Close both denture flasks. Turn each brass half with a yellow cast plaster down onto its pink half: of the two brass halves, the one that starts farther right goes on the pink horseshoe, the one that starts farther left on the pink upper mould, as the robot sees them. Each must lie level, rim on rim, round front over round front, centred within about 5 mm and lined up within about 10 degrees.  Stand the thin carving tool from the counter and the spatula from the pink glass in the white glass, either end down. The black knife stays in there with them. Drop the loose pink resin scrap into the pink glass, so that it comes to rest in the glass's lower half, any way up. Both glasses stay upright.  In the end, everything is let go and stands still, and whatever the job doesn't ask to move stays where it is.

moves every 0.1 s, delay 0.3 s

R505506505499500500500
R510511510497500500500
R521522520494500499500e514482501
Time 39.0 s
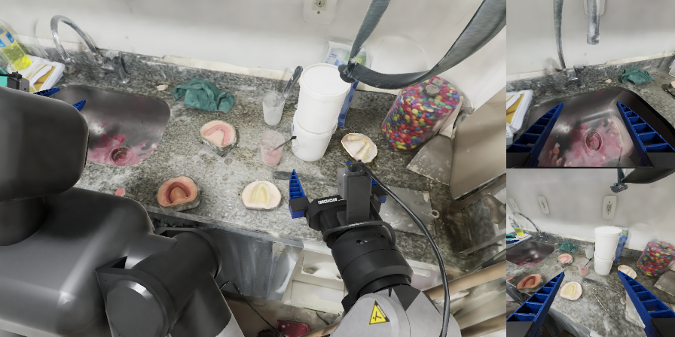C557 R532625326484527595599498517102e510646226 L367659412547526585588499452102e341683304

R529532528492500499500e522477505
R534542532489500500500
R535542534489500500500
R536541536489500499500
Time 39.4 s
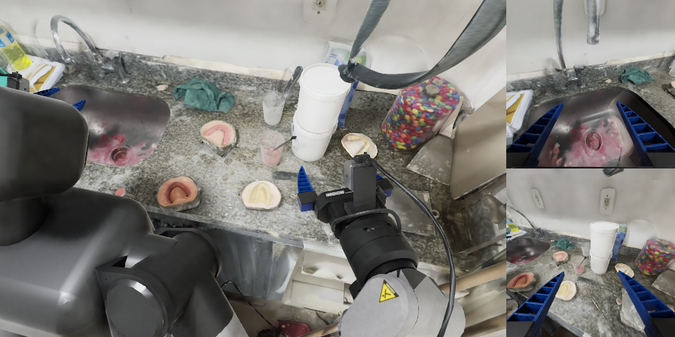C557 R540633334485534593599497516102e515642229 L367659412547526585588499452102e341683304

R536541536489500499500
R536541536490500499500
R537541536490501499500
R537540536489501499500
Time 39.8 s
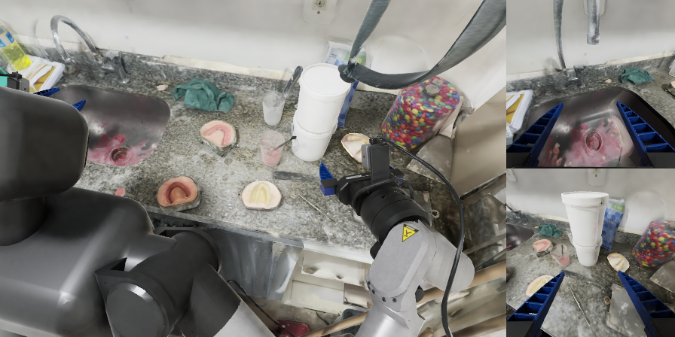C557 R555650348487549586599498516102e527635239 L367659412547526585588499452102e341683304

R537540536489500499500
R536537535490500499500
R535535534491501499500
R525524526494501499500
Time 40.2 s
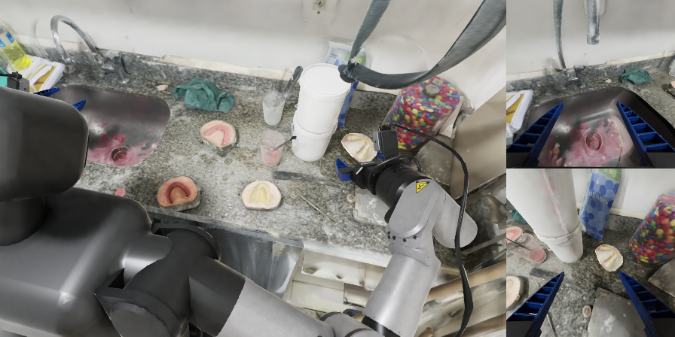C557 R570668362488562578599499516102e537629258 L367659412547526585588499452102e341683304

R515513519496501500500
R506505510
R501500505
hold
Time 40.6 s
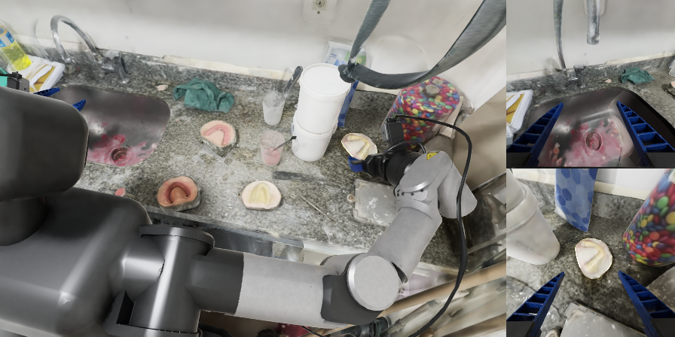C557 R581679372490570571599499515102e540627278 L367659412547526585588499452102e341683304

hold
hold
R498503504
R498506507
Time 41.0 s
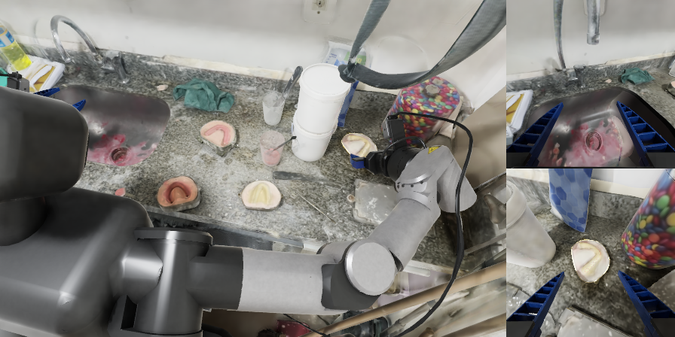C557 R581679373490570571599499515102e539627282 L367659412547526585588499452102e341683304

R498512514
R499517519
R497517521
R497514519
R498509514
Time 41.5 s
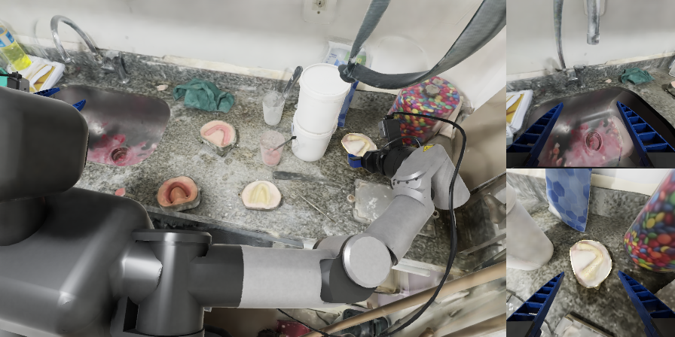C557 R581684377490570570599499515102e538629287 L367659412547526585588499452102e341683304

R499506509
R500502505
R500500502
hold
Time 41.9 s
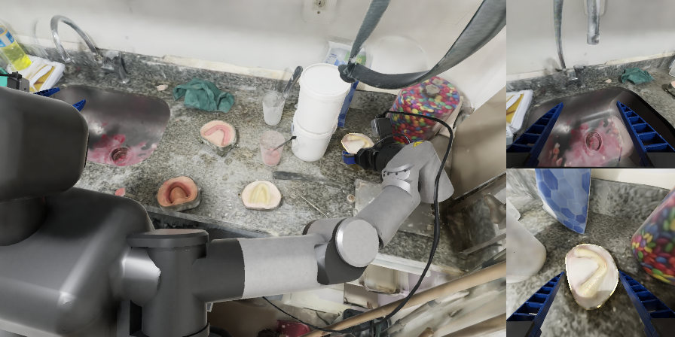C557 R580689383490570571599499515102e537631294 L367659412547526585588499452102e341683304

hold
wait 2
R501500500501500500460
R501500500500500500460
R500500500500500500460
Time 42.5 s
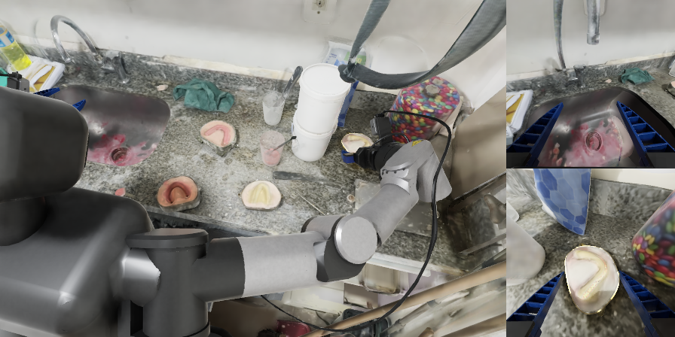C557 R580689383490570571599499515102e536631295 L367659412547526585588499452102e341683304

R500501500500500500460
R500501499500500500460
R500500499500500500460
R498500497500502500490
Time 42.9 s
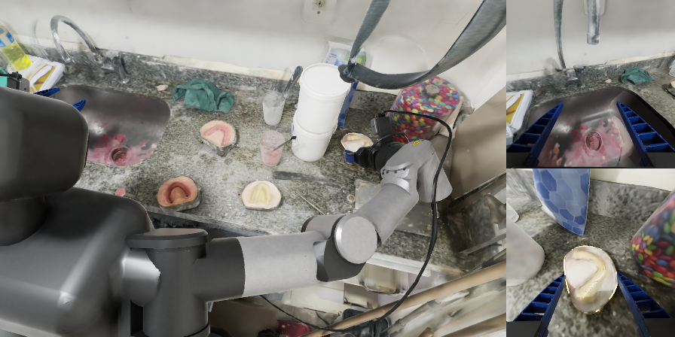C557 R580689384490570571599499515089e536631294 L367659412547526585588499452102e341683304

R497500495500503500490
R492500488500505499490
R489500484500508499490
R486501481499507499490
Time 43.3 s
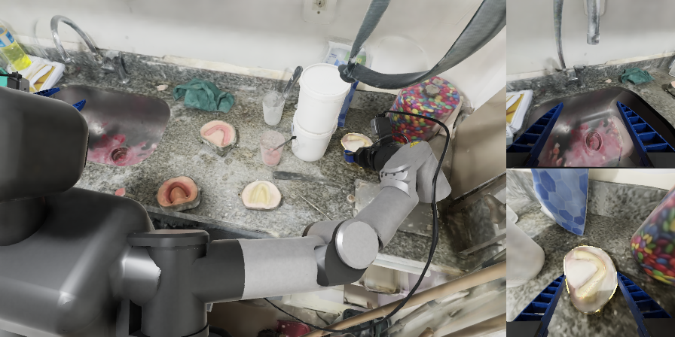C557 R579689383491569572599499513089e537632288 L367659412547526585588499452102e341683304

R486501481499507499490
R490501485500505499490
R492501490500503499490
R497501495
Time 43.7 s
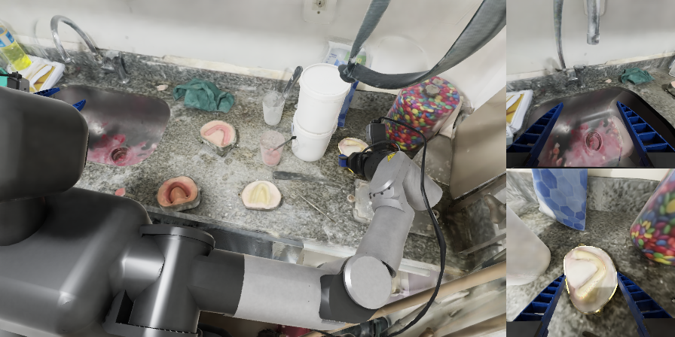C557 R575689377501569572600500499089e539632274 L367659412547526585588499452102e341683304

R498501498
hold
hold
R499500499500500500514
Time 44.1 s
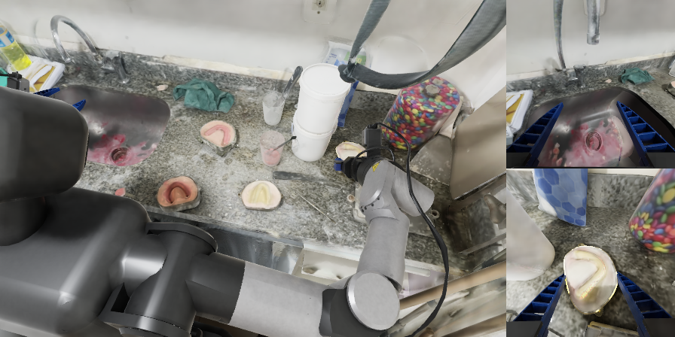C557 R573689374504569572600499496089e539630267 L367659412547526585588499452102e341683304

R499500499500500500514
R500500501498499500512
R500499504497498500500
R500498508495498500500
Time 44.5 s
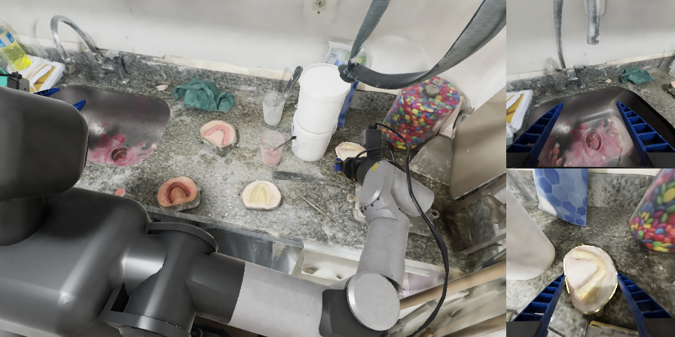C557 R573689374503569572600499496100e539629268 L367659412547526585588499452102e341683304

R500498510493497500500
R500497510495497500500
R500497508497498500500
R499498504
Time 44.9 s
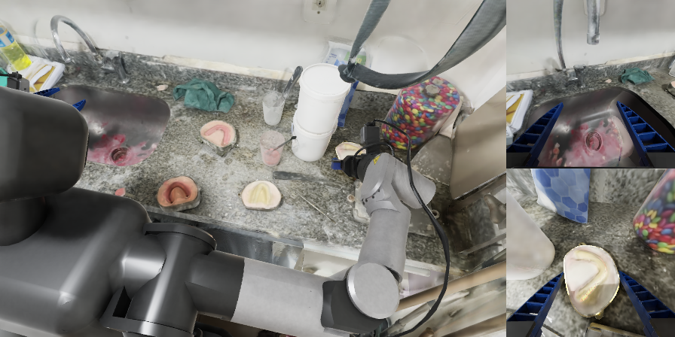C557 R573689376501576566600499500101e540628273 L367659412547526585588499452102e341683304

R499499503
hold
hold
hold
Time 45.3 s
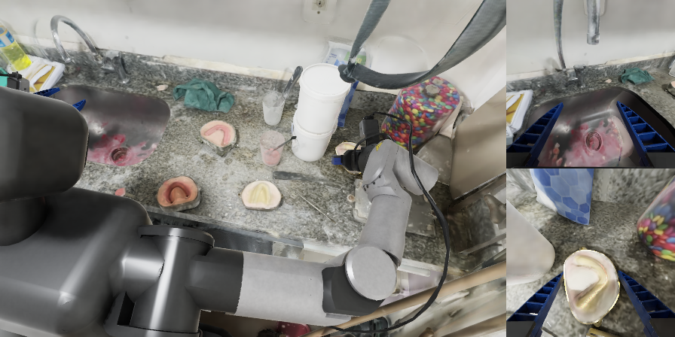C557 R573689377500577564600499502101e540628277 L367659412547526585588499452102e341683304

hold
R500499500500500500460
R500499500500500500460
R500499500500500500460
R500499500500500500460
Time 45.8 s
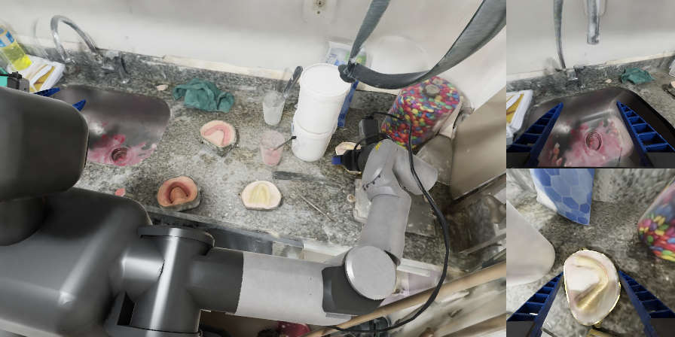C557 R573689377500577564600499502091e540628277 L367659412547526585588499452102e341683304

R500499500500500500460
R500495500
R500491500
R501481497
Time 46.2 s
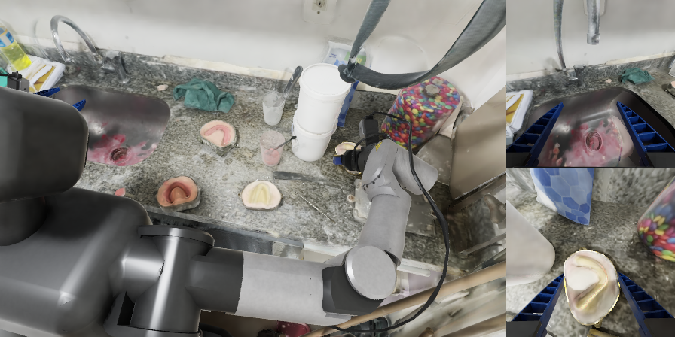C557 R573689377500577564600499502091e540627277 L367659412547526585588499452102e341683304

R501474494
R502477494
R502483494
R501492496
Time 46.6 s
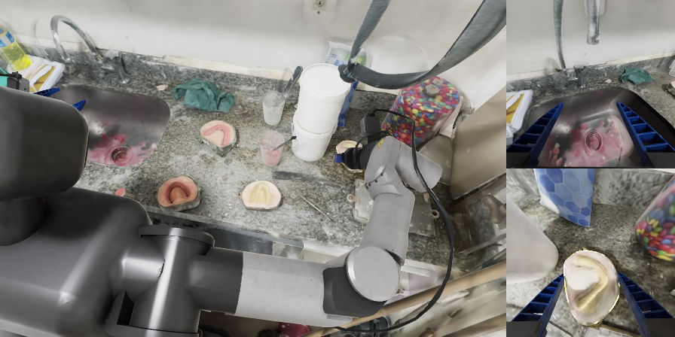C557 R573683376500577563600499501091e540625276 L367659412547526585588499452102e341683304

R501496500
R500498501
R500498501
R500498501
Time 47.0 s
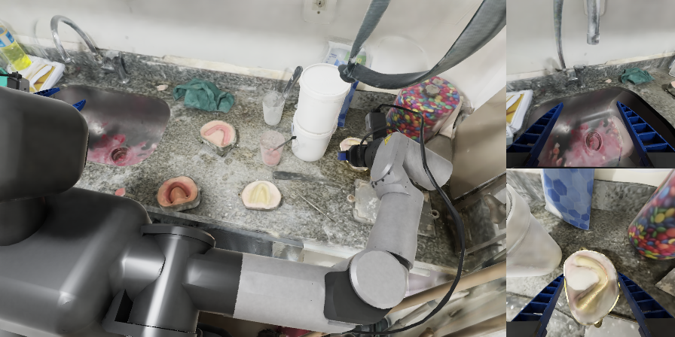C557 R573680374500577563600499502091e541622274 L367659412547526585588499452102e341683304

R500498501
R500498501
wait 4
R500504502500502500490
R500508504500503500490
R498517505500504500490
R498521507500506500490
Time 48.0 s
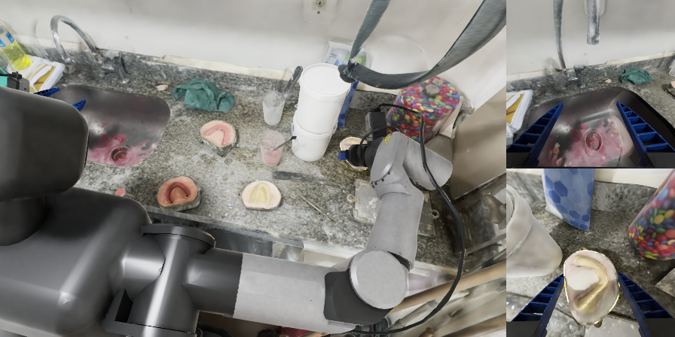C557 R573679375501577564600499500091e541622274 L367659412547526585588499452102e341683304

R497520504500504500490
R497516502
R499511501
R500508500
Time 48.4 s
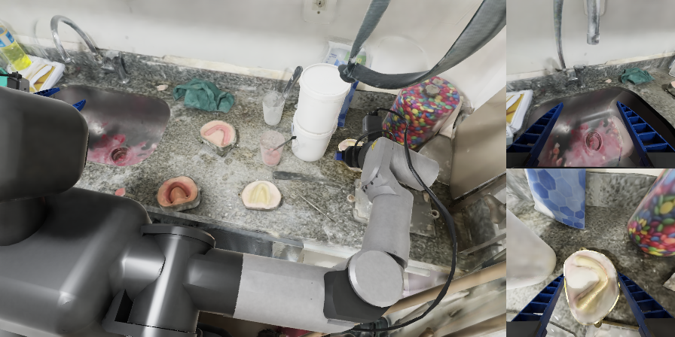C557 R573686377505577564600499493091e540625274 L367659412547526585588499452102e341683304

R500502501
hold
hold
hold
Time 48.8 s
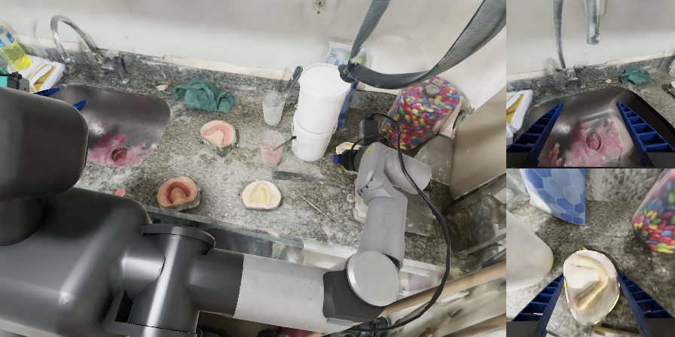C557 R573689377505577564600499493091e540627274 L367659412547526585588499452102e341683304

R500501500499501500514
R500502500500501500511
R500501499499498500510
R500503496497496500500
R500502495495492501500
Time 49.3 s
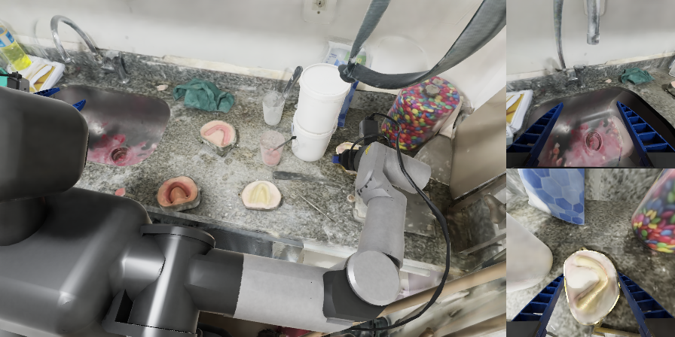C557 R573688377506576564600498492100e540627275 L367659412547526585588499452102e341683304

R500502494493489501500
R501501494493489500500
R500500495493489500500
R500501496494492501500
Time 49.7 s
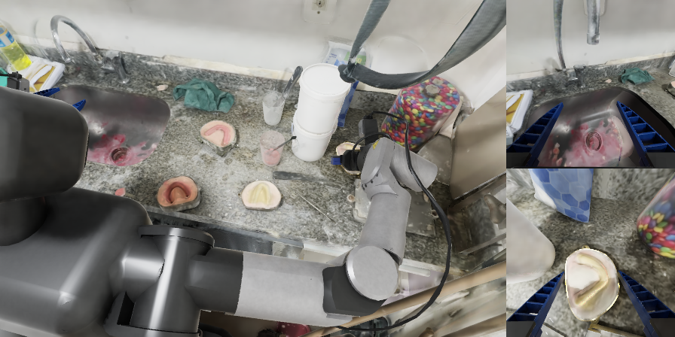C557 R573689375499580560600498505101e540627279 L367659412547526585588499452102e341683304

R500501498496495501500
R499502498498498501500
R499502498
R499503498
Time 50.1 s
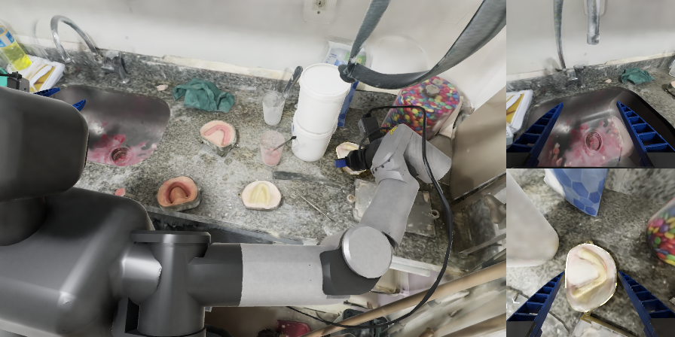C557 R573688374492584553598498518101e539626286 L367659412547526585588499452102e341683304

R499503498
R499503498
R500502498
hold
hold
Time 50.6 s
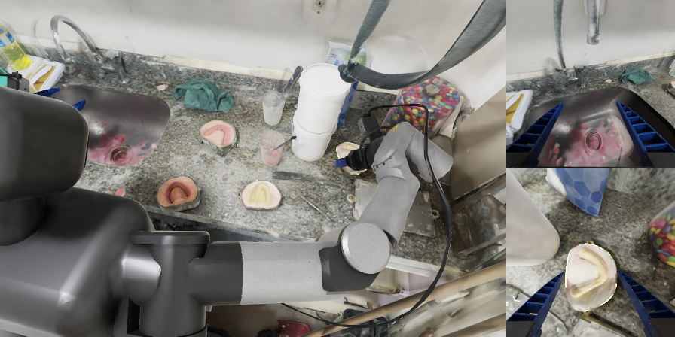C557 R573689374491585553598499518101e539626287 L367659412547526585588499452102e341683304

hold
hold
R500500500500500500460
R500500500500500500460
R500500500500500500460
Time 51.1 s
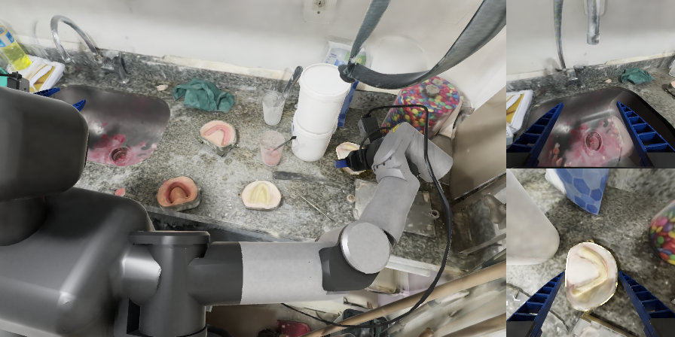C557 R573689373491585552598499518101e539626287 L367659412547526585588499452102e341683304

R500500500500500500460
R500500500500500500460
R500494499 L505499497500502500500
R501487498 L509498495501504500500
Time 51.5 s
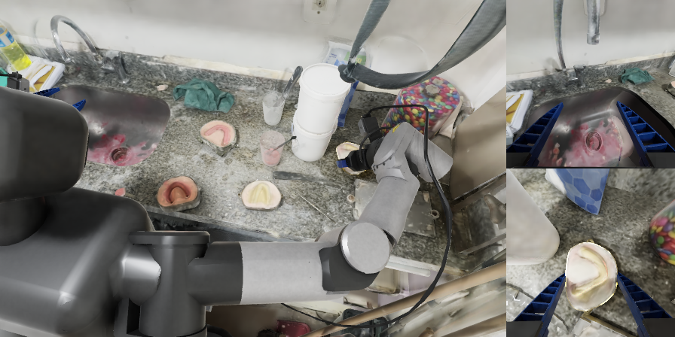C557 R573689373491585552598499518088e539626287 L367659412547526585588499452102e341683304

R500475490501498499490 L520495489502508501500e484494494
R498465484502497499490 L527494485502512501500e481493494
R494467466501494498490 L536493480502516501500
R490472453501492498490 L540491478503517501500
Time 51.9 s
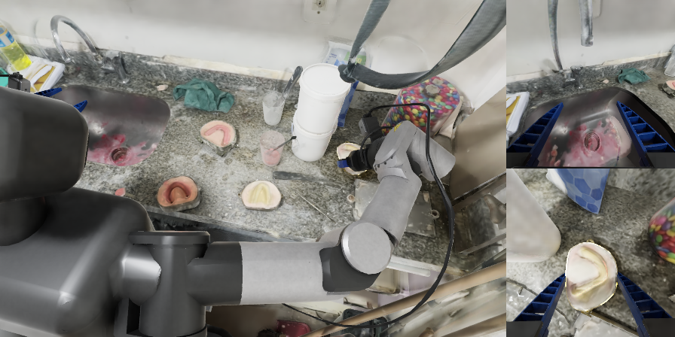C557 R572685371490585552598500519088e540623283 L371658410552524582585499447102e340683304

R487477445500490497490e497466444 L543490476503518501500
R483479444500489497490e492480446 L544489476503518501500
R469479454501486497490e490495453 L544489476504518501500e490494512
R457477466502484497490 L544489476504519500500e490493514
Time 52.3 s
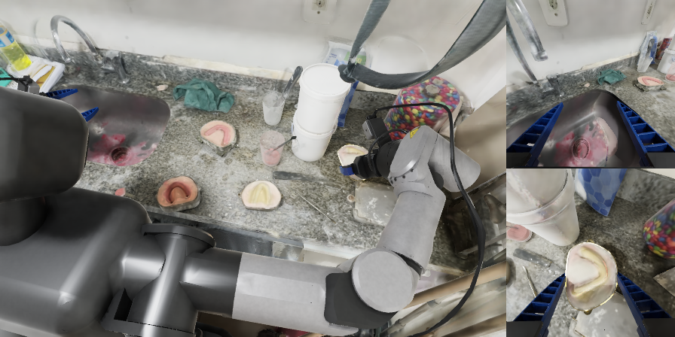C557 R568673356486584553595498530088e540616268 L387654401570522568570502428102e335680304

R447477484503483497490 L543490476503519501500
R440477496503482497490 L543490477503518501500
R437477499503480497490e495489488 L543489476504518501500
R437477500503480497490e496483491 L543490476503519501500
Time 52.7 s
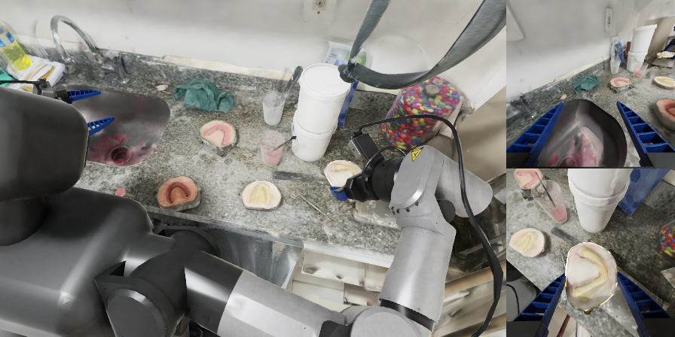C557 R549664341477584550585493552088e537613252 L407649391587520546546507411102e333678312

R439481504502481496490 L543489476503519501500e501489530
R439481509503481497490 L543489476504518500500e502488531
R439481517503481497490 L543490476504518501500
R440481523503481497490e505470527 L543490475503519501500
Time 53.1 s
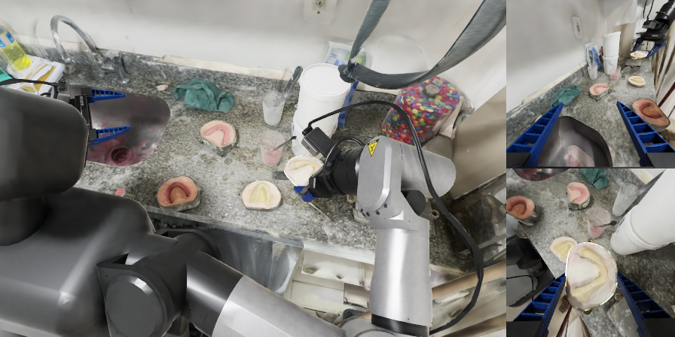C557 R527656341468583545570489571088e536610251 L423646382595519526524511404102e335676322

R440483525503481497490e503464534 L543489475503519501500
R441485524503482496490 L543489476503519500500
R443486522502482497490 L538490478503517500500e519484531
R445485522502482497490 L533491481502514500500e515483527
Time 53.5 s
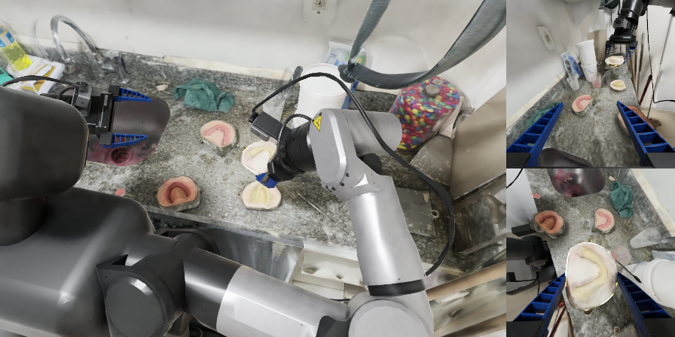C557 R503649349459583539548483586088e537600260 L440642372598520501498516401102e340671334

R462489517502488498490 L522495488502509501500
R474492512502492499490 L515497492502506501500
R488496506501497499490 L507498495501503500500
R495497503 L503499498
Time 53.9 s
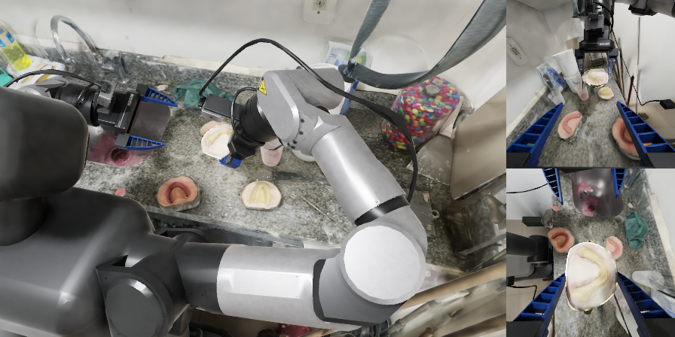C557 R482644357454583531527480594088e536588274 L453638365596520483479520404102e347667344

R499498502
R498498501
R499498501
R499498501
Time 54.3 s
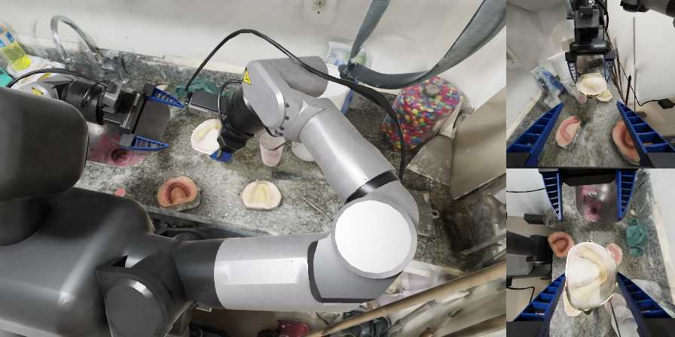C557 R479643358455584530524479595088e534585277 L455638364596520481477521405102e349666346

R499499501
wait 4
L505501498
L510502497
L521505495
L529507494
L530507492500500500500
L528506493
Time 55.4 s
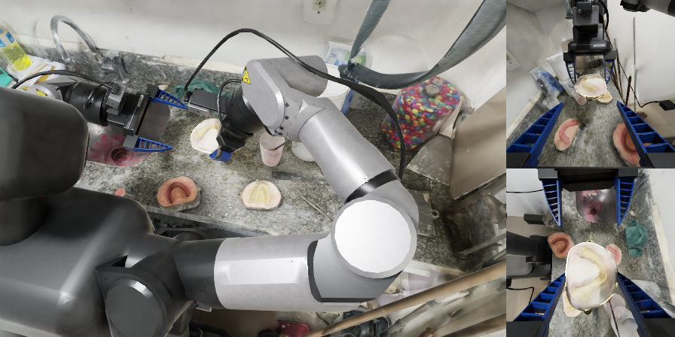C557 R479643359454584530524479595088e534585277 L461639363596520481477521405102e353666346

L525505494
L522505495
L516504497
L510503498
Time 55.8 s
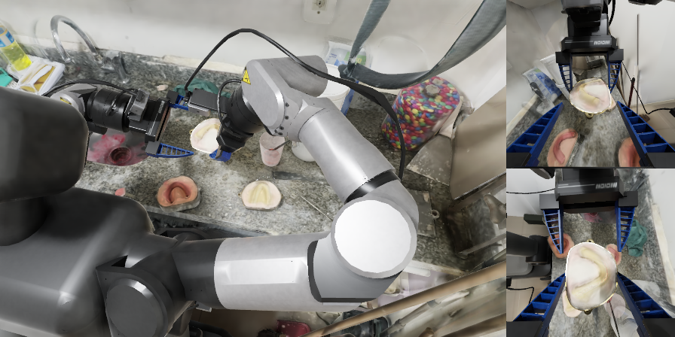C557 R479643359454584530524479595088e534585277 L471641361596520481477521405102e359667347

L505501499500499500460
L502500500500499500460e495497503
L500500500500500499460e494497503
L499500500500500500460
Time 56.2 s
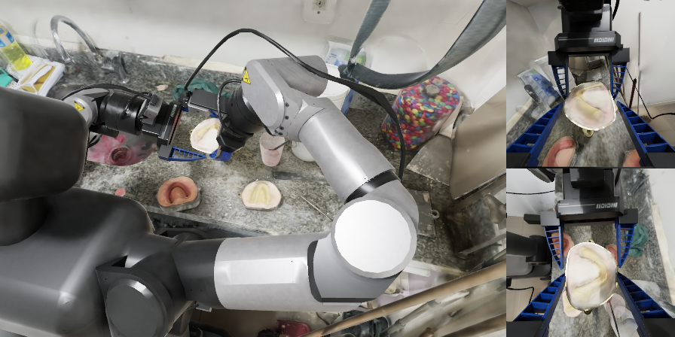C557 R479643359454584530524478595088e534585277 L476642360596520481477520405086e362667347

L499500499500500500460
L500500499500500500460
hold
R500500500500500500515
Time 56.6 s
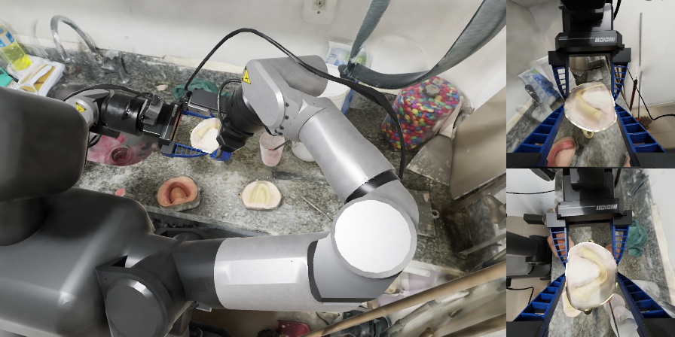C557 R479643359454584531524478595088e534585277 L476642360596519481478520405083e361666348

R500500500500500500515
R503494497500500500513
R507489495
R514477492 L499499501508502498490
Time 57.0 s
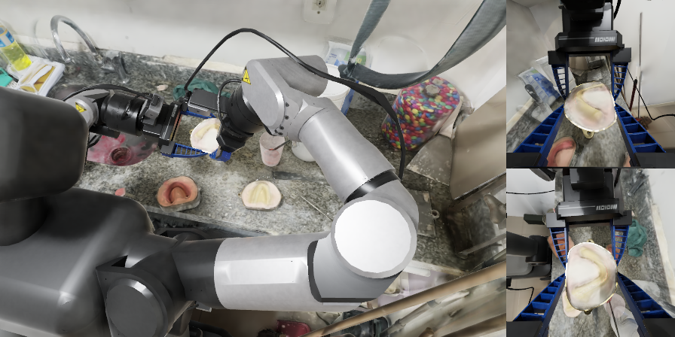C557 R479643359454583531524478595101e535585277 L476643360596520481477520405083e361666348

R519469489499499499500 L500500501515503497490
R517482492493499495500 L500503500528506494490
R512498496488499491500 L501505500541509492490
R506511499487499490500 L501506499546510491490
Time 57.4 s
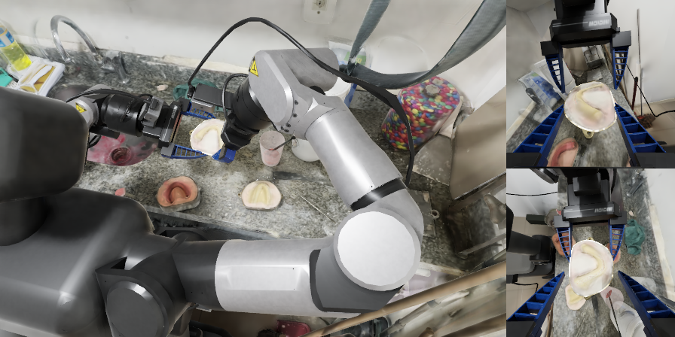C557 R485634355455585528523481595101e534584278 L476643359596520481474539411083e361666348

R503517501488500492500 L501506499548510490490
R502513499493500495500 L501506499549511490490
R501506499497500498500 L501507499549510490490
R501502499 L502506500549510489490
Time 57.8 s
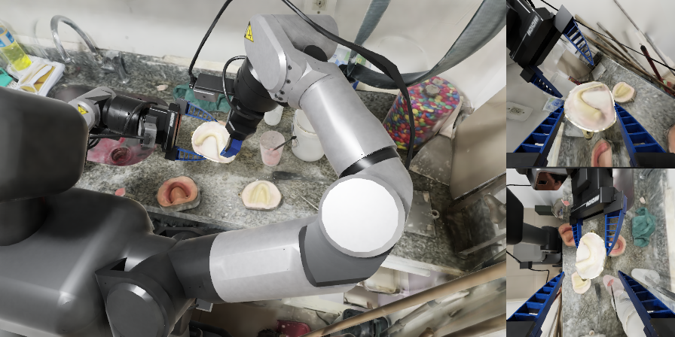C557 R487637355465592515521492598101e531579283 L476644359596520480473585455083e360666348

R501502498 L502507499549511489490
R502502498 L502507499549510490490
R502502498 L501507499549510490490
L501506498549511489490e503505495
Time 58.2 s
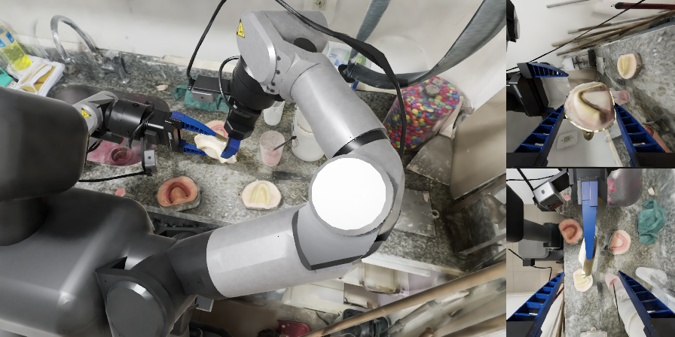C557 R486638355466593513521494598101e529578286 L477646358596520480487594531083e359666347

Re497495498 L502506499549511489490e504506495
Re497494498 L502505500546509489490
R499498501 L502505500544509490490
L502505499532507493490
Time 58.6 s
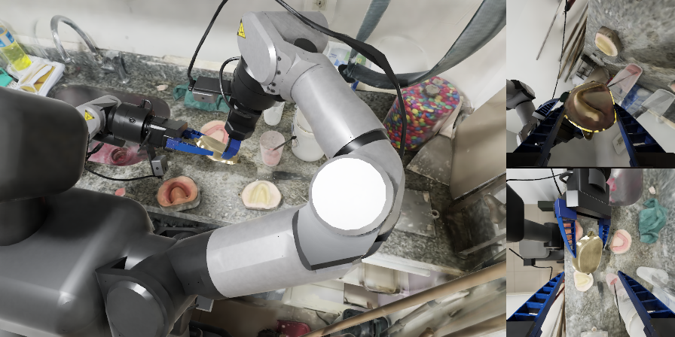C557 R487639354466593512521495598101e529577286 L478649357596520480509546588083e359667347

L501503500519504496490
L500501500509502498490
hold
hold
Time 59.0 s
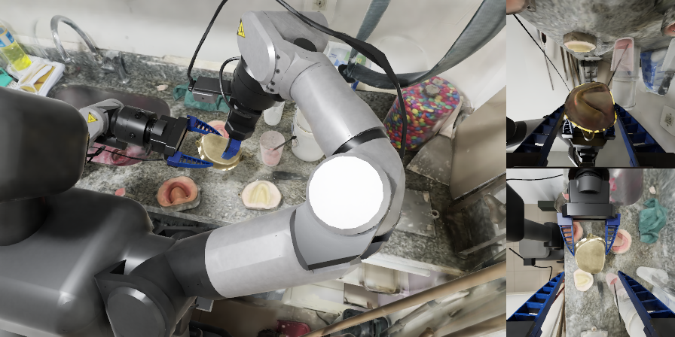C557 R487638354466593512521495598101e529576286 L478651357596520480521498598083e359668346

hold
hold
R498506501
R495512502
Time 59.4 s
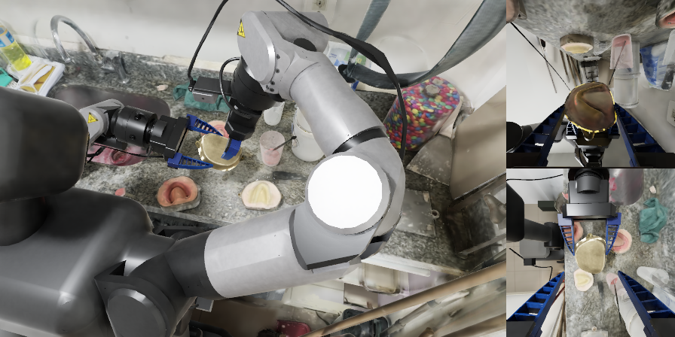C557 R487638354466593512521495598101e529576286 L478651356596520480522495598083e359668346

R492523502
R489531502
R489532501
R491528501
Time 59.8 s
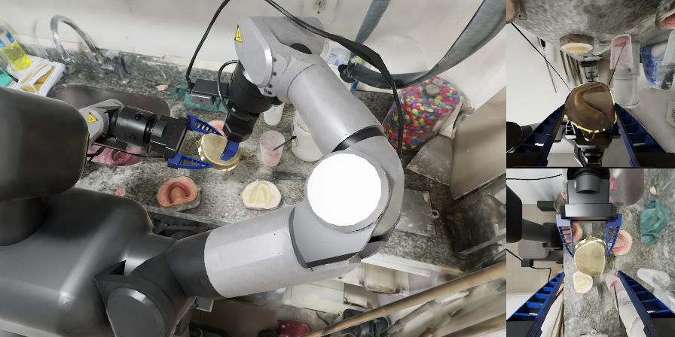C557 R485642356466593513521494598101e528576287 L478651357596520480522496598083e359668346

R494520500
R497514499
R499507500500501499460
R500503500500501499460
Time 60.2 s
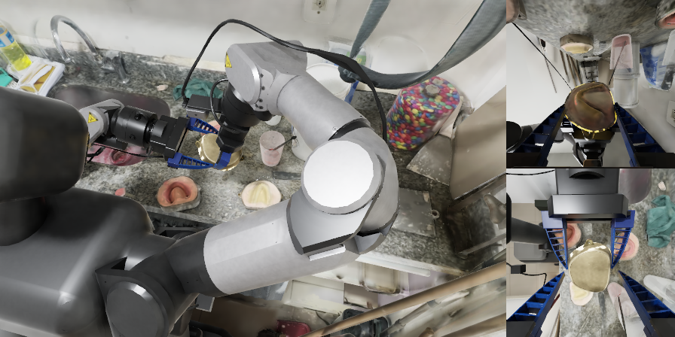C557 R481653357466593513520494598101e528577289 L478651357596520480522496598083e359668346

R500501500500500500460
R500500500500500500460
R500500500500500500460
R501500500500500500460
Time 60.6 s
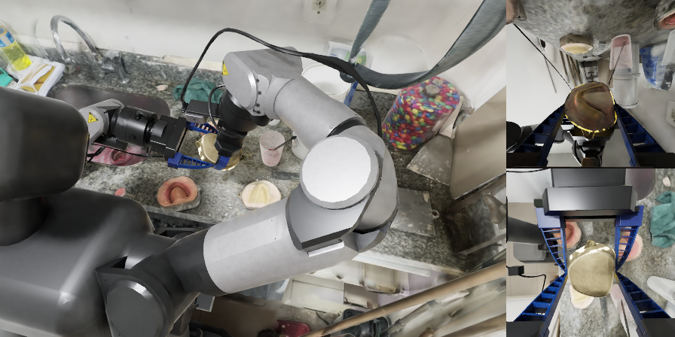C557 R480655356467593513521494598087e528577290 L478651357596520480521496598083e359668346

L500499500500500500520
L500499500500500500520
L493499501500500500517
L486499503
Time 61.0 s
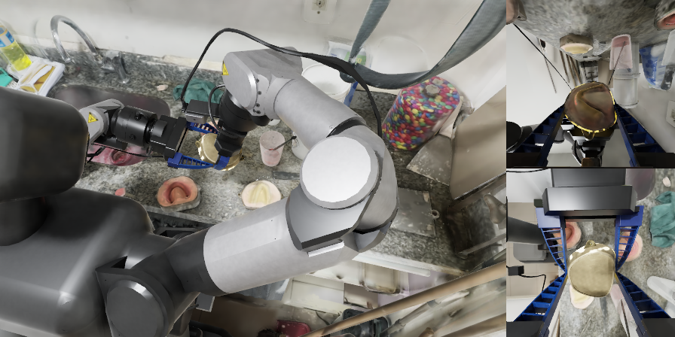C557 R480655356467593513521494598087e528577290 L478651357596520480522496598092e358668346

R499501503501494499490 L471497508
R498502507502488499490 L459494510
R497504513504477498490 L448492514
R496506518506468496490 L443491515
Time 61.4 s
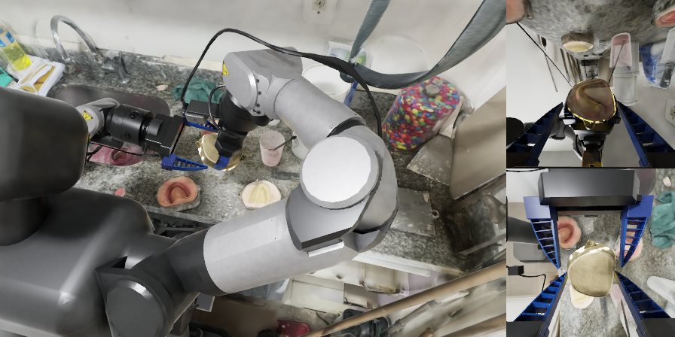C557 R480655357467594512517493598087e527577291 L472649357596519479522496597102e354667345

R495507521506464496490 L442491516
R495507522507462496490 L443491515e470497487
R495508523507462496490 L457495511e480499489
R495508523507462496490 L471497509
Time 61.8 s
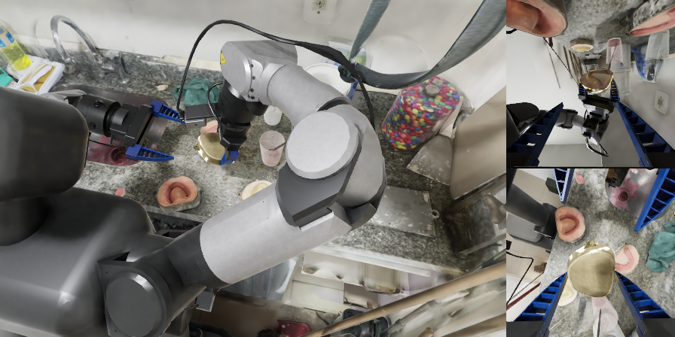C557 R479657363468594505473486595087e523576300 L450644362596519479522496597102e341665343

R495508523507462496490 L486500505
R495508523507462495490 L495502503
R494508523507461495490 L499503501
R493507523507461496490 L499503501
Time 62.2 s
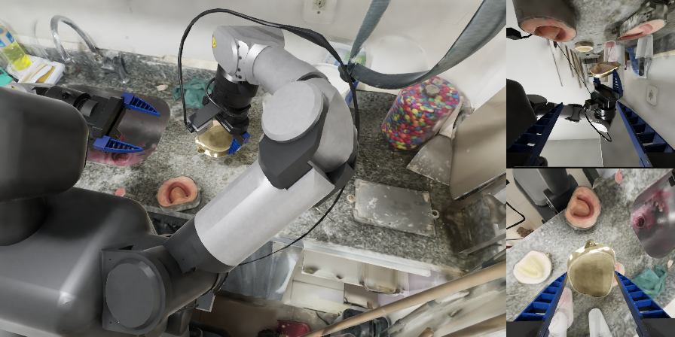C557 R477661374474597497420480556087e516579314 L438641365596519479522495597102e334664340

R494507522507462496490 L499503501
R494507522507462496490 L499503501
R494508522507462496490 L499502501
R494508523507462496490
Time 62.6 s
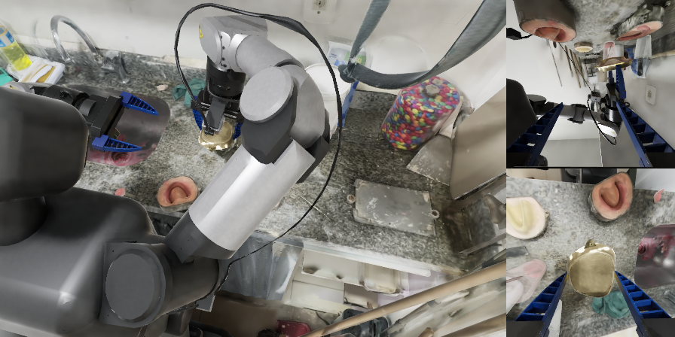C557 R475663382482598495402482506087e510582323 L438642365596519479522495597102e334664340

R494507523507461496490
R493507523507461496490
R494511519506468496490 Le496497500
R495515516505473497490e488507509 Le495496500
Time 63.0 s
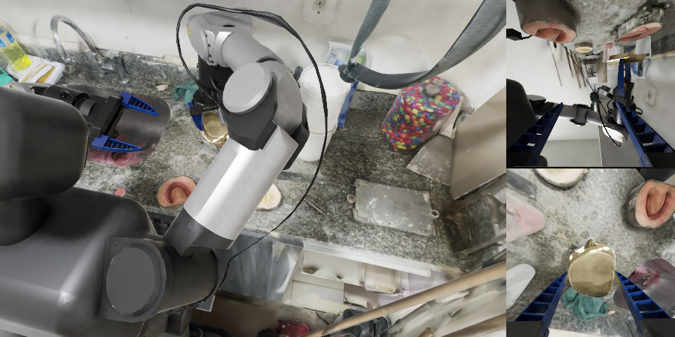C557 R473667393492600499419492442087e503587330 L438642365596520480522496598102e333664340

R497516510503484499490
R500514505501494499490
R500508502
R500503501
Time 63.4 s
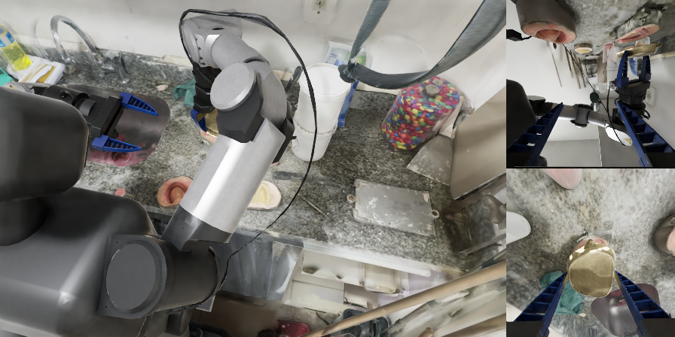C557 R471672398495600502441499419087e499590334 L437642365596520480521496598102e333663340

hold
hold
hold
R500501501
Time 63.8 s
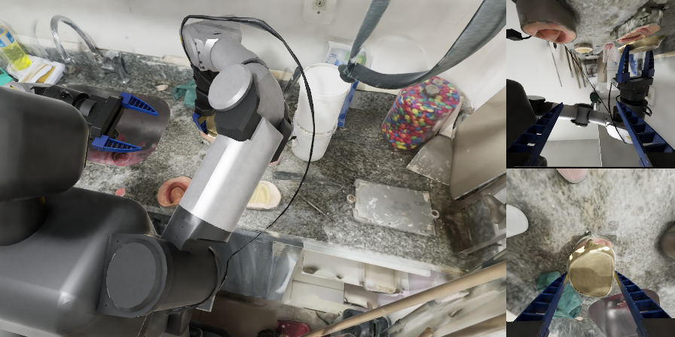C557 R471674398495600502442499418087e499591334 L437642365596520480522496598102e333663340

R501502501
R501505500500501500490
R501508500500502500490
R501509500
R501509500
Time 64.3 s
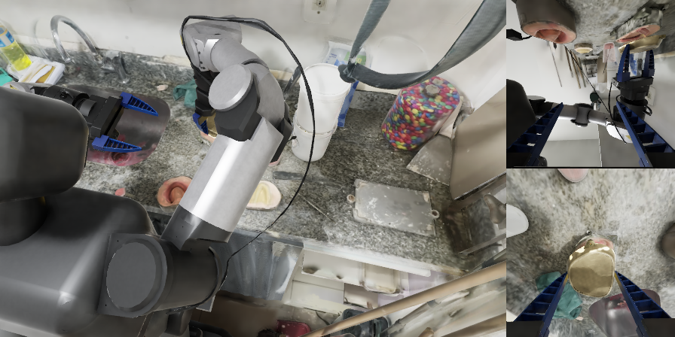C557 R471675399495600503442499419087e499592335 L437642365596520480522496598102e332663340

R500507499
R500505499
R499502499
hold
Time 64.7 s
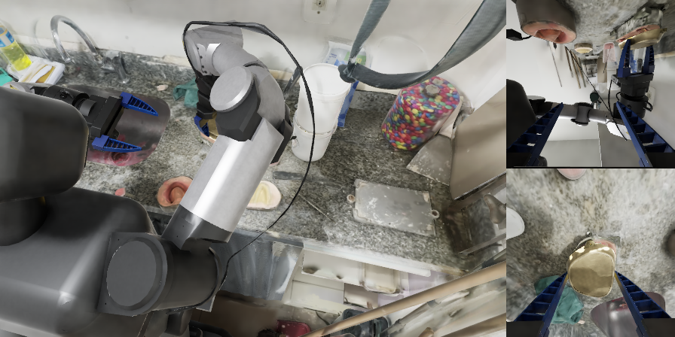C557 R472678399495600503441499419087e499593335 L437642365596520480522496598102e332663340

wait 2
R500502499499501500490
R500504498
R502504496
R503503495
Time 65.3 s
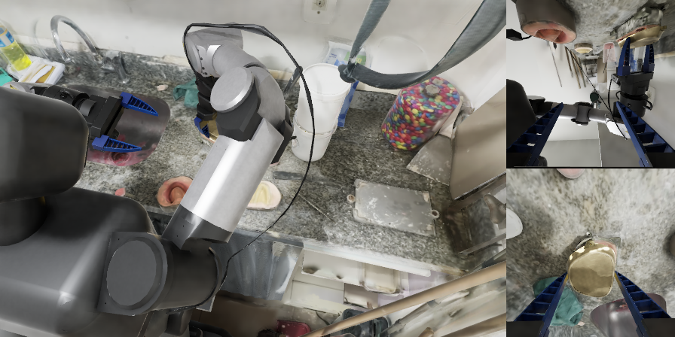C557 R472679398495600502440499420087e500593335 L437642365596520480522496598102e332663340

R503502497
R501502498
hold
hold
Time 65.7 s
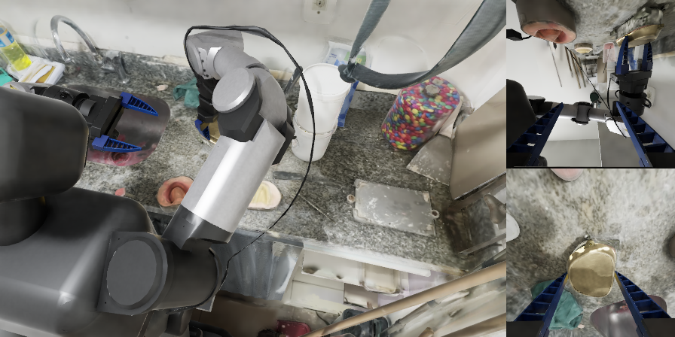C557 R472680397495600502440498420087e500593335 L437642365596520480522496598102e332663340

hold
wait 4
R500500500500500500516
R500500500500500500516
R500499500500500500514
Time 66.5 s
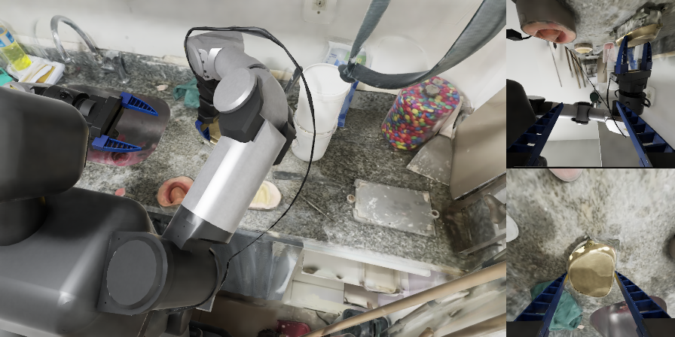C557 R472680397495600502440498420087e500593334 L437642365596520480522496598102e332663340

hold
R500494500
R500488500
R500477501
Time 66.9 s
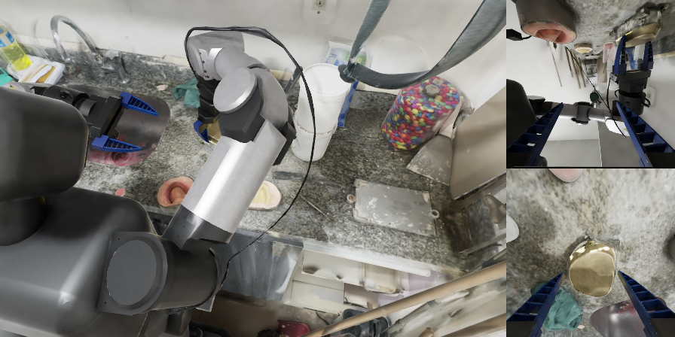C557 R473680397495600502440498420101e500593334 L437642365596520480522496598102e332663340

R501469501
R500473502
R500480501
R500490500
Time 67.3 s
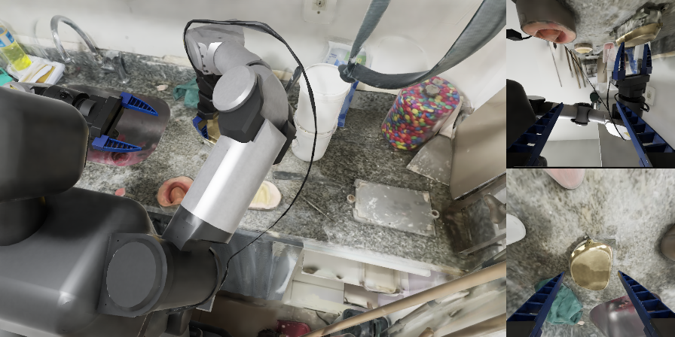C557 R473672396495600501440498420101e500590333 L437642365596520480522496598102e332663340

R499496501
hold
hold
R503500493499497499500
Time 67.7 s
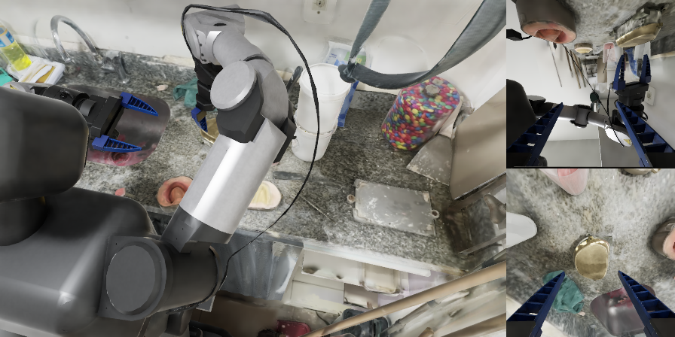C557 R473668397495600502440499420101e501588332 L437642365596520480522496598102e332663340

R506501485499495498500
R516504468498490495500
R521506455497486492500
R525507447497484491500
R526506444497482491500
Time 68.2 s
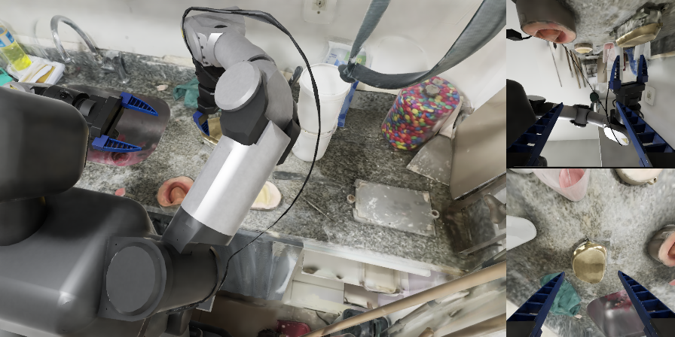C557 R476669390499600500446499416101e505586329 L437642365596520480522496598102e332663340

R527507442496482490500e520482468
R526507442496482490500e517483468
R526506445497483490500
R524506448497484491500
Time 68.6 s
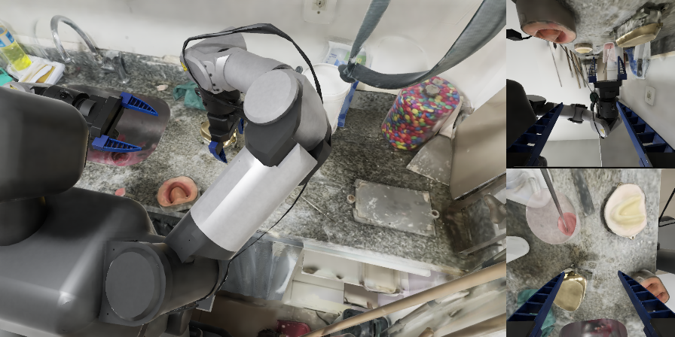C557 R487672368513599497468501405101e515581317 L437642365596520480522496598102e332663340

R517504461497488494500
R510503474498492496500
R505501489499496498500e500494493
R501501495e497494497
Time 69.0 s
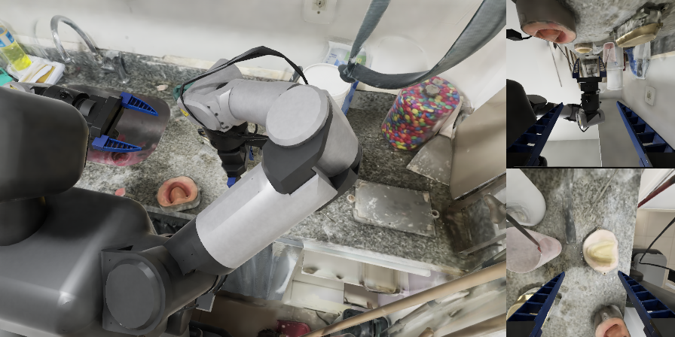C557 R497674348526597497490499401101e520577307 L437642365596520480522496598102e332663340

R500499500
R500500500
hold
hold
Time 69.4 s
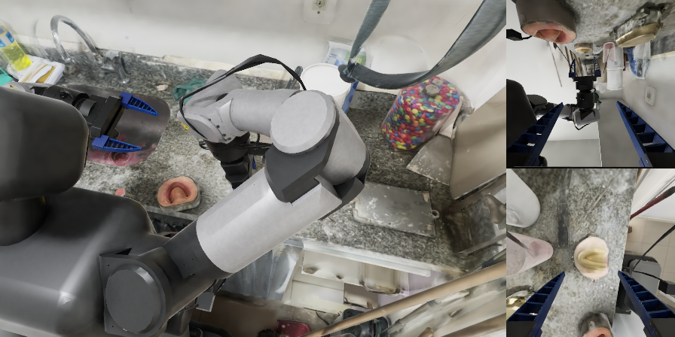C557 R498674345528596497493499400101e521576305 L437642365596520480522496598102e332663340

R501505500
R502510500
R505520498500498500500
R507527497
R508528494
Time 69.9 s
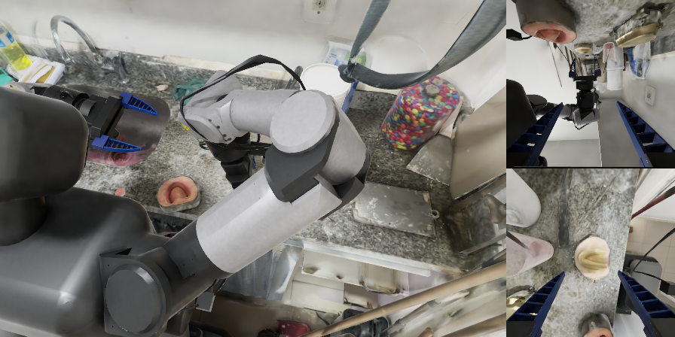C557 R499677346528596498494500400101e522577305 L437642365596520480522496598102e332663340

R507526496499499500500
R505519497
R503512496
R502505498
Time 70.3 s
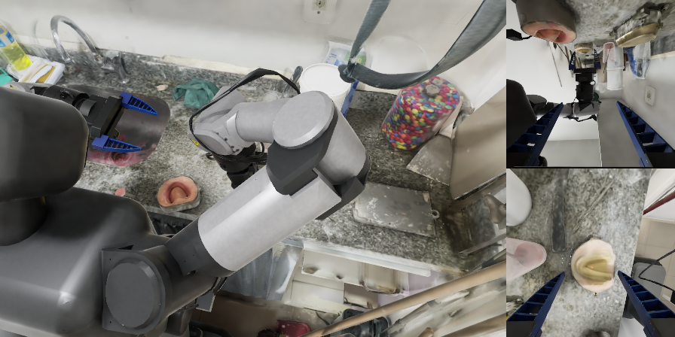C557 R501686346528596499496500400101e522579307 L437642365596520480522496598102e332663340

R501502499
hold
hold
R500501500499500500460
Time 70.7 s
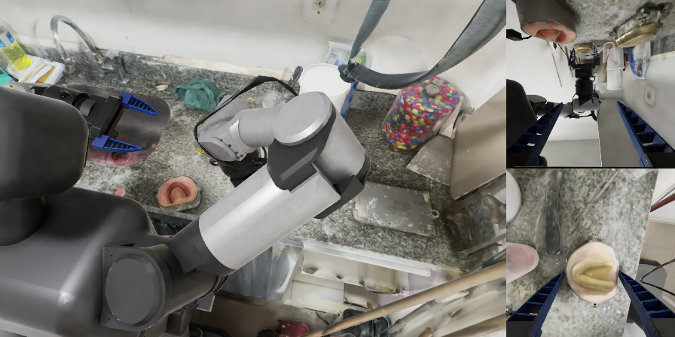C557 R502689345528596499496500400101e523581308 L437642365596520480522496598102e332663340

R500501500499500500460
R500501500500500500460
R500500500500500500460
R500500500500500500460
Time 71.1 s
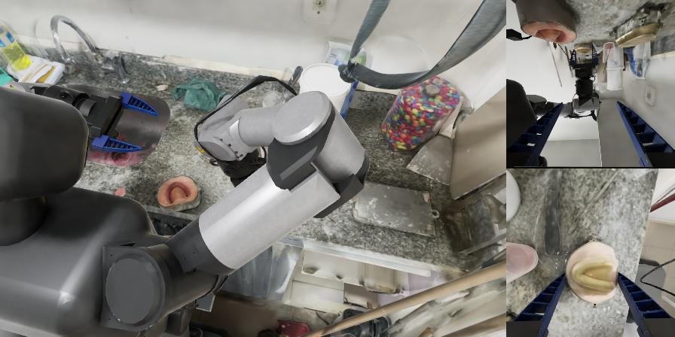C557 R502689345528596498496499400085e522581308 L437642365596520480522496598102e332663340

R500500500500500500460
R500494500500501500490 L500498499
R500488499500502500490 L501497498498501500500
R500473501501504501490 L502493496497502499500
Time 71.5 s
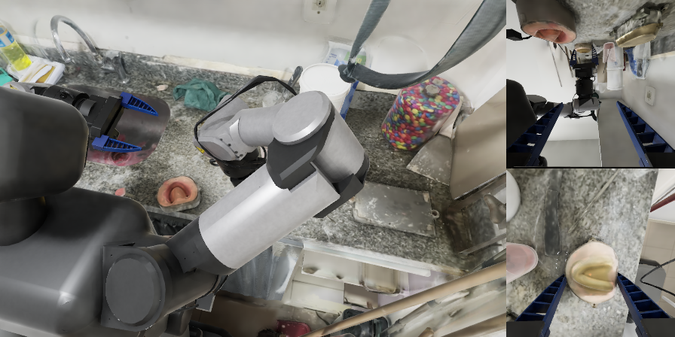C557 R502689345528596498496499400085e523581308 L437642365596520480522496598102e332663340

R498462503501505502490 L503491495496502499500
R489454506503508510490 L505488493495503498500
R480450507505509518490 L506485491494504498500
R472448508507511527490 L507482490492505498500
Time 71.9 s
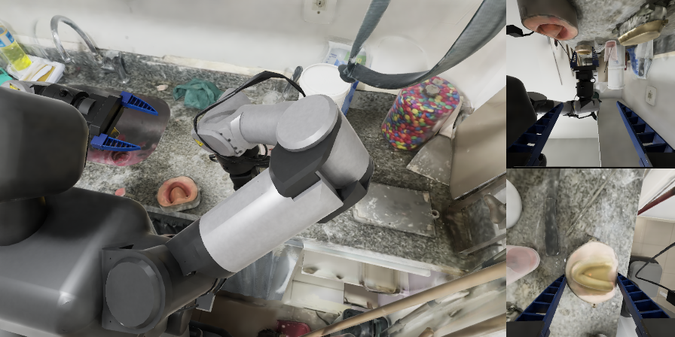C557 R502680343526596495491497400085e525580302 L438640364596518477523499597102e333662341

R465447508507512533490 L507479488492506497500
R464446508508512535490 L508478487491506497500
R464445508508512535490 L508477487490506497500
R463445507508513535490 L508477488491506497500
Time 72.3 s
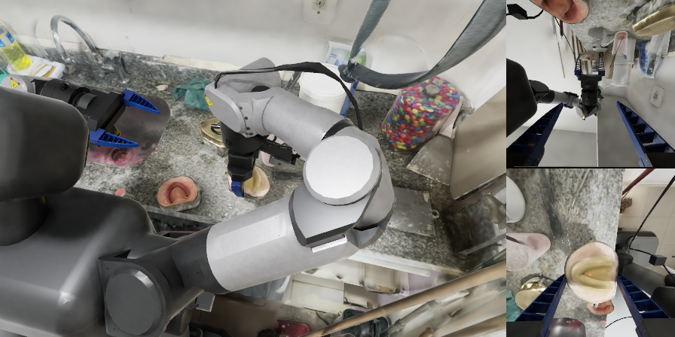C557 R490661344489599499477496403085e531581288 L440632360594512470530508595102e336661344

R464446507507513535490 L508477488491506497500
R464446506507512535490 L507480489492505497500
R464446506507512535490 L506483491493504497500
R465450503506511533490 L505487493495504498500
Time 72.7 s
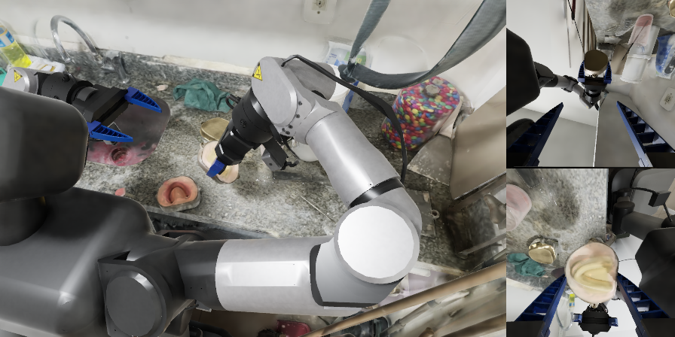C557 R474639346442581513463489408085e536589273 L443623355592504461538520590102e341660347

R468453502506510531490 L504489494496503499500e503496505
R477466501504507523490 L503492495497502499500e500496503
R485478500503504515490 L502495497498501499500
R492489500502502507490e502512496 L501498498
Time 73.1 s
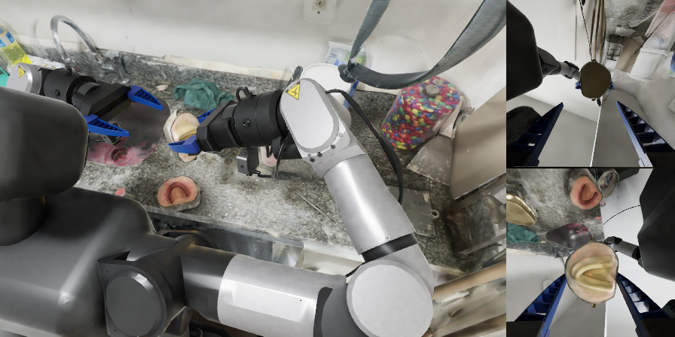C557 R460618348415543531456477413085e538597263 L446617352590497456543526586102e344660349

R497495500e502508500
R499496500
R499497500
R500497500
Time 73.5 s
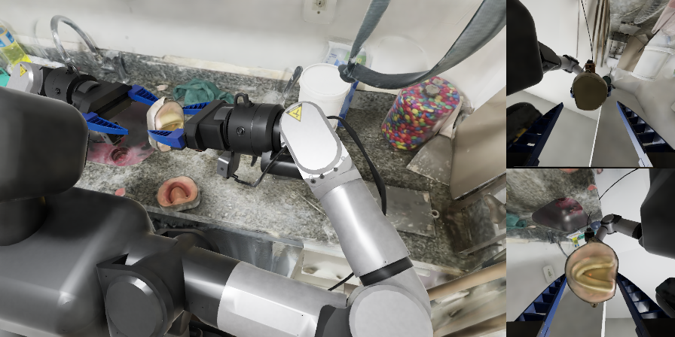C557 R456613348412532535456473414085e538602259 L446616352589496455544527586102e344659350

R500497500
R500498500
hold
hold
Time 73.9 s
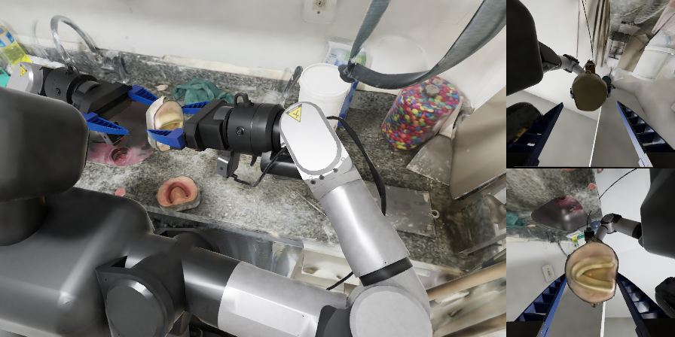C557 R456613348412531535456474414085e538602259 L446616352589496455544527586102e344659350

hold
L504500497499500501500
L508500495
L516500491499501502500
L523500488
L523499486499501501500
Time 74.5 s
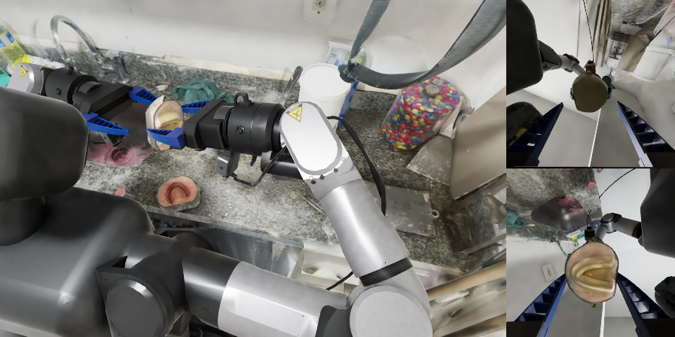C557 R456612348412531535456474414085e538602259 L447616351589496455544528585102e345659350

L520500488
L514500492
L509500495
L504500498501500500460
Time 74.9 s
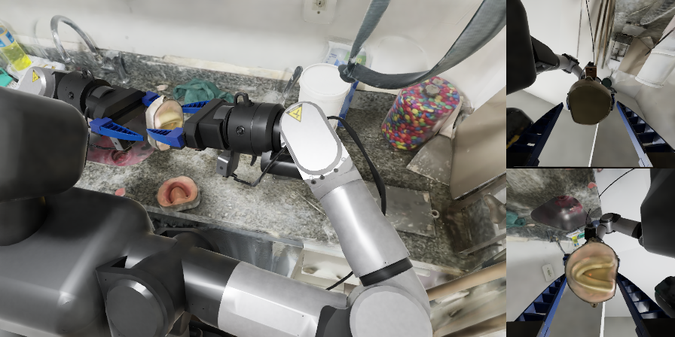C557 R456612348412531535456474414085e538602259 L456616346589496455544531584102e349659352

L502500499501500500460
L501500500500500500460
L500500499500500500460
L500500499500500500460
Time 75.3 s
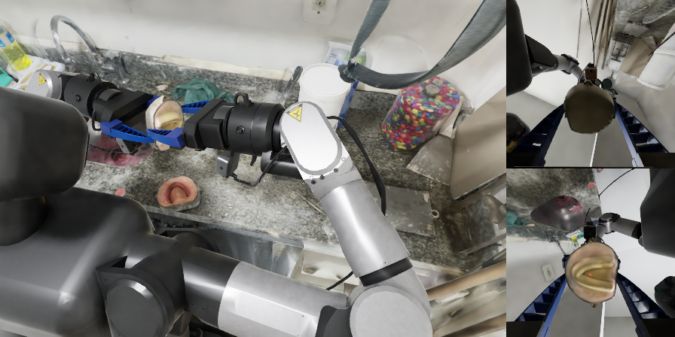C557 R456612348412531535457474414085e538602259 L459616345589497455544531584088e351659352

L500500499500500500460
R500500501500500500517
R500500501500500500517
R506498498500500500515 L500500500
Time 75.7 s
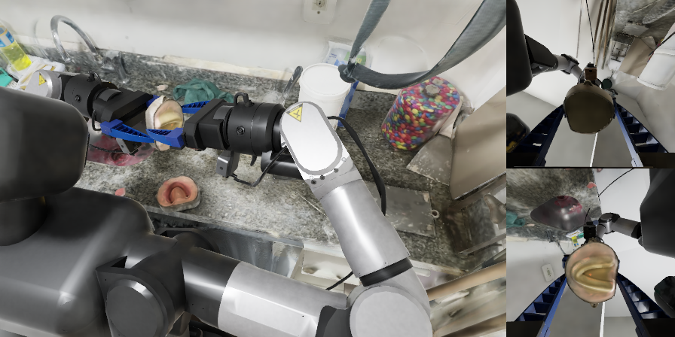C557 R456612348412531535457474414085e538602259 L459616345589497455544531584088e351659352

R512497494
R528499493499503500500 L499505501502499505490
R540503493499506499500 L498511501503498510490
R549516502498512499500e495530477 L495523500507496520490
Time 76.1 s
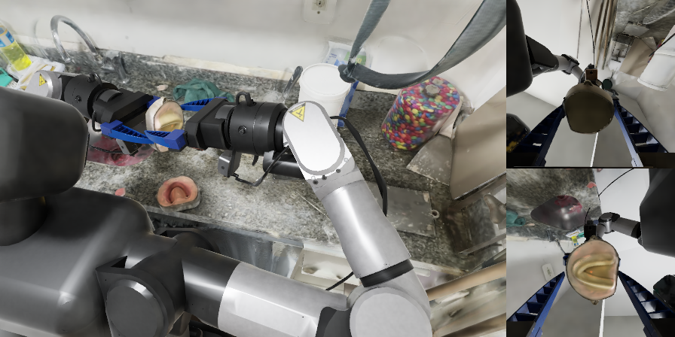C557 R458611347411531535457474414101e538604257 L459616344589497454544531584088e350657353

R552529509497517500500e493531476 L493534500509494529490
R551535511498518501460 L491539500511493533490
R552540513497520500460 L491541499512493535490e503448520
R553542514496521500460 L490541500512494536490e516447519
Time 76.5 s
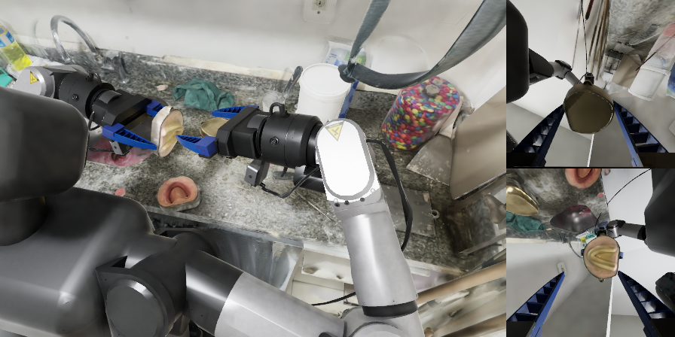C557 R477617348419533548443473422101e536612249 L457626345588525460529537588088e346647358

R553543513496520500471 L491539500512494535490
R553544512496520500484e491518488 L491540503512493535490
R553544512495520500494e492519491 L491540501512494535490
R549538513497519500500 L491539501511494536490e554450500
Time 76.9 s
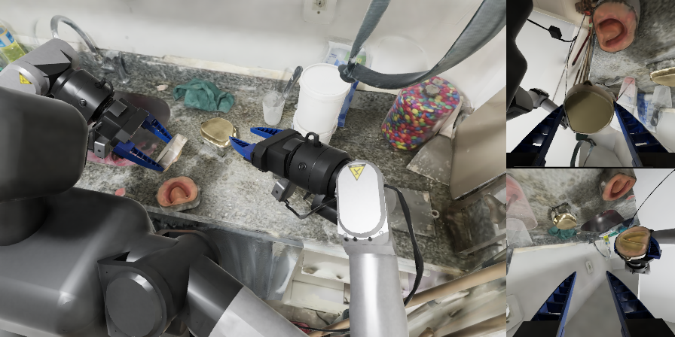C557 R499633354436535568423471443046e532620241 L453644345566571475501532595088e351626364

R547537512497518499500 L491539501511493536490e560451493
R534530507497513500500 L491538503510494530490
R522522504498508501500 L493537502508496524490
R510511502499504500500 L495527503505497514490e527483489
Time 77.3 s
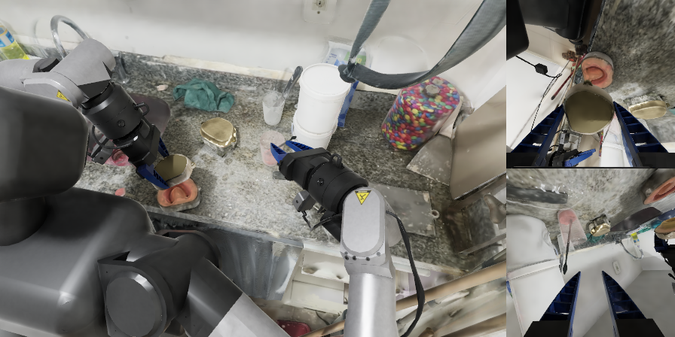C557 R520649360458539582410471468040e529624237 L449661344522597492479513597088e369609366

R502504500 L498517503503499507490e513486493
R499501499 L499507504502499503490
R499502499 L500502502
R499502499
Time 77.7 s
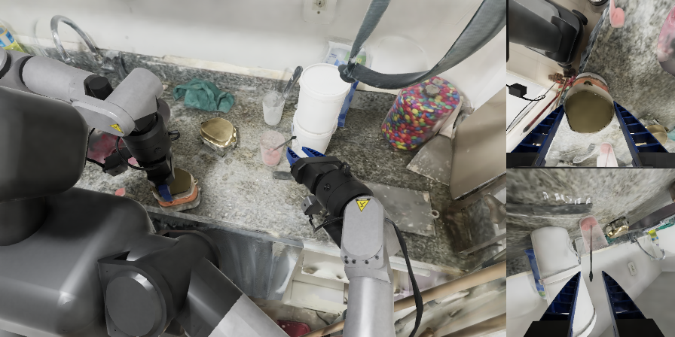C557 R526654362464540584408470475040e529625237 L447673345500600499474501597088e383601363

R499502499
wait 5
L500502500
L500504501500501500490
L501508501
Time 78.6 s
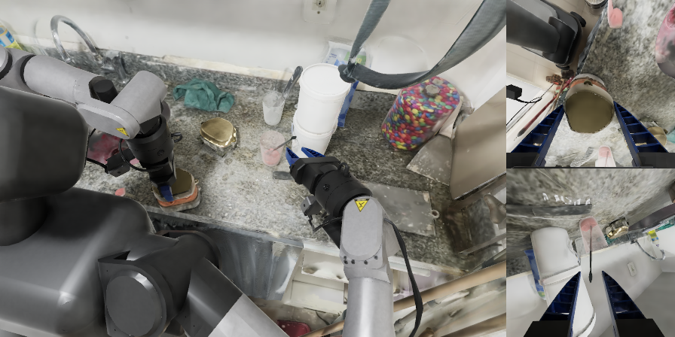C557 R526654361464541584408470475040e529625237 L447674345499600500473500596088e384600362

L501512500e500489496
L501510500e500483495
L498505503
L499502502
hold
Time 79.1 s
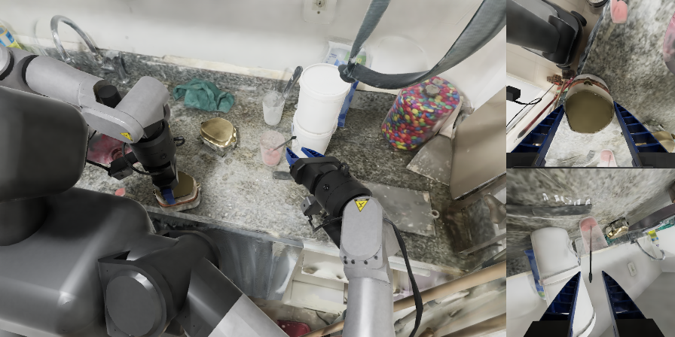C557 R526654361464541584408470475040e529625237 L447677345499600499474500597088e385599361

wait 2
L499502500
L499504500
L499504500
L499504500e500492497
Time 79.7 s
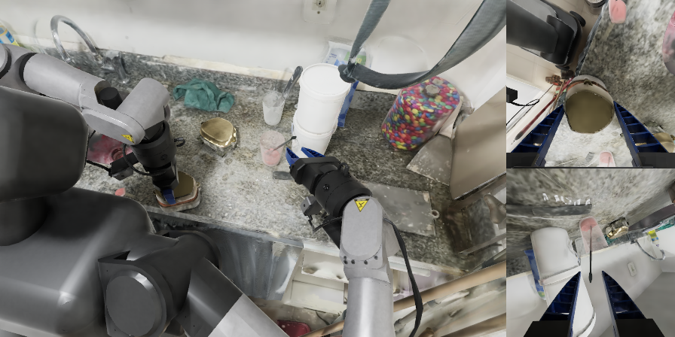C557 R526654361464541584408470475040e529625237 L447678345499600500474500597088e385597361

L500503499e500492497
hold
hold
hold
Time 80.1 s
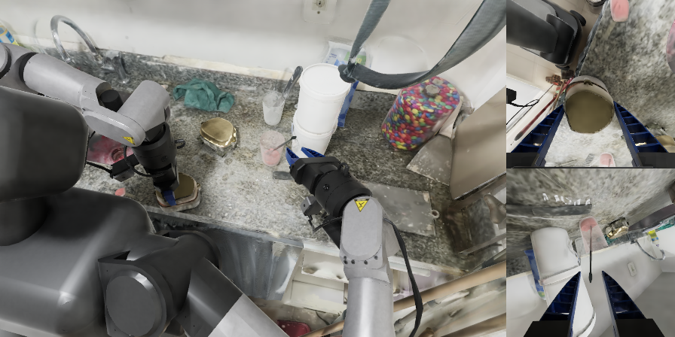C557 R526654361464541584408470475040e529625237 L447680345499600500474500597088e385596360

L499500500500501499515
L499499500500501499515
L500499500500500500513
hold
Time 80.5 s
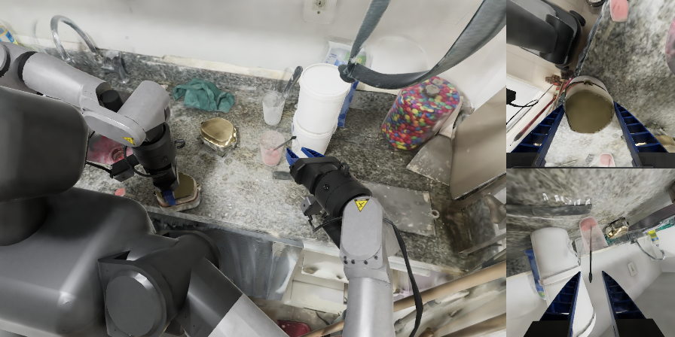C557 R526654361464541584408470475040e529625237 L447680345499600500475500597088e385595360

L500495500
L500489500
L501477501e497485495
L501470501e496482494
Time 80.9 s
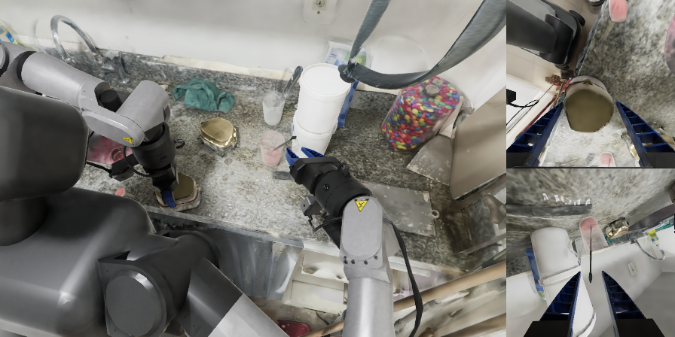C557 R526654361464541584408470475040e529625237 L447678345499600500475500597101e385593360

L501473502
L501481501
L501491501
L501497501
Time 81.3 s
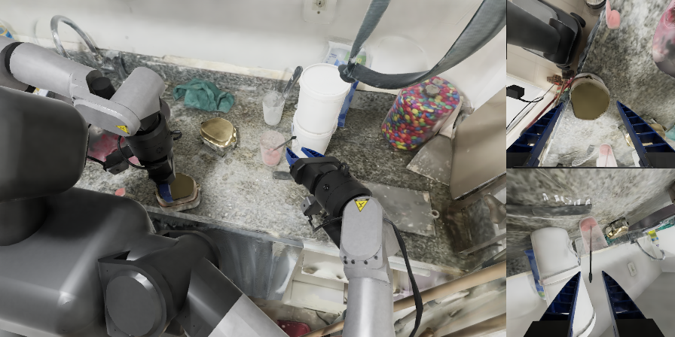C557 R526654361464541584408470475040e529625237 L447669345499600500475500597101e384590358

hold
hold
R499502503499500501500
R498503507
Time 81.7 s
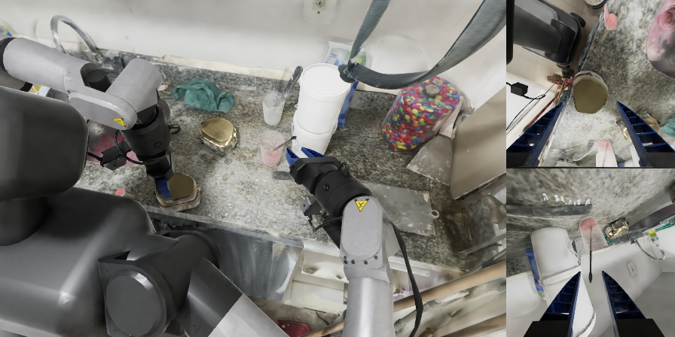C557 R526654361464541584408470475040e529624238 L447667345499600500475500597101e384588358

R496505514498499501500
R494508519
R493508520498499500500
R493508519
R495505514
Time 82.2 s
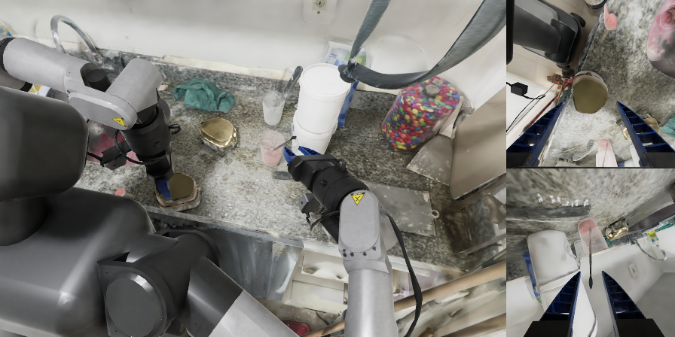C557 R524657366463543582409468475040e532623241 L447667345499600500475500597101e384588358

R497503509
R500500505
R501499503
R501499501
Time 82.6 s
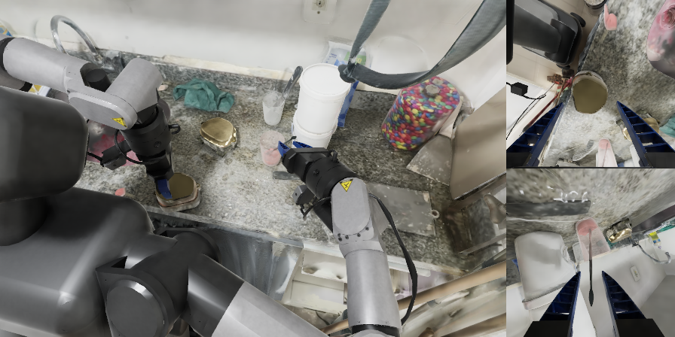C557 R521660371462544581409468475040e534622246 L447667345499600500475500597101e384588358

R501499501
R501498501
R501498501
hold
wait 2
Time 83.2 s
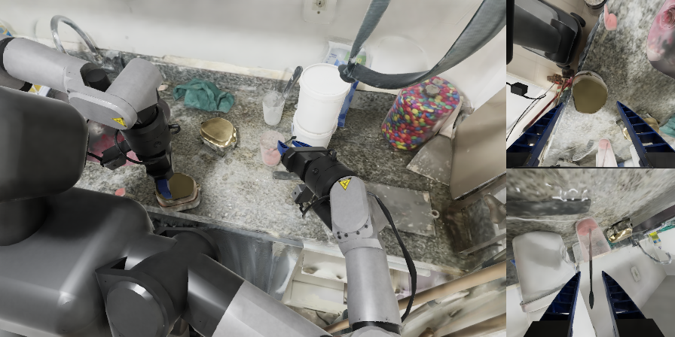C557 R521660371462544582409468475040e535622247 L447667345499600500475500597101e384588358

R500500501500500501460
R500500500500500501460
R500500500500500500474
R500500500500500500494
hold
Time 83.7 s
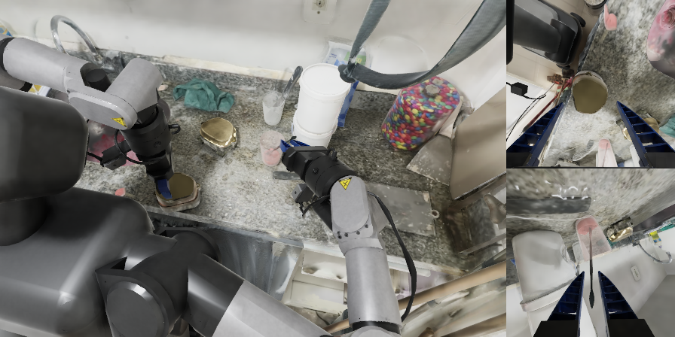C557 R522660372462543582409467475006e535622247 L447667345499600500475500597101e384588358

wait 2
R501493499 L493499505501497499500
R501486498 L487497510501494499500
R503471497 L473496522501488499500
R504460496 L462495531502483498500
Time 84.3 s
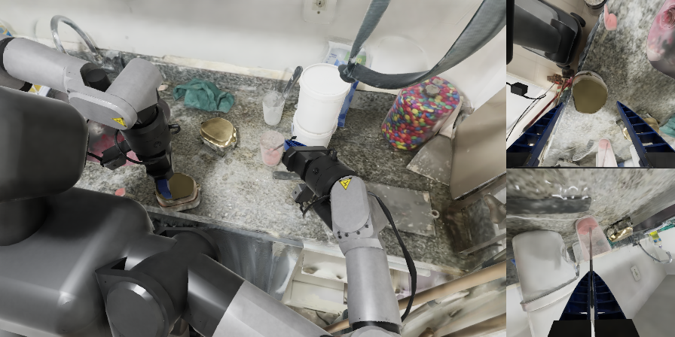C557 R522659372462543582409467475004e535621247 L446667346500600500473500596101e380588358

R504453497 L454494537502480498500
R503453497 L452494538502479498500
R489463504498501496496 L450494539503478497500
R476473510496502494496 L450493539503478497500
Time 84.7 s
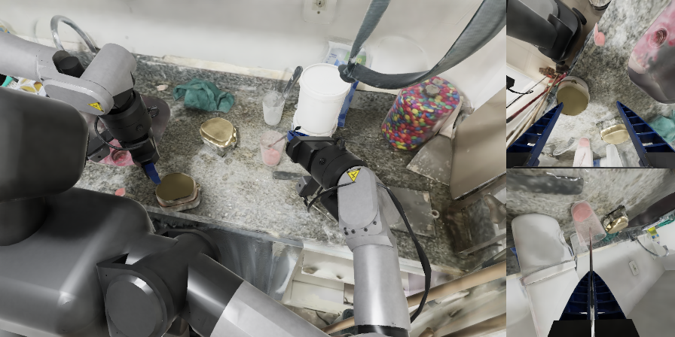C557 R523644370462543582409466475004e535615246 L433664357503600503453499588101e366586359

R454487517494501491496e504467517 L451493539502479497500
R444496522493501490496e505463530 L451494539502478498500
R441498528492500489496 L450494539502478498500
R449499533492500488496 L450493539502478497500
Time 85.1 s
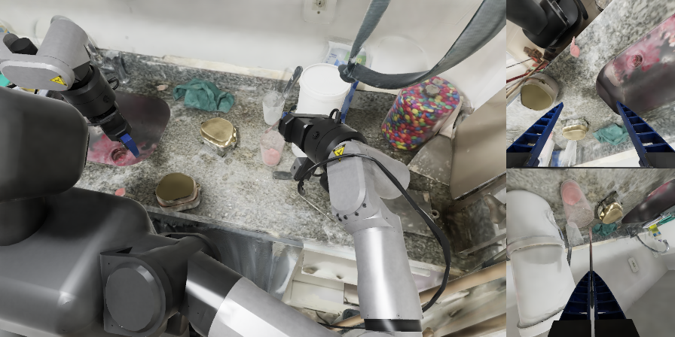C557 R515633374469550581406471482004e535605251 L413660374505599508428498569101e345586356

R468497545491501487496 L453494537502479497500
R483495554489502487496 L456495535502480498500
R503492560490503486496 L468497525501485499500
R512492561490503486496 L478498516501490499500
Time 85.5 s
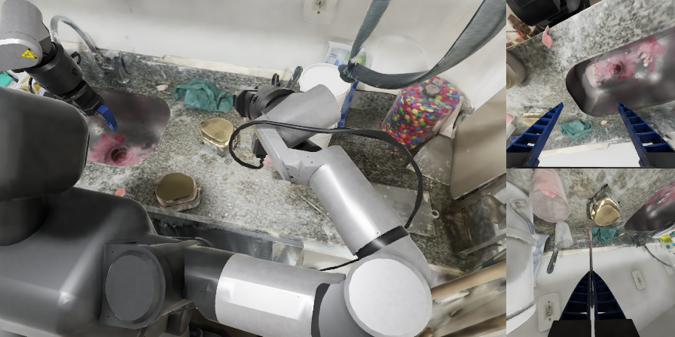C557 R496633388480565574402484487004e535590272 L393657390506599514410500544101e331587351

R524495557490504488496 L490500507500496500500
R528497552491504489496 L496501503
R525500537493505492496 L500502500
R517501524496504495496 L500502499
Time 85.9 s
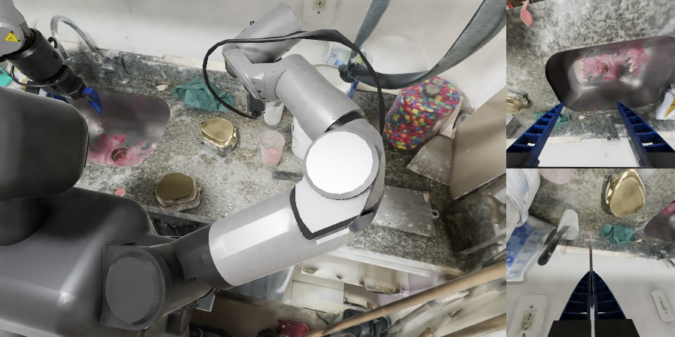C557 R500630411497577563400503491004e526581301 L383655397505599516404500530101e327588348

R509500511498501498496 L500502499
R504501503 L500502499
L500502499
hold
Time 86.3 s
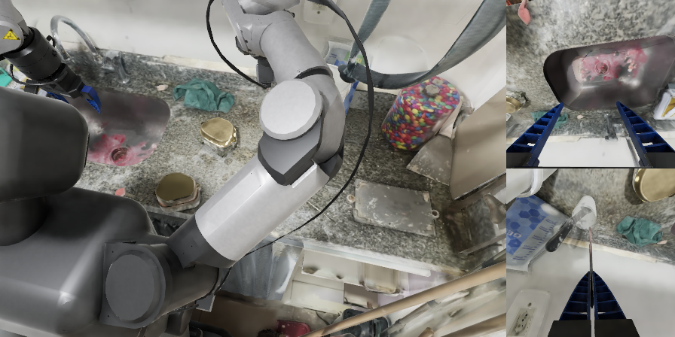C557 R508630422506582558401511495004e517580314 L383655397505599516404500530101e326588348

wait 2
R499505500
R499509500
R500520500
R501528500
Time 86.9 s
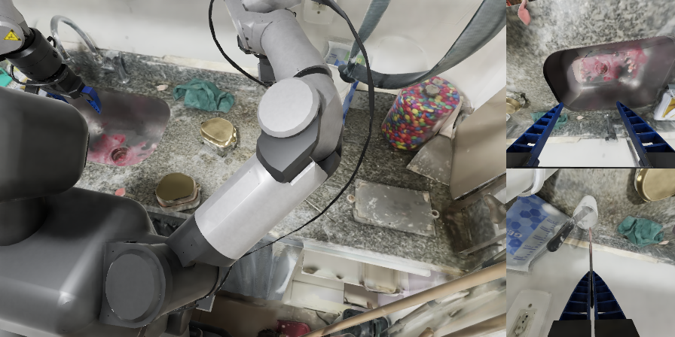C557 R508631422506582558401510495004e517580315 L383655397505599516404500530101e327588348

R501535498
R501535498
R501532498
R500527499
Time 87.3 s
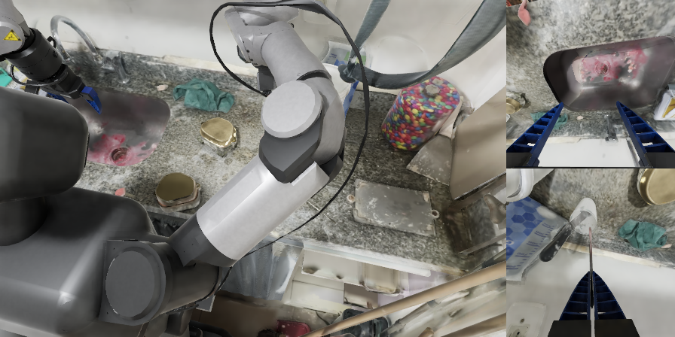C557 R507642423506581558401510495004e518583315 L383655397505599516404500530101e327588348

R500518499
R500512499
R500505500
R500502500
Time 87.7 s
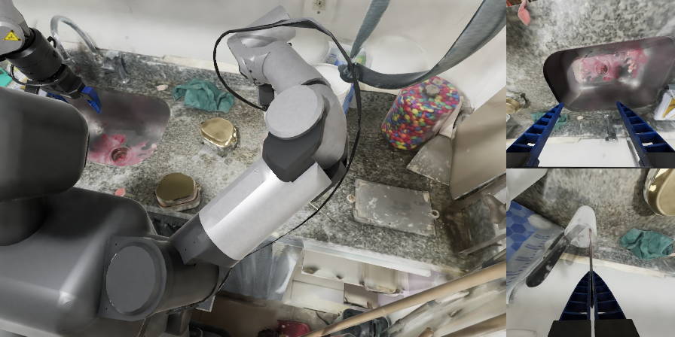C557 R508651422506582557401510495004e520585316 L383655397505599516404500530101e327588348

hold
hold
R500501500500500499526
R500501500500500499526
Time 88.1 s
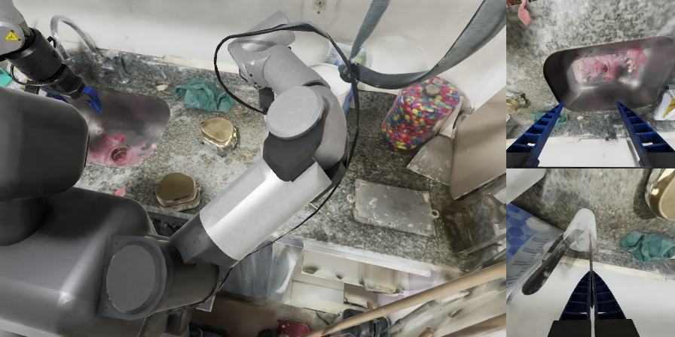C557 R508652422506582557401510495004e520586316 L383655397505599516404500530101e327588348

R499500500500500500519
hold
R499493498
R499488496
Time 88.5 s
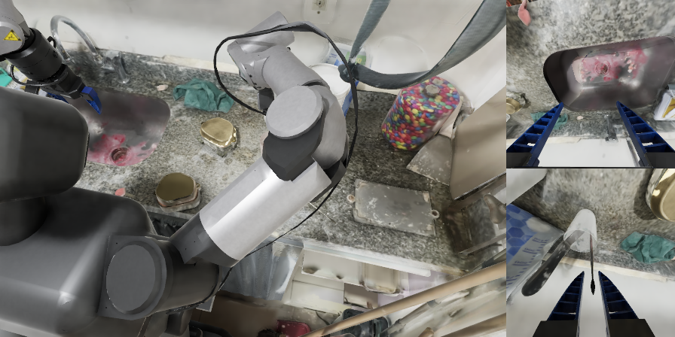C557 R508653422506582557401511495029e520585316 L383655397505599516404500530101e327588348

R499477490
R498468486
R498462486
R498463486
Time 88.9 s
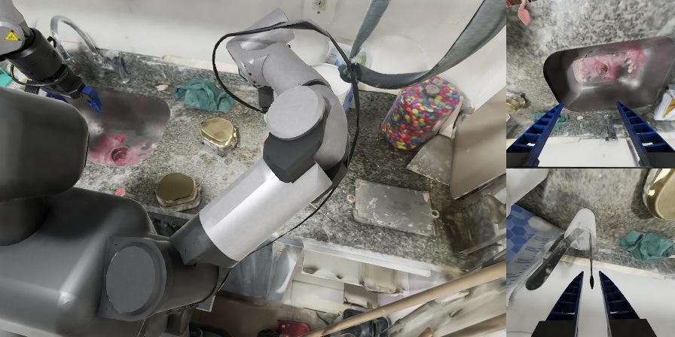C557 R508648420506582557401511495029e520584314 L383655397505599516404500530101e327588348

R498472489
R498481493
R499492496
R500497499
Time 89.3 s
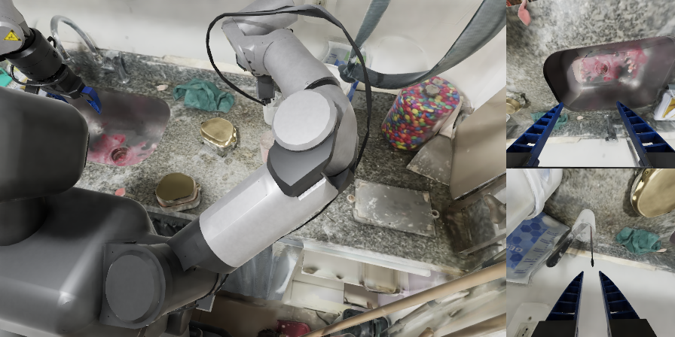C557 R507635415506582557401511496029e521580309 L383655397505599516404500530101e327588348

hold
hold
R493504494498503502521
R486507489496506504521
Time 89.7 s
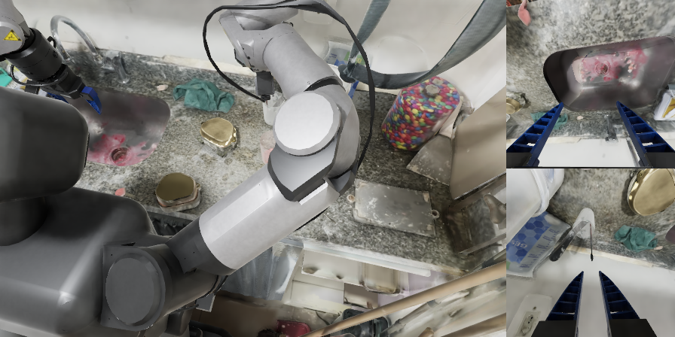C557 R506633414506582558401511495029e521579308 L383655397505599516404500530101e327588348

R469516479491511507512
R457522471487516511500
R448525466485517512500
R449526465485518512500
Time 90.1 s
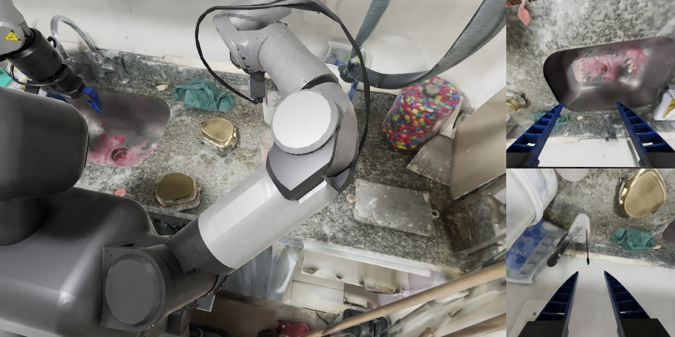C557 R501636409506586551400503506049e519577310 L383655397505599516404500530101e327588348

R448527465484518513500
R448527465484518513500
R448526466485518513500
R448528464484518513500
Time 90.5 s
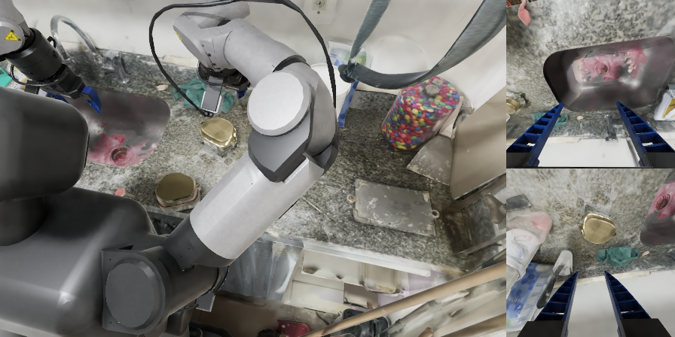C557 R479647394499595530407488534049e512575315 L383655397505599516404500530101e327588348

R448528464484518513500
R448528465484518513500
R448528465485519513500
R448528464485519513500
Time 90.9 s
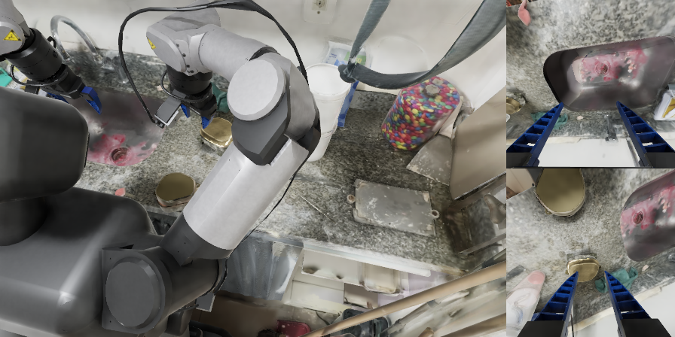C557 R457658380485598510424482562049e507576321 L383655397505599516404500530101e327588348

R449529463484518514500
R449529463484518514500
R452528464484518513500
R453527464485517512500
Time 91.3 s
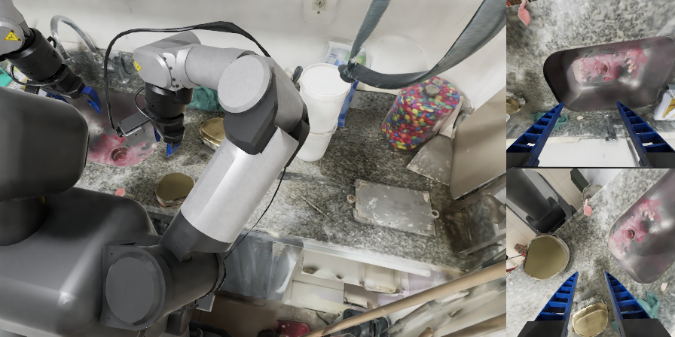C557 R432669364462593494453486587049e503581327 L383655397505599516404500530101e327588348

R467521473489512509500
R479514480492507506500e500515507
R490507492496504503500
R496503496
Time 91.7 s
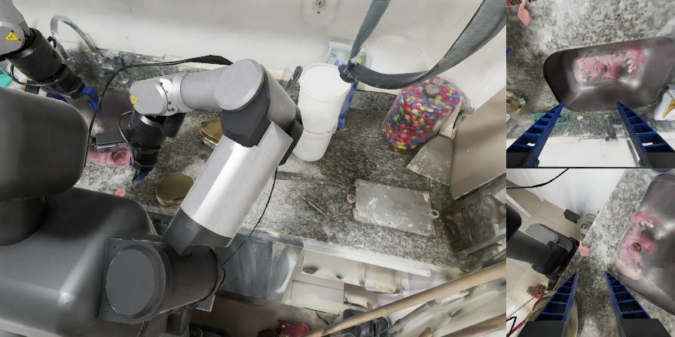C557 R416678352448584488472496596049e502585330 L383655397505599516404500530101e327588348

hold
hold
hold
R498503499500499500500
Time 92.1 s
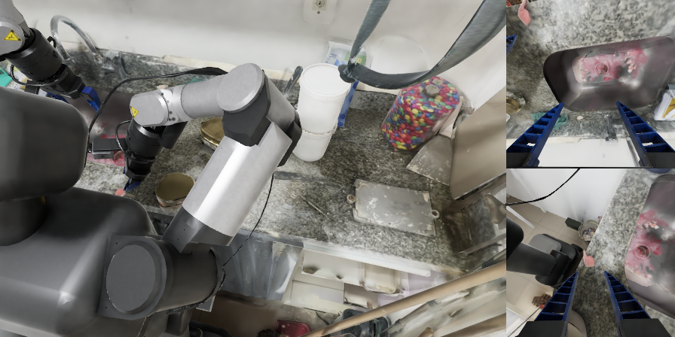C557 R414679350445583488476499597049e502589332 L383655397505599516404500530101e327588348

R495507498500498500500
R491513497500496500500
R488518497500495500500
R488519497499497500500
R489518497499498500500
R493513498
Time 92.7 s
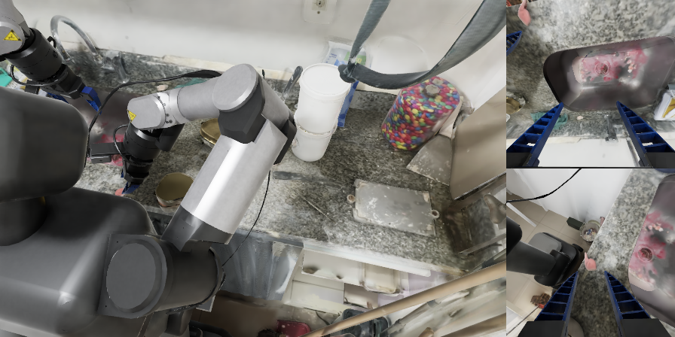C557 R410684349446583485471498596049e499591334 L383655397505599516404500530101e327588348

R496509499
R499505500
R500502500e502505501
Re503504500
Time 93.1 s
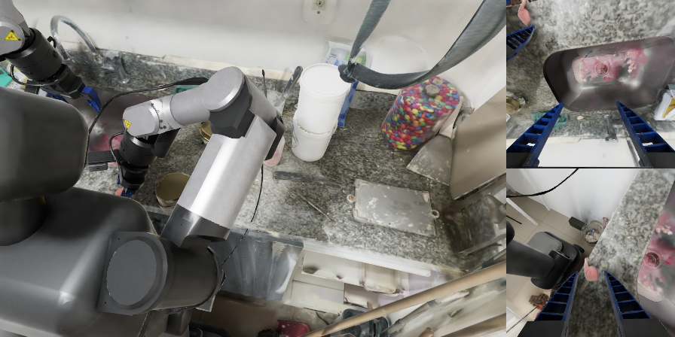C557 R407689348446582483469499595049e496595337 L383655397505599516404500530101e327588348

hold
hold
hold
R501500501500500499460
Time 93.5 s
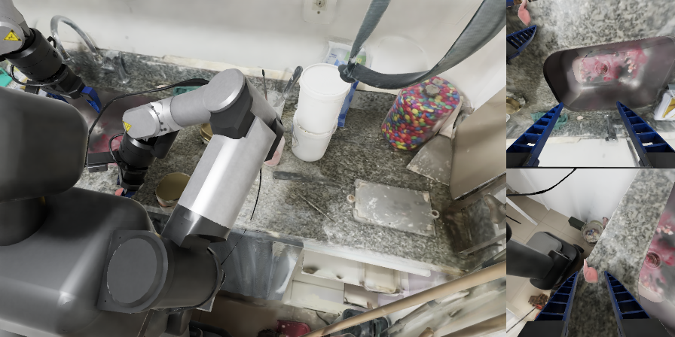C557 R407690348446582483469499595049e496596337 L383655397505599516404500530101e327588348

R501500500500500499460
R500500501501500500464
R500500500501500500474
R500500500500500500474
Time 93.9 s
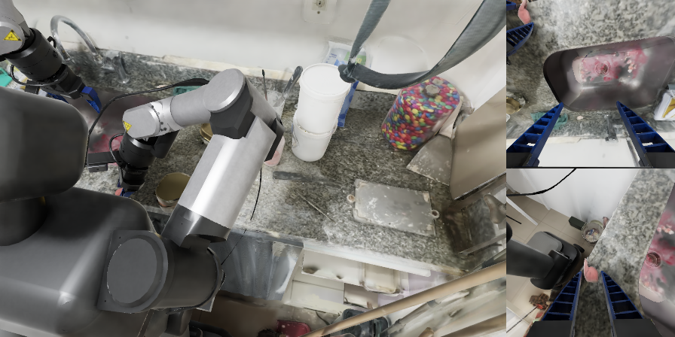C557 R407690348446583483469499595026e496596337 L383655397505599516404500530101e327588348

R500500500500500500474
R500492500
R500483500
R499465501
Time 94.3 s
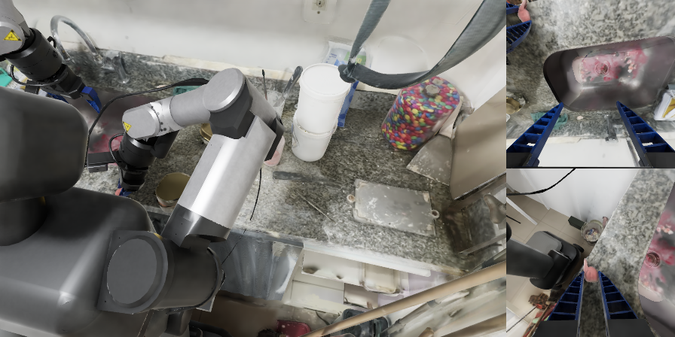C557 R407689348446583483469499595026e496594337 L383655397505599516404500530101e327588348

R499452500
R511451504502500498490
R523458508503500496490
R542472513504500492490
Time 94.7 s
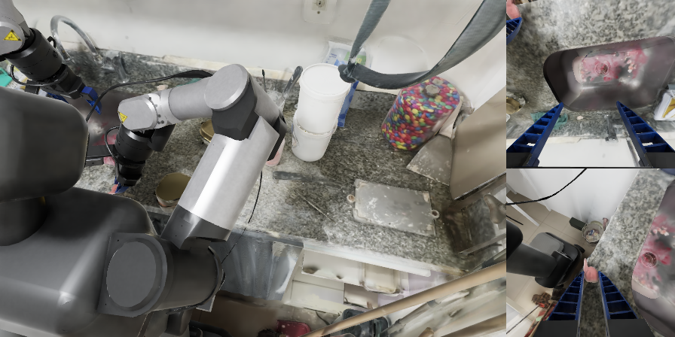C557 R407678348447583483469500595026e498590334 L383655397505599516404500530101e327588348

R555483517504499490490
R564490520504500488490e522494482
R566491520505501488490
R564490519505500489490
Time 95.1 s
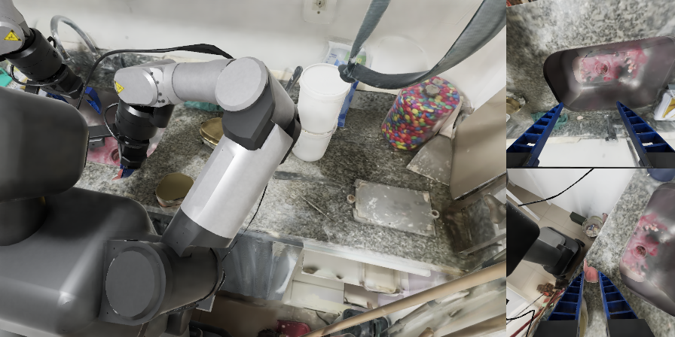C557 R423666351456589485468499595026e504582327 L383655397505599516404500530101e327588348

R565491519505500488490
R566491519504501488490
R566491519504500488490
R566491519505500488490
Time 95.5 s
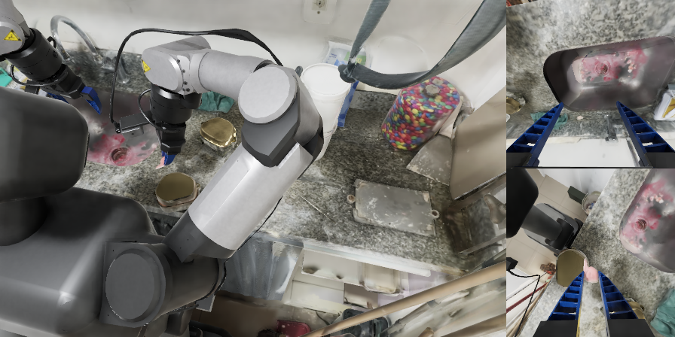C557 R454662360475596492467499594026e512580319 L383655397505599516404500530101e327588348

R566491518505501488490
R566491518504501488490
R566491518504500488490e501492491
R565492518504500488490e499491491
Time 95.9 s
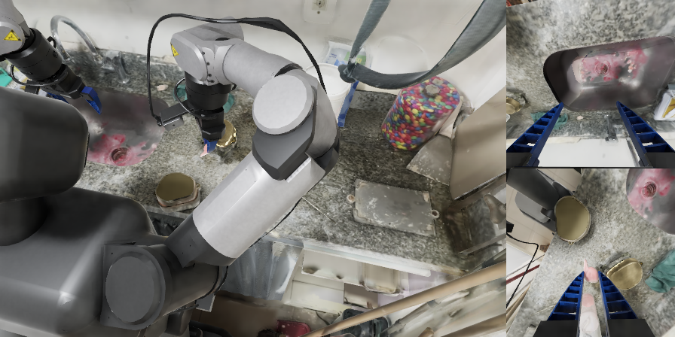C557 R478659367490600498466499594026e516578315 L383655397505599516404500530101e327588348

R566492518505501488490
R550500513504501491490
R536508509502501494490
R518519505501500497490
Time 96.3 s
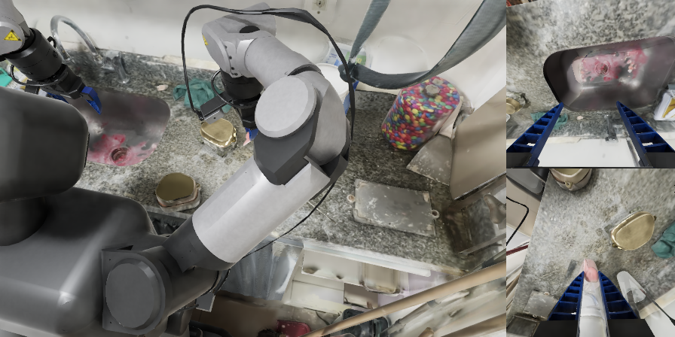C557 R507656375510599505465499594026e517577312 L383655397505599516404500530101e327588348

R507525501e497500504
R500522498e495497503
R502513499
R500505500
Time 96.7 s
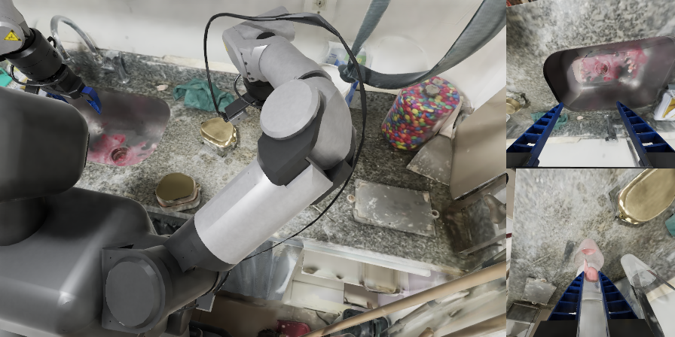C557 R514663377513599506465499594026e518578311 L383655397505599516404500530101e327588348

R499502500
hold
hold
hold
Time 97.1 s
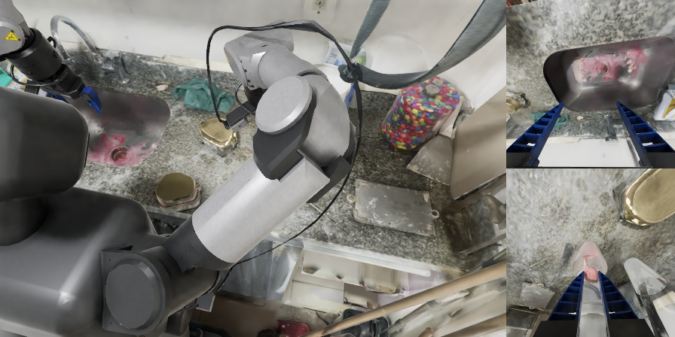C557 R514665377514599506465499594026e517577312 L383655397505599516404500530101e327588348

hold
R500501500500500500516
R500501500500500500516
R500500500500500500514
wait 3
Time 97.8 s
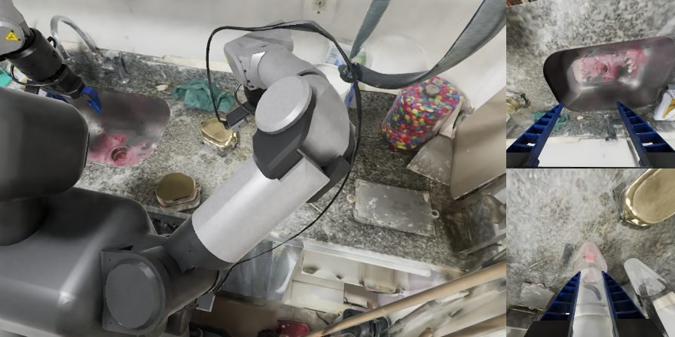C557 R514665377514599506465499594041e517577312 L383655397505599516404500530101e327588348

R499496494
R497493488
R495494471500503502500
R493498456501506505500
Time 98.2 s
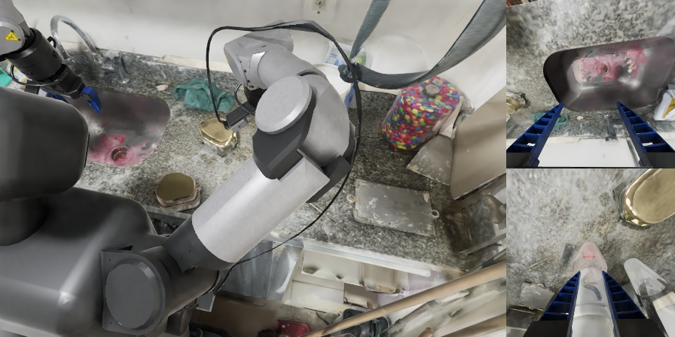C557 R514665376514599506465499594041e519577310 L383655397505599516404500530101e327588348

R495509443502509508500
R497518437502511509500
R504522441502514513491
R510521448504517516491
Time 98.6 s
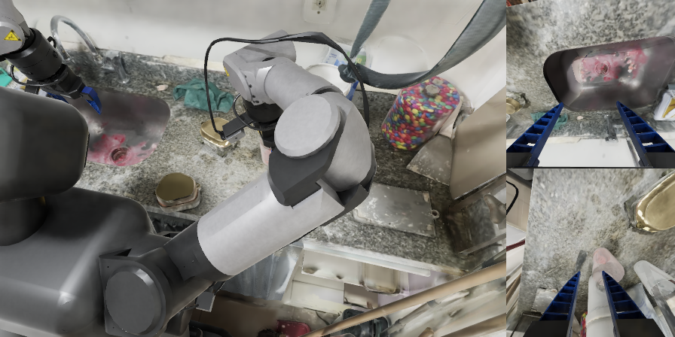C557 R512665360508599507474496596041e526579296 L383655397505599516404500530101e327588348

R527517463505525520494
R537515475505530524500
R548514483506534526500
R550514484506534526500
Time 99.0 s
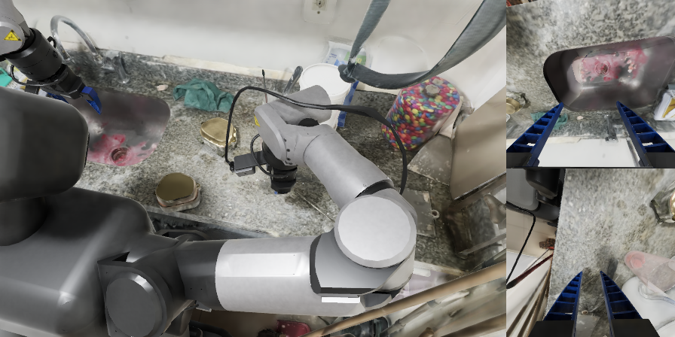C557 R519674339485598513507488599033e537595269 L383655397505599516404500530101e327588348

R550513485505533525500
R549513486505532524500
R538511489504524518500
R526508492502516511500
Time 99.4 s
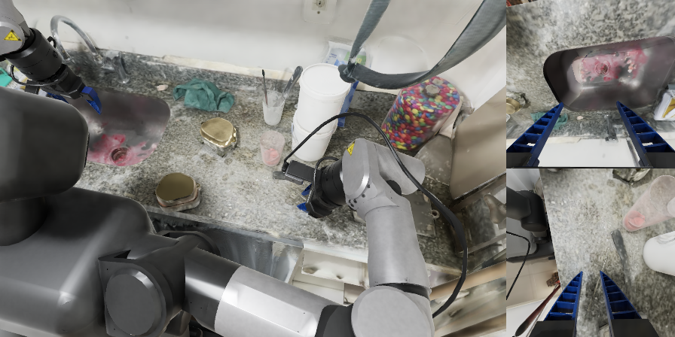C557 R535679334462587531549491587032e537607254 L383655397505599516404500530101e327588348

R512502497501508505500
R504500499e500497501
Re500495502
hold
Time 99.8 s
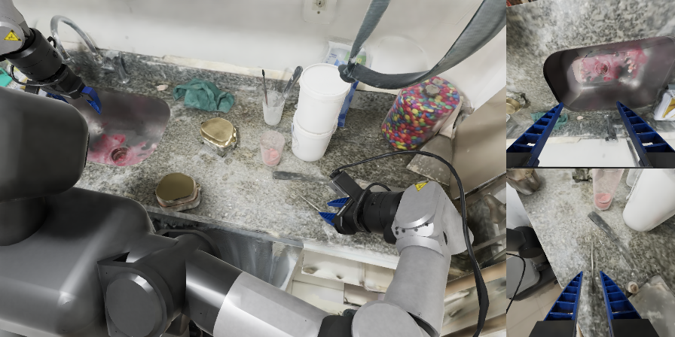C557 R547682330457579544570499571032e537611251 L383655397505599516404500530101e327588348

hold
hold
hold
R498502503
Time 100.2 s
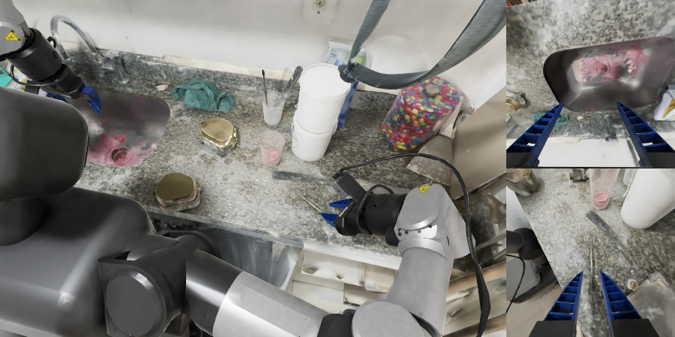C557 R547682330457578544570499571032e537610252 L383655397505599516404500530101e327588348

R495505506
R491510509
R488514512
R490515509
R493514505
R497510502
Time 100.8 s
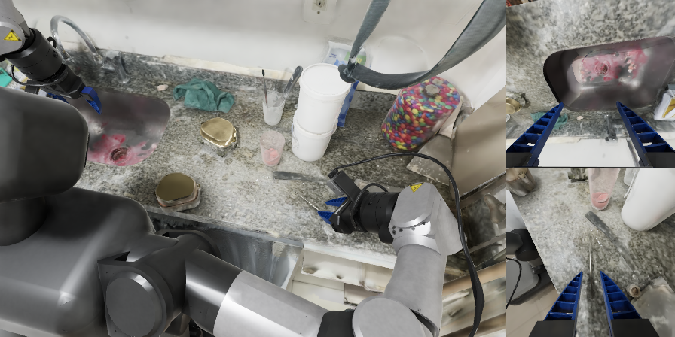C557 R544685334457578545571498571032e537611252 L383655397505599516404500530101e327588348

R498506501
R500503501
hold
hold
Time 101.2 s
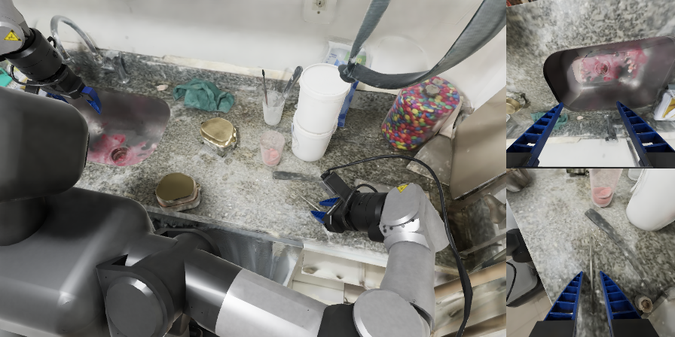C557 R542690335456578545570499571032e538611254 L383655397505599516404500530101e327588348

R501501498
R501501498
R501501499e501496503
R500501499
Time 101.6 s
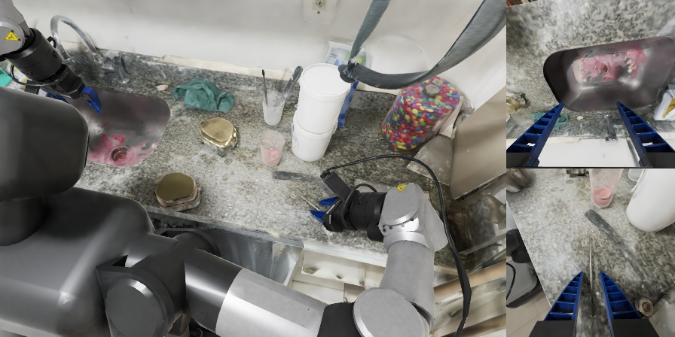C557 R542690335456578545570498571032e538611254 L383655397505599516404500530101e327588348

R500502498
hold
hold
R500501499500499500468
R500501499500499500468
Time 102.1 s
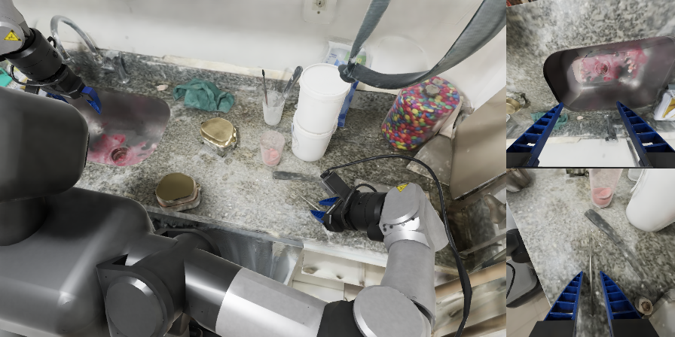C557 R542690335456578545570498571032e538611254 L383655397505599516404500530101e327588348

R501501499500500500481
hold
hold
hold
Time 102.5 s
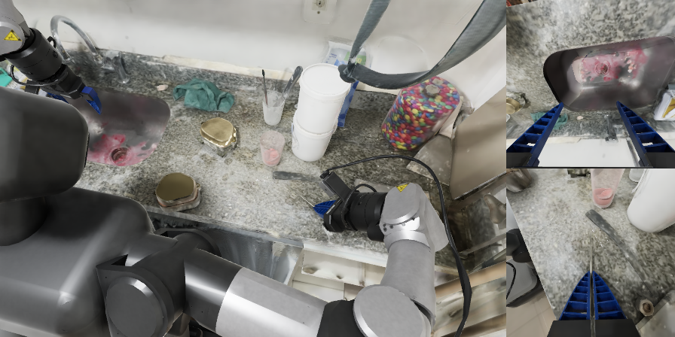C557 R542690335456578544570499572005e538611254 L383655397505599516404500530101e327588348

R501493500
R501486500
R493470506501496495496
R486460512501492489496
R472455523503485480496
R463458530503479472496
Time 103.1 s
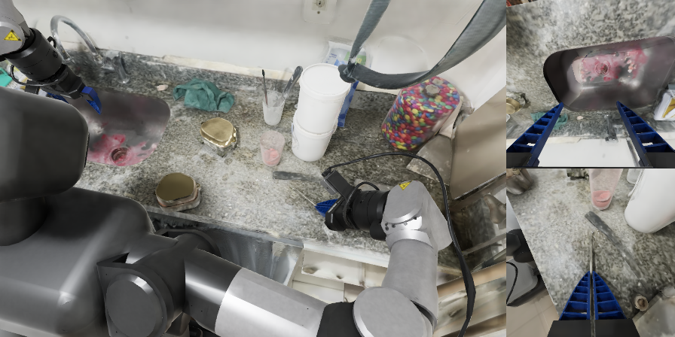C557 R542685335458580544569497572005e537608254 L383655397505599516404500530101e327588348

R455457536504476468496
R454458537504475467496
R453459536503474467496
R453459537503474466496
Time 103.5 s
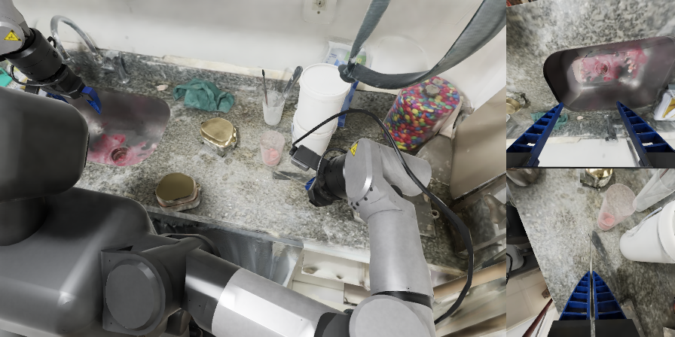C557 R531668346481590539545473585005e537600257 L383655397505599516404500530101e327588348

R455459537503474466496
R456460537503475466496
R469467544503476466496
R480473550503475466496
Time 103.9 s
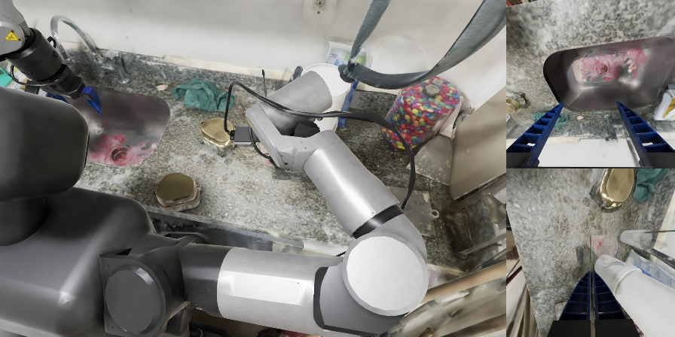C557 R514652361512590542496459591005e534587276 L383655397505599516404500530101e327588348

R496481556502477466496
R506488561502478466496
R510494560501480468496
R511496557501481469496e475496531
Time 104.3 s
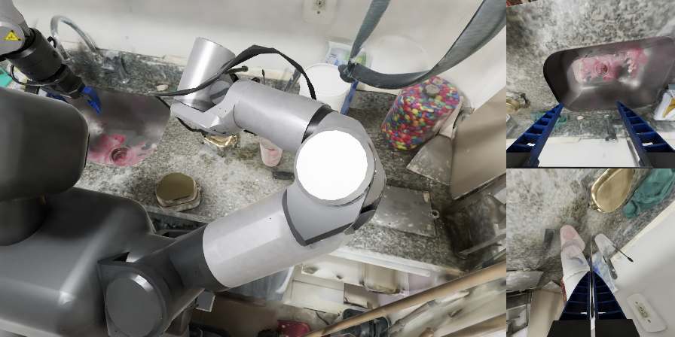C557 R506639383537574556446468578005e523575297 L383655397505599516404500530101e327588348

R509498542500486478496e481496520
R508498526499492485495
R504497513500496493495
R501502503
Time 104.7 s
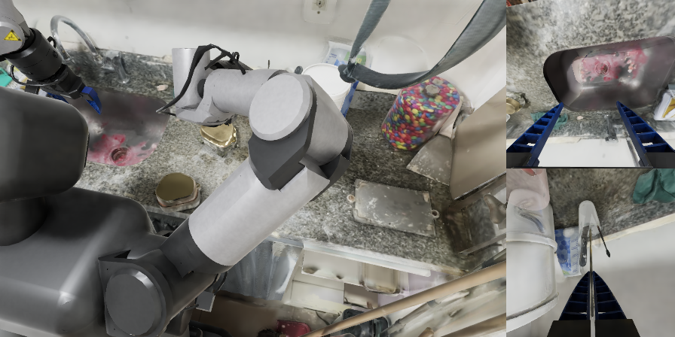C557 R510635407547553571418496558005e514572310 L383655397505599516404500530101e327588348

R500502499
hold
hold
hold
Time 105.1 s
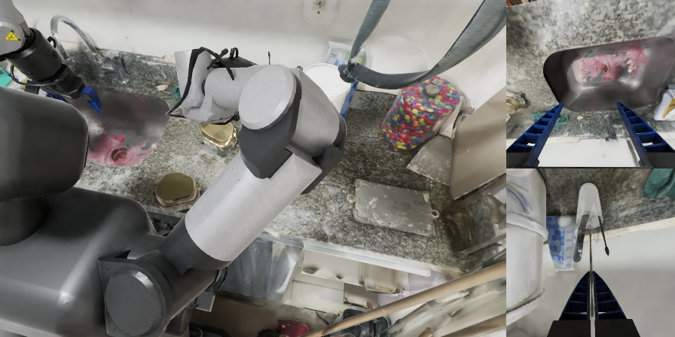C557 R511634409548550572417499556005e513572312 L383655397505599516404500530101e327588348

hold
hold
hold
R500505500
R500509500
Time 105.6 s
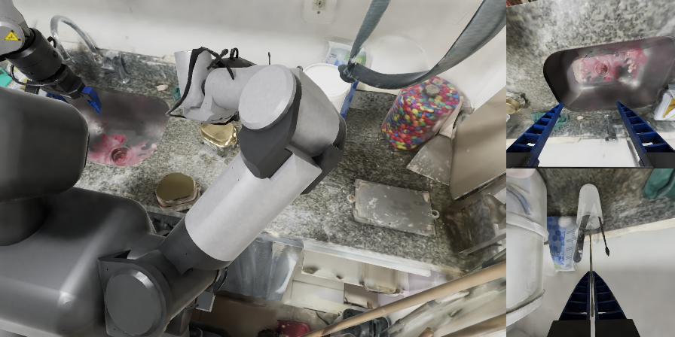C557 R511635409548551572417499556005e513572312 L383655397505599516404500530101e327588348

R501521499
R501529499
R501535498
R501536498
R501532498e492509515
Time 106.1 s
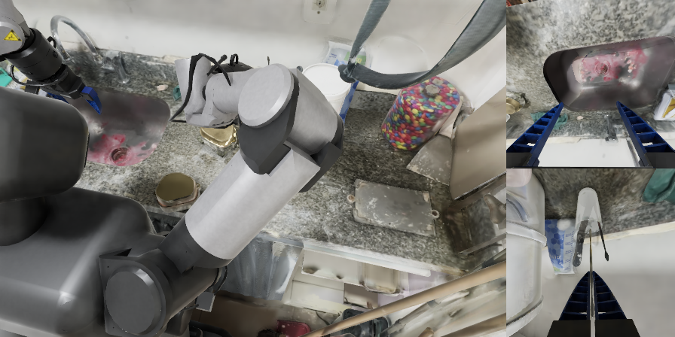C557 R511641409547550572417499556005e512574315 L383655397505599516404500530101e327588348

R501528498e492507514
R501518500
R501512500
R501505500
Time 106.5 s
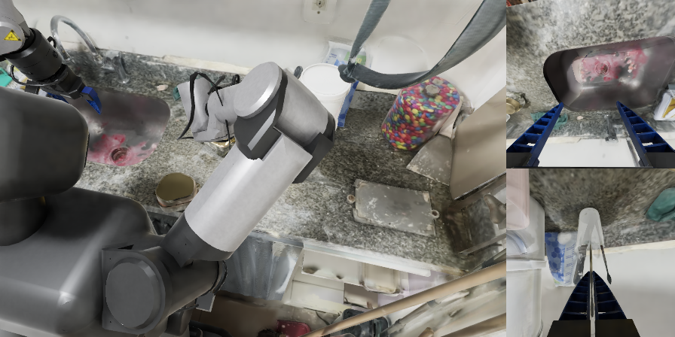C557 R510654409548551572417499556005e510578320 L383655397505599516404500530101e327588348

R501502500
hold
hold
R501500500500501500525
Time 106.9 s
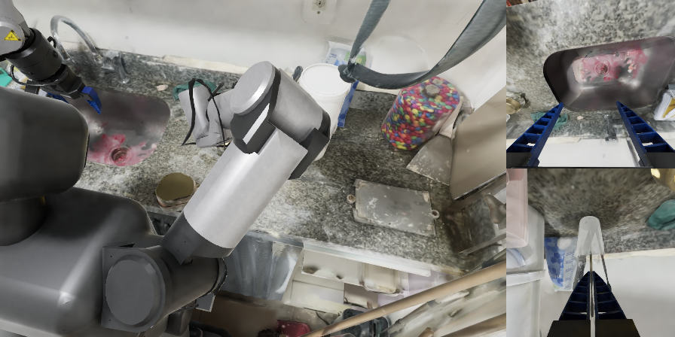C557 R510657409548551572417499556005e509579321 L383655397505599516404500530101e327588348

R501500500500501500525
R501500500501500500519
hold
R499497496
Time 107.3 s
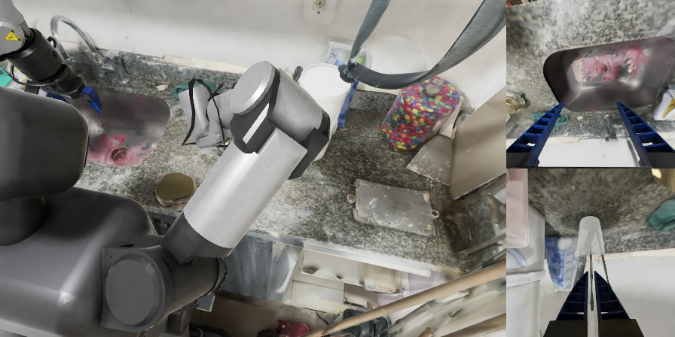C557 R511657409548551571417500556027e509579321 L383655397505599516404500530101e327588348

R496492494
R490481490
R487473485
R484469484e493476484
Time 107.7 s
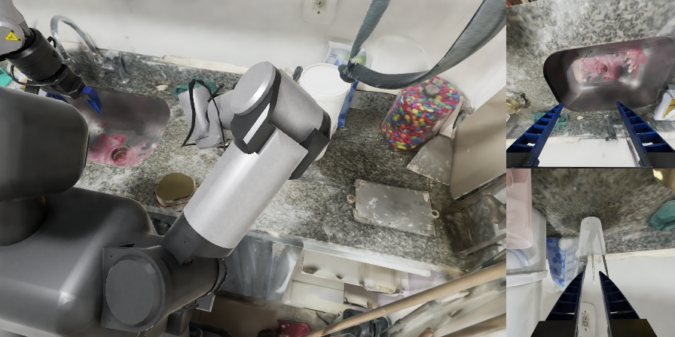C557 R510656408548551571417499556029e509578320 L383655397505599516404500530101e327588348

R484469483e490475484
R488475488
R492483493
R496492497
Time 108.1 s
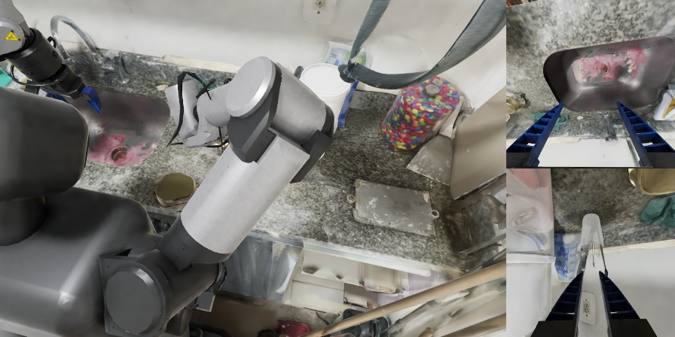C557 R505645400548551571417499556029e508571315 L383655397505599516404500530101e327588348

R498496500e495495499
R499498500e496496500
R499498501
hold
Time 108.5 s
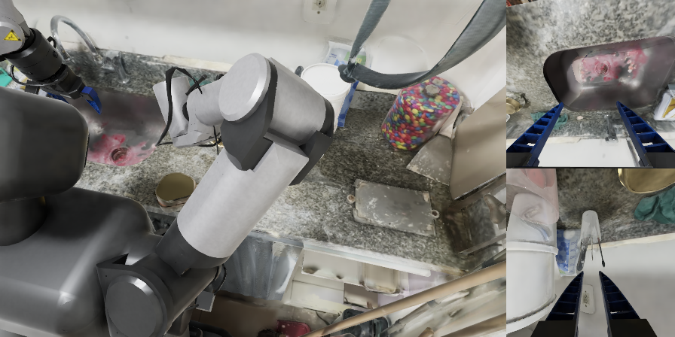C557 R504642398548551571417499556029e507568313 L383655397505599516404500530101e327588348

hold
hold
hold
hold
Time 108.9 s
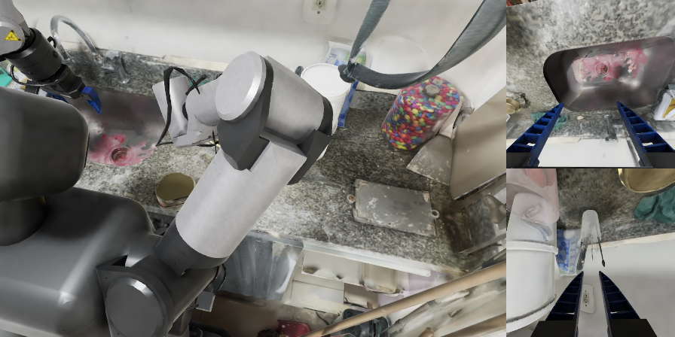C557 R504642398548551572417499556029e507568312 L383655397505599516404500530101e327588348

hold
hold
hold
hold
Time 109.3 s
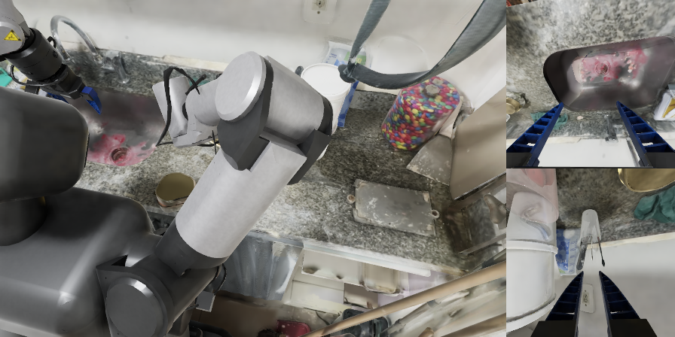C557 R504642398548550572417499556029e507568312 L383655397505599516404500530101e327588348

hold
hold
hold
hold
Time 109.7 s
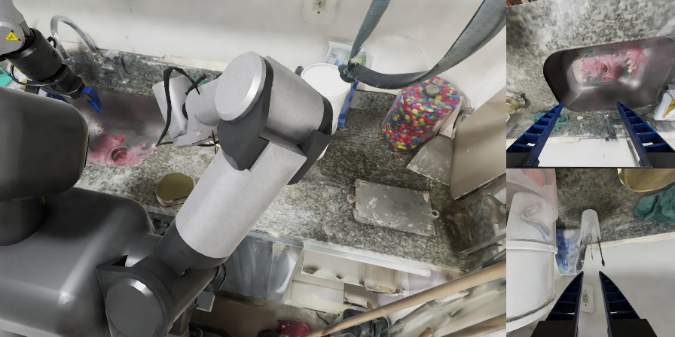C557 R504642399548550572417499556029e507567312 L383655397505599516404500530101e327588348

done
